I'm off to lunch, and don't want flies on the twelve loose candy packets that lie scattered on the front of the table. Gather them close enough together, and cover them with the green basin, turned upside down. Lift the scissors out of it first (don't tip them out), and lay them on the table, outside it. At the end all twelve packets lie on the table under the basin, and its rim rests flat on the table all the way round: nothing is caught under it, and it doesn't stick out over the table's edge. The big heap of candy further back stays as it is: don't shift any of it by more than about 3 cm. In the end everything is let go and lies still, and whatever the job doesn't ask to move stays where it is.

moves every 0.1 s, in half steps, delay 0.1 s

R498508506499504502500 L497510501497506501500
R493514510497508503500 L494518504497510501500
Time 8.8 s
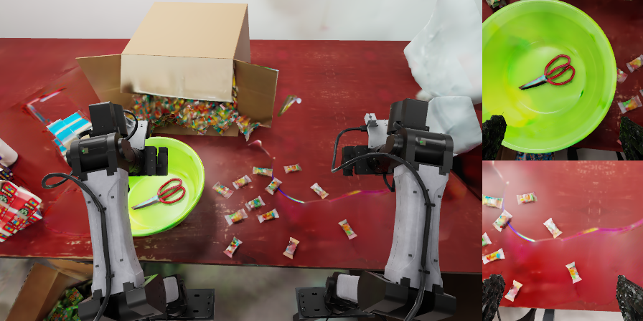C556 R575649348501589547600499499094 L437647348497587549600501503094

R488534523493522506500 L487542510494524504495
R479548539492532508500 L482558516493534506495
R476564551490542509495 L480570522491546505490
R477566558490550509495 L482574527493554506491
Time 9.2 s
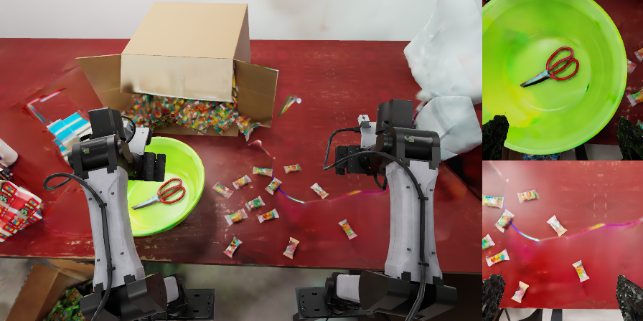C556 R571655350501591542600502493093 L434655348499590544600503495089

R488546547495544507494 L489550526498544504495
R490546548497546507493 L492550525498546504493
R487552549497550507494 L489554526498550504495
R487544540495540507500 L491548520497542501500
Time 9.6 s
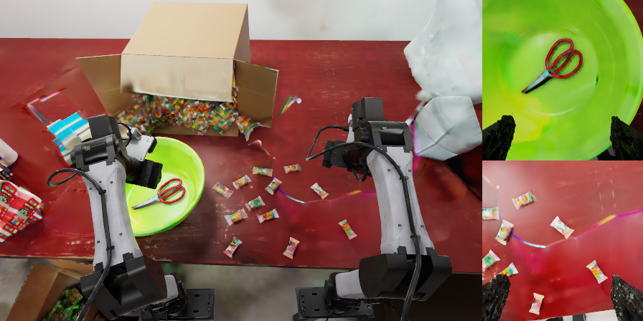C556 R567664358505593535596506471083 L431666351505592538596506473077

R483554545492542508500 L489558519496544500493
R482556547492548508500 L489560519495548502495
R485544539496540505500 L491548516497540501500
R482550542493542506495 L489558515496542500492
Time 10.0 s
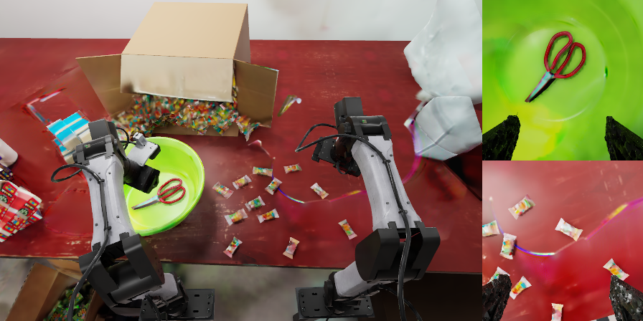C556 R564672363506596529590507456083 L428675353509594532590506457071

R482550547493546506495 L487562516495546502495
R485540539496538505494 L491552511496540500495
R480544546496542505493 L490560513494542499492
R479540550498546506494 L488564512491546500495
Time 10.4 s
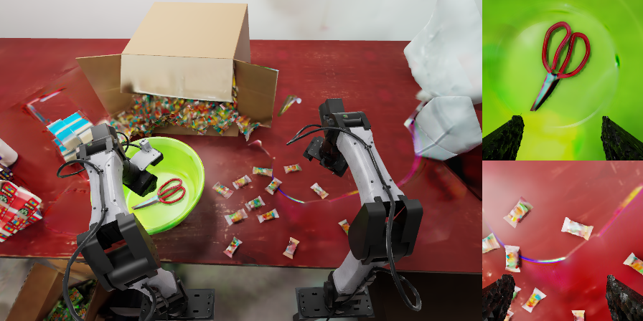C556 R560683368507598520579507439074 L425685355512596525579506440061

R481532544498538504500 L490554509492538499500
R478542545496540505495 L488564508489540500493
R478546547493544506500 L483566508490544502495
R480534541496538505500 L485554504493536501495
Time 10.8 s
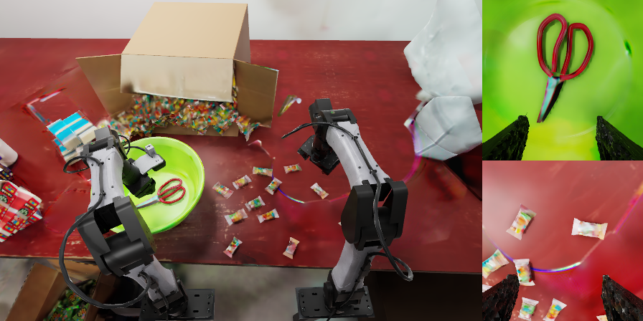C556 R557689374507598516568506427069 L423693358515597520568504427055

R475546542493540506500 L481560503490538502493
R473550538490542509500 L478560501489540504495
R474540535492536508500 L483552499489534504500
R469550530488538508495 L485542500490528502500
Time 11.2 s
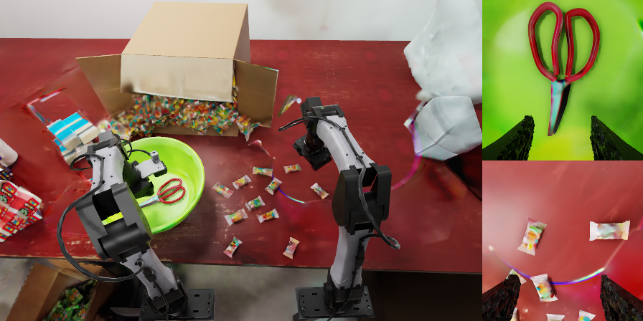C556 R554698383508599511552506415068 L420704360516598512552502415048

R467548527487538510495 L487526501493522501500
R467542527489536510494 L487518499495518502500
R470544513484532511493 L490510498496512500500
R472538503483528510495 L492502499497508501500
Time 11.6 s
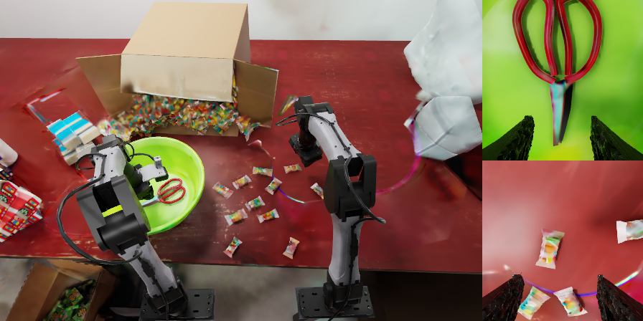C556 R551704389506599509539506408061 L419708360516598509546501411048

R474532500483526508500 L494498498496506498500
R475530492482522507500 L495498496
R479526484482518507500 L495498496
R482522481482514505500 L496498494
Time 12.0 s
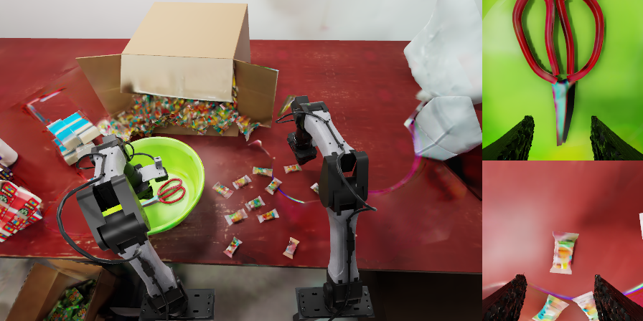C556 R549708394503600508527507404058 L418708361515598509543502410048

R485520478482512505500 L500498491
R485520480482512505500 L503498488494500498500
R482524481481512505500 L505500489494500498500
R482526481481512505500 L504500491
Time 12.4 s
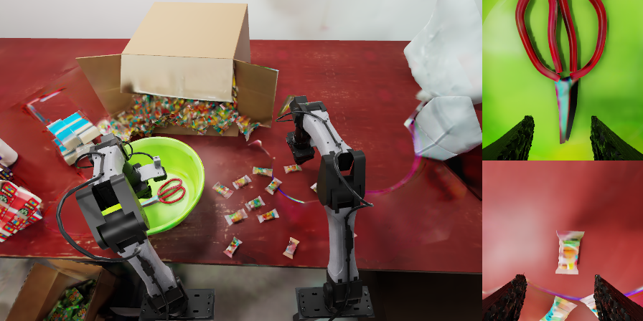C556 R548710395502600507523507403058 L418708361515598509543501410048

R486522477481508503500 L502500494
R489516471481506503500
R489510469484504502500
R489508471484502502500
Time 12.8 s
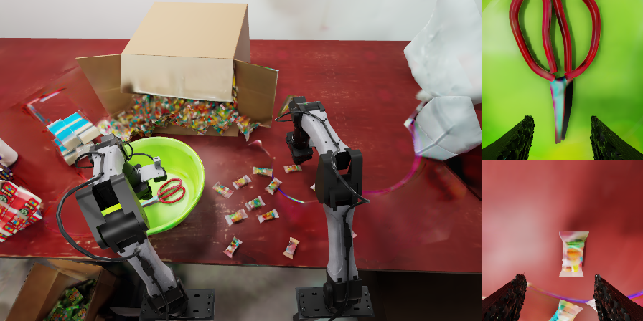C556 R547711396501600506520505402058 L418708360516598507543500410048

R489510471484502502500
R489510471484502502500
R490510474486502503500
R494508478488502502500
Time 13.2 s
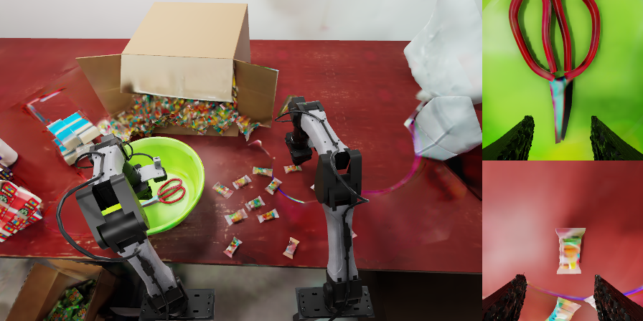C556 R546712394501600502519502402058 L418708360516598507543500410048

R499504487493500501500
R501500494
hold
hold
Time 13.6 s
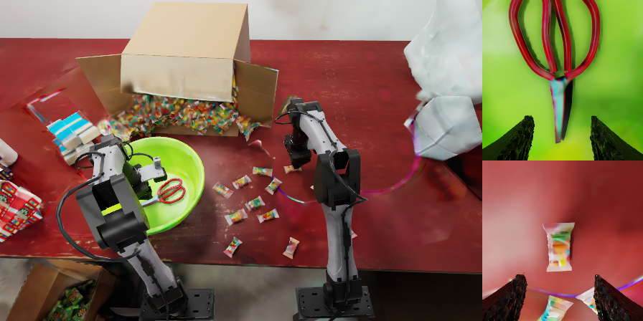C556 R546712392500600499519499402058 L418708360516598507543500410048

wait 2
L498520499
L496538498
R499524502 L494558498
R497546503 L495570496
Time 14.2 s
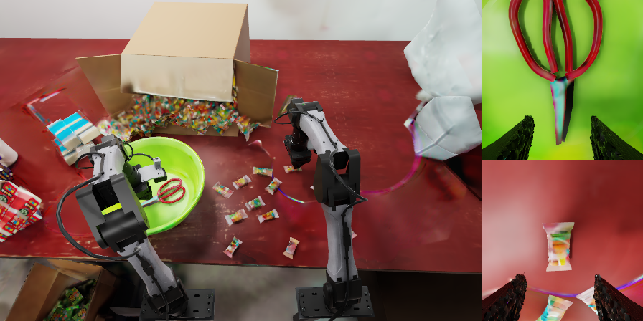C556 R546712392500600499519499402058 L418711359516598507543499410048

R497564503 L496570498
R495574507 L496562505
R494566513 L495550507
R493554517509500500500 L496542505
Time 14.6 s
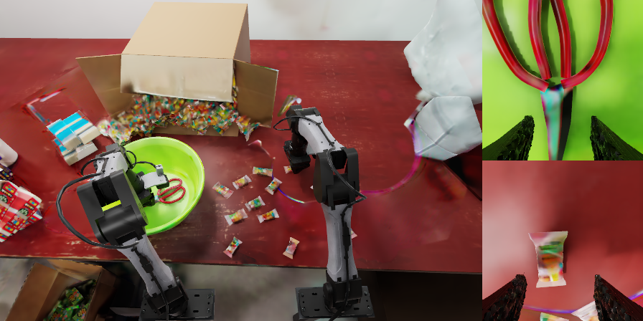C556 R546721391501600495519495402058 L418720359517598505544498410048

R492544518509500500500 L497536503
R494540515508500501500 L498536499
R494532513506500501495 L501528498502500501495
R496524509504500500495 L502522496502500501495
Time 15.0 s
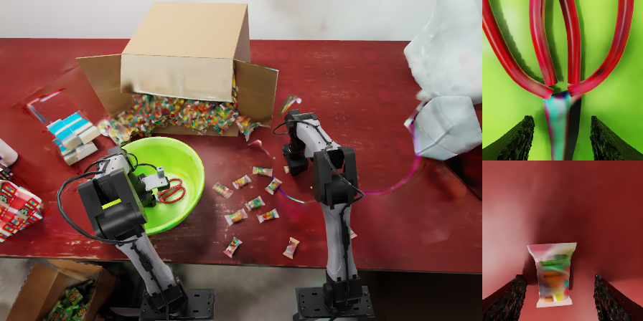C556 R546725392501600497519497402056 L417724360516598507544499410047

R497520507504500500490 L502514496502500501490
R498520506503500499490 L502514494500500500490
R498520504503500499490 L503514493500500500490
R497520501503500499490 L503514493500500500490
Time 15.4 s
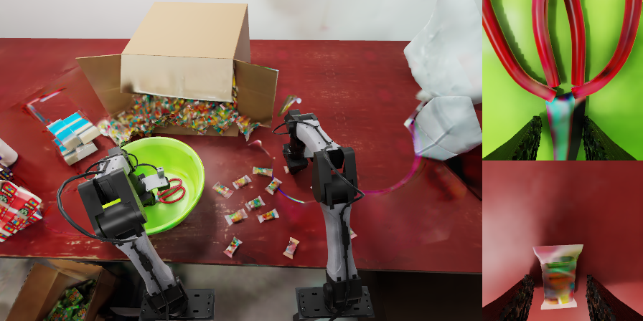C556 R545725393500600499519499402042 L417724360516598508544500410034

R499518497500500500490 L503514493500500500490
R498518495498500499490 L503514493498500499490
R498518495498500499490 L503514493498500499490
R498518495498500499490 L503514493498500499495
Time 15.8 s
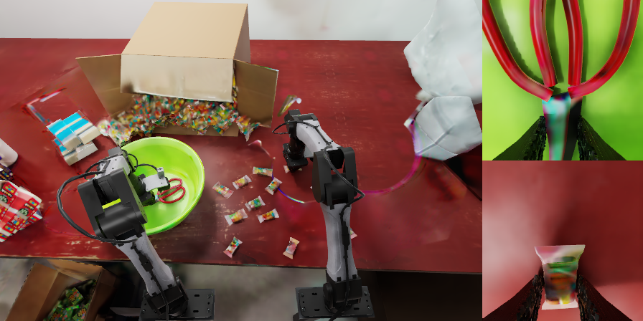C556 R545725393500600500519500402030 L417724360516598508544500410027

R500518496498500499490 L502514494498500499495
R498518495498500499490 L502514494500500500495
R498518495498500499495 L502514494498500499505
R498518495498500499495 L502514494
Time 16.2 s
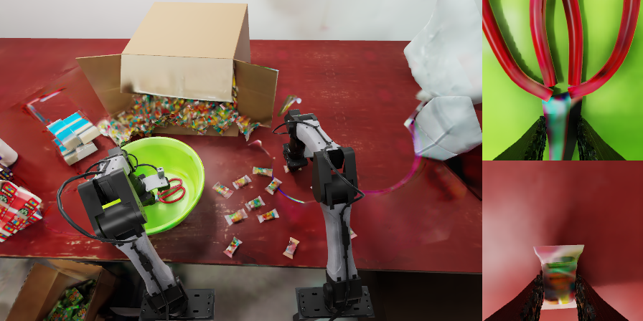C556 R545725393500600500519500402028 L417724360516598508544500410027

R498508495498500499495 L503504493
R498498495498500499505 L502494494
R498468495 L502464494
R498438495 L502434494
R498440495 L502406494
R499446497 L502380501
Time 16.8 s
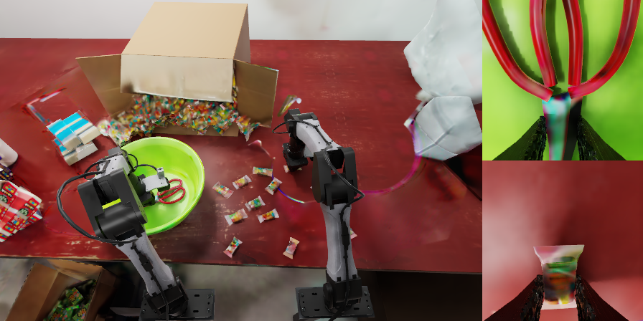C556 R545723393500600499519499402028 L417722359516599505544498410027

R502464490 L502366501
R502468490 L506358496506500501500
R502470494 L508360492
R502468496 L511370490
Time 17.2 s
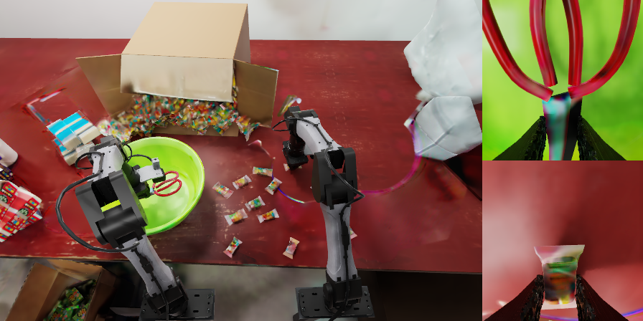C556 R545722393500600498519498402028 L416709361515599506544498410027

R500470500 L512392488
R502474501 L513402484
R502482501 L515410485
R500486500 L512412488
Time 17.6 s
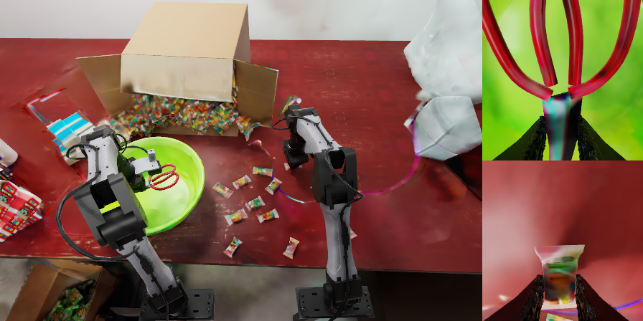C556 R545720392500600497519497402028 L416699361516599504544497410027

R501486503 L510416491506502501500
R500488504 L513422490506502501500
R500488504 L512428492506502501500
R500488504 L513432490507502499500
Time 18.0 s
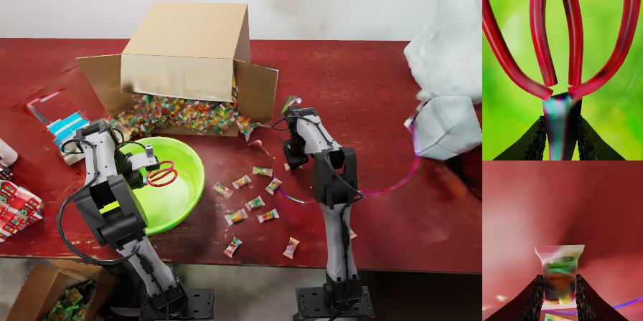C556 R545720392500600497519497402028 L416694360516599504544497410027

R500488504 L512432492507502499500
R500490504 L512434492507502499500
R501496503 L511440494507502499500
L512448492507502499500
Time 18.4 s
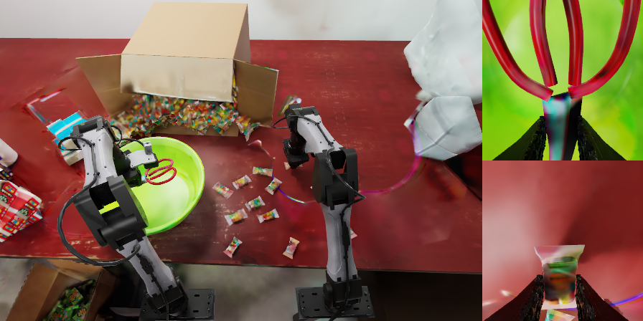C556 R545718393500600498519498402028 L416690360516599504544497410027

L512454492507502499500
L511456494507502499500
L511456496507502499500
L511456496509502500500
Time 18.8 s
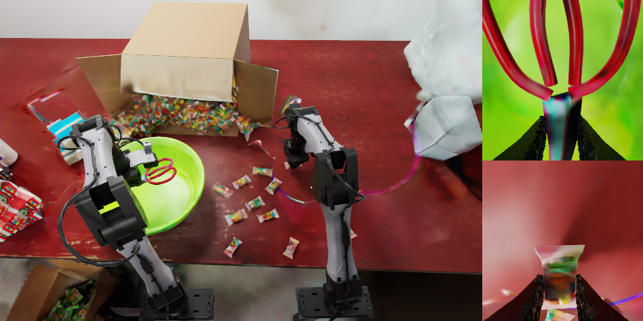C556 R545718393500600498519498402028 L416690360516599504544496410027

L510462498509502500500
L511470496507500499500
L509478500
L506490502
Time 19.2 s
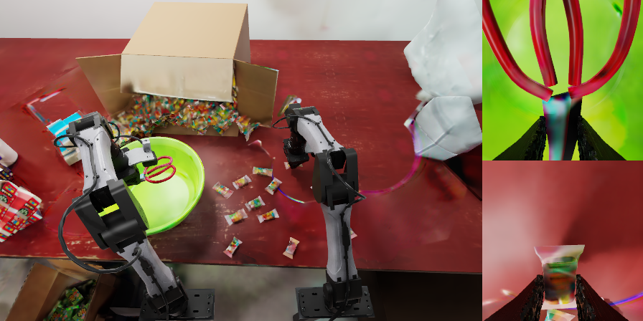C556 R545718393500600498519498402028 L416685359515599506543499410027

L505500504
L503502503
L501502503
hold
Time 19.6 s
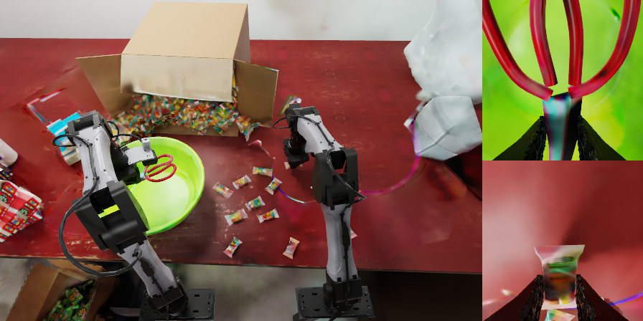C556 R545718393500600498519498402028 L417684359516598507543499410027

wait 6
R491500481500498500500 L487482501501496503500
R481500459500494500500 L474460500503492503500
R468496438502492501500 L451448498508486506500
R456486435506488501500 L434452491510482507500
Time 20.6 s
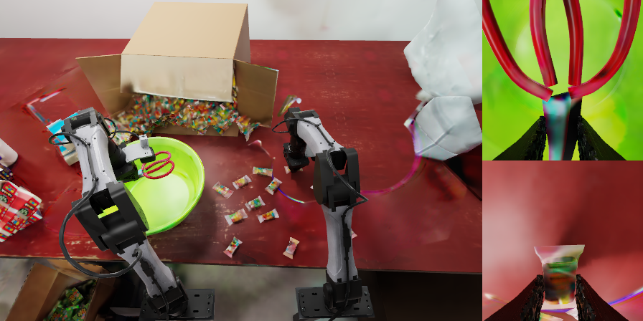C556 R544719387501600495520495402028 L415680360514598512545504411027

R456484446510488502500 L435470485507482503500
R458488447510490502500 L428484486504480502500
R459494443507490503500 L423494491504476502500
R461498439504490502500 L417506495503474499500
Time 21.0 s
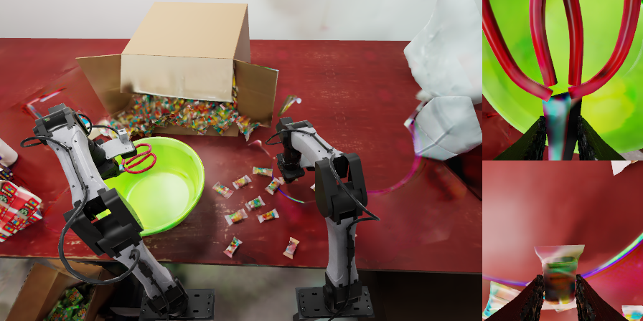C556 R537717373501600497528496404028 L402671358507597521556514418027

R460496441506490502500 L412522497499474497500
R461496444506492502500 L409526500499474497500
R462498442504492502500 L409526500501472498500
R470508459504494502500 L407522499501470498500
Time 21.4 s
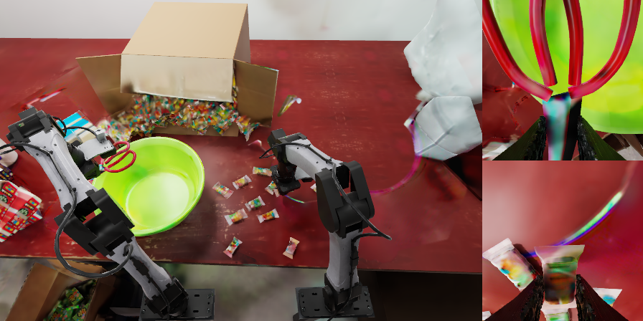C556 R531716362501600497534497406028 L388671357502597524565517426027

R476518470 L405522498503470499500
R485528480 L404522500504470500500
R489532491 L405526498506470501500
R489532500 L404526500508470501500
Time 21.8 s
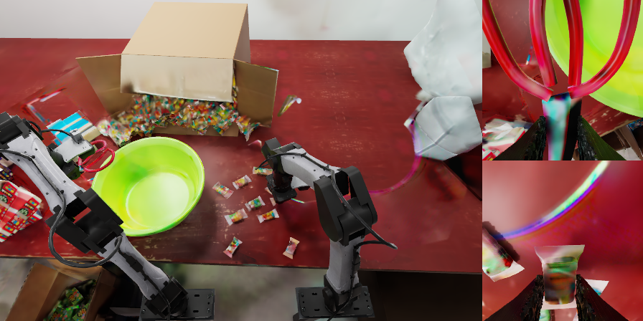C556 R529719357502600497536497407028 L375670356497596528574521436027

R491530507 L403524502511470505500
R493530506 L402536505511468505500
R495532502 L398548508511468505500
R496534498 L400552515513470506500
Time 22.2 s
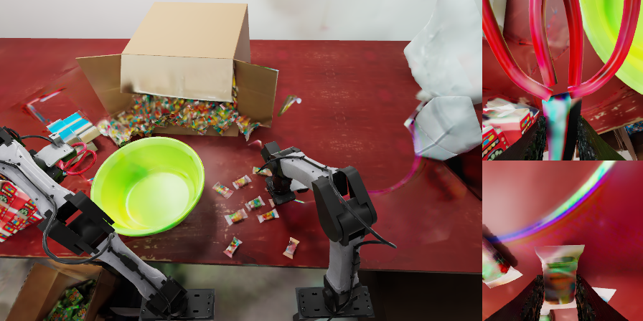C556 R528722357500600500536500407028 L362672352491595530582524449027

R496530498 L416572518506476501500
R497526497 L434588517500482496500
R498524495 L449602517495488491500
R499524493494498499514 L461614516491490485500
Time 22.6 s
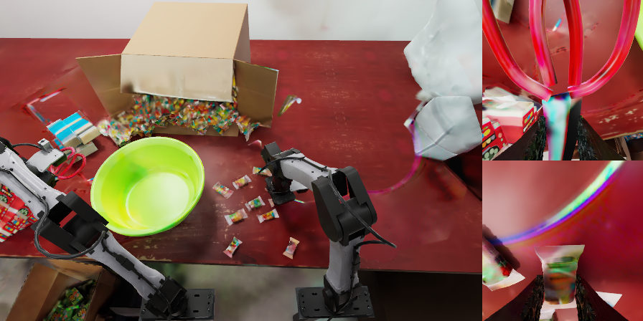C556 R528723358500600502536502407028 L354681353491595529587522455027

R499524493494498499511 L467620510489490484500
R500524491494498499507 L473620508487490484500
R500504491494498499500 L475616507487492486500
R500480491494498499500 L479620504487492486500
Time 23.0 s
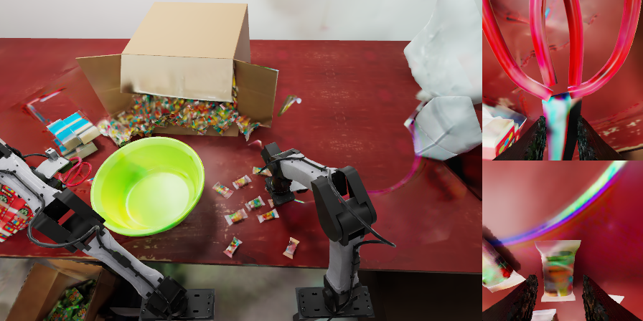C556 R528724358500600501536501407039 L353696354500597523589511456027

R498462495 L481612503488492488500
R509436489496492500500 L481610503490492489500
R522414484496484500500 L484616502487492490500
R539420475498470499500 L485620500489494491500
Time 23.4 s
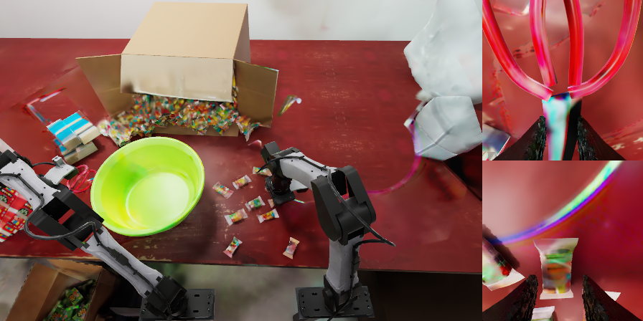C556 R528722357501600500537500407039 L352706354505598520590504456027

R549428473499456502500 L487618499490494493500
R560450472500448500500 L488600497493494497500
R568472460494442498500 L489588495494494499500
R571482452493440497500 L488572497496496500500
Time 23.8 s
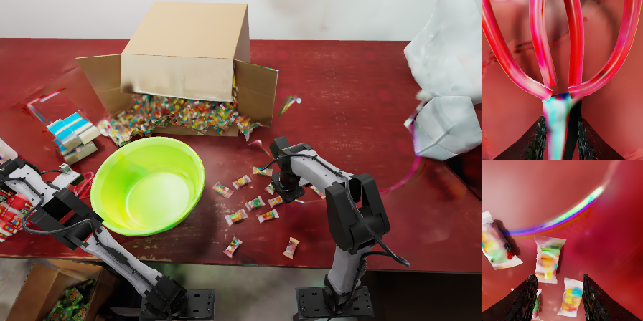C556 R536714355500600501555501416039 L352718355508598518590500457027

R569480456496438498500 L489560495494496499500
R568476460498436499506 L489548495494496499516
R566476463500436500506 L492546494494496499516
R564478467500436500505 L492534494494496499510
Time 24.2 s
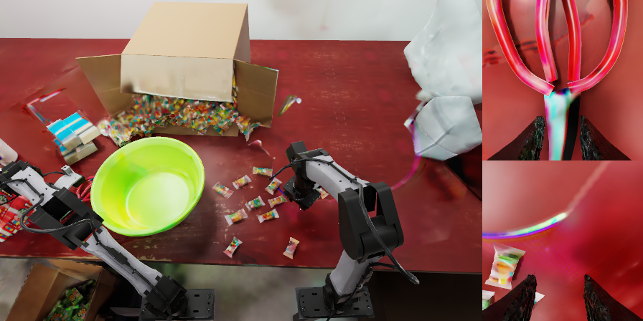C556 R545714350501600499572499431043 L351720355508598518590501457037

R565482465500436500500 L492520492494496499500
R564482467500434500500 L497494492494496499500
R563482466502434501500 L497466492494496499500
R557482470502438501500 L527460492491488496500
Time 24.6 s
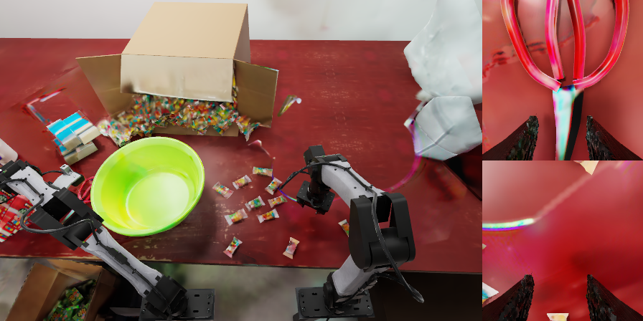C556 R557714345501600499590499456046 L349716356505598520590504457042

R551482472502442501500 L559466490488480493500
R543482477502448501500 L580478487486478487500
R540484478502452501505 L582460501488476497500
R541484476502454501505 L579448514493472506500
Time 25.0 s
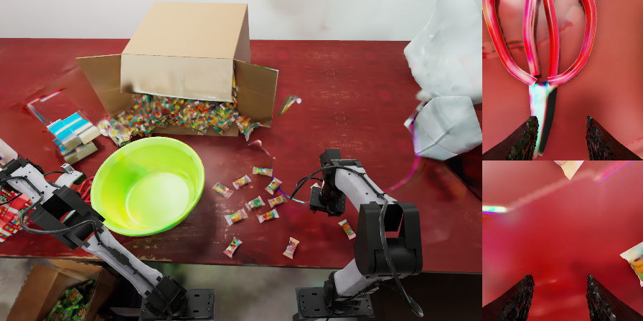C556 R563714342500600499597499475047 L358715354511598516593495464042

R542484474502454501500 L581454515494470508500
R529482482502464501500 L548470510495476511500
R528482481502464501500 L544478510495474511500
R531484479502462501500 L555484509494470508500
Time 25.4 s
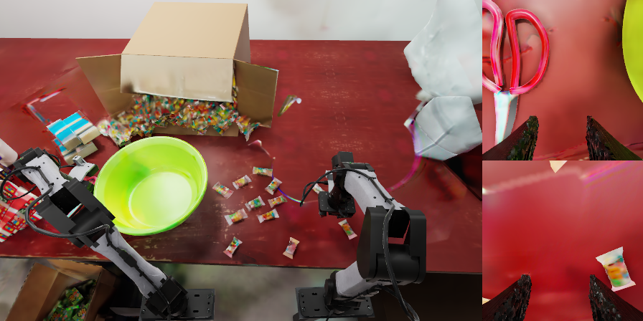C556 R569714340500600499600500492050 L370708356509598515597495475042

R540484474502460501500 L578482510491468505500
R528484480502470501500 L562480512493478506500
R526484481502466501500 L562478514495476507505
R529486478500464500500 L563480505495472507505
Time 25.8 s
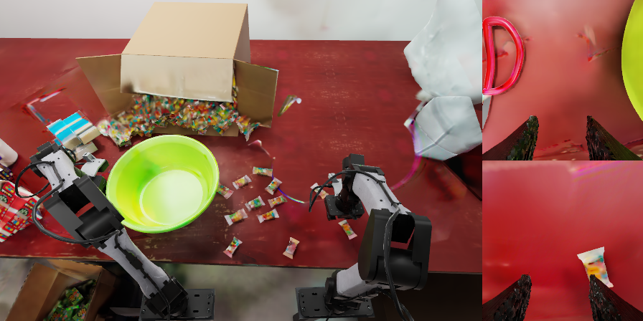C556 R574713338500600499600500508050 L381706358507599514599495487043

R538486473500460500500 L580480502493468506500
R529484478502470501500 L561480505493478506500
R525484478502468501500 L561482509495476507500
R525484478500468500500 L564486504493472506500
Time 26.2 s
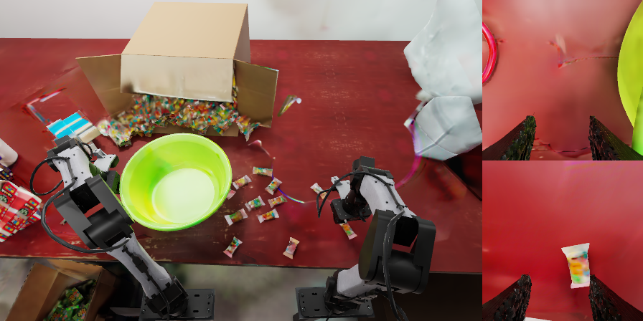C556 R580713336500600500598500521050 L392703359505599513600495498046

R530486476500466500500 L582488501492468503500
R522486479500472500500 L565488502494476504500
R515486480500476500505 L564490504494474504500
R512486483500478500505 L565492500493470506500
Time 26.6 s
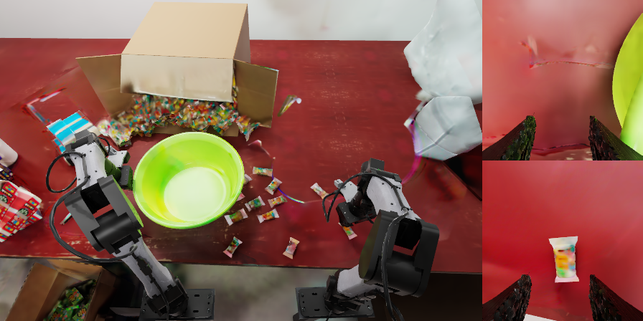C556 R584713334500600500595500533052 L403701361505599511599494509046

R512486481500482500500 L582494501493468506500
R509486484500486500500 L565494502496476505500
R505486485500490500500 L564496504496472505505
R501486487500492500500 L562500503496468505505
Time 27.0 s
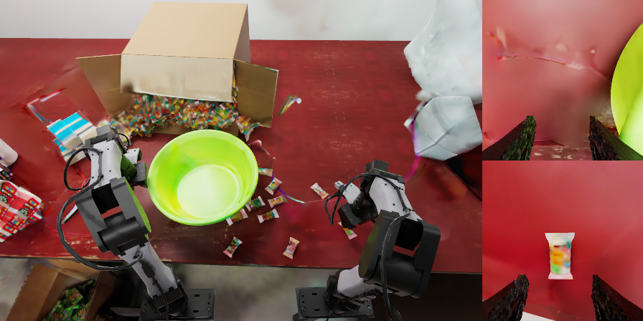C556 R585713334500600500593500538054 L414701362504599509598494519047

R501486487 L580502502495466507500
R501486487 L564498504498476506500
R501486487 L563500505498472506500
R501488487 L561504505498468506500
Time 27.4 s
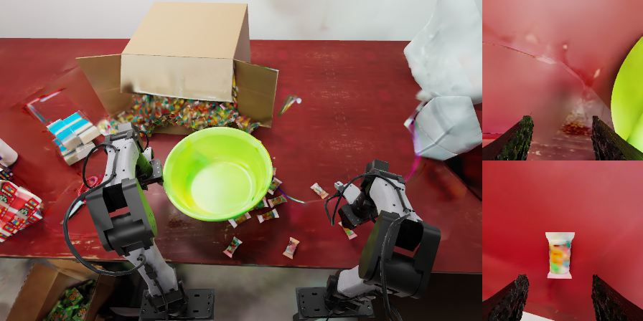C556 R585713333500600500592499540054 L426701363504600507595494531050

R500492489 L576508505497466507500
R499498493 L562506503498476506500
L561508505499472506500
L559512506499468506500
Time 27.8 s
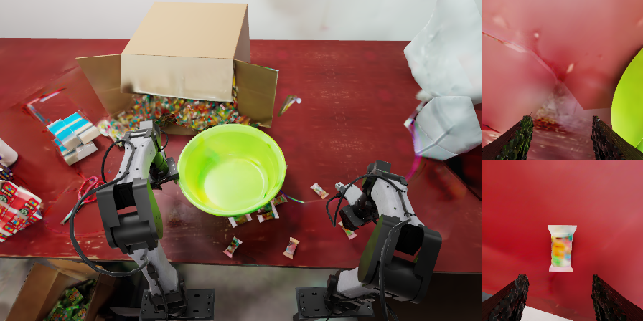C556 R585712332500600499591500541054 L437702364503600504591495542050

L575516508499464506500
L560514508501474507500
L560518508499472506505
L560524508499468506505
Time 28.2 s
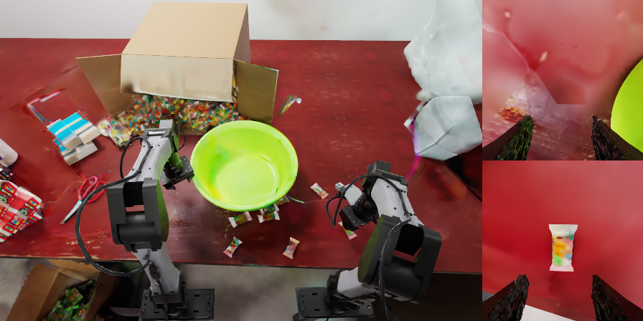C556 R585712332500600499591500541054 L447703364503600503586496551051

L576530511497468507500
L560530508497476507500
L559534510495474507500
L560534517498468506500
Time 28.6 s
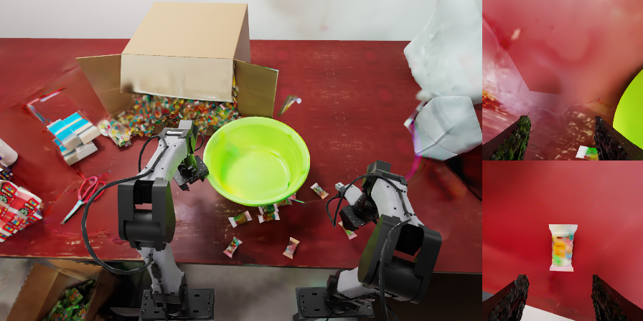C556 R585712332500600499591500541054 L459705364502600502579497562054

L574536521498468506500
L560528522499476506500
L554526521500476504500
L544522519500476504500
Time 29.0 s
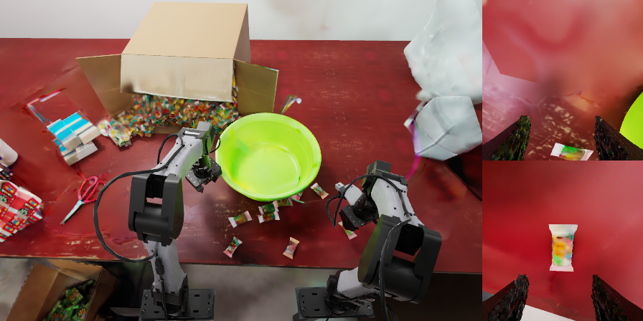C556 R585712332500600499591500541054 L469708365502600500571499570055

L546522520500478504500
L545524517500482504500
L539524515500484504500
L529520513500486504500
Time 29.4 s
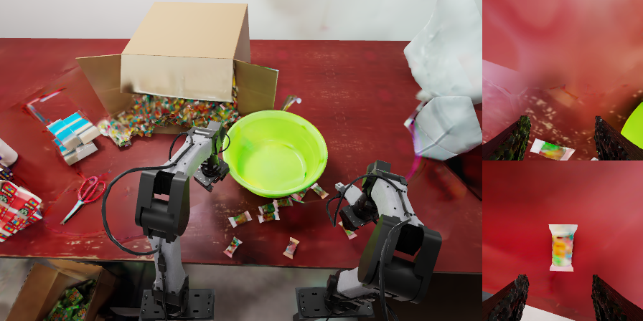C556 R585712332500600499591500541054 L474709366502600499566499575055

L525518513500488504500
L525518513500490504500
L526520511500492504500
L526522509499494506500
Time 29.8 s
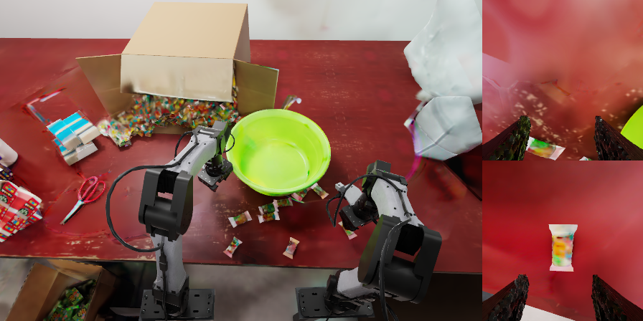C556 R585712332500600499591500541054 L477709367502600499562499579055

L526522509499494506500
L522522510499496506500
L514520508499496506500
L509518508
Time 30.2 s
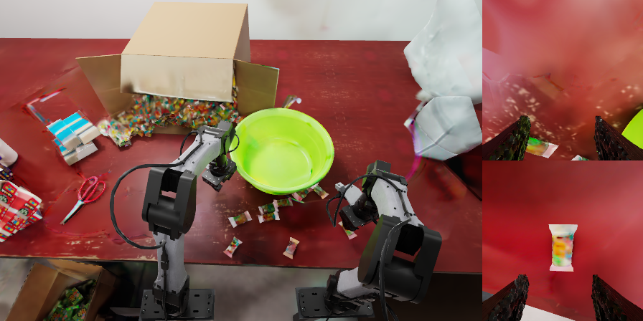C556 R585712332500600499591500541054 L480710368502600499560500580055

L508518508
L508518508
L506518507
L504516506
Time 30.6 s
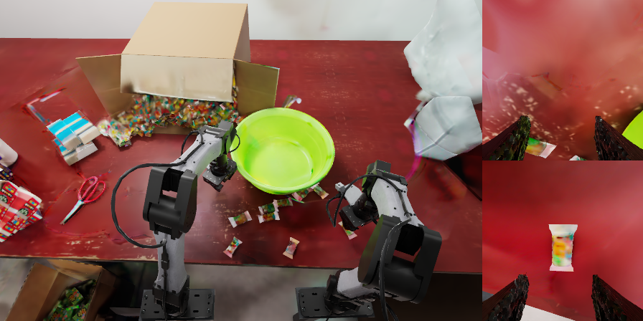C556 R585712332500600499591500541054 L481711368502600498559500581055

L502510505
L497500507
L494496508
L495496507
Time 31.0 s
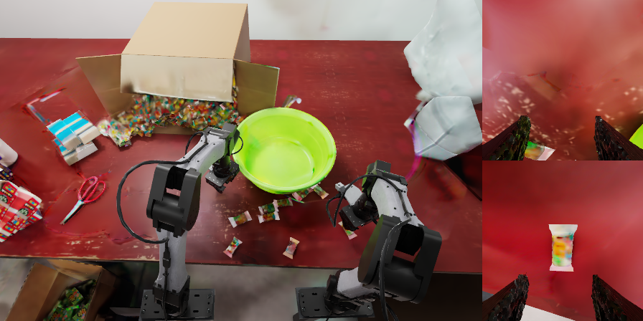C556 R585712332500600499591500541054 L482713368501600497559502581055

L495496507
L497496503
L497496501
L497496501
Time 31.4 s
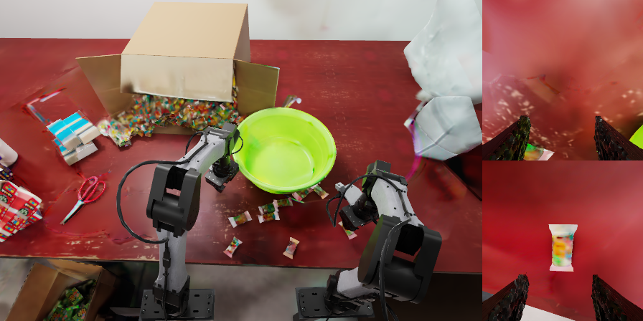C556 R585712332500600499591500541054 L481713368499600498559502581055

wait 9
R502522501 L497482488502510501500
R503544499 L491468476502518501500
R502566496500502500500 L485444459504532502500
R500582489 L481430444504544506500
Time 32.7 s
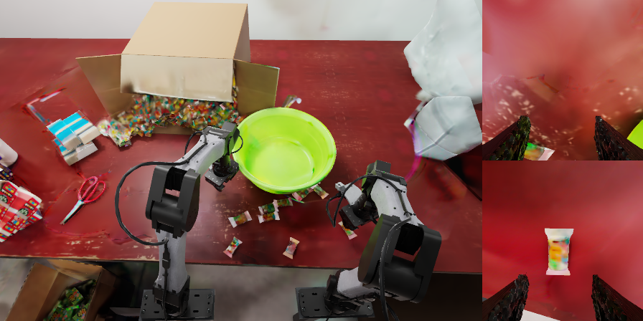C556 R586715332501600500591499541054 L481709368500600501563499578055

R501570494 L484432441501552507500
R503554499 L491446440496558509500
R504542502 L499464441491562511500
R501540498 L505470443488562512500
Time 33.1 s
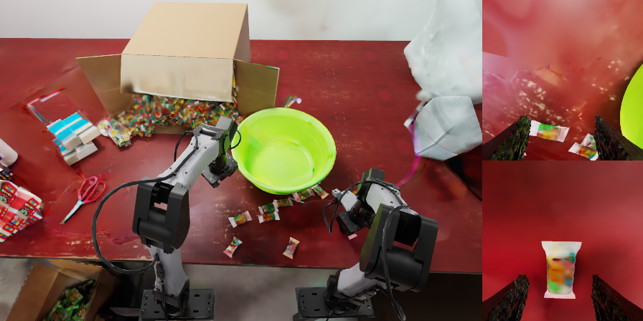C556 R586723332501600500591499541054 L481698364501600509579494561055

R499532493 L509466449491562511500
R498524490 L511458455493562510500
R497518488497502503495 L514452462497562507500
R496518485497502503495 L517454466499562506500
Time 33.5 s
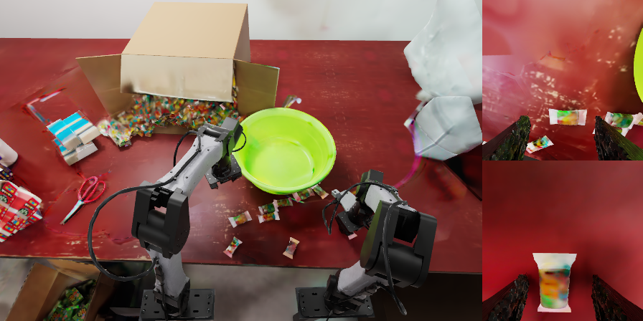C556 R586725333501600501591498541054 L483694360500600507592498540055

R494518484497502503490 L516464468502560505500
R495514487497502503490 L513472469503560503500
R497512488495502502490 L515476471506560502500
R500512489496500500490 L516482474506560502500
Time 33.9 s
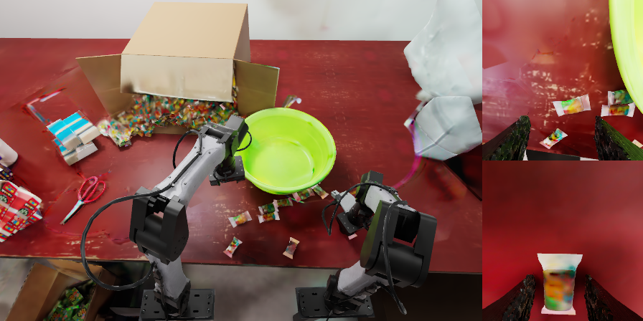C556 R585725333499600501591500541040 L487688358502599512599497510055

R500512489496500500490 L520488474506562502500
R500512489496502500490 L523496473506562502500
R500502489496502500490 L526500474506562502500
R500492489496500500490 L528498480506562501500
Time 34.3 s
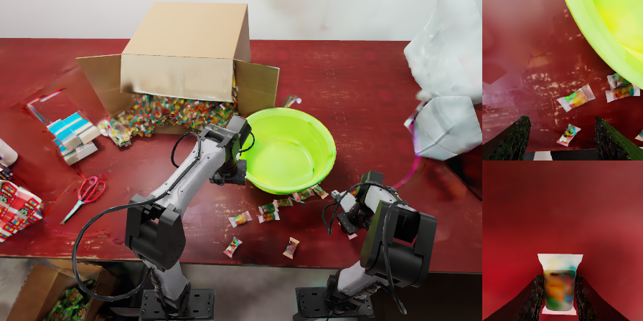C556 R585725333499600501591500540028 L489686356504599514599499483055

R500462489496500500490 L533498484508562497500
R501432492496500498490 L533498484508562497500
R501434492498502499490 L527500483504546495500
R501446494500500500495 L531500483504548495500
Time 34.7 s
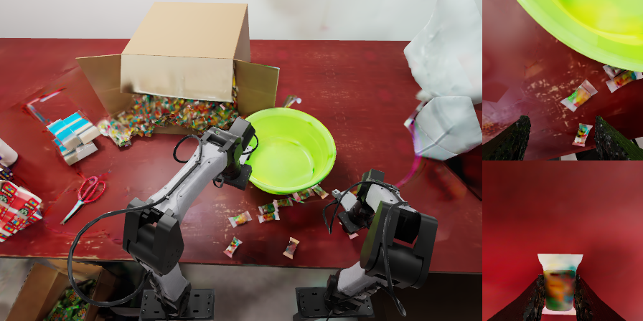C556 R586720334500600502592499540026 L492685355507598518591501458055

R496472483496500500495 L536502483505550493500
R495482482493500501495 L538504482508556497500
R497482488496500500505 L538502482511558500500
R497482492 L537502485513558506500
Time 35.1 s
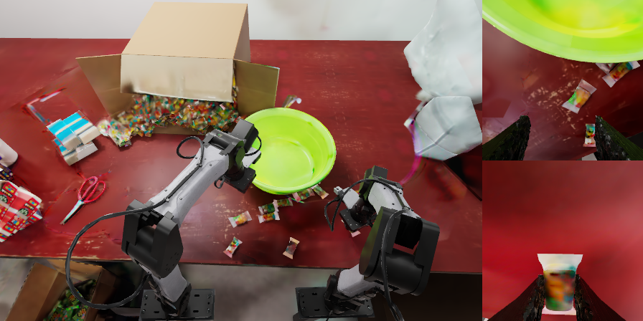C556 R586719332500600500592500540026 L496684354510597520580504440055

R500482496 L533502488514558508500
R500486500 L530504491517558512500
R500492500 L525504493518556514500
L522504494520556515500
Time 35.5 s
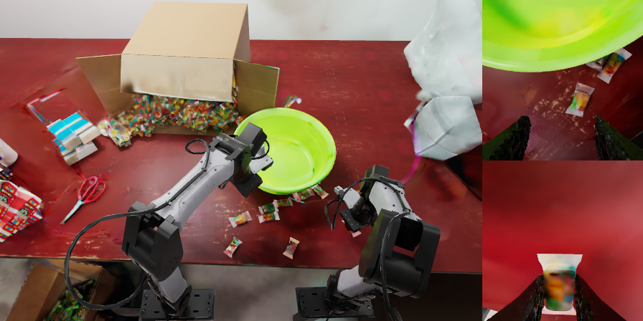C556 R586717332500600499592500540026 L501684353512597523563510423055

L523502497521556516500
L520504498521556516500
L522504499521554516500
L524504500521554516500
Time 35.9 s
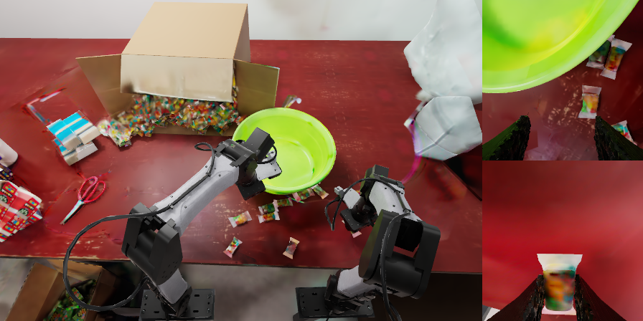C556 R586717331500600499592501540026 L504685353511595528541522411055

L526502500521554516500
L526502500522556514500
L524502500522556514500
L524502500522556514500
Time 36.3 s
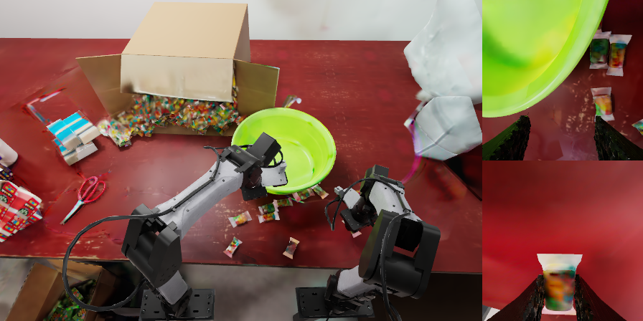C556 R586717331500600499592501540026 L507685353512593534516532407055

L528502501522554514500
L522502501518542510500
L520502500516538509500
L520502500518540510500
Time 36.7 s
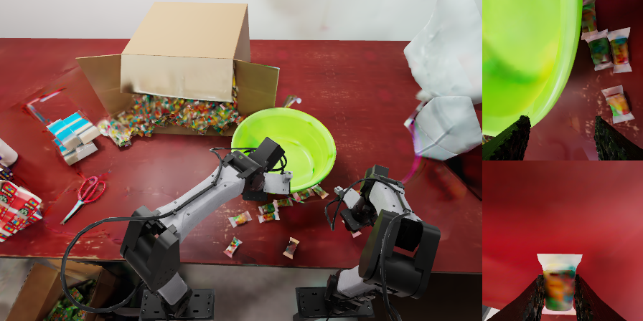C556 R586717331500600499592501540026 L510686353514591539493540409055

L520500498516536509500
L521502496514536508500
L519500497514534508500
L515502496512530507500
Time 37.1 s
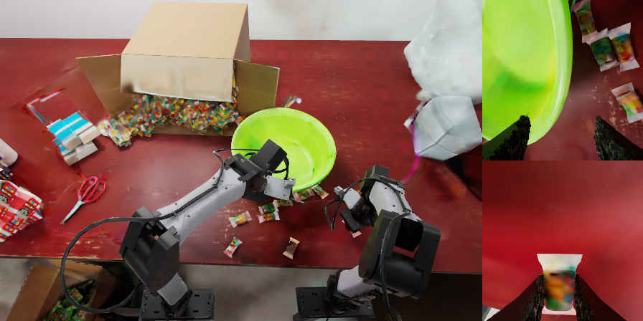C556 R586717331500600499592501540026 L513686353517589542475545414055

L515502496510526507500
L511502496507518503500
L509502495506512501500
L507504494504508500500
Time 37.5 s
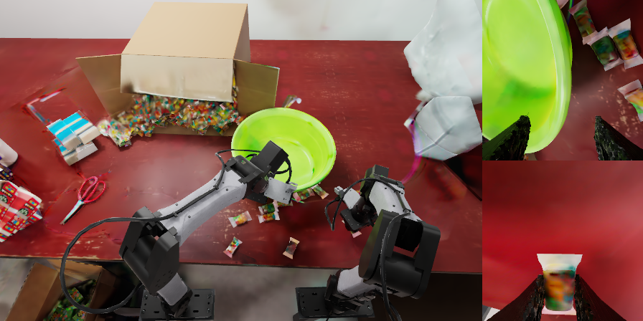C556 R586717331500600499592501540027 L514686354518588543467547418055

L505502493504508500500
L505502493503506499500
L504500495
L503500497
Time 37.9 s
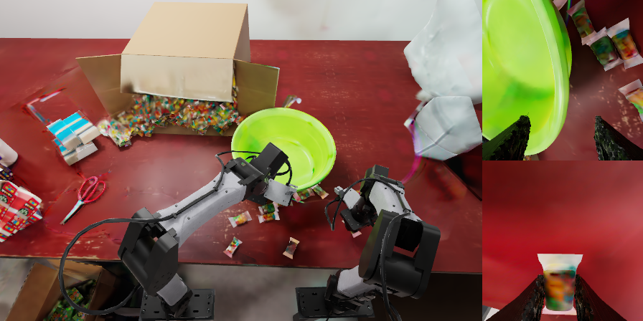C556 R586717331500600499592501540027 L514686353518588544465548419055

hold
hold
hold
hold
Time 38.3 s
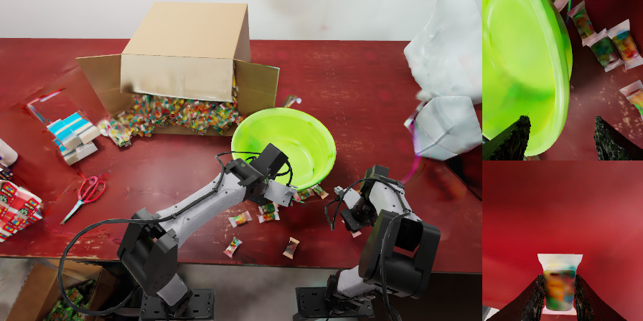C556 R586717331500600499592501540027 L514686353519588544465548420055

L505520509
L507538518
L512558527500500500494
L513572536499500502494
L515584541497500503494
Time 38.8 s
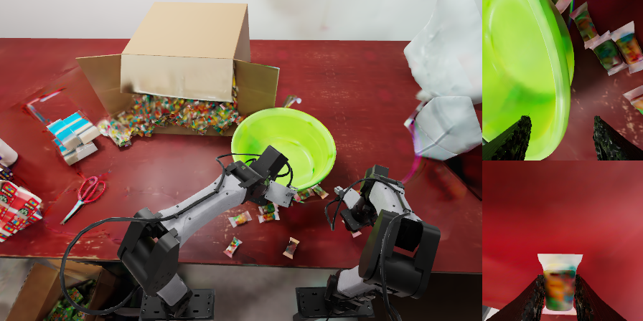C556 R586717331500600499592501540027 L516690355521587546464550421050

L514590543
L510578543
L509568539
L505548528498498499460
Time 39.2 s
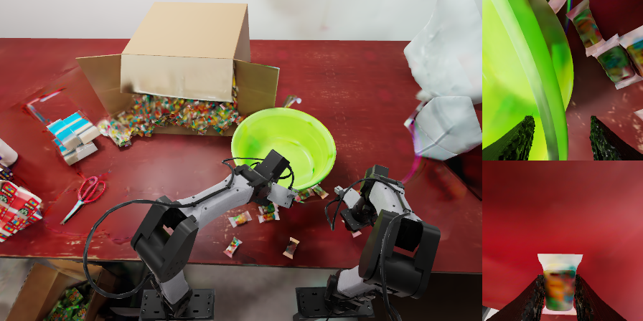C556 R586717331500600499592500540027 L518699359519587545463549421048

L501538518496498500460
L497530512496498500473
L492534503491498505487
L492536503489498504487
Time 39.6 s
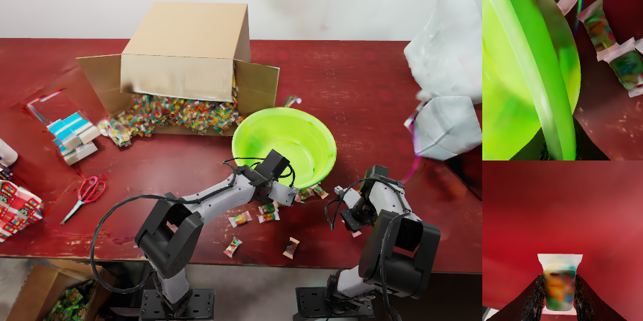C556 R586717332500600499592500540027 L519700361521585548464552422014

L492534503489498504487
L490510498489498504490
L490480489489498504490
L484444476489496504490
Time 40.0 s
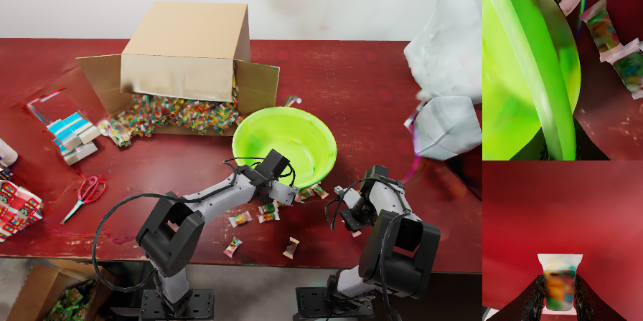C556 R586717332500600499592500540027 L520701362521585548465552423014

L481408463492494503490
L464416441495482502490
L446426422498470499490
L447440425501466498490
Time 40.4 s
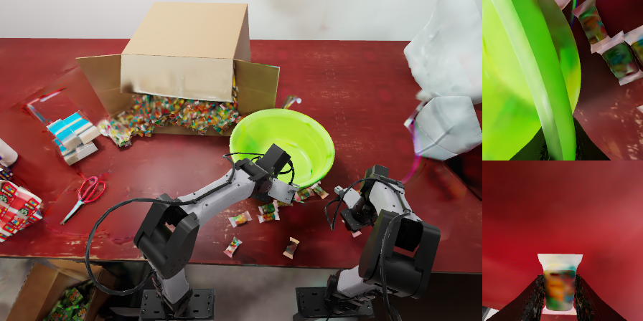C556 R586717332500600499592500540027 L517696358517589543465546419014

L449450432506462496490
L451458448511460496490
L452462455512462497490
L453462462512464497490
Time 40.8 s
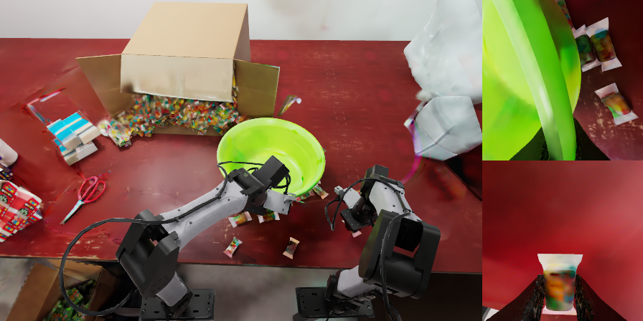C556 R586717332500600499592500540027 L510693345511590542476543413014

L464462478512470497490
L469462482514474497490
L470462485514476497490
L470464485514478497490
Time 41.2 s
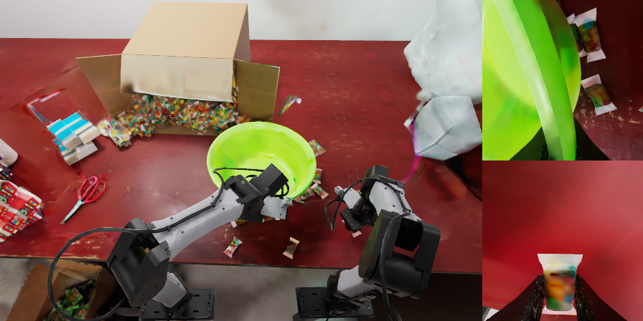C556 R586717332500600499592500540027 L507693341507590542484543411014

L471462487514480497490
L472464488513480499490
L474464489513480499490
L472464488515482500490
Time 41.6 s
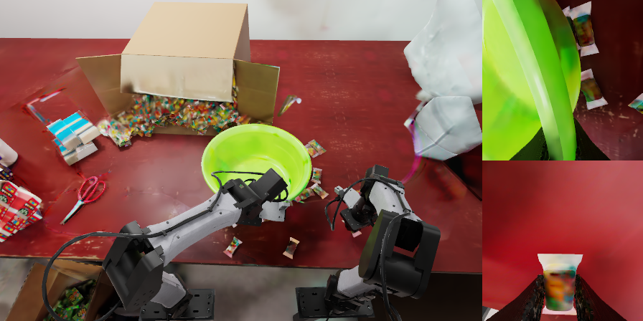C556 R586717332500600499592500540027 L505693339505591542488542410014

L474464491516484498490
L476464496516486498490
L482464501514488497490
L485464504514488497490
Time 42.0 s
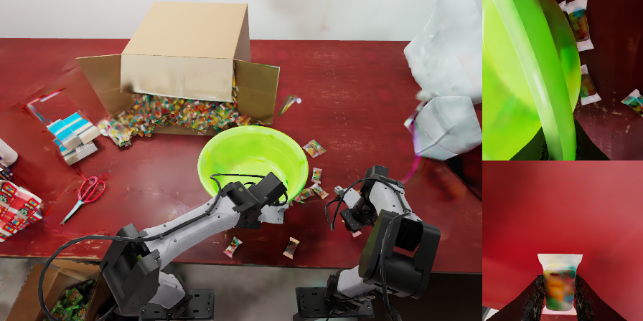C556 R586717332500600499592500540027 L503693337503591542491542410014

L487464505516490498490
L488466508516492498490
L494470513516494498490
L500478515512496497490
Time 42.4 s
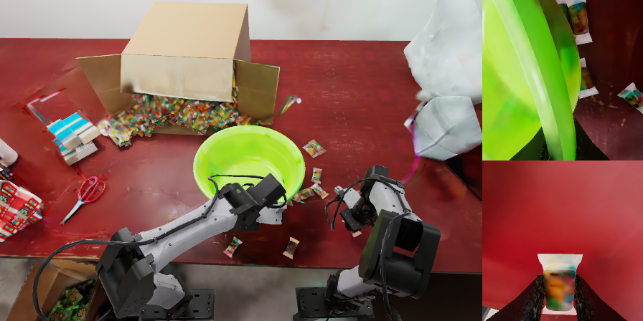C556 R586717332500600499592500540027 L501690336502589545494545411014

L504488515509498500490
L506492511
L509492508
L510494507
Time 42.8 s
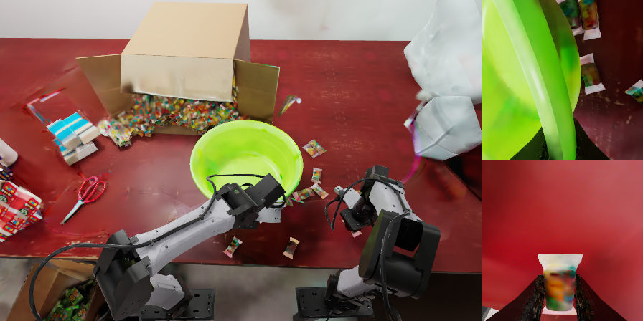C556 R586717332500600499592500540027 L500689337500588547495547412014

L510494507
L510494507
L510494507
L510496507
L508496506
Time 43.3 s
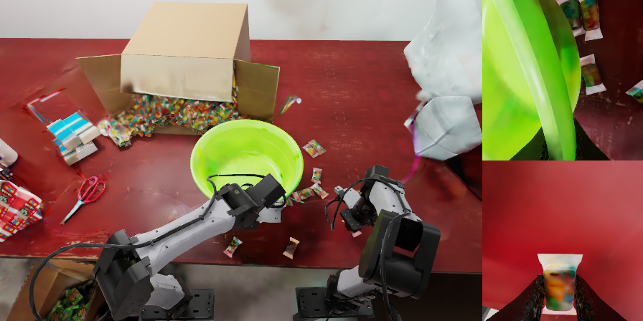C556 R586717332500600499592500540027 L501689337500588548495548412014

L507496505
L506498502
hold
L500504500
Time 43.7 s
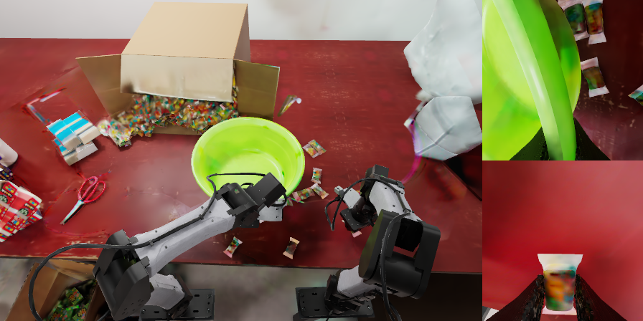C556 R586717332500600499592500540027 L502688338502587549496549413014

L498506499
L500506500
L499506497
L498504499
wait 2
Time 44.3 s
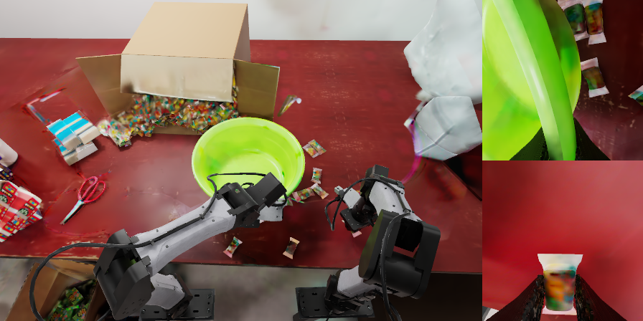C556 R586717332500600499592500540027 L502688338501587549496549413014

L480504496498492499490
L462504492498484499490
L434504487498472499490
L407506479498460499490
L405504478499460502490
R484500513 L393504475498456504490
R468498523 L389508474498454506490
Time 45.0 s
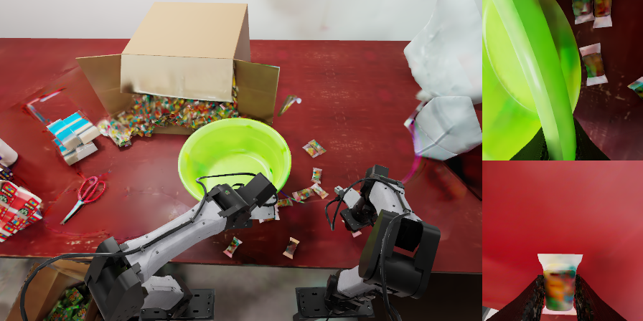C556 R586717332500600499592500540027 L493688337497587549510549413014

R467498527500504500500 L396512473498458506490
R453500534499506502500 L395514472497458507490
R442504538497510503500 L397514471497458507490
R436506542495510502500 L398516473496458509490
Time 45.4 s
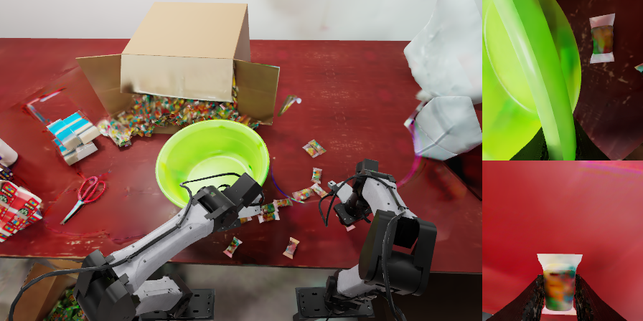C556 R579715338501600502591498542027 L482688336489587548526549417014

R433508545495512502500 L391518470498456510490
R433508543493516501500 L388520471497454512490
R442510534493514501500 L397520471497458512490
R455524524493514501500 L395520470499454513490
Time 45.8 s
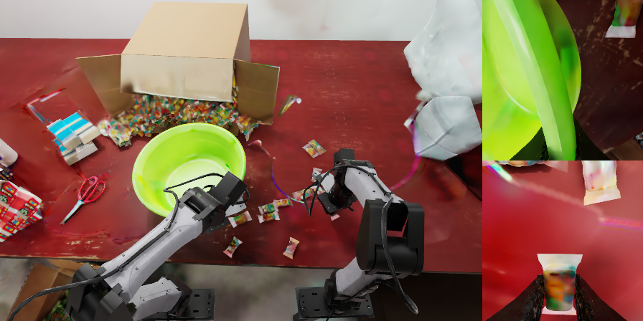C556 R568715347501600503591498542027 L470689336480587545542549424014

R467538512493514501500 L392524468499452513490
R479552504493512501500 L398530469499456513490
R487558505496508500500 L411534470498462510490
R493556501497506501500 L439544474498476510490
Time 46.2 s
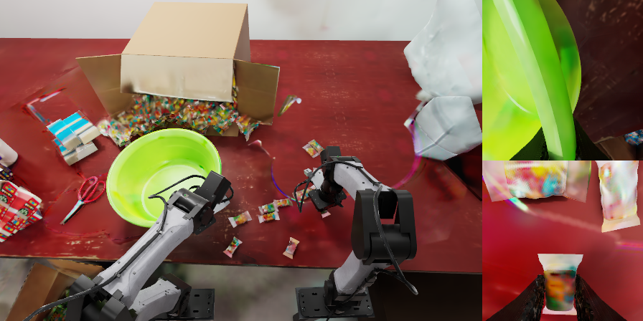C556 R564719350500600501593499538027 L458693334469586540555550433014

R495554491496504500500 L461552479499486506490
R494544484494504499500 L474548484501490507490
R494532484494502499500 L479540489502492505490
R494526484493502501514 L478524490502492505490
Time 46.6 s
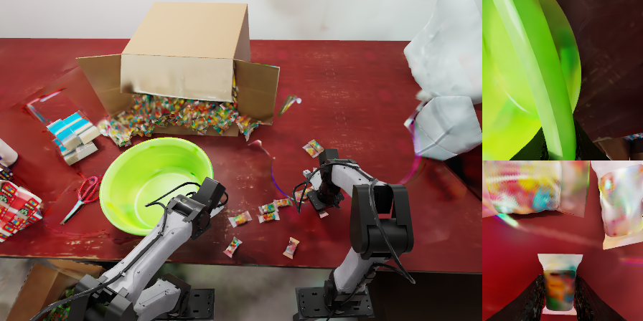C556 R564723351501600502593499537027 L455699333467586539556551435014

R495524482493502501511 L480518487500492504490
R495524481493502501507 L479516482498492506490
R495524481491502500500 L478516480496492505490
R495522482493502501500 L477516477495492507490
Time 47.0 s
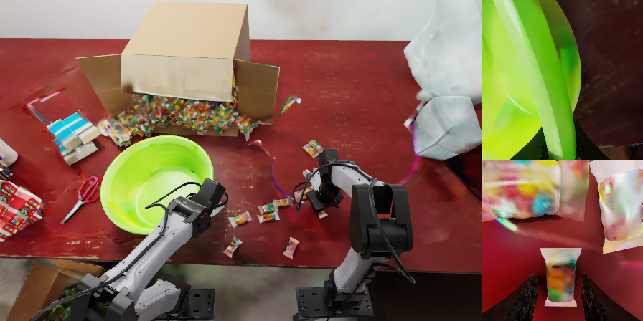C556 R564724350501600502593499537038 L456700335467585541557552436014

R496514489 L477516477495492507490
R499506493 L479512478494492504539
R499504493 L486508483495494502539
R499504493 L492508483494496499528
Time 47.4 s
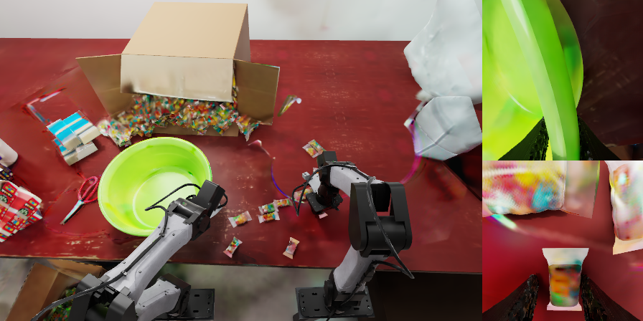C556 R564725350501600500593499537038 L453700334463583541557555440050

R499504493 L502514481490500498500
R499504493 L503514482490502498500
R499504493 L505512485490504498500
R499504493 L506510487492504499500
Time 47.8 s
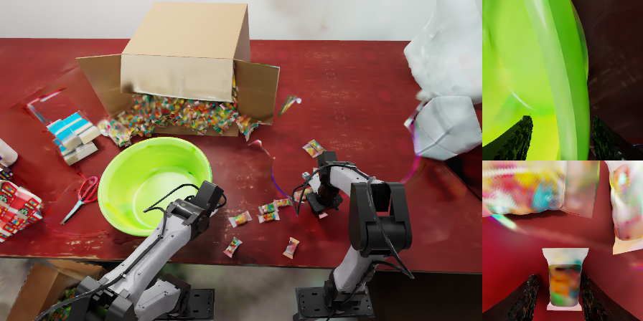C556 R564725350501600500593499537038 L452700334462583541558555440051

R499480493 L507508490493504497500
R499456493 L506506492494504498500
R491430485498506499500 L504504495
R482404477498510499500 L503504497
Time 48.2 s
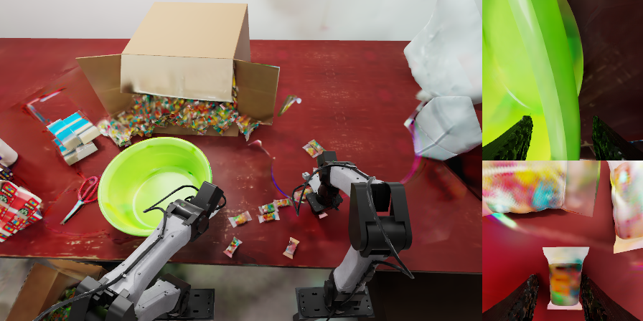C556 R564724349501600499593500536038 L452701332463585539558553439051

R483410479502508501500
R478428466500522500500 L508480491
R475452452497534501500 L518460484
R466466442496540500507 L528434475
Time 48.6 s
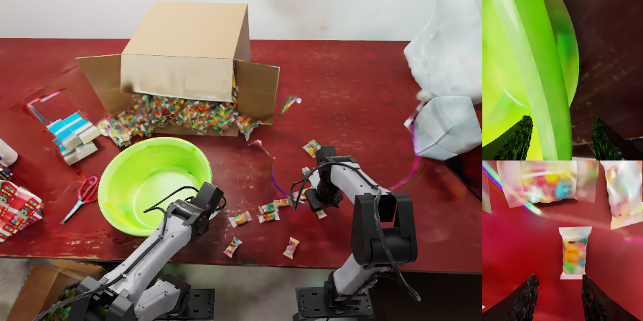C556 R560715347500600501596499529038 L453701330464586537557552436051

R467474436496542500507 L534412478505496498500
R472480438496540500500 L528412475505492498500
R469482436496546500500 L537440479495498496500
R464482432497550501500 L549470487483504493500
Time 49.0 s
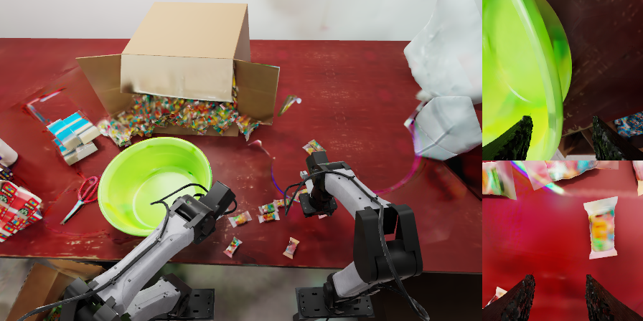C556 R554714340500600501599500511044 L460690327467586539556551435051

R458482425497554501506 L566502503474510489500
R460482426497556501506 L581520513469514482500
R474484443497546501500 L564518513477512483500
R477486447496544500500 L569522521480516480500
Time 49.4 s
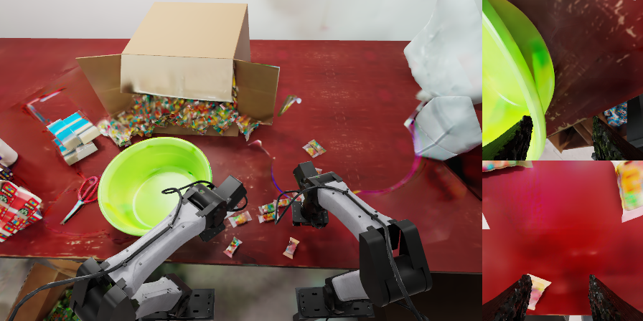C556 R546713331500600501599500490049 L469692327472593526555537426051

R476488444496546500500 L578526532482520477500
R478488445496538500500 L577524540485520478500
R480486446496538500507 L580532546485520478506
R483486449498538499507 L580536552484520476506
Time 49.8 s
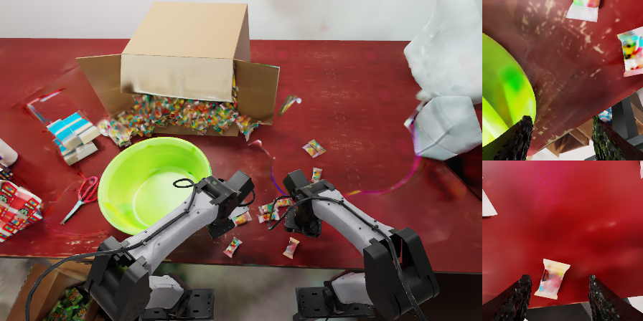C556 R541713325500600501596500473052 L477698328480597517551525418053

R482488446496538498500 L580540556484518476500
R488488453496532498500 L578542558486518477505
R496488463496528498500 L570536554490518478500
R503488468496522498500 L564528549492516479500
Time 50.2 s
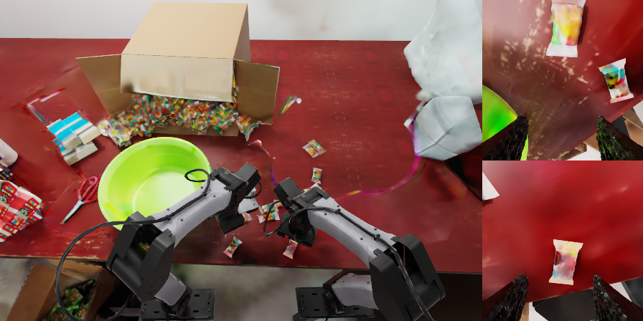C556 R537713321500600501592501462055 L485704333487599508547513413059

R506488472496516498500 L554524545493512482500
R507488473496512498500 L548518540494510484500
R508490475496508498500 L541516535497510488500
R510490478494506498500 L536514533497508488500
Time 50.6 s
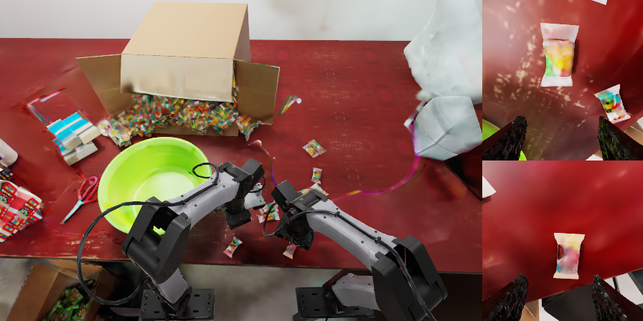C556 R536713319499600502589501455055 L490709337493600503543506410061

R511490481 L533512530498508488500
R511488481 L530510531498506488500
R511488481 L529510530498506490500
R511488481 L529512530498506490500
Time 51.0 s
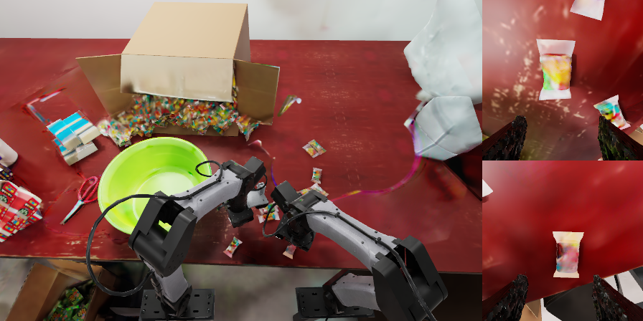C556 R536713319500600501588501453055 L493711338496600500541502409061

R509490484 L526510526500504491500
R504492491 L521506522501504492500
R502496494 L519502521501504494500
L517502521502504494500
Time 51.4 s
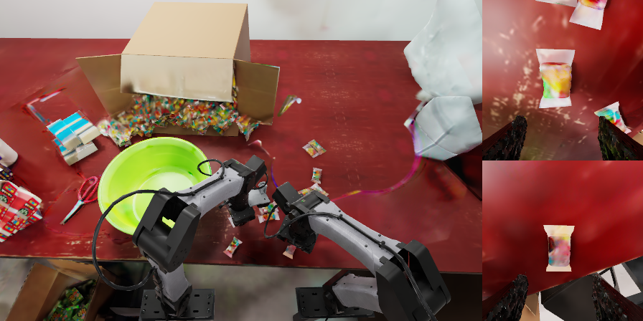C556 R537712317501600499588499453055 L494712339497600499540500408061

L515502520502502494500
R497498503 L515502520
R497498503 L513502516
R498498504 L510500513
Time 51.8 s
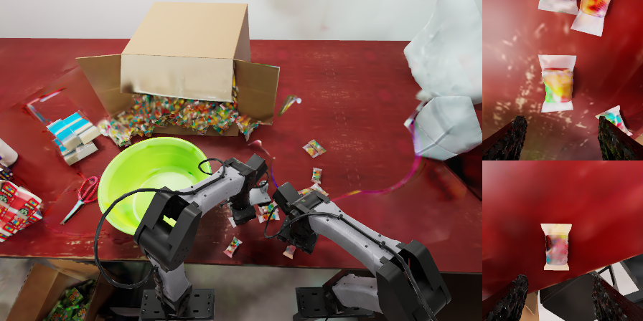C556 R538712316501600499588498453055 L496712341499600500540500408061

R498498504 L504500506
R498498504
R498498504
R498498504
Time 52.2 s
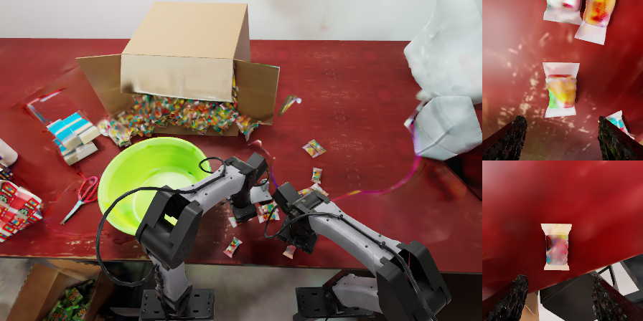C556 R538712316501600499588498453055 L496712342500600500539500408061

R498498504
R498498504
R497522503 L496522498
R492544503 L494546499500496500500
R492566503 L491566496
R493582501 L487580490
R492572508 L491568492
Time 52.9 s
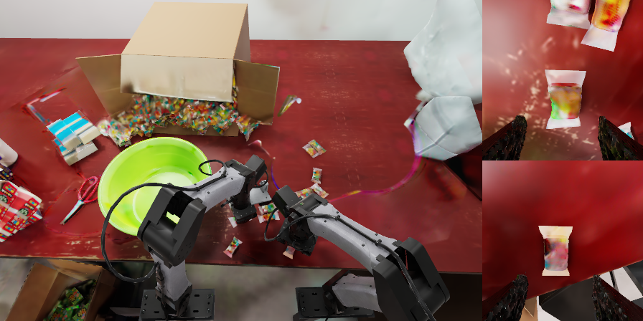C556 R538716316502600498588498453055 L496717342500600501540501408061

R491556511506502502500 L495552496
R489544515507502505500 L497538497
R492542509 L494534493
R496536505502502501495 L492528488497498503495
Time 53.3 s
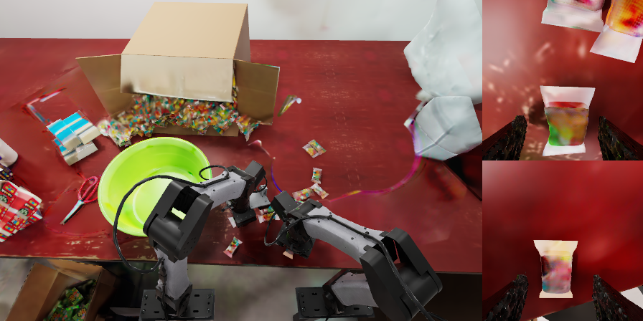C556 R537723316501600500588499453055 L497725343501600502540501409061

R497528503500502500495 L489522484497498503495
R497520501500502500490 L489518484496498505490
R498520499500502500490 L487518486496498505490
R499518497500500500490 L487518486496498505490
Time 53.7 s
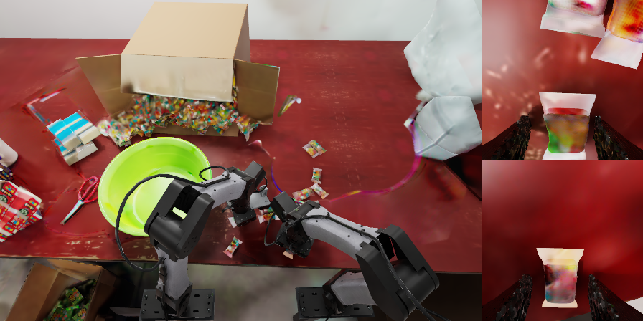C556 R537724317501600500588500452046 L497725343502600501540500409051

R499518497498500499490 L487518486496498505490
R502516496498500499490 L487518486496500505490
R501512498498500499490 L485518485496500505490
R502512494498500499490 L485518485495500507490
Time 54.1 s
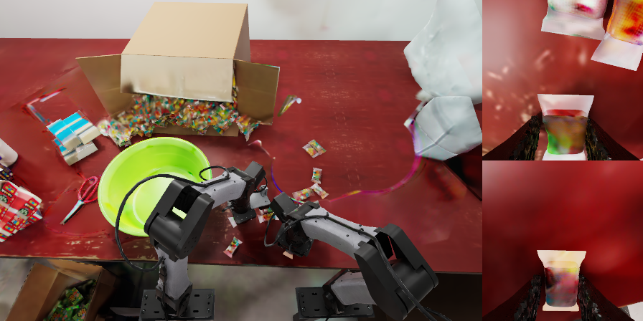C556 R536725317500600500588500452032 L497725343502600501541500409037

R502512494498500499490 L485518485495500507490
R502512494498500499490 L485518485495498507490
R502512494498500499490 L485518485495500507490
R502512494498500499505 L485518485495500507490
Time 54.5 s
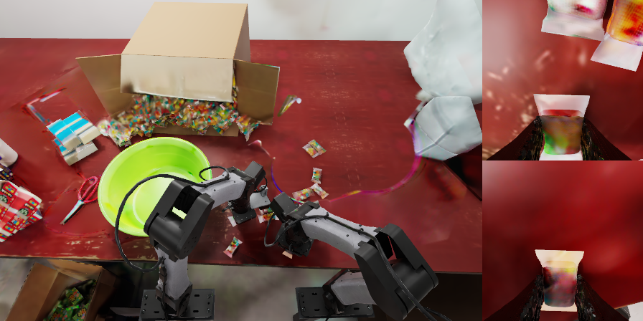C556 R536725317500600501588500452028 L497725343502600502541500409032

R502512494 L485518485495500507495
R502512494 L485518485495500507495
R502502494 L485508485495498507495
R502492494 L485498485495500507505
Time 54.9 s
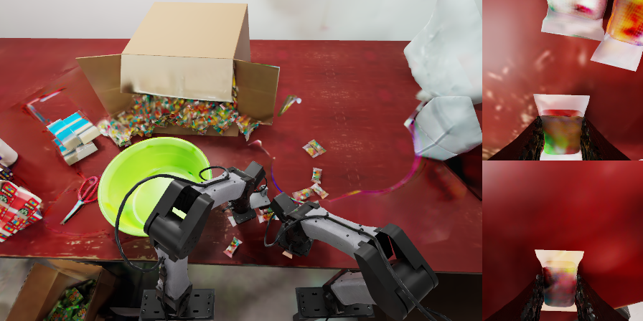C556 R536725317500600501588500452028 L497725343502600502541500409031

R502462494 L485468485495500507500
R502432496 L485438485495500507500
R501434498 L485440485495498507500
R502448496 L492442494
R510476487495500496500 L497450501
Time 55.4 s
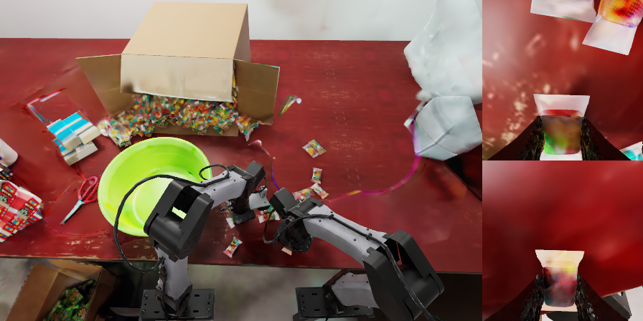C556 R535719319499600503588502452028 L495723341499600497541498409031

R511484485493500495500 L498452504507500499500
R507484490 L501452507508500497500
R505484493 L501454507508500497500
R502484496 L502460510508498497500
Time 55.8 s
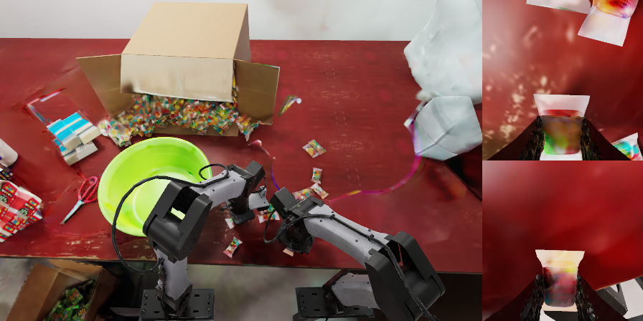C556 R536718317501600500588499452028 L495721340499600497541497409031

R500488500 L499476506
R500492500 L497492501
L496502498
hold
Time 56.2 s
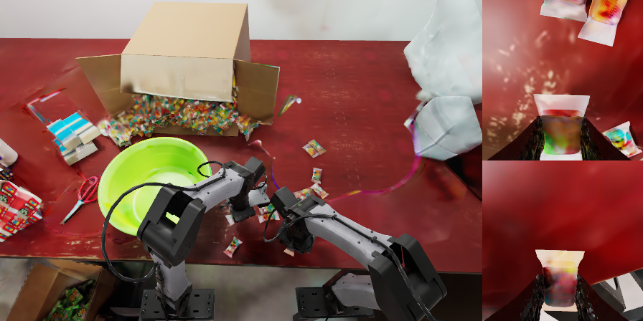C556 R537717316501600499588499452028 L495717341500600499540499409031

hold
hold
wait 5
L517500521500508500500
L532500538500516500500
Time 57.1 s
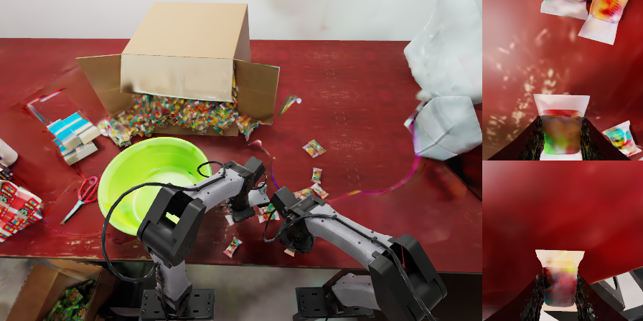C556 R537717316501600499588499452028 L496717342500600500541499409031

L549500558499524502500
L553512558496532505500
L547518548492534508500
R508500517 L546518544491538507500
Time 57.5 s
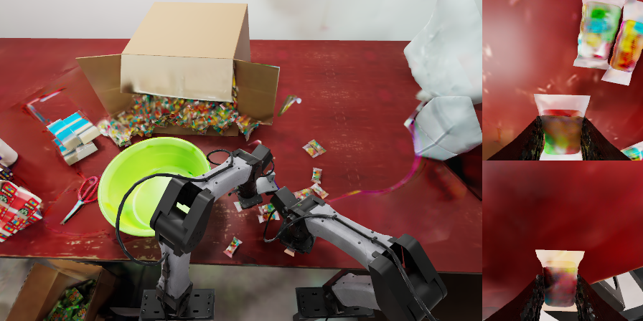C556 R537717316501600499588499452028 L504714355503600504534503406032

R519498528502498501500 L549516543491540507500
R524498534 L549518539491540507500
R538502549498490499500 L537530520490534509500
R548504560496486498500 L526542505487528510500
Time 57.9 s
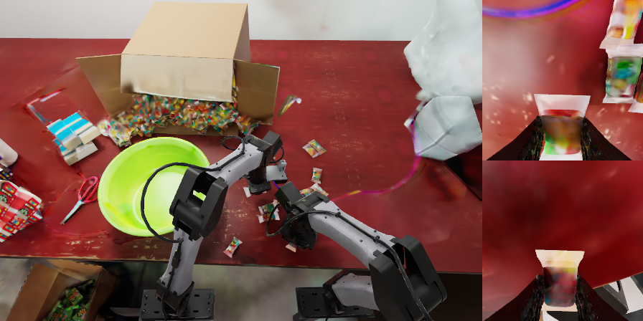C556 R539715321500600501587501450028 L512714366504600505522504402032

R550508561496484498500 L518548495487524510500
R552510562496480498500 L511556490490520509500
R551512563496478498500 L508562486491516507500
R542512555498480499500 L507556483493514506500
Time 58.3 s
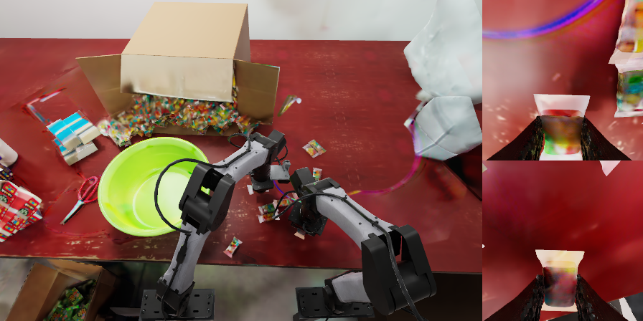C556 R548714331500600500588500452028 L513717367502600503516502401032

R530528541498482499500 L509562484493512506500
R522544529498484499500 L507566483493512506500
R514556523498488499500 L507560483494510504500
R511562520500492500500 L505552483494510504500
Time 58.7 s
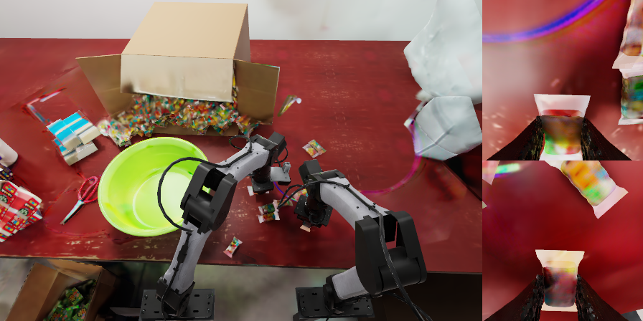C556 R551717336501600499590499457028 L514720367501600503516502401032

R506558511502492501500 L506544485494510504514
R508556501 L507540488494510504510
R508544497 L506526485494510504506
R508536497 L506512485494510504500
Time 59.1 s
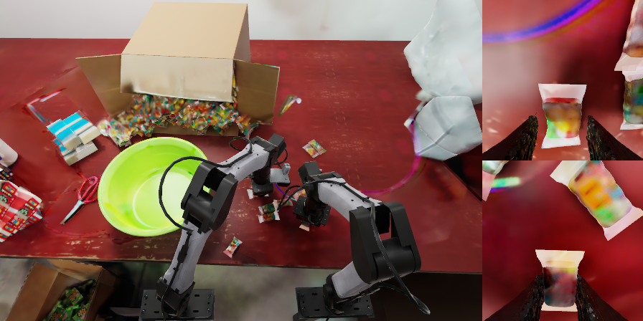C556 R552722338501600501591500459028 L514722367501600502515502401042

R508530497498498499514 L506482487494510504500
R508528492496498500511 L504454486495508502500
R509506489494498499506 L491444466495496502500
R509484489494498499500 L478444440495484502500
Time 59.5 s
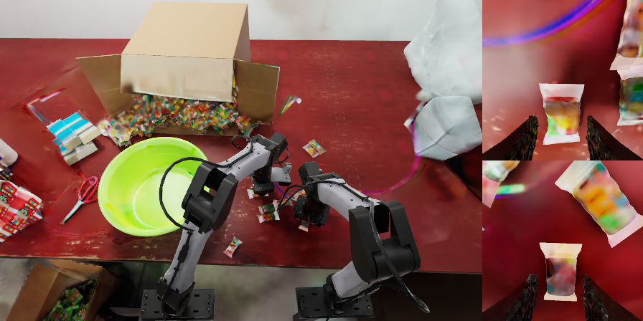C556 R552722339500600502591501459039 L514718367501600502514502401042

R513456501494498499500 L465454415495472502500
R514430517494496499500 L462460407497464501500
R515428522 L472472425498466499500
R521452533494492499506 L475484437501464498507
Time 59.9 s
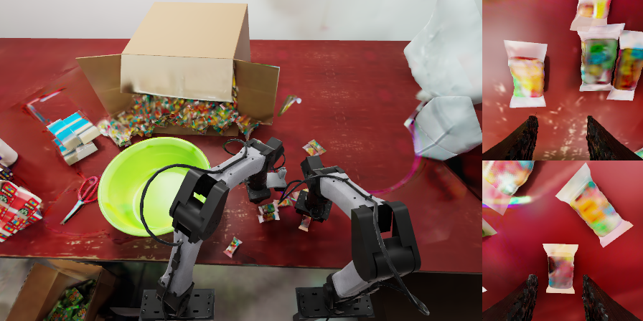C556 R553714344500600504591502459039 L507713354498600498527499404042

R528480536490490498506 L478492440503462497507
R531494548488488497500 L479492438503462497500
R532506557488486497505 L481488439506462496500
R532508562490486498505 L482486442507460494500
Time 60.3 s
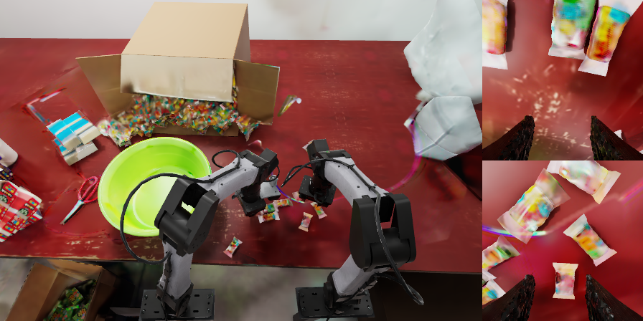C556 R556711352500600504592501461045 L503714345497600497541498409048

R530508561490486498500 L479490443507460494500
R532508562490486498505 L478490440507460494505
R531508564490486498505 L479492438506460496505
R531510559489486500500 L478492440504462495500
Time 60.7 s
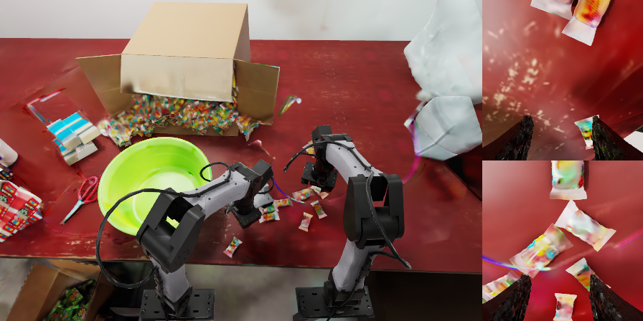C556 R560711367500600504594501466052 L497713333497600498559500419052

R532512553489488500505 L480494446504464495500
R528512541487488499505 L482496451504466495500
R524514530487490499500 L486496457503470497500
R519514521487490499500 L490496463503474497500
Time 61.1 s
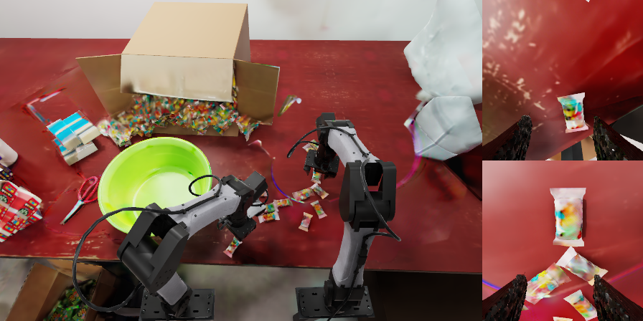C556 R564710379500600505595501470057 L493712325498600498571500430052

R517516512487492499500 L493498471503478497500
R516516509487494499500 L492498473502482496505
R515516505487494499500 L494498478502486496505
R515518505489496500500 L495498481502488496500
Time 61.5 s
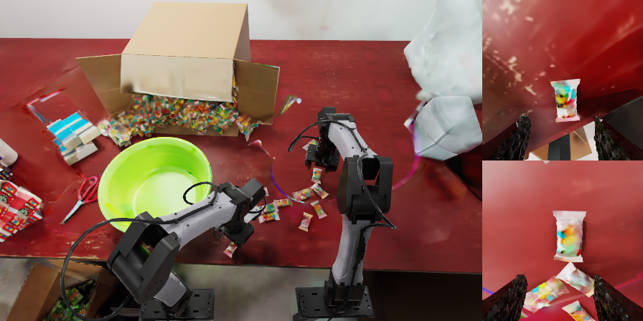C556 R565710382500600504596501472057 L491712322498600499577501436055

R516518503489496500500 L497498481502490496500
R514518502489496500500 L496500479502492496500
R514518504489496500500 L496500479502492496500
R512518498489496500500 L498500484501494498500
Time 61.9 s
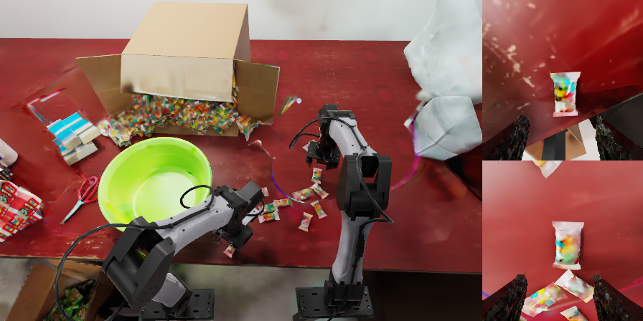C556 R566710385500600504596501473057 L490712320498600499580501439057

R509518493489498500500 L502498490
R509520489489498500500 L503500493
R509518489489498500500 L503500493
R508520491489498500500 L503500493
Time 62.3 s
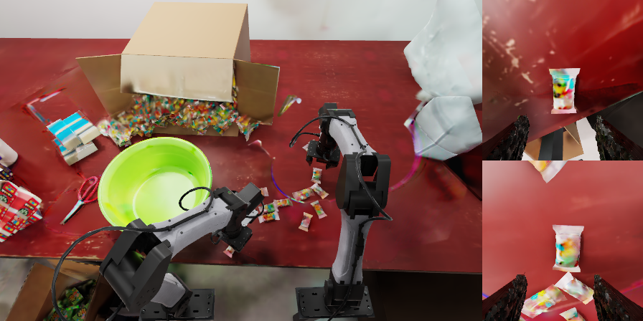C556 R566710386500600504597501474057 L490712319499600499581501441057

R508520491489498500500 L503500493
R508518491492498499500 L501500494
R506510492 L500500496
R502502494
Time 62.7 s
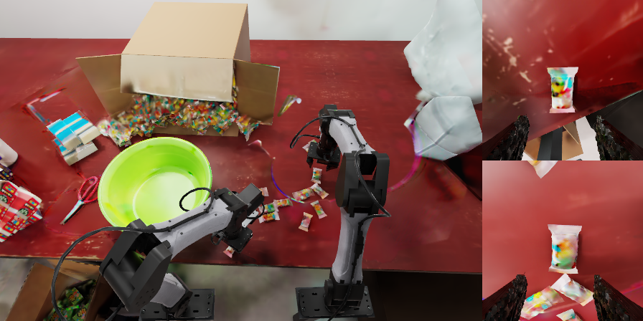C556 R567712385500600500597500475057 L490712318499600499581501441057

hold
hold
hold
R502522496500502500500 L501522498
R502546496500504500500 L501544498
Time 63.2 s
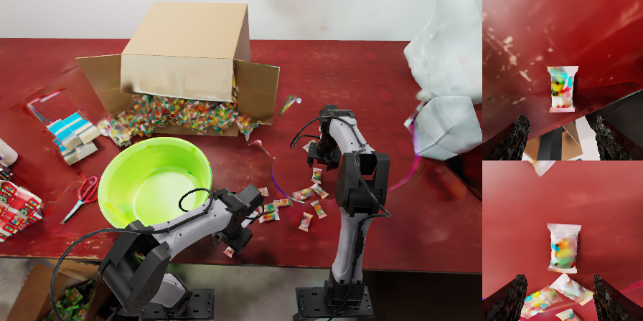C556 R567712385500600499597500475057 L490713318499600500581501441057

R502566496 L501562498
R503574508504506500500 L505568504
R503564519509504500500 L508560508
R503552523509504500500 L507550509
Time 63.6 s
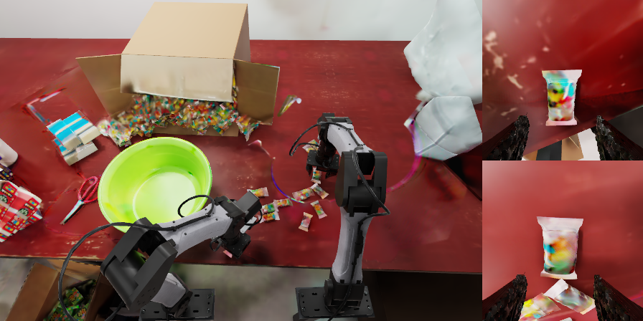C556 R567722381500600495597499475057 L489722316499600499581501441057

R503540523511504500500 L509538510
R503534523511504500500 L506534507
R501526518509504500495 L503526503500500500495
R502520516507504499495 L499520502499500502495
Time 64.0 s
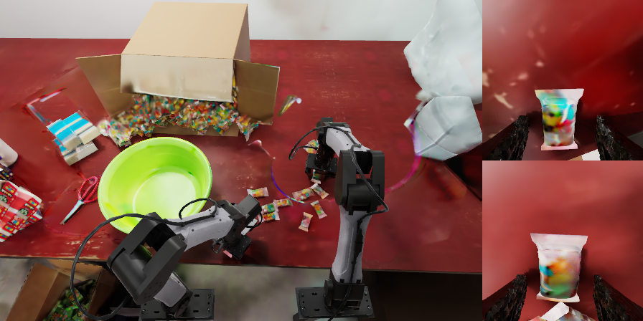C556 R568725382500600496597499475056 L490725317500600501581500441056

R501518513506504501490 L498518499497500503490
R502518512506504501490 L496518498497500503490
R502518512505504498490 L496518498497500503490
R502518510505504498490 L495518496496500505490
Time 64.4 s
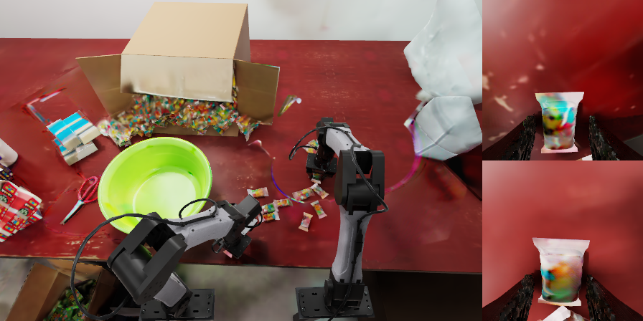C556 R567725383499600497597500475042 L490725318501600501581500441043

R504516506503504499490 L495518496496500505490
R502516505503504499490 L493516495494500504490
R502514505503504499490 L494516493494500504490
R503514503503504499490 L492516492494500504490
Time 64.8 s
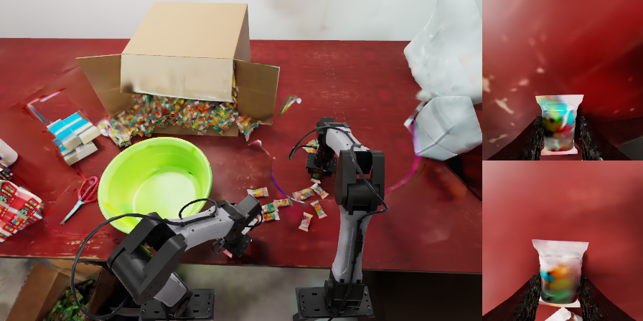C556 R567725383499600498597500474034 L490725318501600502581500441028

R503514503503504499490 L492516492493500506490
R503514503503504499495 L492516492493500506490
R503514503501504498495 L492516492493500506490
R503514503503504499495 L492516492494500504495
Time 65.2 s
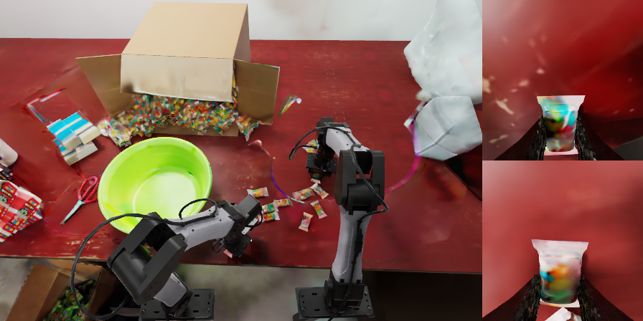C556 R567725383499600498597500474033 L490725318501600502581500441026

R501514503503504499505 L492516492494500504495
R501504503 L492506492493500506495
R503494503 L492494492493500506505
R503464503 L492464492494500504500
R503434503 L494436493494500504500
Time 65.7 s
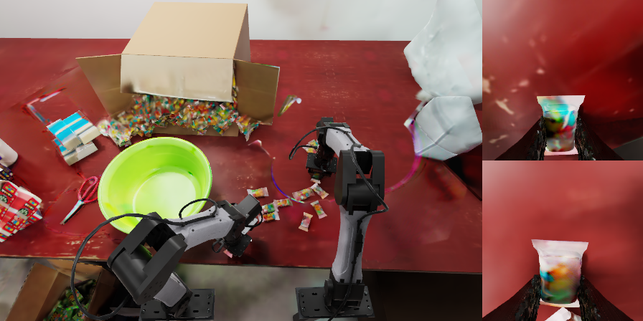C556 R567725383499600498597500474033 L490725318501600502581500441026

R502436505 L497436497
R502442505 L502446501
R503454499 L497466497
R503456499 L496476494
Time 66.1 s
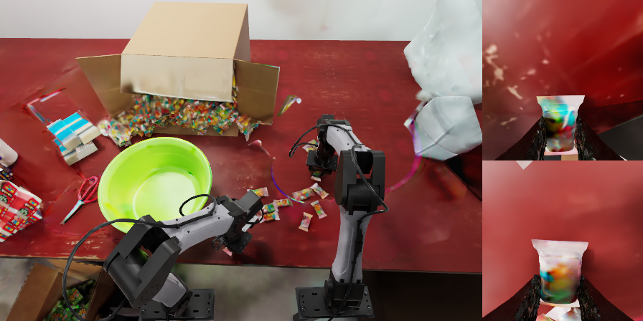C556 R568723384499600498597500474033 L490720318499600501581501441026

R502458501 L501476498
R503458503 L504478502
R502460505 L504484502
R502464505 L502494501
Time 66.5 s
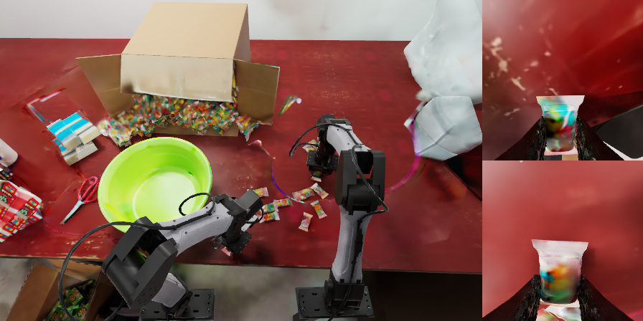C556 R567722383499600497596500473033 L489717318499600500581501441026

R502472505
R501486503
hold
R501506498
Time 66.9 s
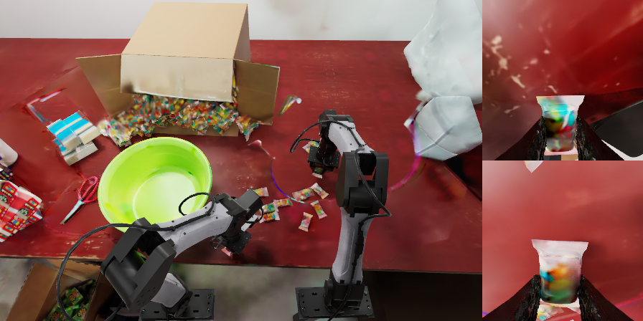C556 R568717384500600500596500473033 L489717317499600499581500441026

R501506498
R500506500
R500506500
R500506500
R500506500
R500504500
R500504500
R500504500
R485504478498504499500
R473504458498508499500
R458502436498514499500
R446490438506516501500
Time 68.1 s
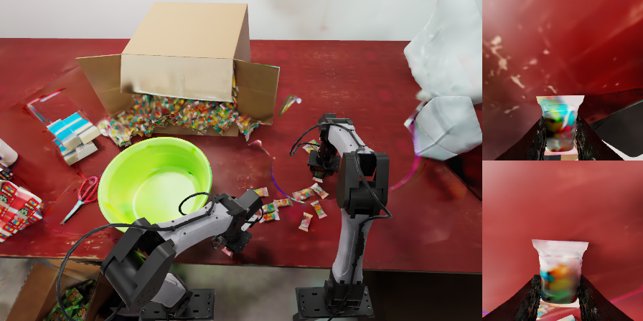C556 R566719376500600494595498469033 L490717317499600499581500441026

R439484445513518501500
R455488472513514499500
R457494473513518501500
R454500465511520500500
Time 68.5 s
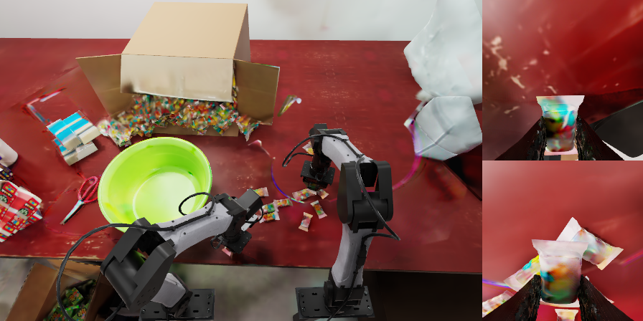C556 R560717367501600495593498463033 L490717317499600499581500441026

R447500440508520501500
R454494460508516501500
R455494463510518502500
R454498460510520502500
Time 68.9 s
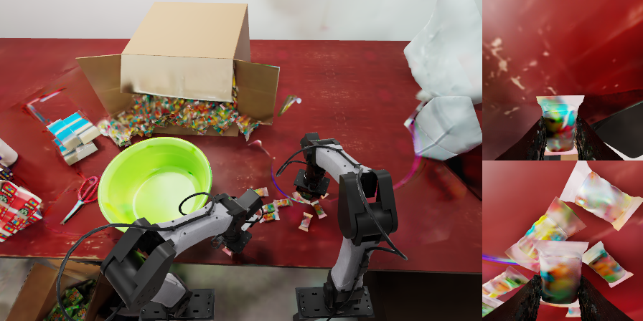C556 R553716358501600496589497455033 L490717318500600500581500441026

R446502438506520501500
R454498456507516503500
R455498459508518501500
R454502454507522503500
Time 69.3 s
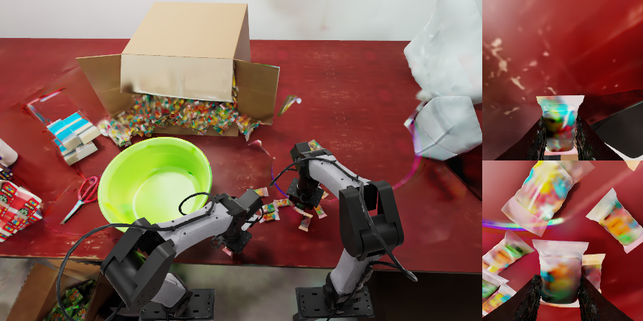C556 R546715348501600497585497448033 L490717318500600500581500441026

R445504437506522502500
R458502456506518502500
R463512464507518503500
R465526465506518502500
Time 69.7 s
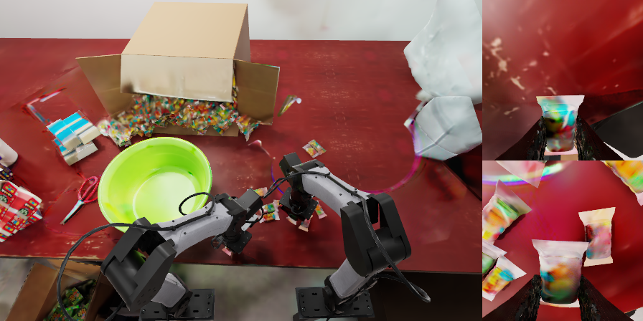C556 R540715340502600498581497442033 L490717318499600500581500441026

R471546470504512502500
R477554488505508504500
R487550505507506505500
R490548509507504505500
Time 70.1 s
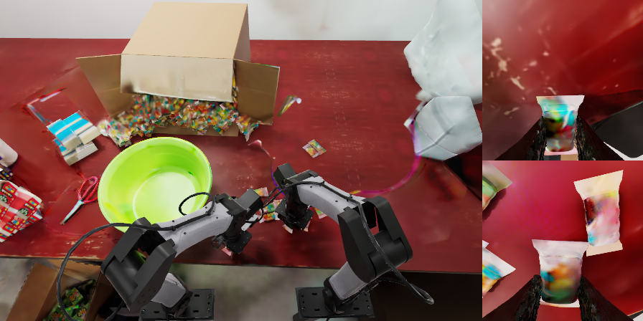C556 R538720335502600497579497438033 L490717318499600500581500441026

R491538507
R492532503
R493524501499500502514
R494522498497500501511
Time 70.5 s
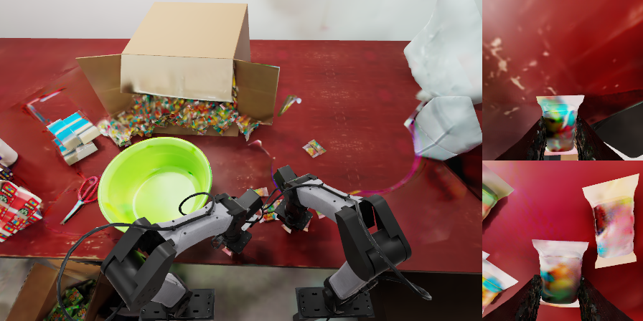C556 R537723336501600501578500437034 L490717318499600500581500441026

R495522496497500501506
R495520496
R496518494
R495510496
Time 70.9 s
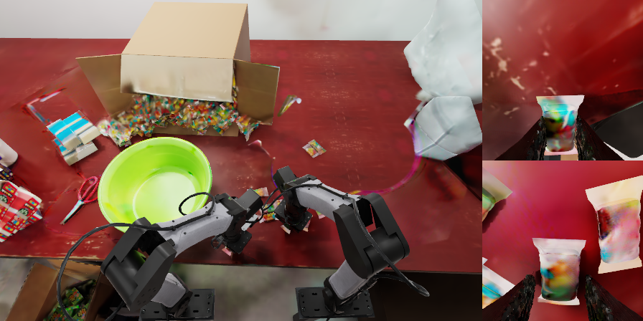C556 R537725336501600500578499437044 L490717318499600500581500441026

R494478498
R494452498
R500426511500494500500
R506404527502488501500
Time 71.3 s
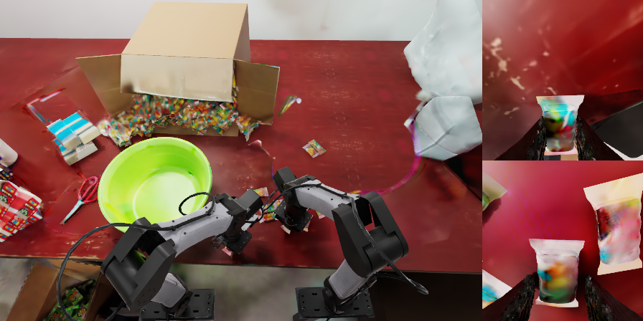C556 R537724336501600499578499437043 L490717318499600500581500441026

R509410526504488502500
R526434535503474499507
R540458543502464496507
R535468541502464496500
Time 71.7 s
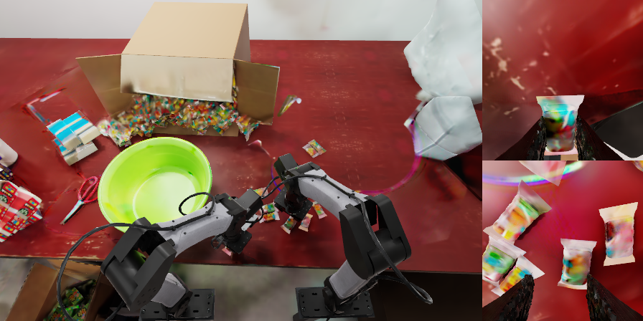C556 R538714344499600504582503442049 L490717318499600500581500441026

R534480552502460494506 L508498517500496500500
R536488557503454493506 L517498536501492498500
R534488556505458493500 L520498539501492498500
R537486562507460494505 L523500553503486499500
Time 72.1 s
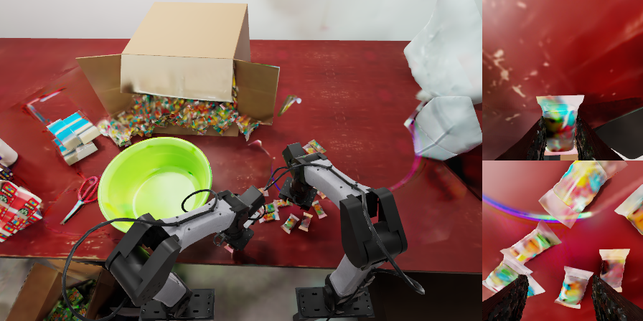C556 R542713352499600506589503454054 L492717321500600500582500442026

R532484566509460495505 L529500565503484499500
R532482577511458496500 L536498579503480499500
R525484559509466495500 L523500558503482499500
R525484559511466496506 L521498557501482498500
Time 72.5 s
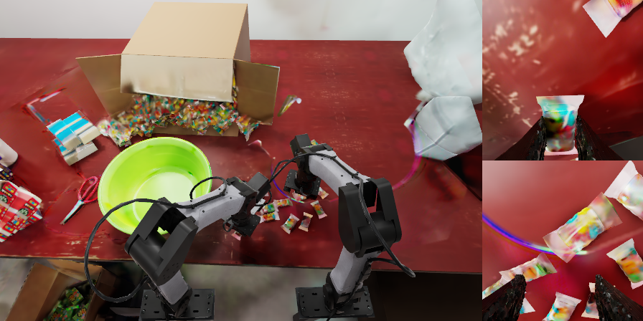C556 R547714361499600508596503471059 L498717333501600501585500447026

R525484563511464496506 L520500559501480498500
R530484576512464497500 L529500574500478500500
R528486562512470498500 L519502552497480501500
R524486560512468498506 L516502548497480501500
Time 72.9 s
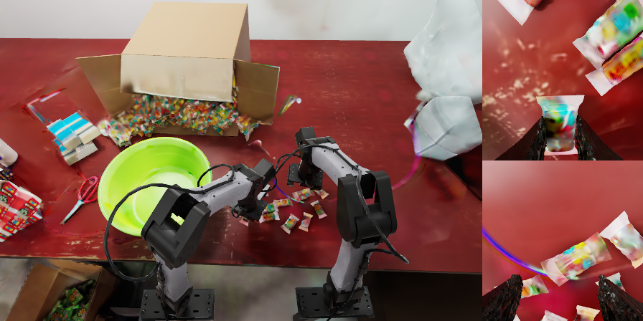C556 R550714368499600510598502482064 L504716343503600504588499452026

R523484567512464498506 L515502550495478502500
R526484581513462499500 L521502563495476502500
R522484564512468498500 L512504547494478504500
R521486562511468500506 L510506542494478504500
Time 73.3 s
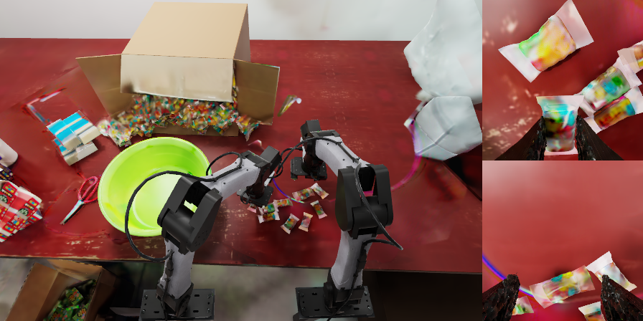C556 R555714377499599513600501497069 L510716356505600507592498460026

R520484565511466500506 L511504544492478503500
R523484578513462501500 L519504563492476503500
R518486558510468502500 L509506545492480503500
R518488554507466503506 L509508541491478505500
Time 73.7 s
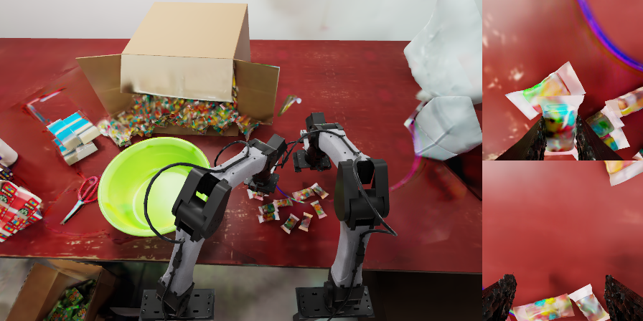C556 R558714386499599517600500508075 L515715366506600508594497466026

R518488558507464503506 L509508541489478504500
R522486570509462504500 L520508559492476503500
R518488549507468503500 L507512540491478505500
R520490550506464502505 L502520531489478506500
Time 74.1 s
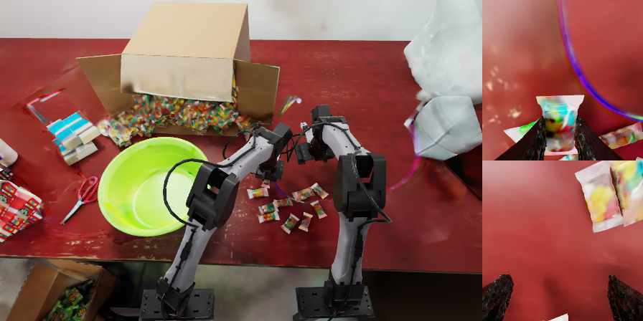C556 R562713397496597522597498523080 L522715378507599511596496474026

R522490560506458502505 L501524529487478505500
R521490562506460502500 L503524529489480504500
R527492559506458502506 L491544511489484506500
R526494557503456503506 L481558489486488507500
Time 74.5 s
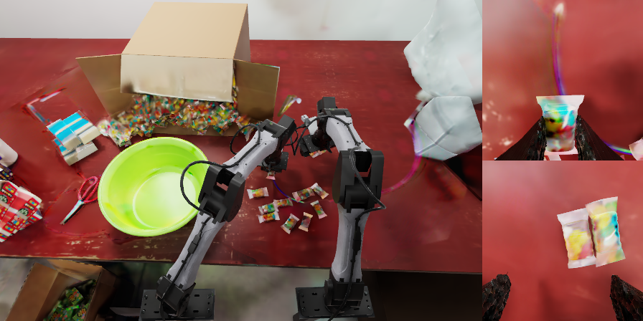C556 R566713407494596526593496537087 L525717385507599511598495480026

R516492544501462503500 L482550486488492508500
R512494527498468504500 L483550488489492506500
R509496510496470505500 L486552492491494505500
R503494508498476506500 L486546492492494503500
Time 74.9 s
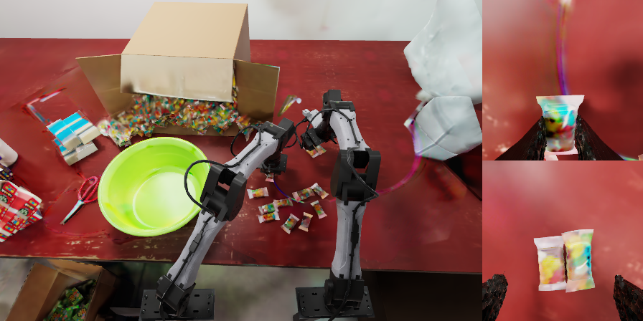C556 R569713416491596528586493550089 L524720384505600508598497481026

R503496497496484505500 L486540492494494504500
R499498487496490505500 L489532495495494502514
R498496490496492505500 L490526498495494502511
R499494493498492506500 L490524498495494502506
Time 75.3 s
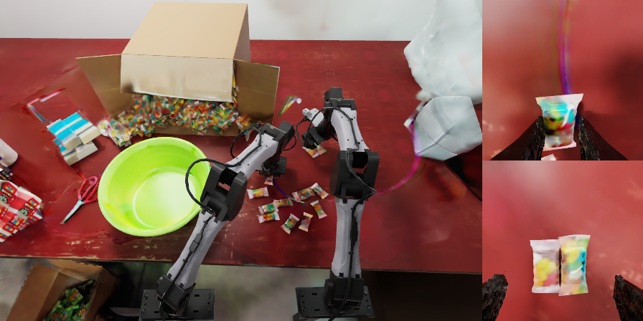C556 R569713417490596527584494553089 L524723383504600507598497481036

R498494495498492506500 L488524497495494502500
R499496497498494506500 L489522495495494502500
L491518496497494503500
L497498497
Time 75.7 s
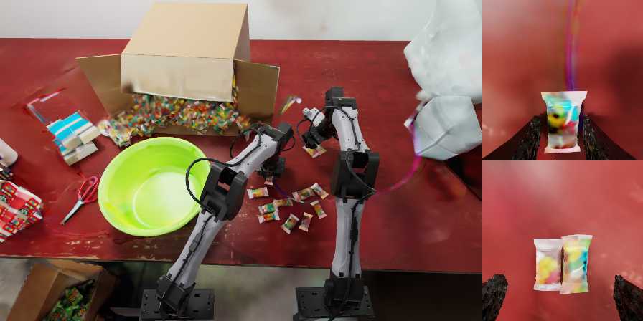C556 R569712417488596526583496556089 L522725383503600506599498483036

R499502497 L500480496
R498500499 L499452497501500498500
L499424497503502497500
L482408481503504503500
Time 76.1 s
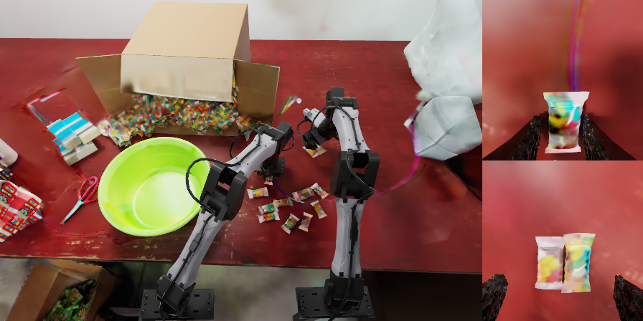C556 R569713416487596524582497557089 L523724384504600506599497485036

L464398467502508510500
L450386454502510516500
L458390462505510513500
L449392461509514515505
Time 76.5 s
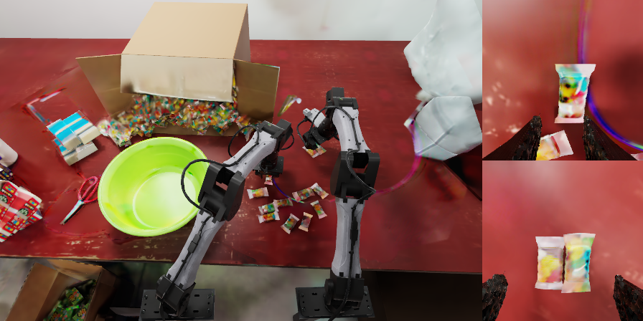C556 R569713416487596524582497557089 L519716380500600503599500484036

L438404451509518519505
L428406440509520524500
L442412458512518518500
L443410460514518519500
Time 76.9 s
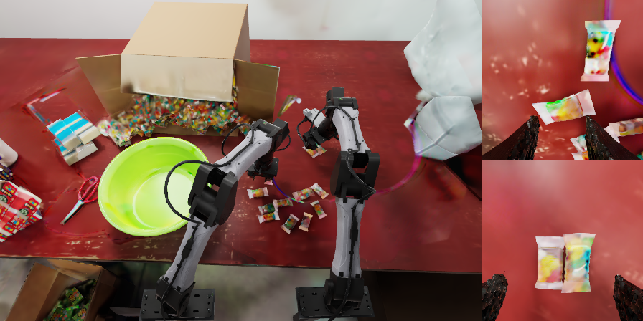C556 R569713416487596524582497557089 L512710373494600503598507481040

L436414457513520521500
L426416444511522524500
L440420457513520521500
L438420456513520521506
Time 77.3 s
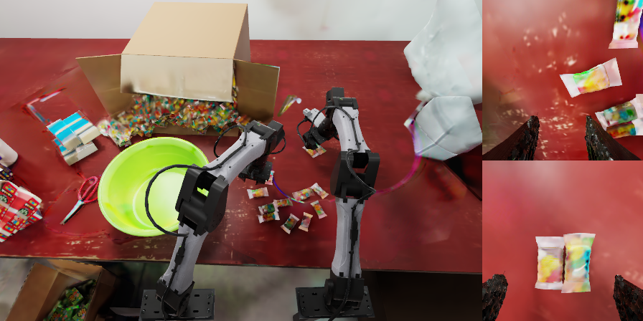C556 R569713416487596524582497557089 L502702366486599506596515476040

L435426450512522523506
L425428437510524526500
L441432450513522521500
L441432450513522521500
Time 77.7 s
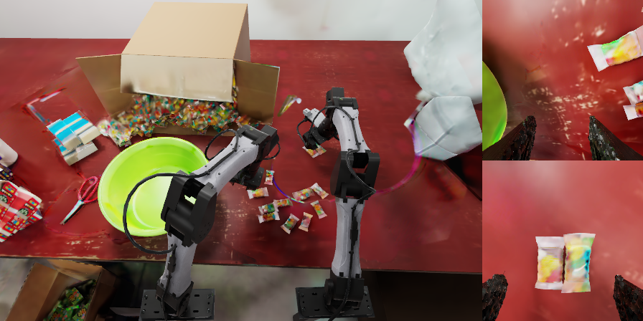C556 R569713416487596524582497557089 L494697359478597509593523471046

L434438445511524524500
L425442437511524529500
L438444451512522523500
L439444454512522523507
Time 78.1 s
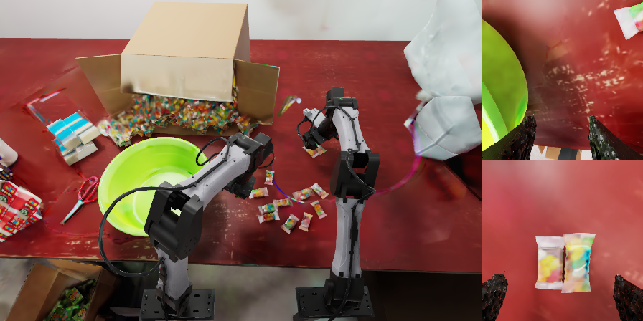C556 R569713416487596524582497557089 L485694351471595512589532466046

L440450457512522523507
L437454453509520524500
L446454459510520522500
L453454467509518519500
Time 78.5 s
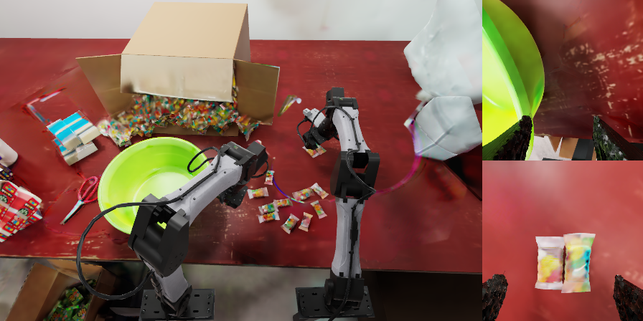C556 R569713416487596524582497557089 L479692346466593516585537463052

L463460475508516517500
L466462477506516516500
L466464477506514516500
L467464475506514516500
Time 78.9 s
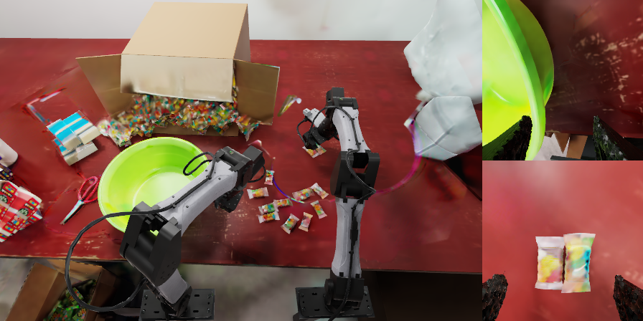C556 R569713416487596524582497557089 L475691343463591518582542461052

L467462475506514516500
L467462475504514515500
L465464474504514515500
L467464475505514513500
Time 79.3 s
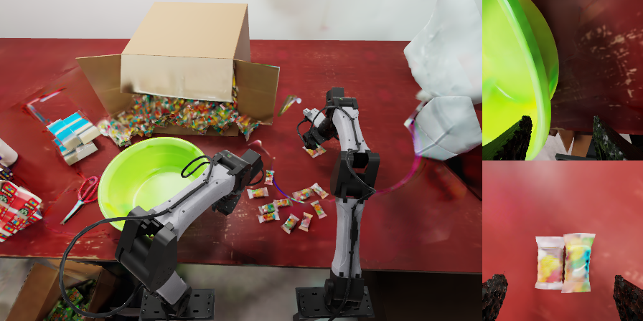C556 R569713416487596524582497557089 L473690341461590519581544460052

L472466479505512513500
L479466484504512511500
L480468487504512511500
L481470488504512511500
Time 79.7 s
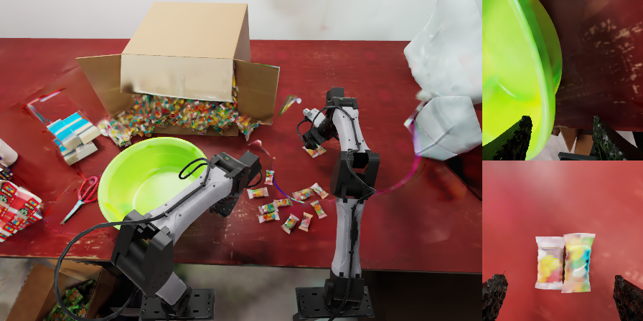C556 R569713416487596524582497557089 L472689340460590520580545460052

L481470488504510511500
L483472488502508510500
L488482493501506507500
L493492497
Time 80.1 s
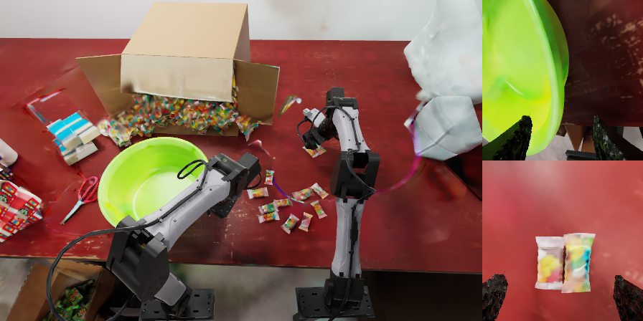C556 R569713416487596524582497557089 L470686338458588523576548457052

hold
hold
hold
hold
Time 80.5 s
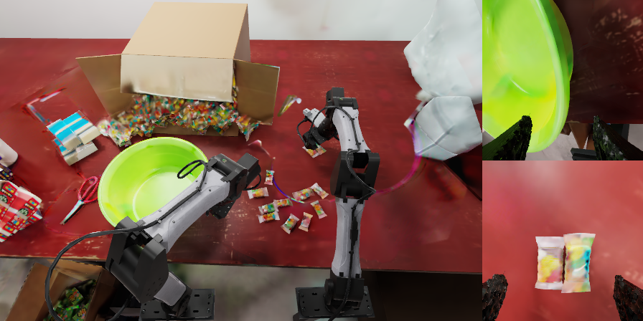C556 R569713416487596524582497557089 L470686338457587524575549456052

R504520500497502501500
R507542499493504501500
R508558497490504502500
R510574498490504502500
R509572500492504503500
R508562501
R507556505
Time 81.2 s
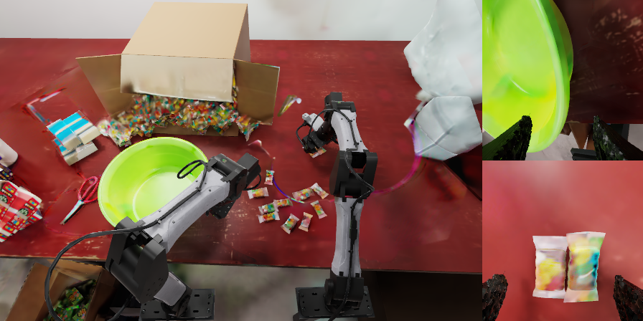C556 R569719415486597520583500556089 L470685338457587524575549456052

R505554504
R504544506499504502495
R505538504499504502495
R505530504499504502495
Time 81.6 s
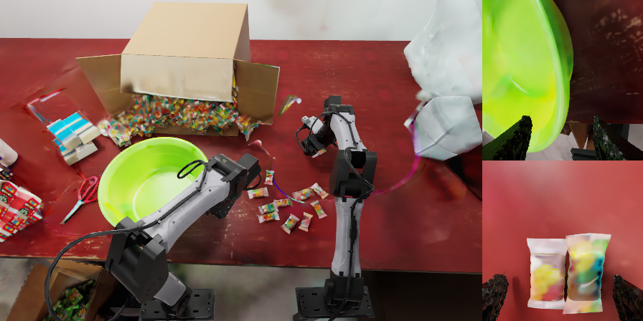C556 R570723415486597520583500556086 L470685338457587524575549456052

R504530502499502502495
R504530500497502501495
R504530500497502501495
R504524500497502501495
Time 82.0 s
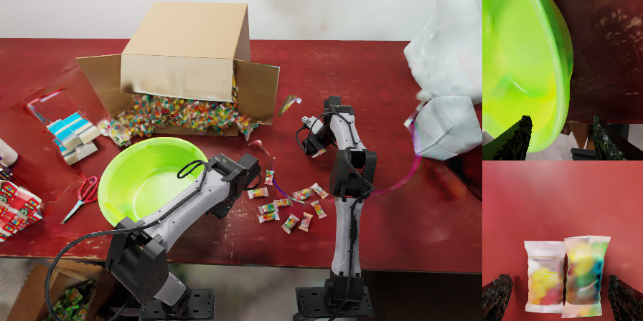C556 R570724416487597521583500556079 L470685338457587524575549456052

R503518499499502502495
R501510498499502502495
R501510498500502500495
R499510497498500499495
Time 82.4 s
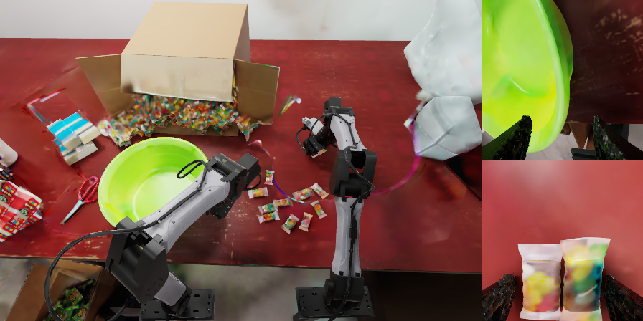C556 R570725416486597521584500555073 L470685338457587524575549456052

R500510496498500499495
R499510493496500498495
R499510493496500498495
R501510494496500498495
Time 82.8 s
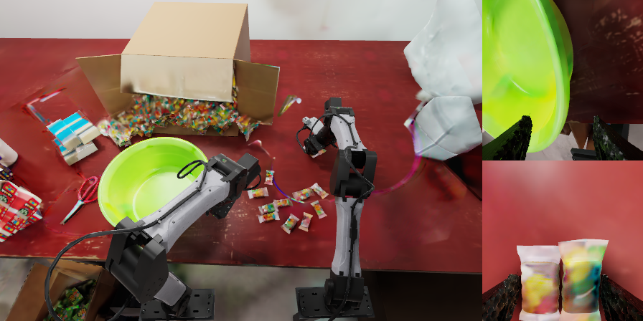C556 R570725416485596522584500555066 L470685338457587524575549456052

R501510492496500498495
R501510492496500498495
R501510492494500498495
R501510492494500498495
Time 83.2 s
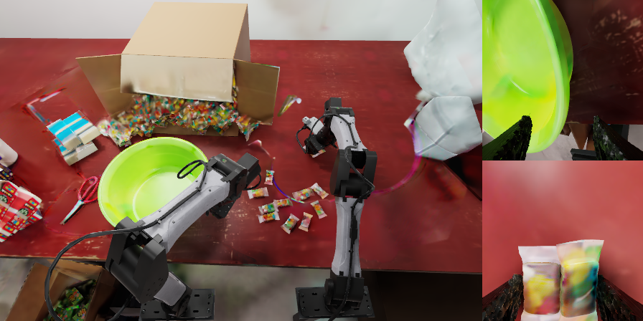C556 R570725417485596523584500555061 L470686339457587524575549456052

R501510492494500498495
R501510492494500498500
R501510492494500498500
R501510492494500498500
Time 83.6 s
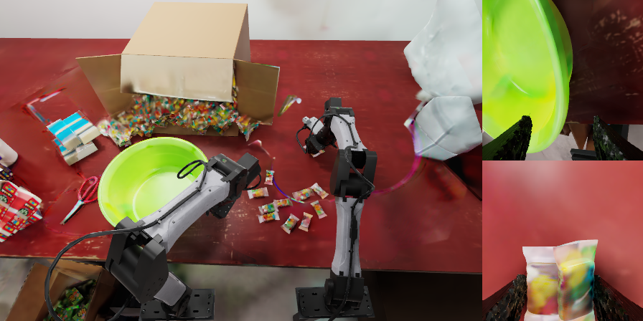C556 R570725417485596523584500555056 L470686338457587524575549456052

R501510492
R488506477
R476502466
R462504447496498498500
R447504431492494499500
R432504420490492498500
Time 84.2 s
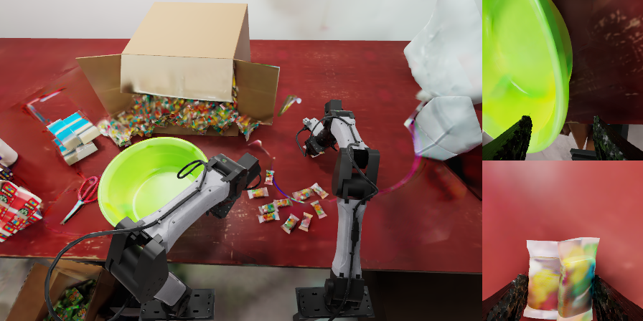C556 R569725414486596526585498553055 L470686338457587524575549456052

R424504419492490499500
R420504418491490500500
R420506418491490500500
R424506419493492501500
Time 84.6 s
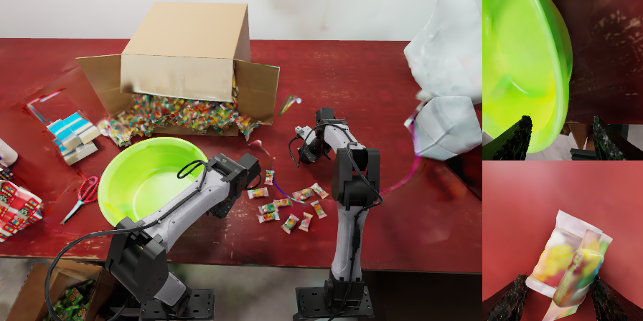C556 R560725403487596524583497556055 L470686338457587524575549456052

R423506416493492501500
R500500500500500500500
R500500500
R511504520
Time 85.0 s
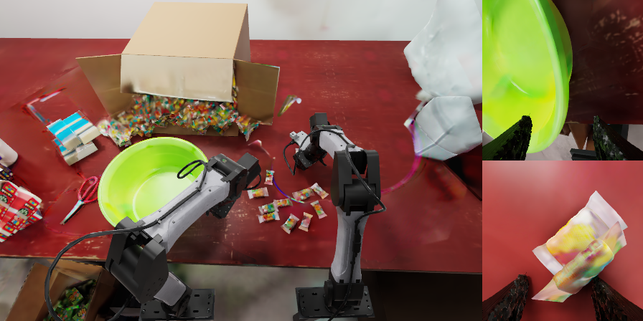C556 R557725402486596524583498556054 L470686338457587524575549456052

R507504499
R505504498
R505504498
R505500498498498499511
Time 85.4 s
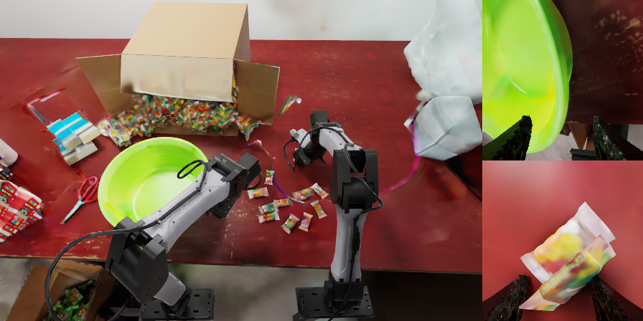C556 R557725402486596524583498556054 L470686338457587524575549456052

R505496498498498499511
R503486497498498499514
R500476496498498499509
R498458499496500500505
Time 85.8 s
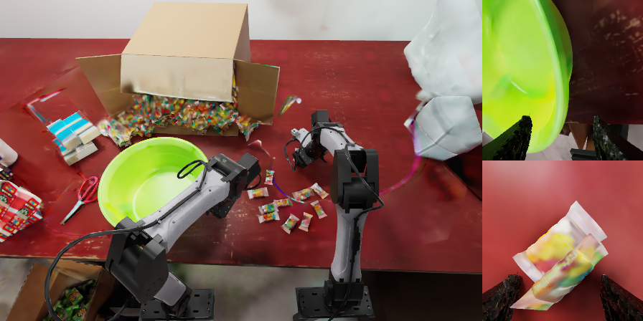C556 R558725403487596525584497555072 L470686338457587524575549456052

R497440501496504500500
R496438505495518502500
R497438507495532502500
R498446510495542502500
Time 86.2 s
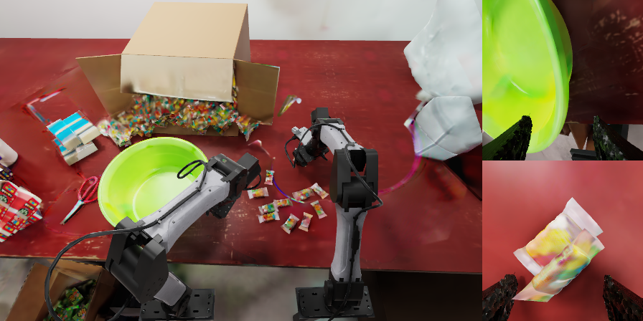C556 R559723403488597521586499551073 L470686338457587524575549456052

R494452508493548501500
R491456507493550501500
R490454509493552501500
R491450511493552501500
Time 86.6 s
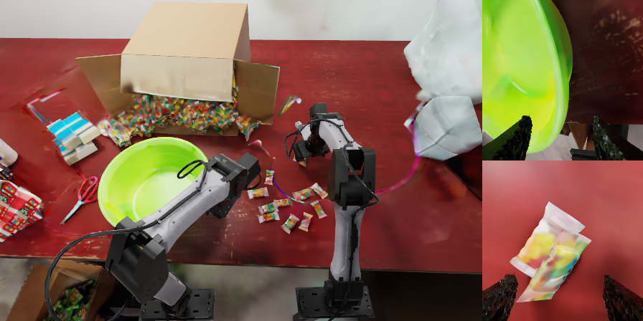C556 R559721404493598518596502527073 L470686338457587524575549456052

R493450512493554501500
R492450508493554501500
R492452503491554500500
R491454500491550500500
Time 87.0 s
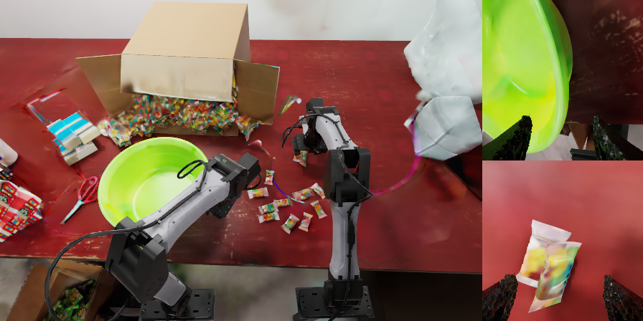C556 R559719406496599515600503505073 L470686338457587524575549456052

R492454499494548499500
R492458492494538499500
R492458492496530500500
R493460495498518499500
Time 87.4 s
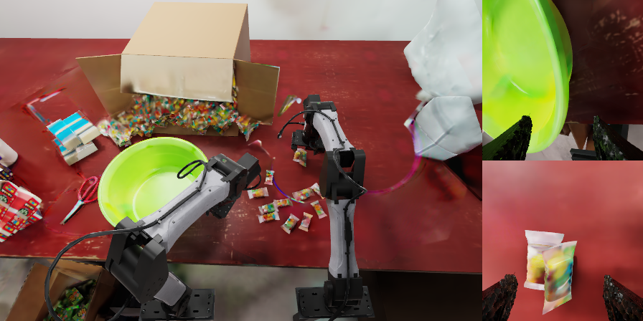C556 R559718407499599511598503483073 L470686338457587524575549456052

R493460495500510500500
R493460495
R492460499
R493460501
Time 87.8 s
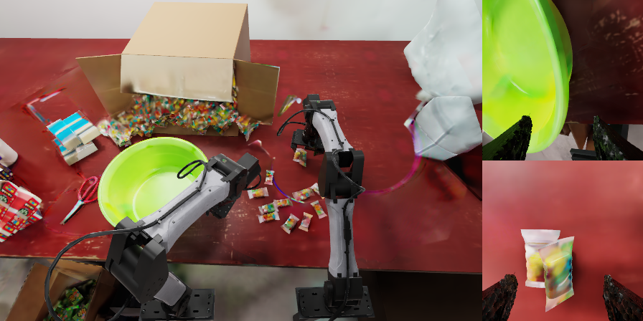C556 R559718406499600508597502476073 L470686338457587524575549456052

R494464504
R495472502
R497478501
R499482502
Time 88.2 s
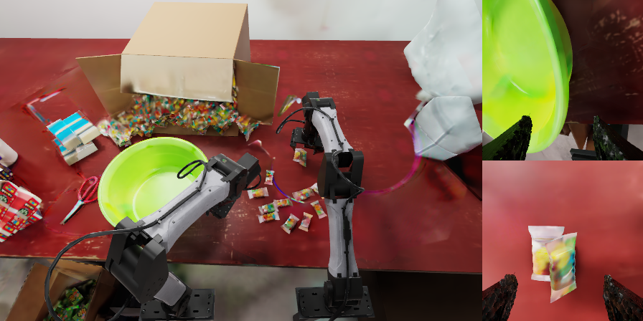C556 R558715406500600509597502476073 L470686338457587524575549456052

R501484503
R501484503
R500484504
R500484504
R500486504
R501486503
R501486503
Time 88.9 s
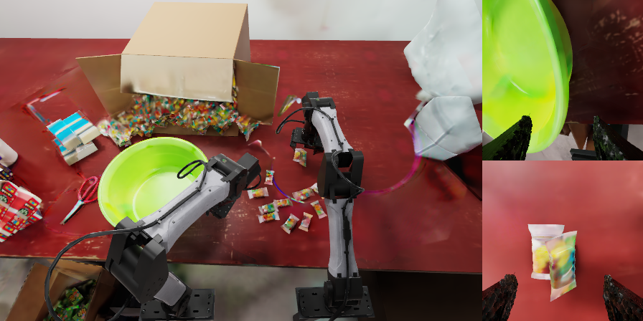C556 R558715406500600509597502476073 L470686338457587524575549456052

R501490503
hold
R500508500
R500510500
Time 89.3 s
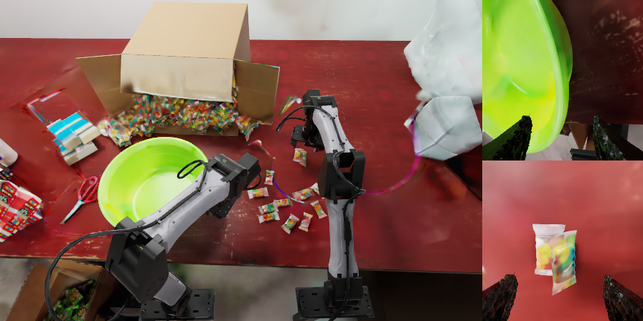C556 R558712407500599511597503476073 L470686338457587524575549456052

R500510500
R500510500
R500510500
R500510500
R500510500
R500508500
R500508500
R500508500
R500506500
R503510497499498508496
R505514493497496516500
R509518489498492530490
R509510493502488545491
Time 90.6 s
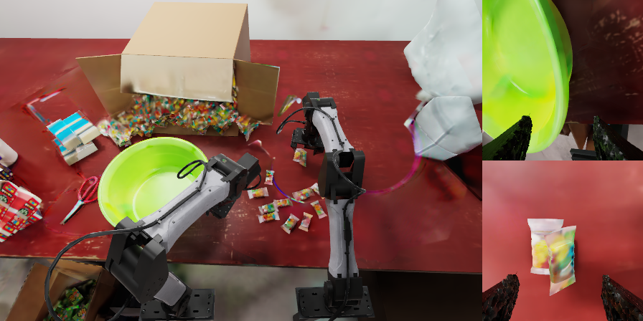C556 R558717404497600506597504477066 L470686338457587524575549456052

R509500500506488553490
R501484507511486555491
R486488512513486545493
R473502506511486535500
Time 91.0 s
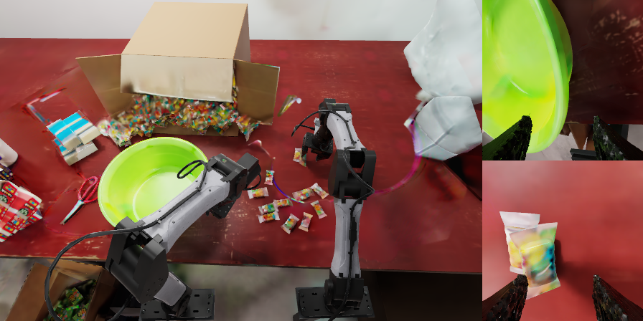C556 R563720402477597504595523478054 L470686338457587524575549456052

R469512506509490524500
R467512510509492519500
R471506516512494514500
R471508518512494514500
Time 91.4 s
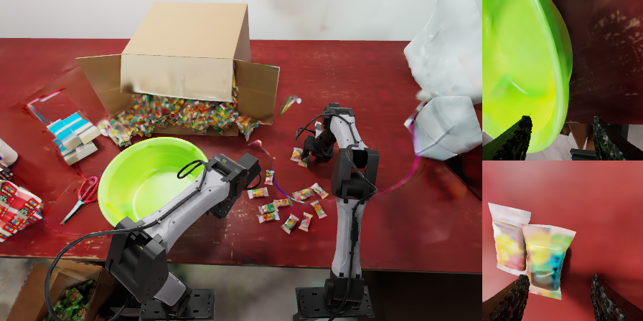C556 R562723401472596503594528480053 L470686338457587524575549456052

R473508517510494513495
R473508517510494513495
R472508514508494512490
R474508510506494511490
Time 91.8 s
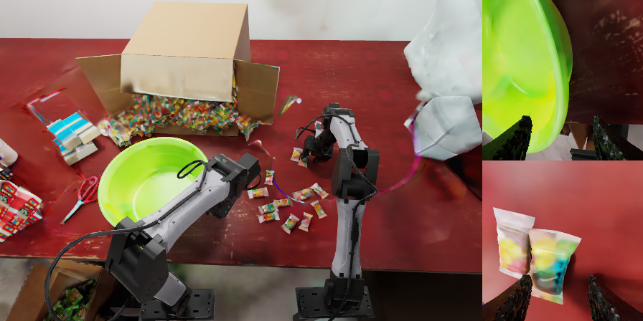C556 R561724402471596506594529480047 L470686338457587524575549456052

R474506509504494511490
R475506507503494512490
R479504504502496510490
R488506502501498507490
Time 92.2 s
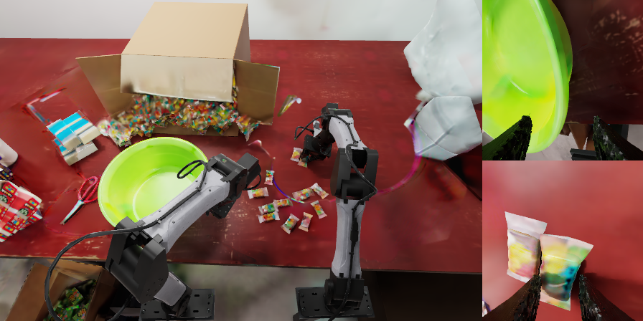C556 R559724403469595508593532483032 L470686338457587524575549456052

R496508498498500504490
R501504498499500502490
R503504497498500499490
R505506498498500499490
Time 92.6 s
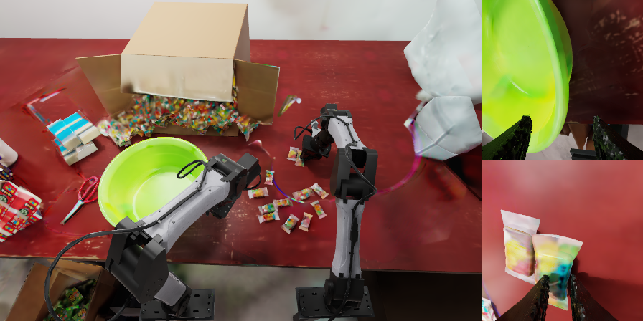C556 R557724404465593508592536484016 L470686338457587524575549456052

R506506496497500497492
R508506497497500497493
R508508497497500497495
R508508497498500495495
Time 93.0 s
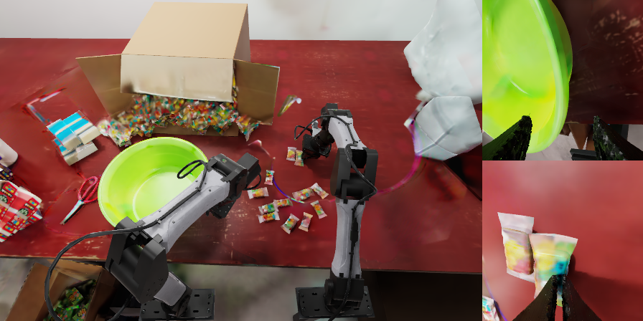C556 R557723404464593509592537485003 L470686338457587524575549456052

R509510495496502494500
R509512495496502494500
R509510495496502494500
R507510494
R507500494
R506490496
R506482496495502487500
R506474496494502478500
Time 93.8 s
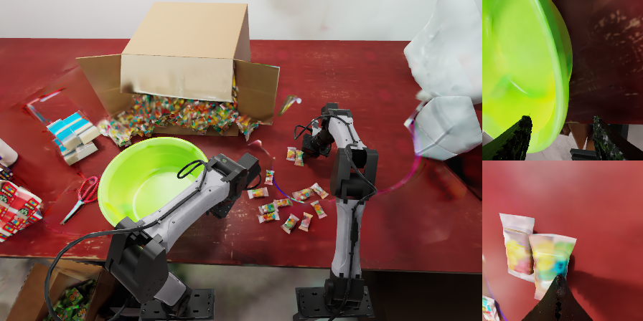C556 R558723404467594509593534485000 L470686338457587524575549456052

R502462494495502472500
R498450495496502470500
R498454495496502479500
R502462494497504488500
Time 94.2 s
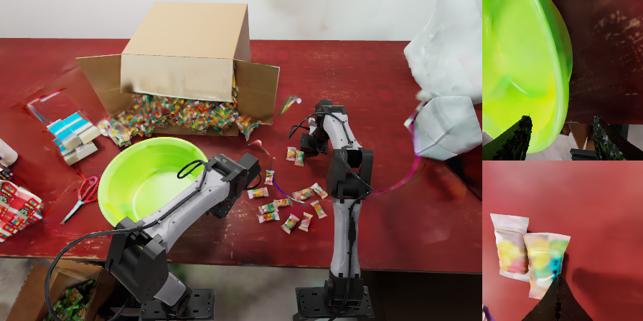C556 R558720405480598507597521487000 L470686338457587524575549456052

R506476492496506494500
R504484491494508498500
R502482494497506501500
R500482496497506501500
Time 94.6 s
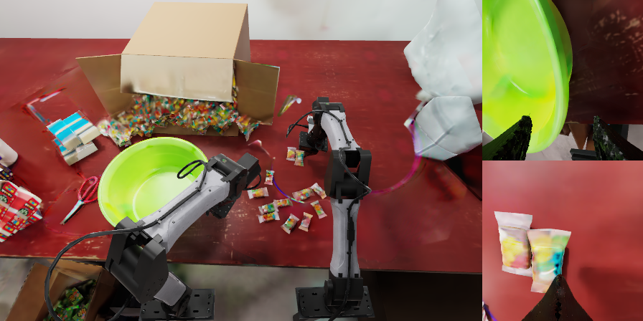C556 R558720404483598506597517486000 L470686338457587524575549456052

R498480499
R500484500
R498492499
hold
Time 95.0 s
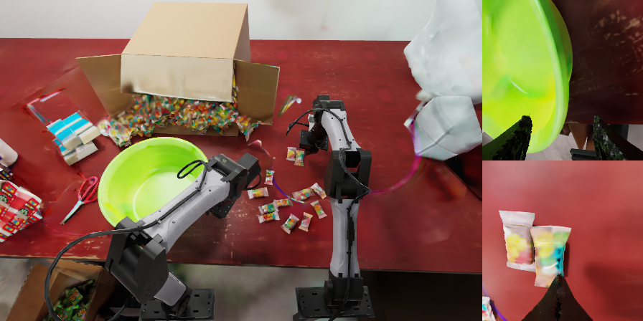C556 R558717404483598506597517484000 L470686338457587524575549456052

hold
hold
hold
R500498500502494501507
R500500500503490499507
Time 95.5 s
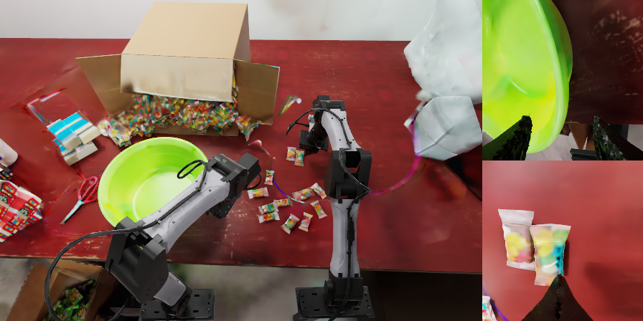C556 R558717404483598505597517483000 L470686338457587524575549456052

R498500499503476499513
R498500499502466496510
R496500500502454494517
R494504499503446493512
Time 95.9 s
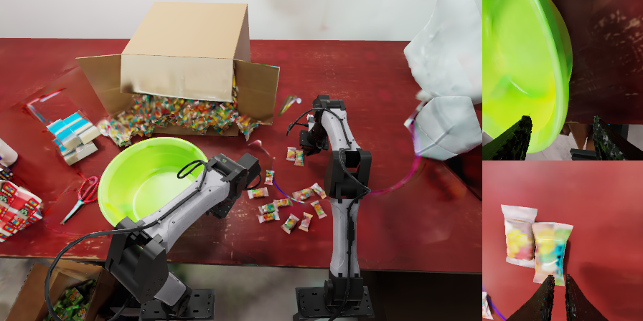C556 R558716405483598505598517493018 L470686338457587524575549456052

R492508494503442493518
R490510493503440493512
R491508496505438493518
R492508499506438492512
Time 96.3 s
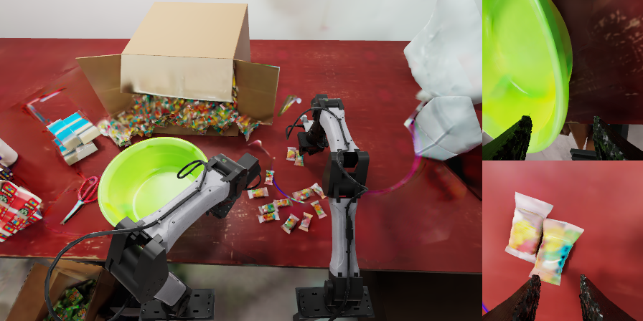C556 R558717404485599503597514518040 L470686338457587524575549456052

R492508499506438492518
R492508499507438490512
R491508500507438490518
R492508499506438492512
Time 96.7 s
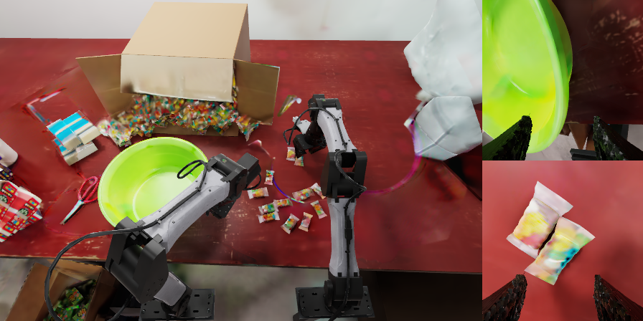C556 R557717404488599502589510544063 L470686338457587524575549456052

R494508499506438492518
R494508499504438491512
R494508499505438489518
R491508500505438489512
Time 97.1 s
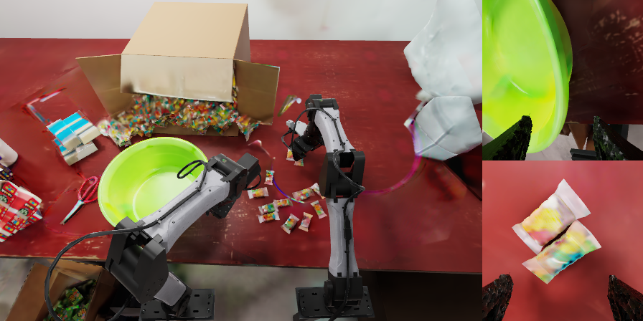C556 R556717404491600502575505566086 L470686338457587524575549456052

R494512499502438490508
R496514500502438490500
R497516501502438490500
R499518502502438490500
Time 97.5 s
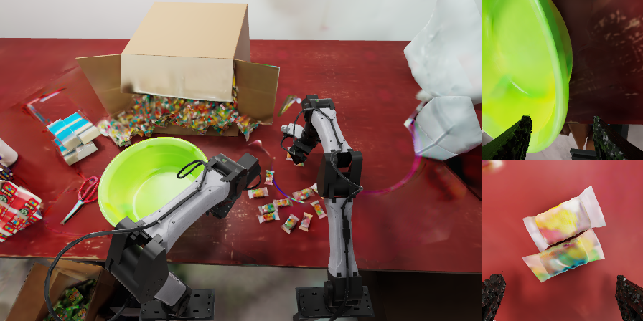C556 R556718404494600502558502582093 L470686338457587524575549456052

R497520501500438489500
R497522501500438491500
R497526501500444491500
R497524501499450493500
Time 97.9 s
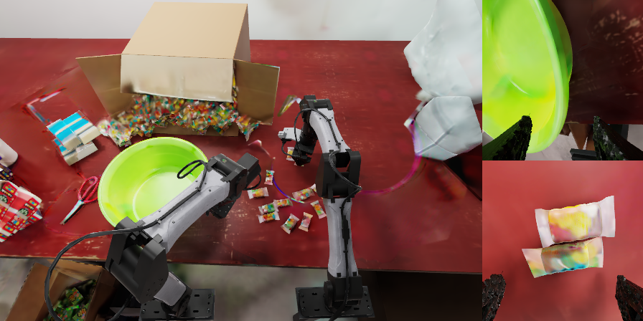C556 R556719404498600501531499595093 L470686338457587524575549456052

R497532501498464495500
R497542503495476496500
R497550503494484498500
R497552503494488498500
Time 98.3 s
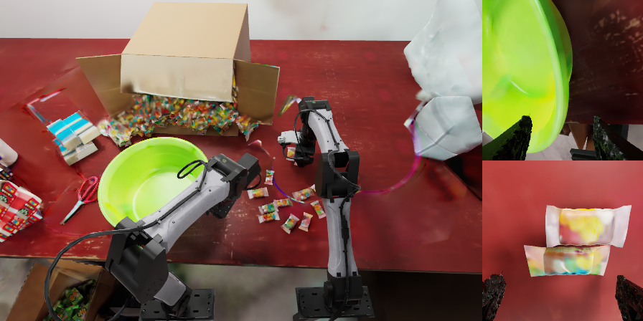C556 R556722403500600498520502598093 L470686338457587524575549456052

R495538507501490498500
R495528511504492500500
R494526513504494500495
R495526511504494500495
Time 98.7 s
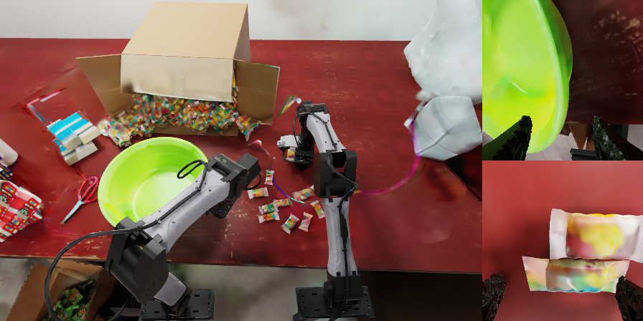C556 R556725402500600497519503598091 L470686338457587524575549456052

R496524509503494499490
R495524507503494499490
R494524504500494500490
R496522500500494500490
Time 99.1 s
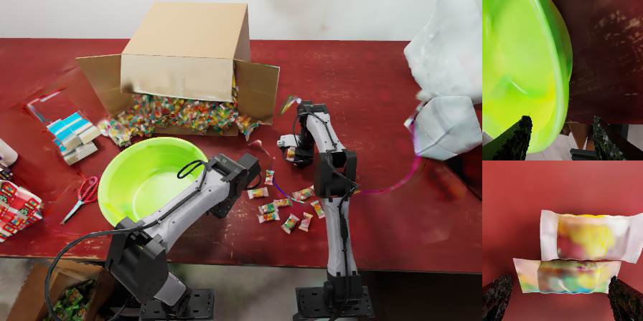C556 R556725404501600499519501598079 L470686338457587524575549456052

R494522498497494501490
R493520495497494501490
R493520495497496501490
R495520496497498501490
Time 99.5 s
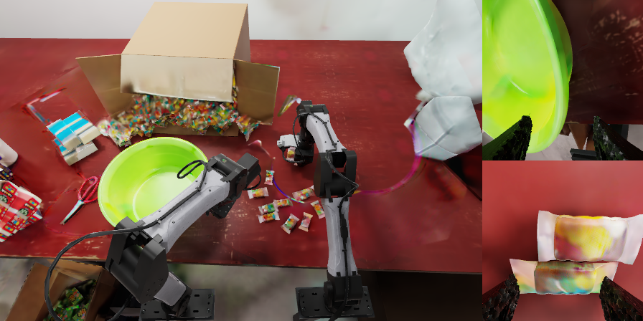C556 R556725404501600500517500599063 L470686338457587524575549456052

R495520496497498501490
R496520498497498501490
R497520497497498501490
R497520497497500501490
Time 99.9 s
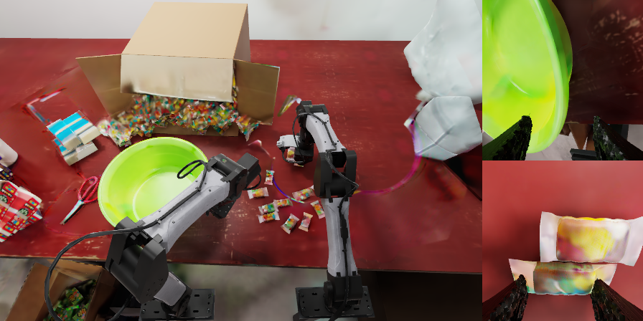C556 R556725404501600500516500599049 L470686338457587524575549456052

R496520498497500501490
R497520497496500500490
R497520497496500500490
R497520497497500501490
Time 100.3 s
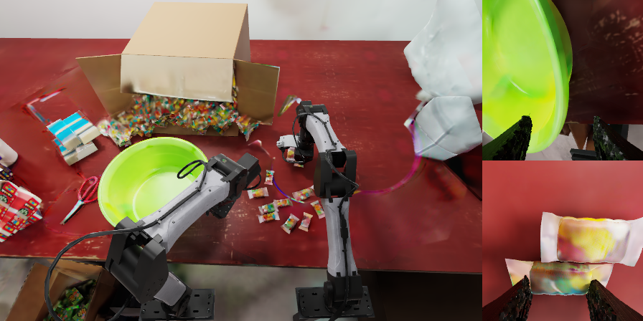C556 R556725404501600500516500599045 L470686338457587524575549456052

R498520499497500501495
R496520498497500501495
R497510497496500500495
R497500497497500501505
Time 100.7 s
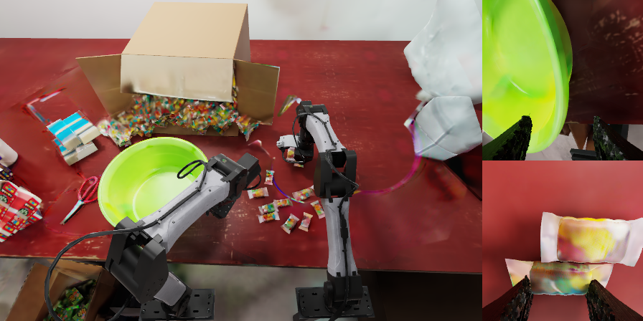C556 R556725404501600500516500599045 L470686338457587524575549456052

R498472499502500501500
R497444501506500502500
R497446501
R497446501
R497448501
R497446501
R497448501
R496446500
R497452501
R498460499
R497466501
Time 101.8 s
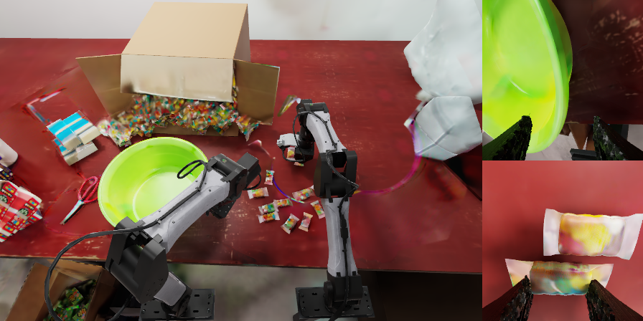C556 R556723404501600500516500599045 L470686338457587524575549456052

R497470503
R497480503
R498492504
hold
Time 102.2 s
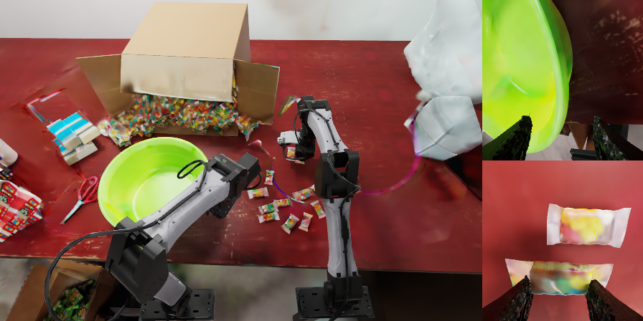C556 R556719404501600502516498599045 L470686338457587524575549456052

R497506501
R499506502
R499506502
R499506502
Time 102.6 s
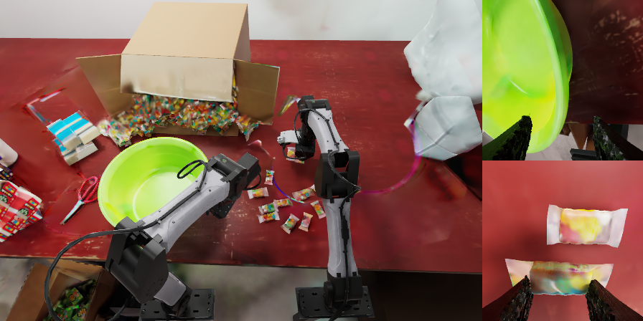C556 R556718404500600502516498599045 L470686338457587524575549456052

R499506502
R499506502
R501506503
R499506502
R499504502
R498504480
R492504457498502499500
R487500434498504499500
R481484439506506501500
R482480455511508500500
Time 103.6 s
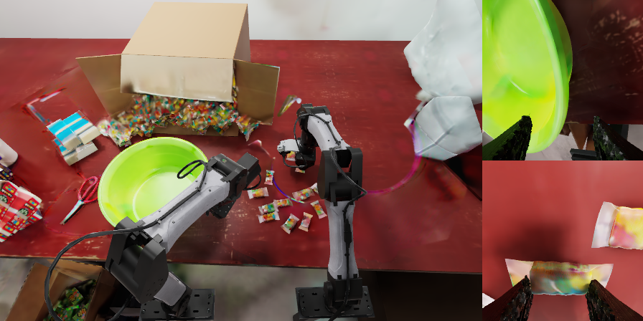C556 R555721393501600494516506599045 L470686338457587524575549456052

R485492465511510500500
R488510468509510500500
R491532476506510501500
R494540493506508501500
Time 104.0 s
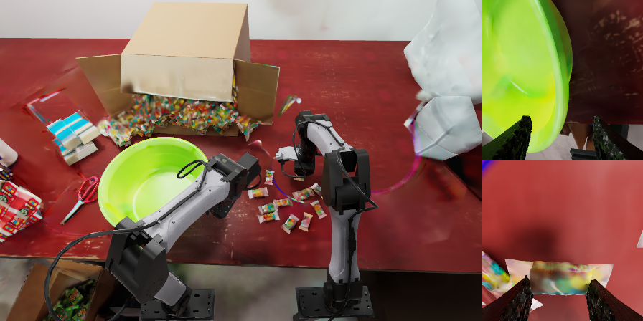C556 R553720384501600495517505598045 L470686338457587524575549456052

R495536511509508500500
R498532514509506500500
R498524510506506501500
R498520504504506500500
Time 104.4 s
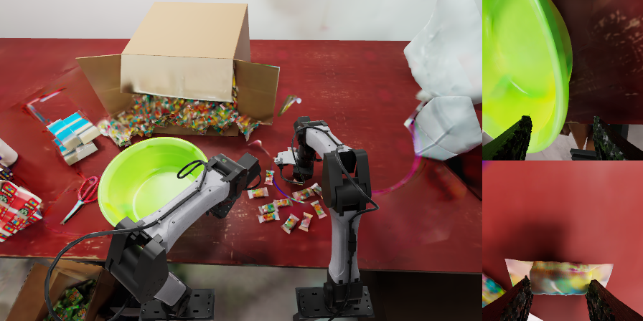C556 R552724384501600497518502598045 L470686338457587524575549456052

R499516502502506501537
R500514500500506500537
R498512499500504500522
R498512499
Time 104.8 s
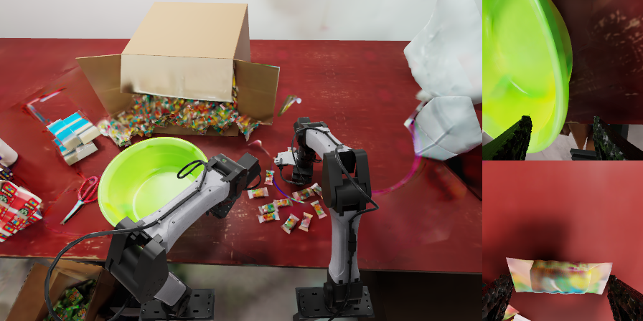C556 R552725384501600498518501598081 L470686338457587524575549456052

R499512497
R499510497
R499496497
R501482498
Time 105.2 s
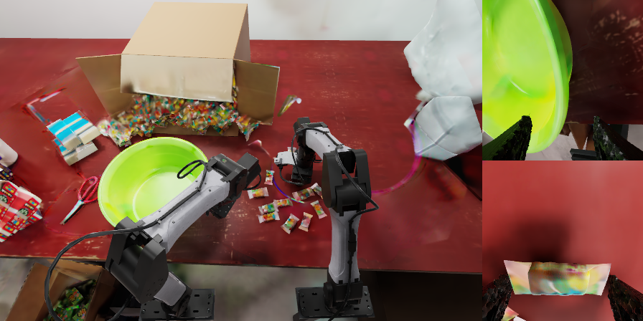C556 R552725384501600499520501598081 L470686338457587524575549456052

R501458498
R500432500
R499420508500510500500
R497418516502522501500
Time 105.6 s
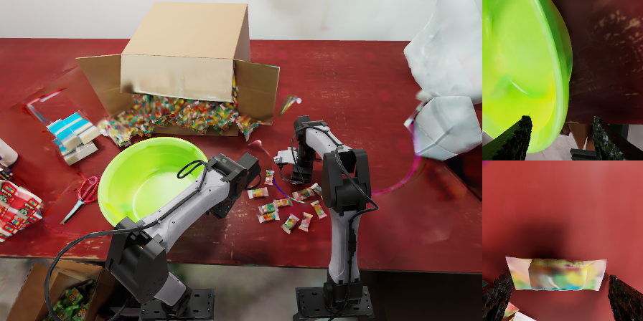C556 R552723385500600499520501598081 L470686338457587524575549456052

R498436510499534502500
R498456504498542504500
R497474501497548503495
R498482504497552503495
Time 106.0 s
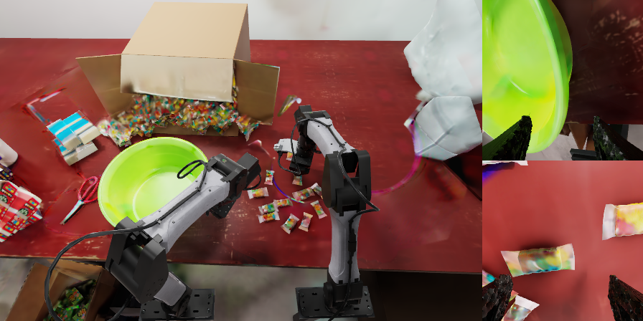C556 R551715389499600503538497592080 L470686338457587524575549456052

R498482514498554504495
R497488518498554504500
R497498516496554505500
R498510514494554504500
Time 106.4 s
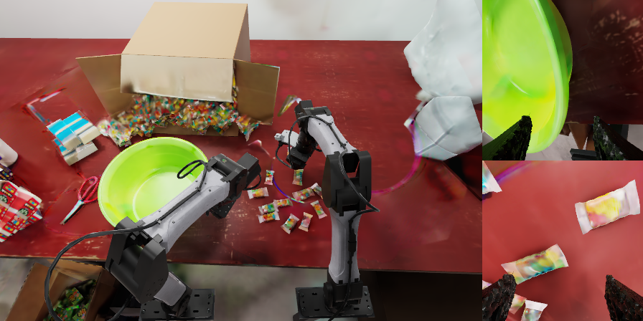C556 R550711393498600509558494581075 L470686338457587524575549456052

R499518513494556504495
R498516514494556504495
R497512518496556505495
R496510524498554504500
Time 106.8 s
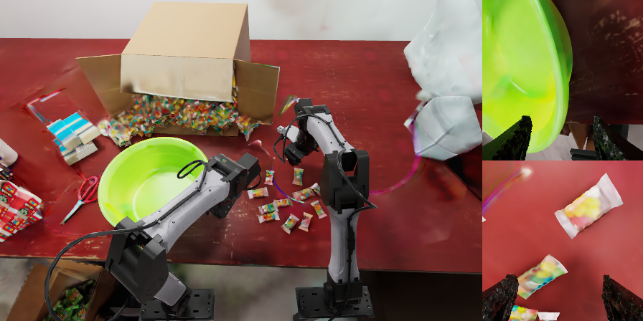C556 R550712397498599511580495560070 L470686338457587524575549456052

R495510522498554504500
R497512523497554503500
R497512523497554503495
R499514523497554503495
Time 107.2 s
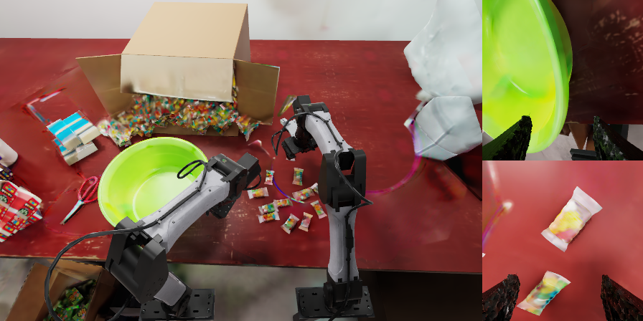C556 R548711402497599514593497538067 L470686338457587524575549456052

R501514518497556501495
R503514519497556501500
R503514519496552498500
R505514518496548498500
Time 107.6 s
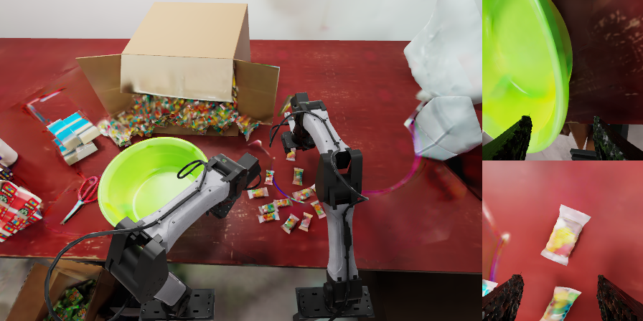C556 R547711405497599517599500516063 L470686338457587524575549456052

R508516512495540496500
R510516507493538495500
R513516510496538494500
R514516508494532493500
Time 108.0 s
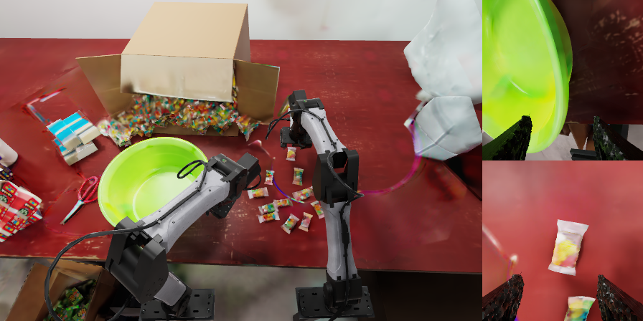C556 R546711408497598518600504496063 L470686338457587524575549456052

R515516505495528491495
R516516503493524491495
R519516497494516489500
R519516497494510489500
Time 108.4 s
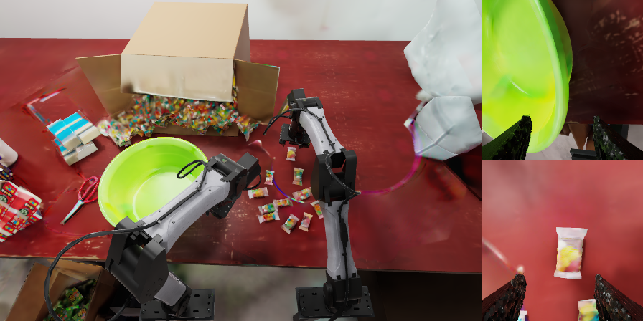C556 R545711410497598519598506482058 L470686338457587524575549456052

R518518495494506489500
R518518495492504488500
R518518495492502488500
R515516496494500489500
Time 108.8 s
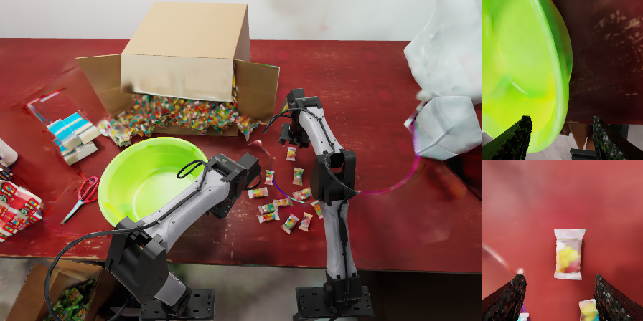C556 R546712410500598518598504480058 L470686338457587524575549456052

R512510492494500493500
R506502496
hold
hold
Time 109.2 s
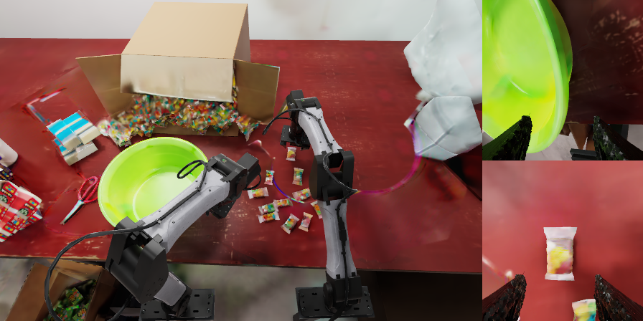C556 R547713409503599516598500479058 L470686338457587524575549456052

hold
hold
R499522502497498501500
R499544502494498499500
R500560500494498499500
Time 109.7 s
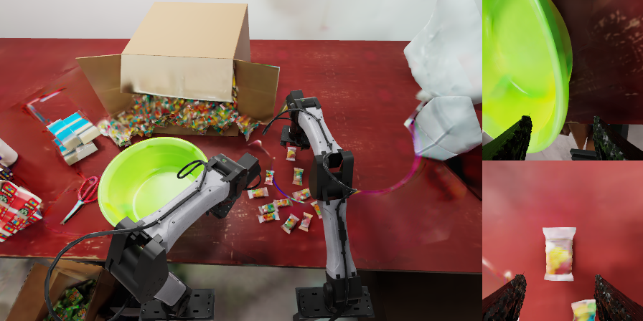C556 R547714409503599515598500479058 L470686338457587524575549456052

R499566502
R500554504
R500546511
R497538516506498501500
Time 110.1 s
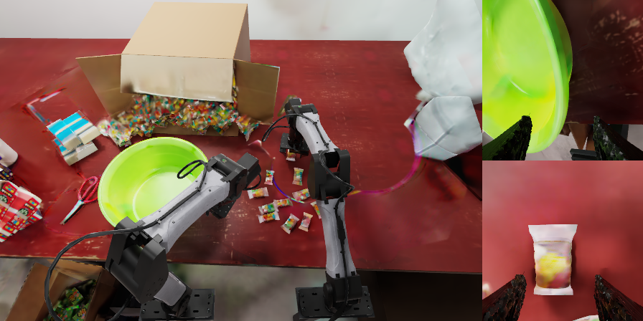C556 R548724407504600508598498479058 L470686338457587524575549456052

R497534516506498501500
R497526516506500502495
R497526516506500501495
R500526515506498502490
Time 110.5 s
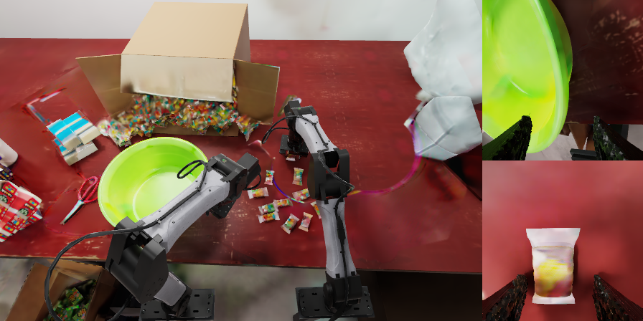C556 R547725407504600509598498480054 L470686338457587524575549456052

R501526513506498502490
R502526512504500502490
R503526508502500501490
R504526506503500499490
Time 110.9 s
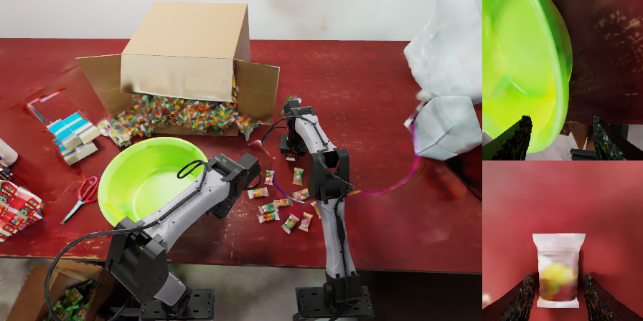C556 R547725408503599511598499480039 L470686338457587524575549456052

R505524504501500498490
R507524503501500498490
R508524501499500497490
R508524501499500497490
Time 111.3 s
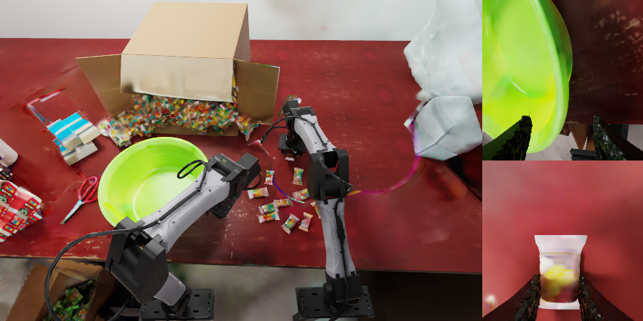C556 R546725409503599512598500480032 L470686338457587524575549456052

R508524501499500497490
R508524501499500497495
R509524500499500497495
R509514500499500497495
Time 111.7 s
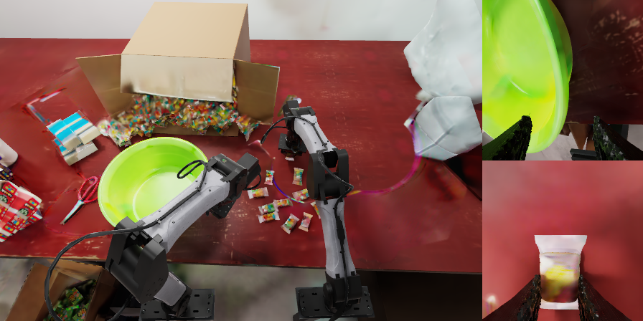C556 R546725409503599512598500480031 L470686338457587524575549456052

R509504500499500497505
R508474501
R508444501501500498500
R508446501
R508450492
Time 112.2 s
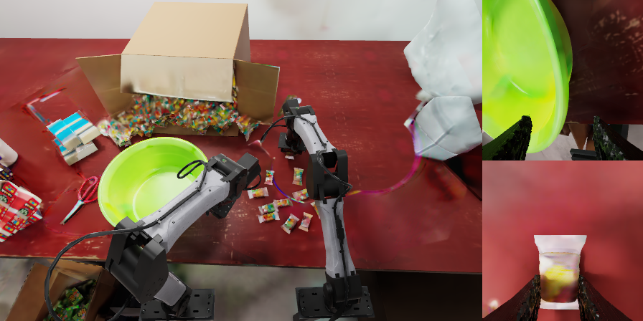C556 R546724410503599513598499480032 L470686338457587524575549456052

R507460488
R507464490
R506462492
R507462494
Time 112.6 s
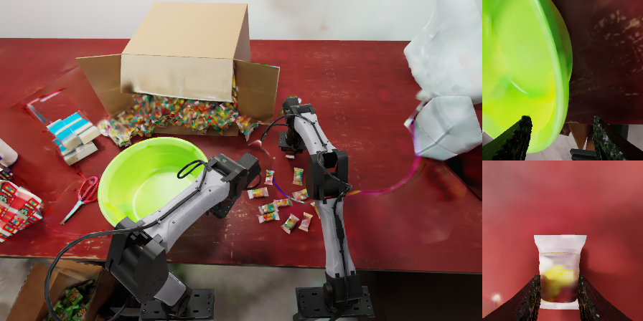C556 R546723410504599512598499480032 L470686338457587524575549456052

R504466495
R505472498
R503478497
R503482499
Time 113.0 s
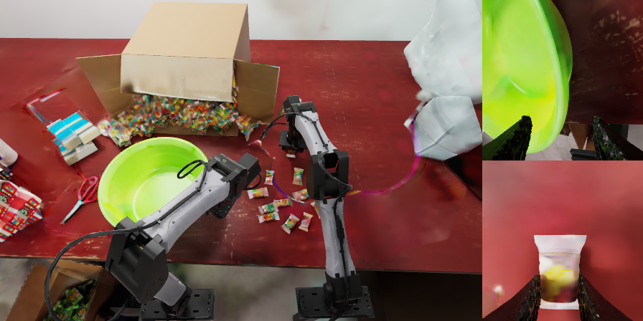C556 R547721409504599511598498480032 L470686338457587524575549456052

R499482502
R498482504
R498484504
R498484504
R498484504
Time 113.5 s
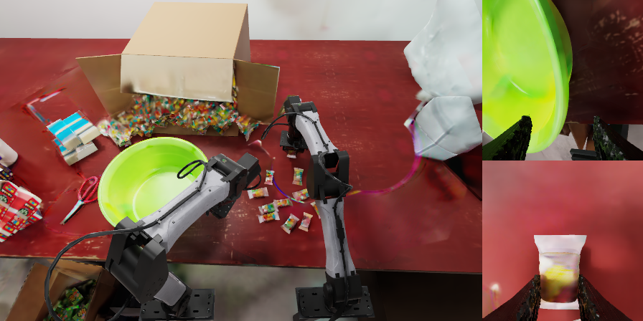C556 R547721409504599511598498480032 L470686338457587524575549456052

R498488504
R499496502
R498506499
R498508499
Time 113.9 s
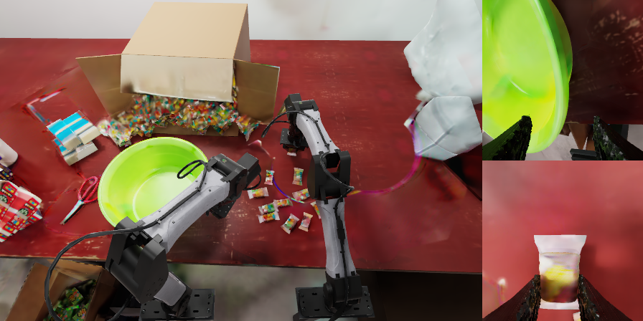C556 R547718409504599513598499480032 L470686338457587524575549456052

R498508499
R498508499
R498508499
R497506501
R499504502
R498502504
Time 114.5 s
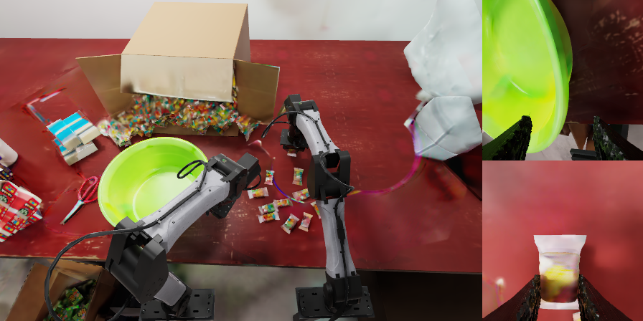C556 R547719409504599512598499480032 L470686338457587524575549456052

R498502504
R489500476495500502500
R478500449492500503500
R469496426488500503500
R459480428493502506500
R447472436497502507500
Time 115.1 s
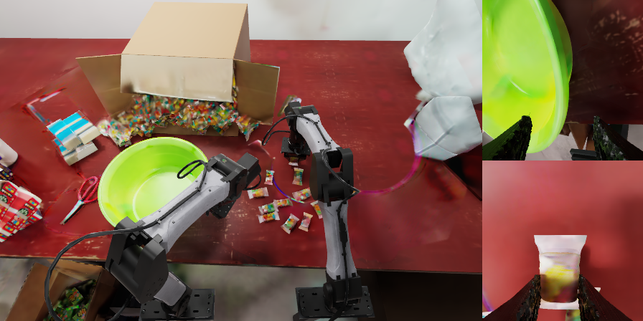C556 R547720397505600501598495481032 L470686338457587524575549456052

R457478459499504508500
R459496458497504507500
R461514448492506508500
R469534452492506508500
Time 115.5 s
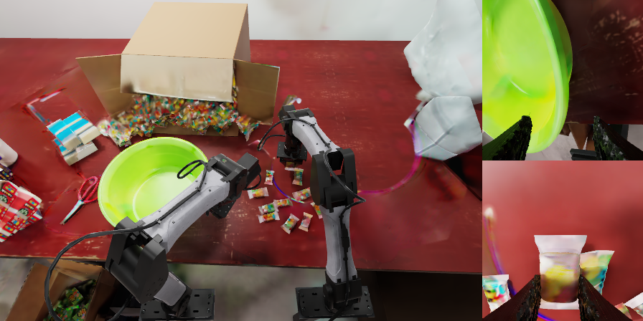C556 R543719388505600499598495482032 L470686338457587524575549456052

R469542476499504508500
R476538500505504509500
R481534509505506509500
R481520509505504509500
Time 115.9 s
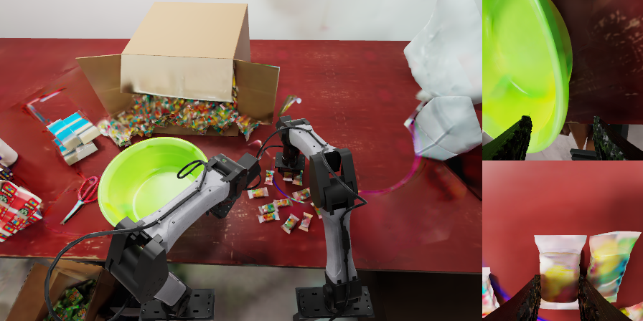C556 R541724384505600496598495482032 L470686338457587524575549456052

R482518505503504508500
R482516501501504507514
R483516499499504506511
R483514499499504506506
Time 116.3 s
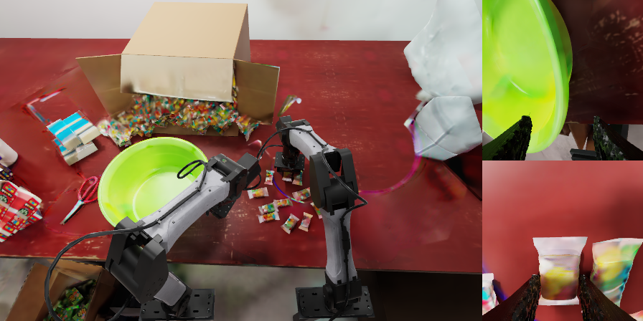C556 R541725385504600499598496482039 L470686338457587524575549456052

R484512497498504506500
R487512494496504505500
R490510493
R493498495
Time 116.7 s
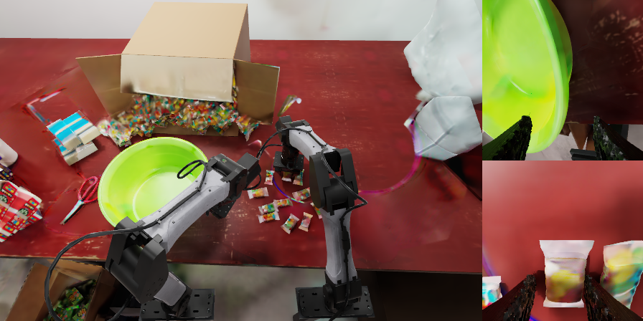C556 R539725386502600500598498480042 L470686338457587524575549456052

R497484497
R499458497
R502434496
R528416475500506496500
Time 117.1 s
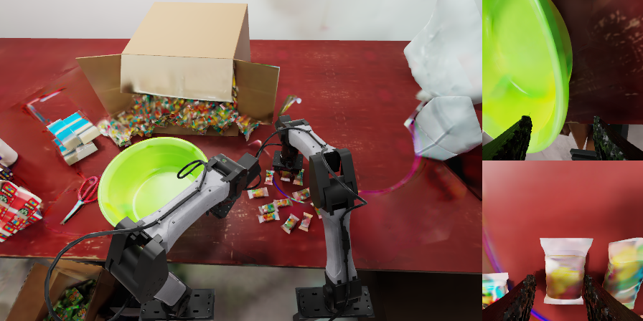C556 R538723386500600500598499479042 L470686338457587524575549456052

R557408448501512494500
R578416429503518493500
R592426429506520492500
R595446437507522490500
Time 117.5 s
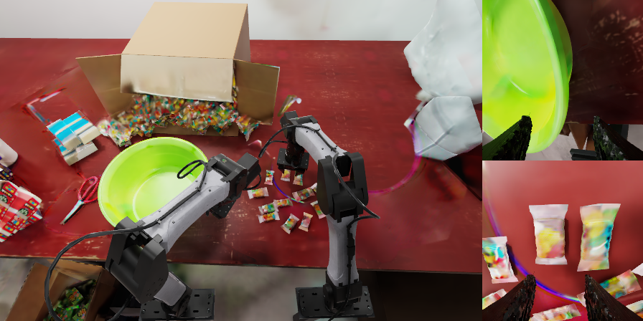C556 R543713380500600501597500475042 L470686338457587524575549456052

R592462448507520488504
R589466456513520486500
R589462460515520485500
R591458461517520486500
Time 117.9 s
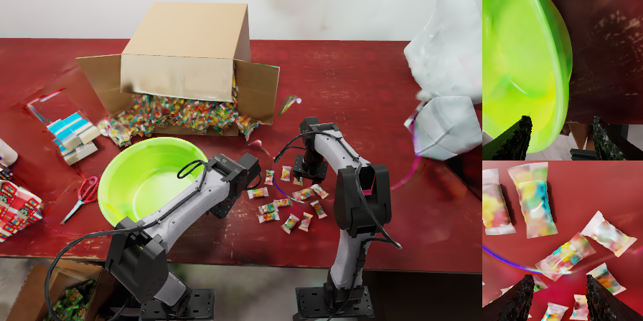C556 R554709368502600501594499465045 L470686338457587524575549456052

R593456462518520484500
R594460460516520483500
R592462459514518482500
R593464457513518484500
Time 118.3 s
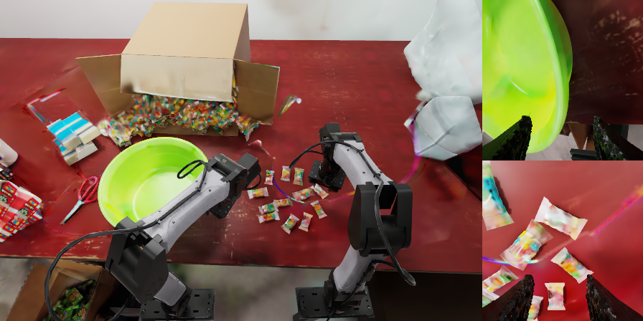C556 R567704359505600506588498453045 L470686338457587524575549456052

R593464455513516484500
R594464454512516483505
R592464453512514481505
R591464452511512481500
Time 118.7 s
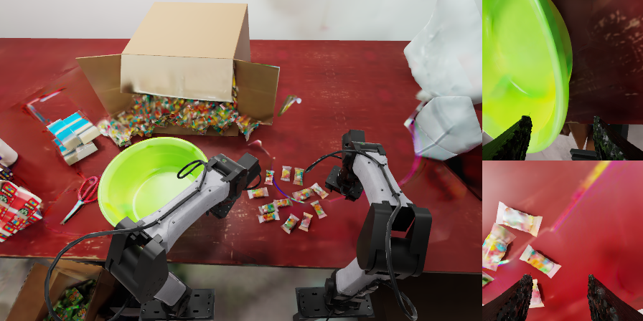C556 R579700351509599510582499442050 L470686338457587524575549456052

R590466448510512482500
R590464448508512482500
R591466446508512482500
R587468444506510481500
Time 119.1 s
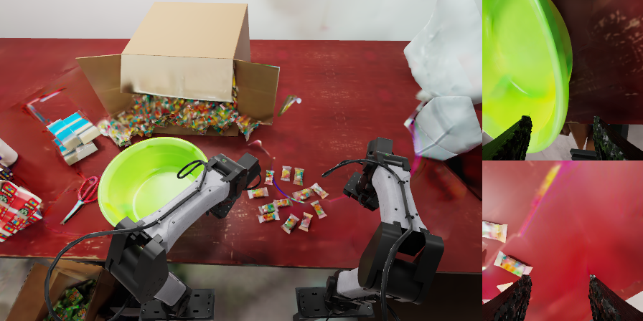C556 R589696344513598514576500435050 L470686338457587524575549456052

R586468441506510481500
R586468443505510483500
R586468443505510483506
R584468443505510485506
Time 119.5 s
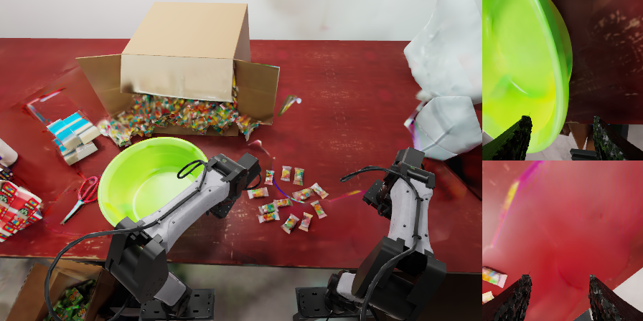C556 R601692335518597516568499427051 L470686338457587524575549456052

R579470443506508485500
R555474463506502487500
R548474470506500487500
R543476477507498490500
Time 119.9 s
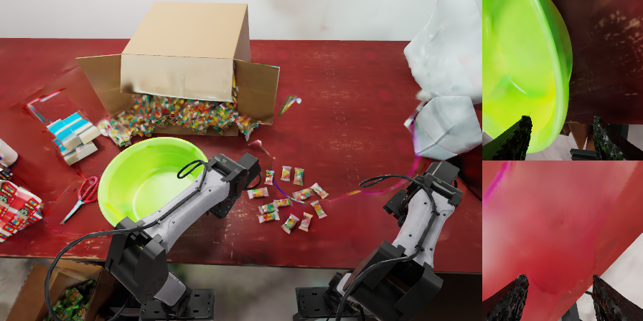C556 R612690326524596516561498421055 L470686338457587524575549456052

R546474474507502490500
R547472477507502488500
R541470485507500488500
R534470493508498486500
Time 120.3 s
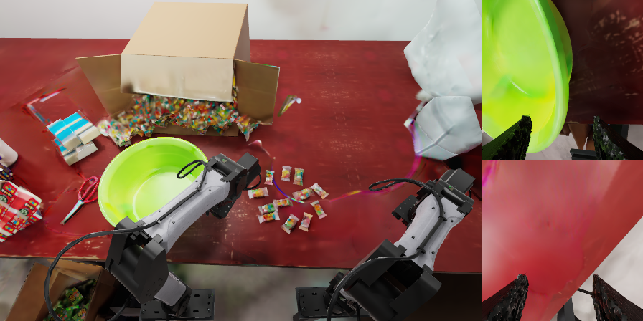C556 R616690322524596515558498418055 L470686338457587524575549456052

R532468496508496486500
R531466498508496486500
R534466497508498486500
R535466495508498486500
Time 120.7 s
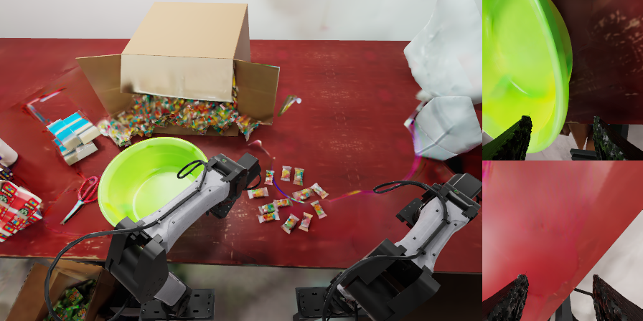C556 R619689319525596515556499417055 L470686338457587524575549456052

R537464496508500486500
R535464500508498486500
R531464505508496486500
R527466507506496485500
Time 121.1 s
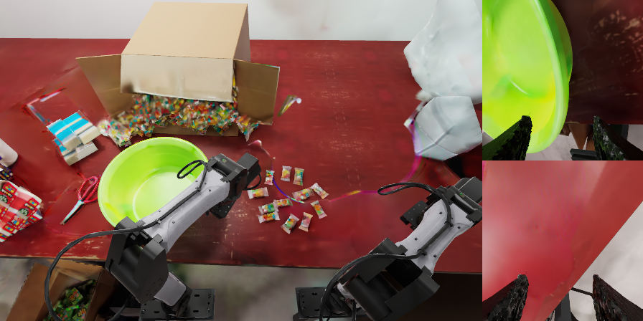C556 R620689318525595516555499417055 L470686338457587524575549456052

R525468508506496485500
R525468507506496485500
R525468507506496485500
R522470505506498487500
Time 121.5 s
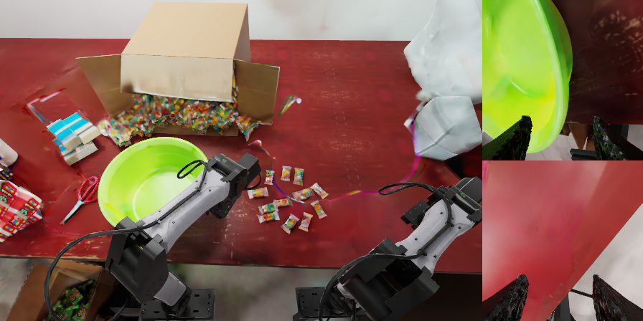C556 R622688318527595517556499417055 L470686338457587524575549456052

R514478504504498491500
R506488501
R503498499
hold
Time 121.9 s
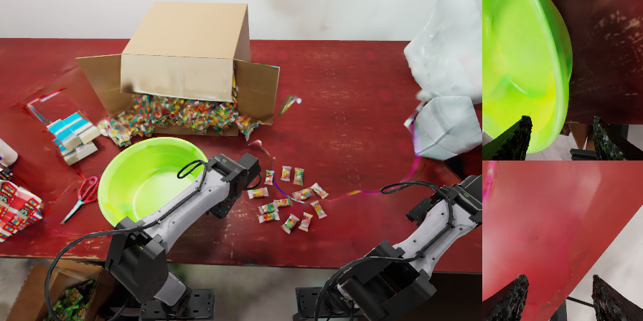C556 R623685319531593519557498418055 L470686338457587524575549456052

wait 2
L491520505
L480538511
L471558516
L468564523
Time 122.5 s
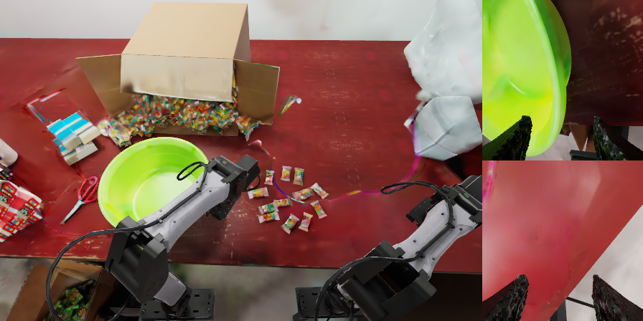C556 R623685319531593519557498418055 L468689338456587522575549456052

L472564529505502498494
L475562533508504497494
L477554534508504497495
L479546532508504497500
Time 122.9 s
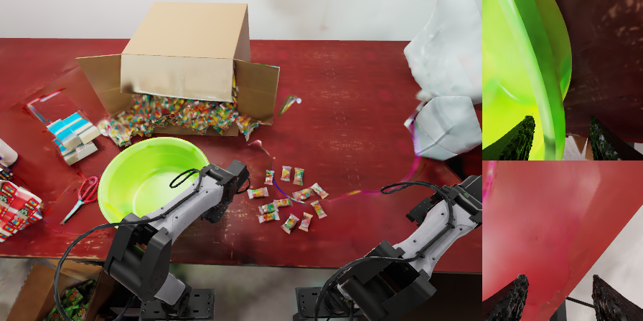C556 R623685319531593519557498418055 L462700340456587520576548456047

L488528528508504497460
L496518520507504499460
L498510514504504500475
L503512508502502496487
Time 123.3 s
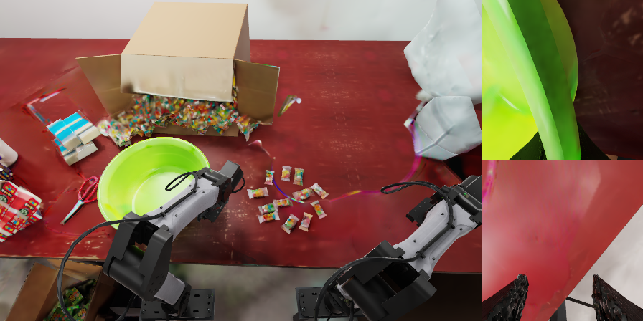C556 R623685319531593519557498418055 L461702342456587523575550456015

L501512507502502496487
L501512507502502496487
L501486507
L503460508
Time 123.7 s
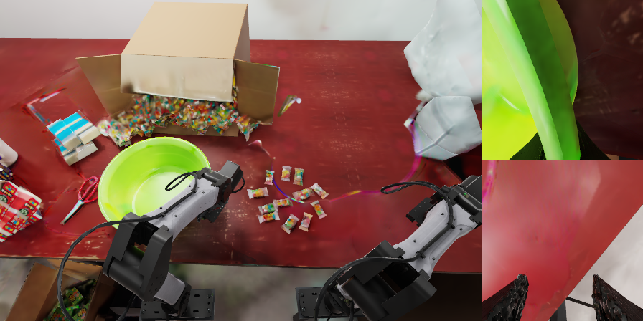C556 R623685319531593519557498418055 L461702342456587523574550455015

L503426508
L502394510
L495406507506498502490
L483432499505498509490
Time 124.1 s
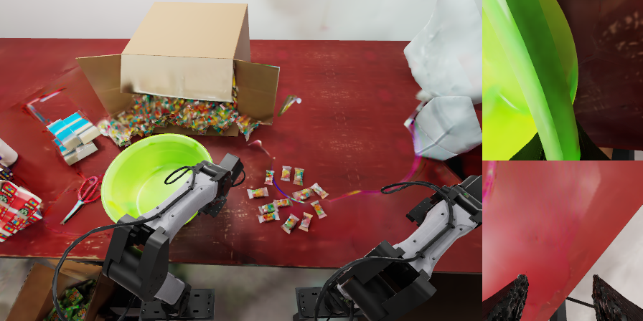C556 R623685319531593519557498418055 L464694345462590524578544455015

L474458489502498512490
L475464492502498512490
L478464499506498511490
L481464503509498510490
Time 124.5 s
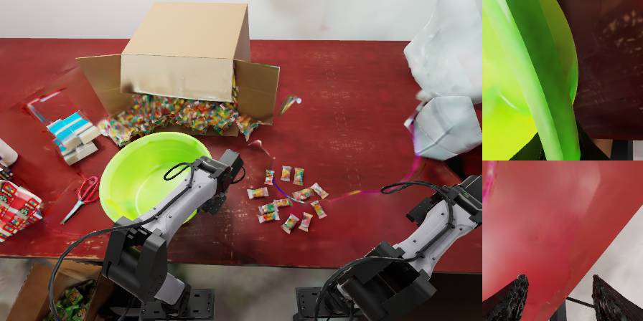C556 R623685319531593519557498418055 L463694343461590521577544454015

L482466505509500510490
L483470508509500508490
L486480507508500508490
L491492505504500506490
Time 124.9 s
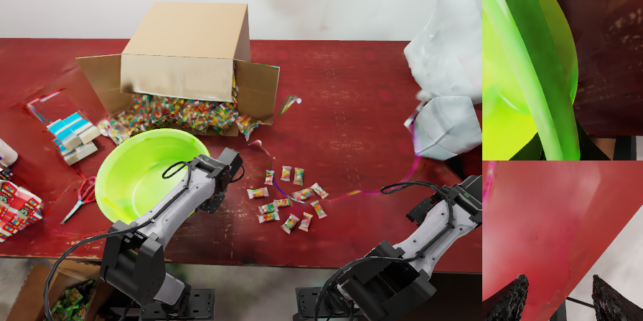C556 R623685319531593519557498418055 L462689343459588523576547455015

L494498504
hold
hold
L501502503
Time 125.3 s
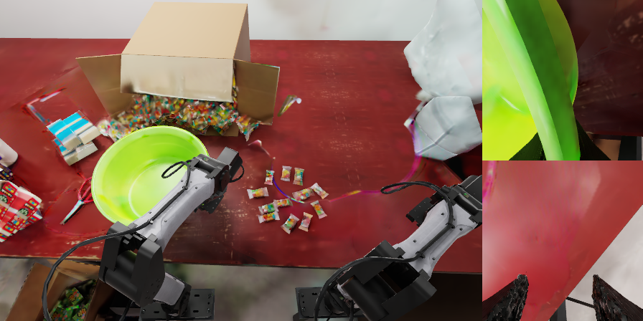C556 R623685319531593519557498418055 L461689343458587524575549456015

hold
L501502503
L503502503
L504502502
L504504502
L502504501
L502504501
L508494501503500497490
L514486504506500492490
L524468504513502484490
L531454505518502477490
L545434502525504467490
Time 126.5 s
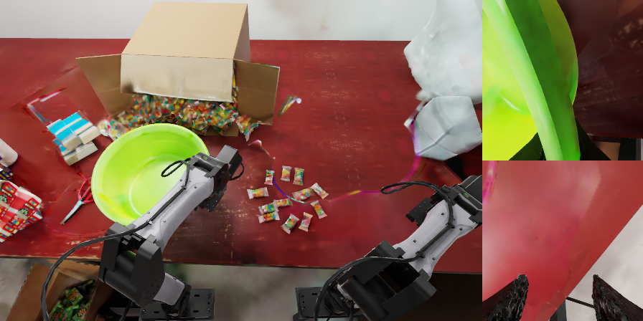C556 R623685319531593519557498418055 L462686345460587527577548458015

L558420503532504457490
L567416501530504450490
L568420499527504447490
L571426498524504445490
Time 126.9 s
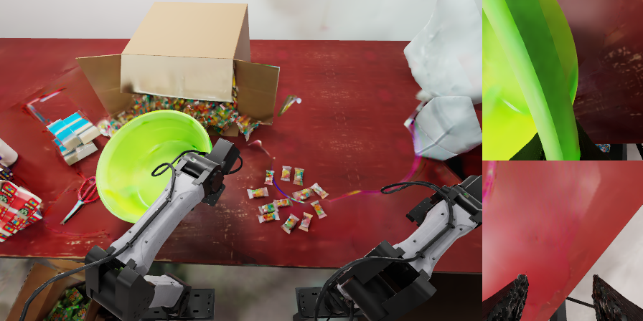C556 R623685319531593519557498418055 L467675346473588540583542463015

L574428499525506443490
L580426502524506439490
L583422505526506435490
L588416512528508431490
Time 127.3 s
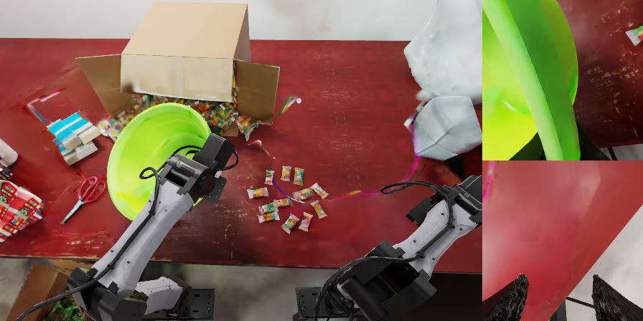C556 R623685319531593519557498418055 L472665344490587548590529467015

L594410519529508428490
L599404523528510425490
L600400526529510423490
L602396527528512421490
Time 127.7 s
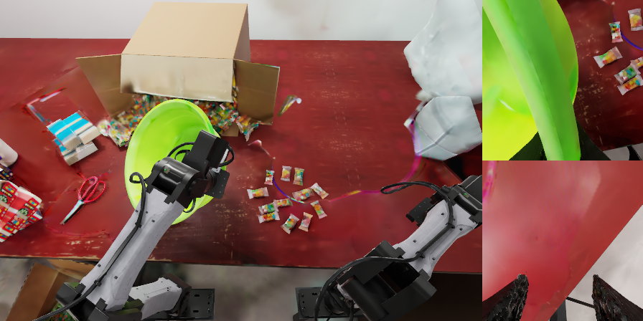C556 R623685319531593519557498418055 L480657344511583554595506470014

L602390527528512421490
L601384528527514418490
L600376530528514416490
L601374528526516415490
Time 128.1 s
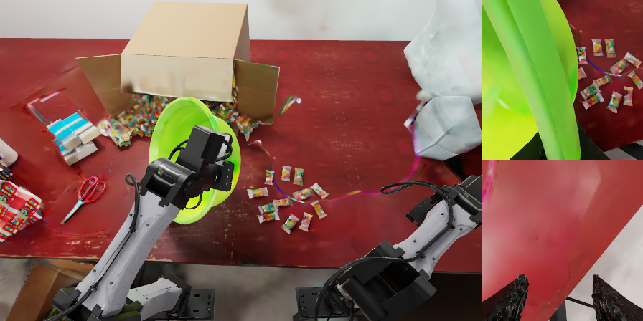C556 R623685319531593519557498418055 L488650346530576557595483473014

L603368525524518414490
L587380520526520430490
L587378520524522430490
L592378520523522427490
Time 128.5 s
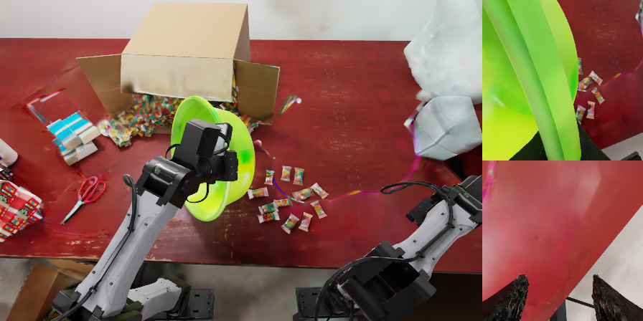C556 R623685319531593519557498418055 L495644348545568558589462475014

L598374521519524421490
L604374521516526418490
L605380524512530418490
L604386521509530419490
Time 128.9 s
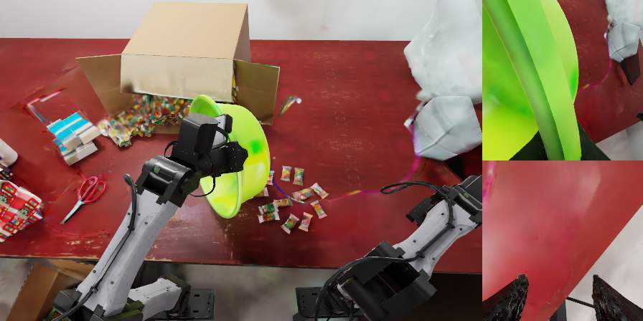C556 R623685319531593519557498418055 L501638351558557558579443477014

L604392517506534420490
L603396510504536421490
L602406507501538422490
L601418504498540425490
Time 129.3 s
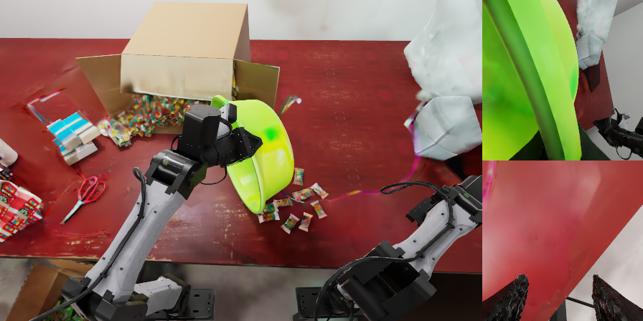C556 R623685319531593519557498418055 L510633355572544553560422483014

L601428502496542429490
L602430496496544429490
L602434492497546431490
L601438487497548431490
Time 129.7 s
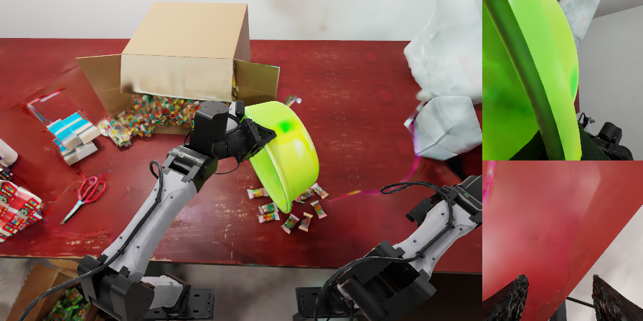C556 R623685319531593519557498418055 L520634362583531546537407496014

L605450484499554432490
L602460481501556433490
L579454469509552443490
L563454460517550451490
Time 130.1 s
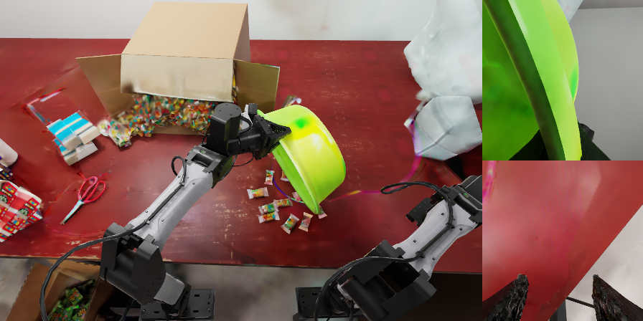C556 R623685319531593519557498418055 L530639367591519538518402507014

L549446452524548456490
L547454451525548458490
L543466451524546465490
L537470449524544469490
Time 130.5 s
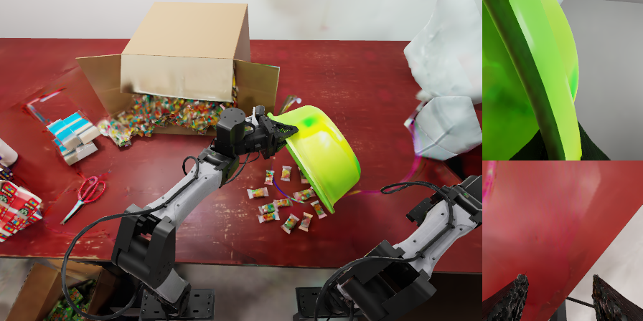C556 R623685319531593519557498418055 L535641370595507532505401510014

L529462443525540474490
L526460439526538474490
L524464440527536477490
L523470442527536479490
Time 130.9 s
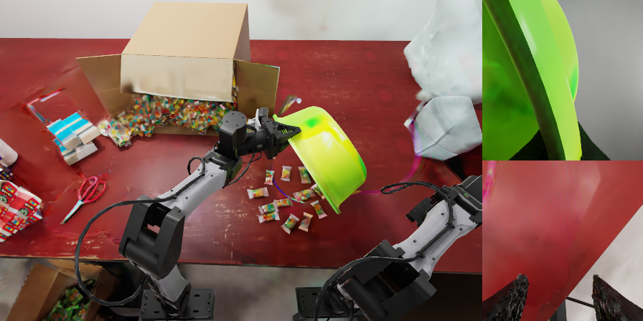C556 R623685319531593519557498418055 L538643371596501528498400510014

L522478444524536480490
L522482444523536482490
L520476443525536482490
L517470440524534484490
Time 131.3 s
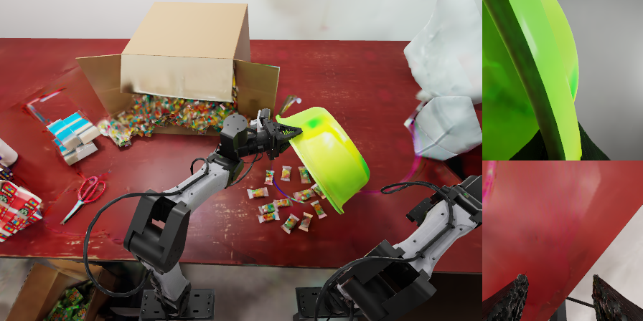C556 R623685319531593519557498418055 L539645372597498526495401510014

L515466439526532485490
L514464438526530485490
L513466440525530487490
L513470440524530489490
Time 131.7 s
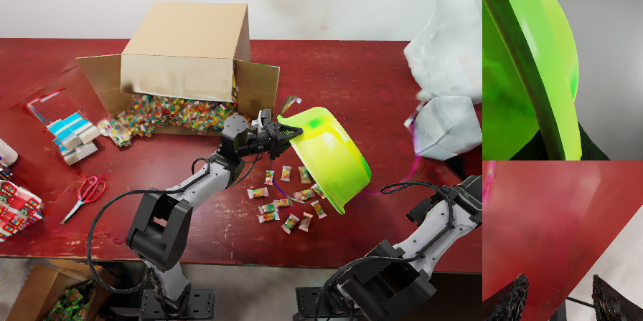C556 R623685319531593519557498418055 L539645371597496524494401509014

L513470445523528488490
L510468452523524488490
L504468465522518490490
L500470476519512491490
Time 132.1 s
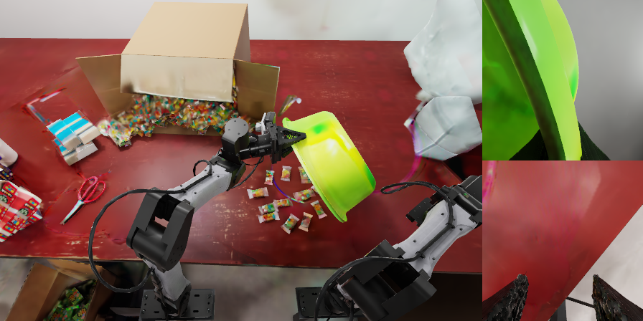C556 R623685319531593519557498418055 L541644366599493515492401507014

L497474486516506494490
L496480494513502495490
L498488499508500497490
L497492503
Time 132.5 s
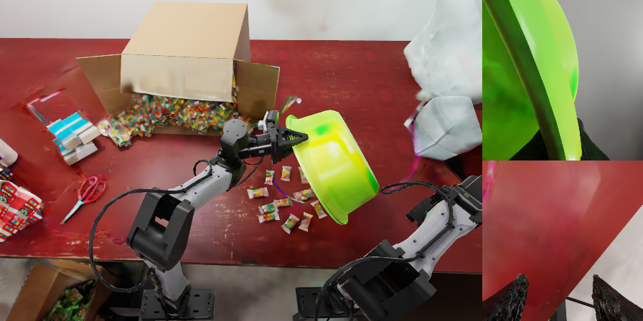C556 R623685319531593519557498418055 L541641363599490510490401502014

L498496506
L498500506
L498500506
L498500506
L498500506
L498500504
hold
L509516508
L520532515
L525546522
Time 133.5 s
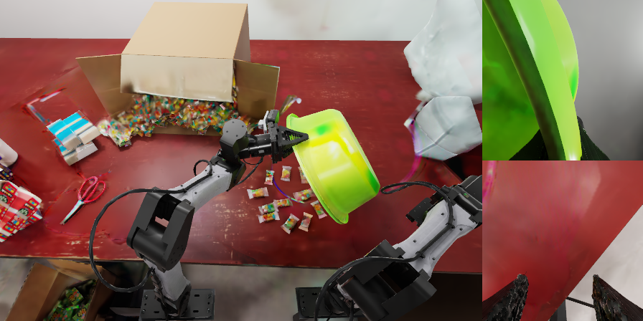C556 R623685319531593519557498418055 L542642364599490509489401501014

L529552523
L524536515
L519520506507498494490
L514520504506498496490
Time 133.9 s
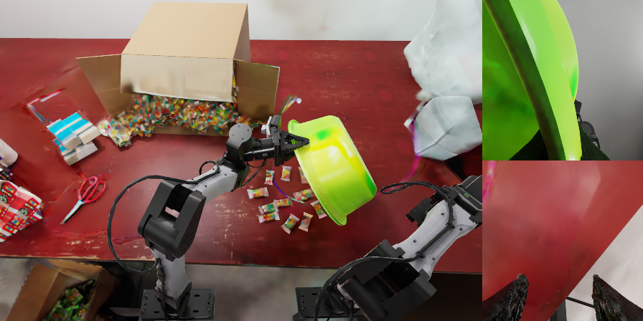C556 R623685319531593519557498418055 L544650367599491510491400503014

L510526502
L508524501
L506522501
L506520501497496501514
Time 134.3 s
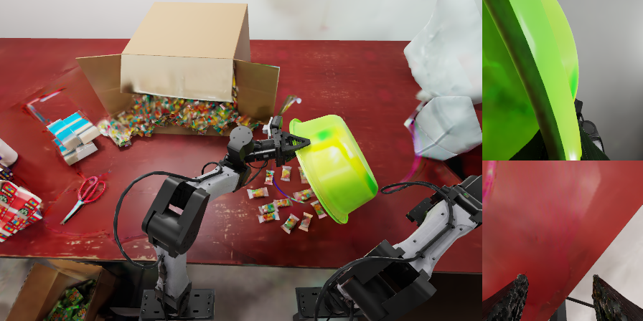C556 R623685319531593519557498418055 L545651367599488509489401499014

L506520501497496501513
L506520501497496503511
L506528501491498505500
L503530503489500506500
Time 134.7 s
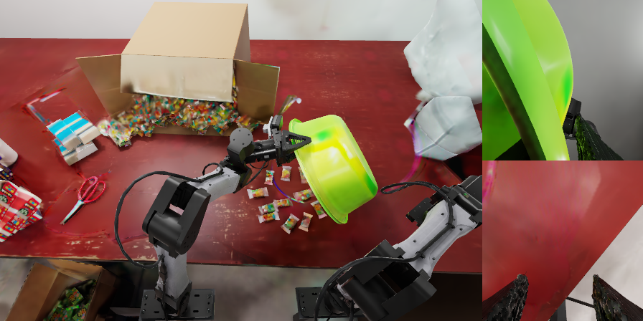C556 R623685319531593519557498418055 L545650367599486510487401496026

L503528503489500506500
L497526501490502509500
L493528501491502511500
L479532498491502516508
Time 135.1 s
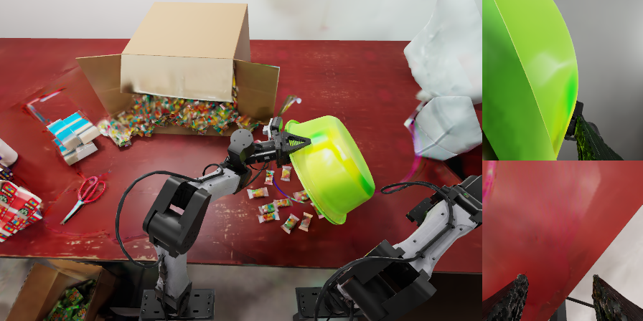C556 R623685319531593519557498418055 L545652367599488511488401498026

L465534496493502521508
L450540489493502525512
L437546484491504531508
L432554477490506533515
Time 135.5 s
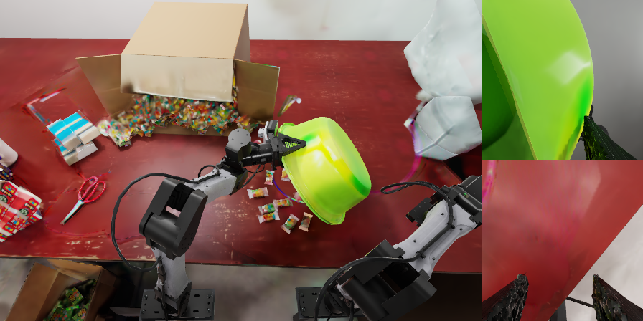C556 R623685319531593519557498418055 L541657368599496514496400498039

L430558470491510531511
L429564467491510526515
L430564465493512521509
L447546466494512515505
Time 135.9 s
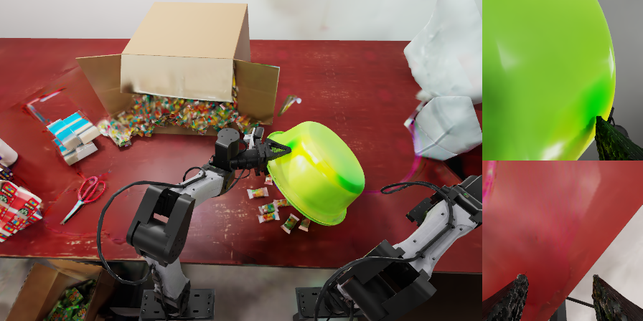C556 R623685319531593519557498418055 L530669367598512515512401502061

L449544467495512511507
L442558473493506510506
L446552479492504508500
L447546477494506504506
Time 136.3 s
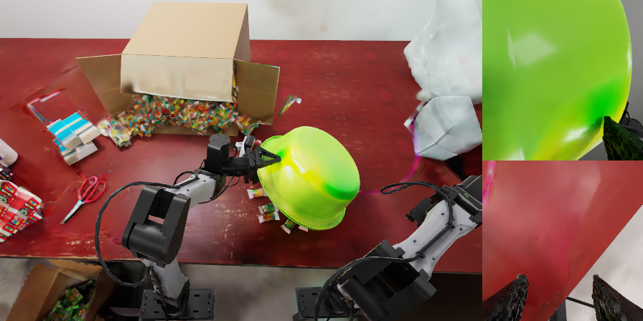C556 R623685319531593519557498418055 L524676365598516513516401502069

L443552482495504502505
L446548483493504501500
L449548482496508498505
L450556480496508498500
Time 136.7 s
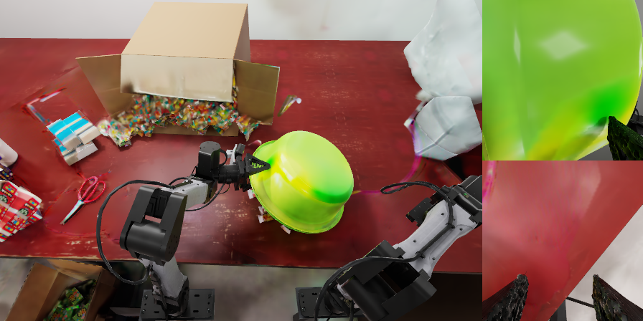C556 R623685319531593519557498418055 L517684363597518514518402502076

L456552481494508498500
L459550480498510495505
L458554482500510496500
L464542482500508496500
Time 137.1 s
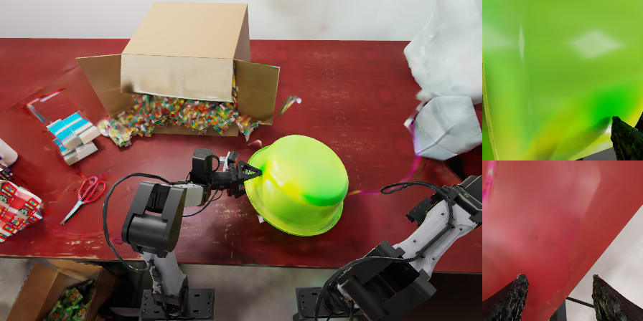C556 R623685319531593519557498418055 L510695362597520514520402504083

L469538482501510494500
L471538481501510492500
L469546482502510490505
L469550482500510491505
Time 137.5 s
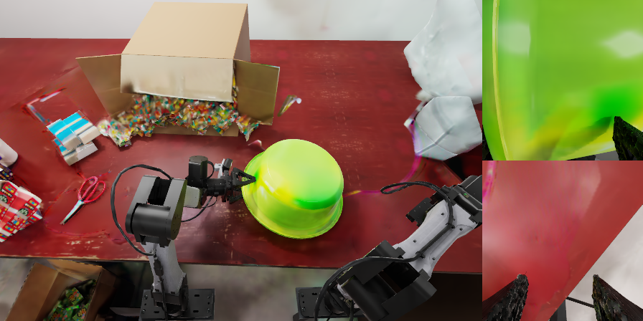C556 R623685319531593519557498418055 L505705362597522514521402505085

L475534483504510491500
L480518485504510491500
L485502485504510495500
L485494485501510498500
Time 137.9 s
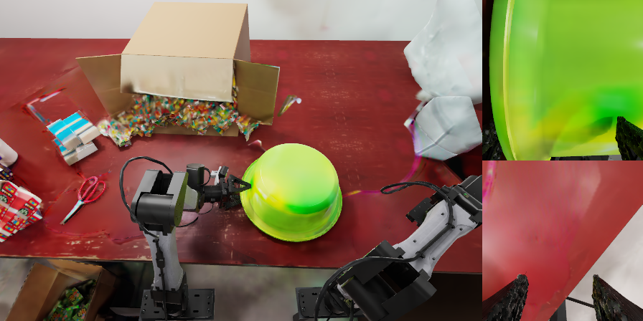C556 R623685319531593519557498418055 L502713361596523514523403504088

L487490486497510501500
L483492488493506506500
L479494489493504510506
L477492492492502514506
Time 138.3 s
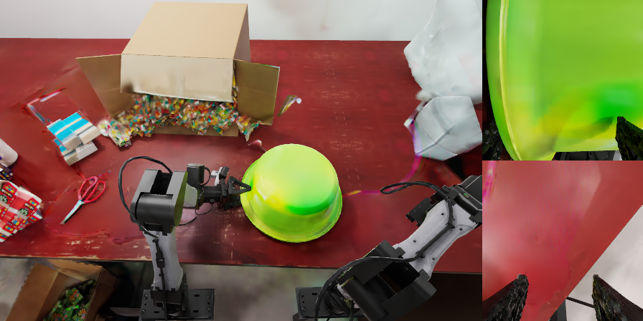C556 R623685319531593519557498418055 L502713360596526510526403501090

L475494493489500519500
L472494494489498521500
L470494494490496524500
L470494494490496524500
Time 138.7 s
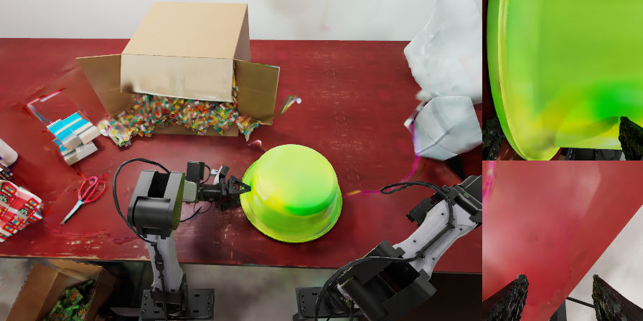C556 R623685319531593519557498418055 L501713359593534509534406500093

L454478491490496518500
L439464489489496510500
L434424487487496514500
L442386484488498517500
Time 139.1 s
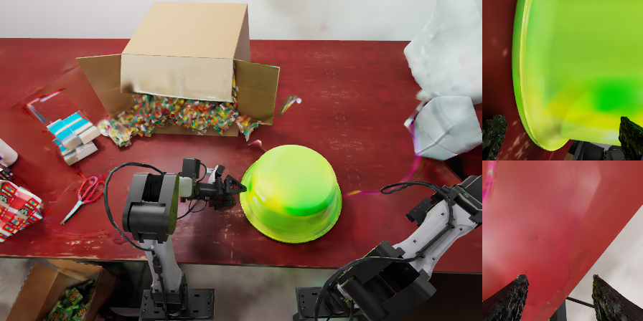C556 R623685319531593519557498418055 L493713360589544511544410504093

L461366479490502518500
L468372473488502517500
L478420464480500511500
L484458461477500503500
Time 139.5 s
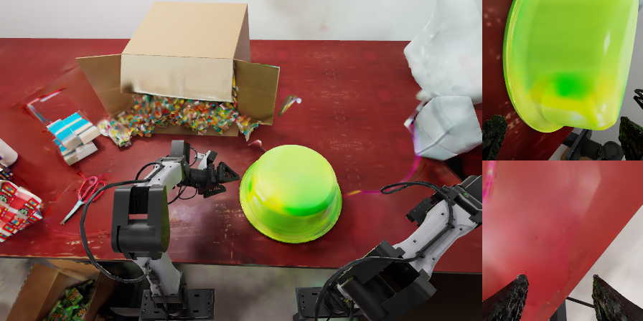C556 R623685319531593519557498418055 L489695362583554512554416499093

L489478465479498498500
L491474474485498495500
L494470484490498493500
L495470487492498494500
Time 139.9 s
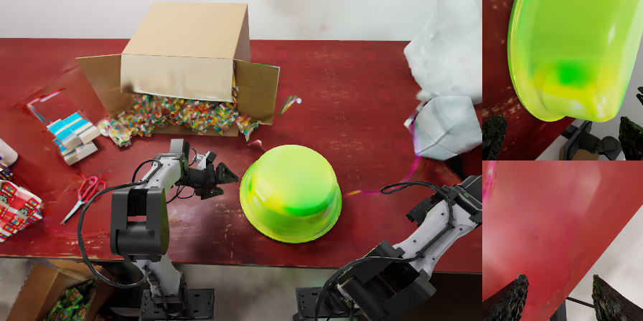C556 R623685319531593519557498418055 L488696359582556509556417504093

L496470489494498493500
L500472489496498494500
L504478491497500492500
L507486494499500493500
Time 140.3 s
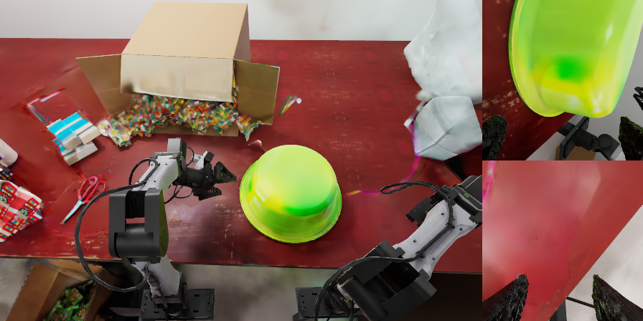C556 R623685319531593519557498418055 L487694358582556509556417506093

L505494498
hold
hold
hold
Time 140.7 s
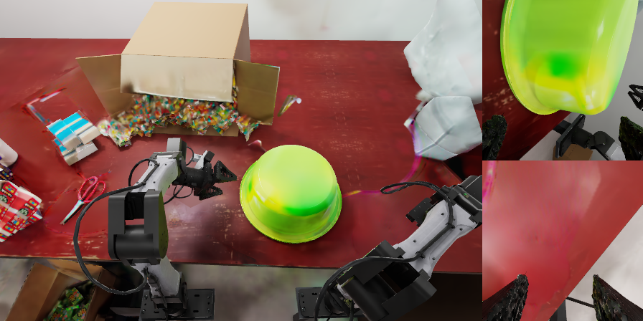C556 R623685319531593519557498418055 L487692358584554508554416506093

hold
hold
hold
hold
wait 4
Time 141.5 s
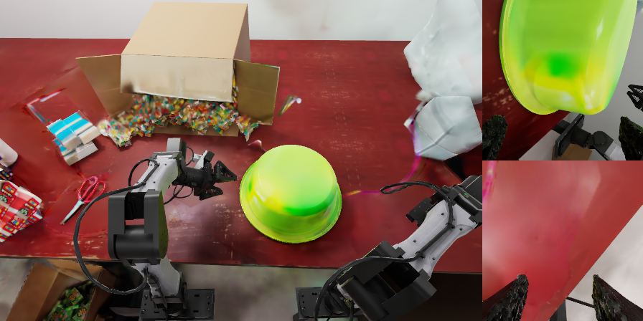C556 R623685319531593519557498418055 L487692358584554508553416507093

hold
hold
hold
hold
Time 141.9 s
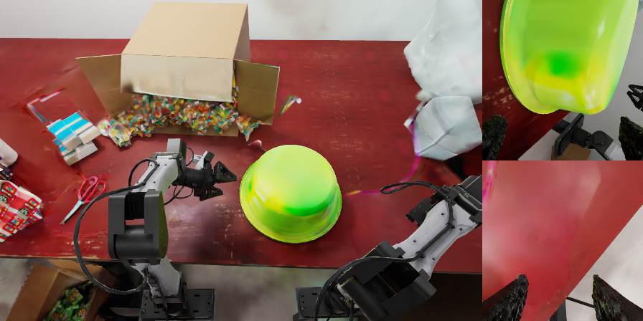C556 R623685319531593519557498418055 L487693357584554508553416507093

done
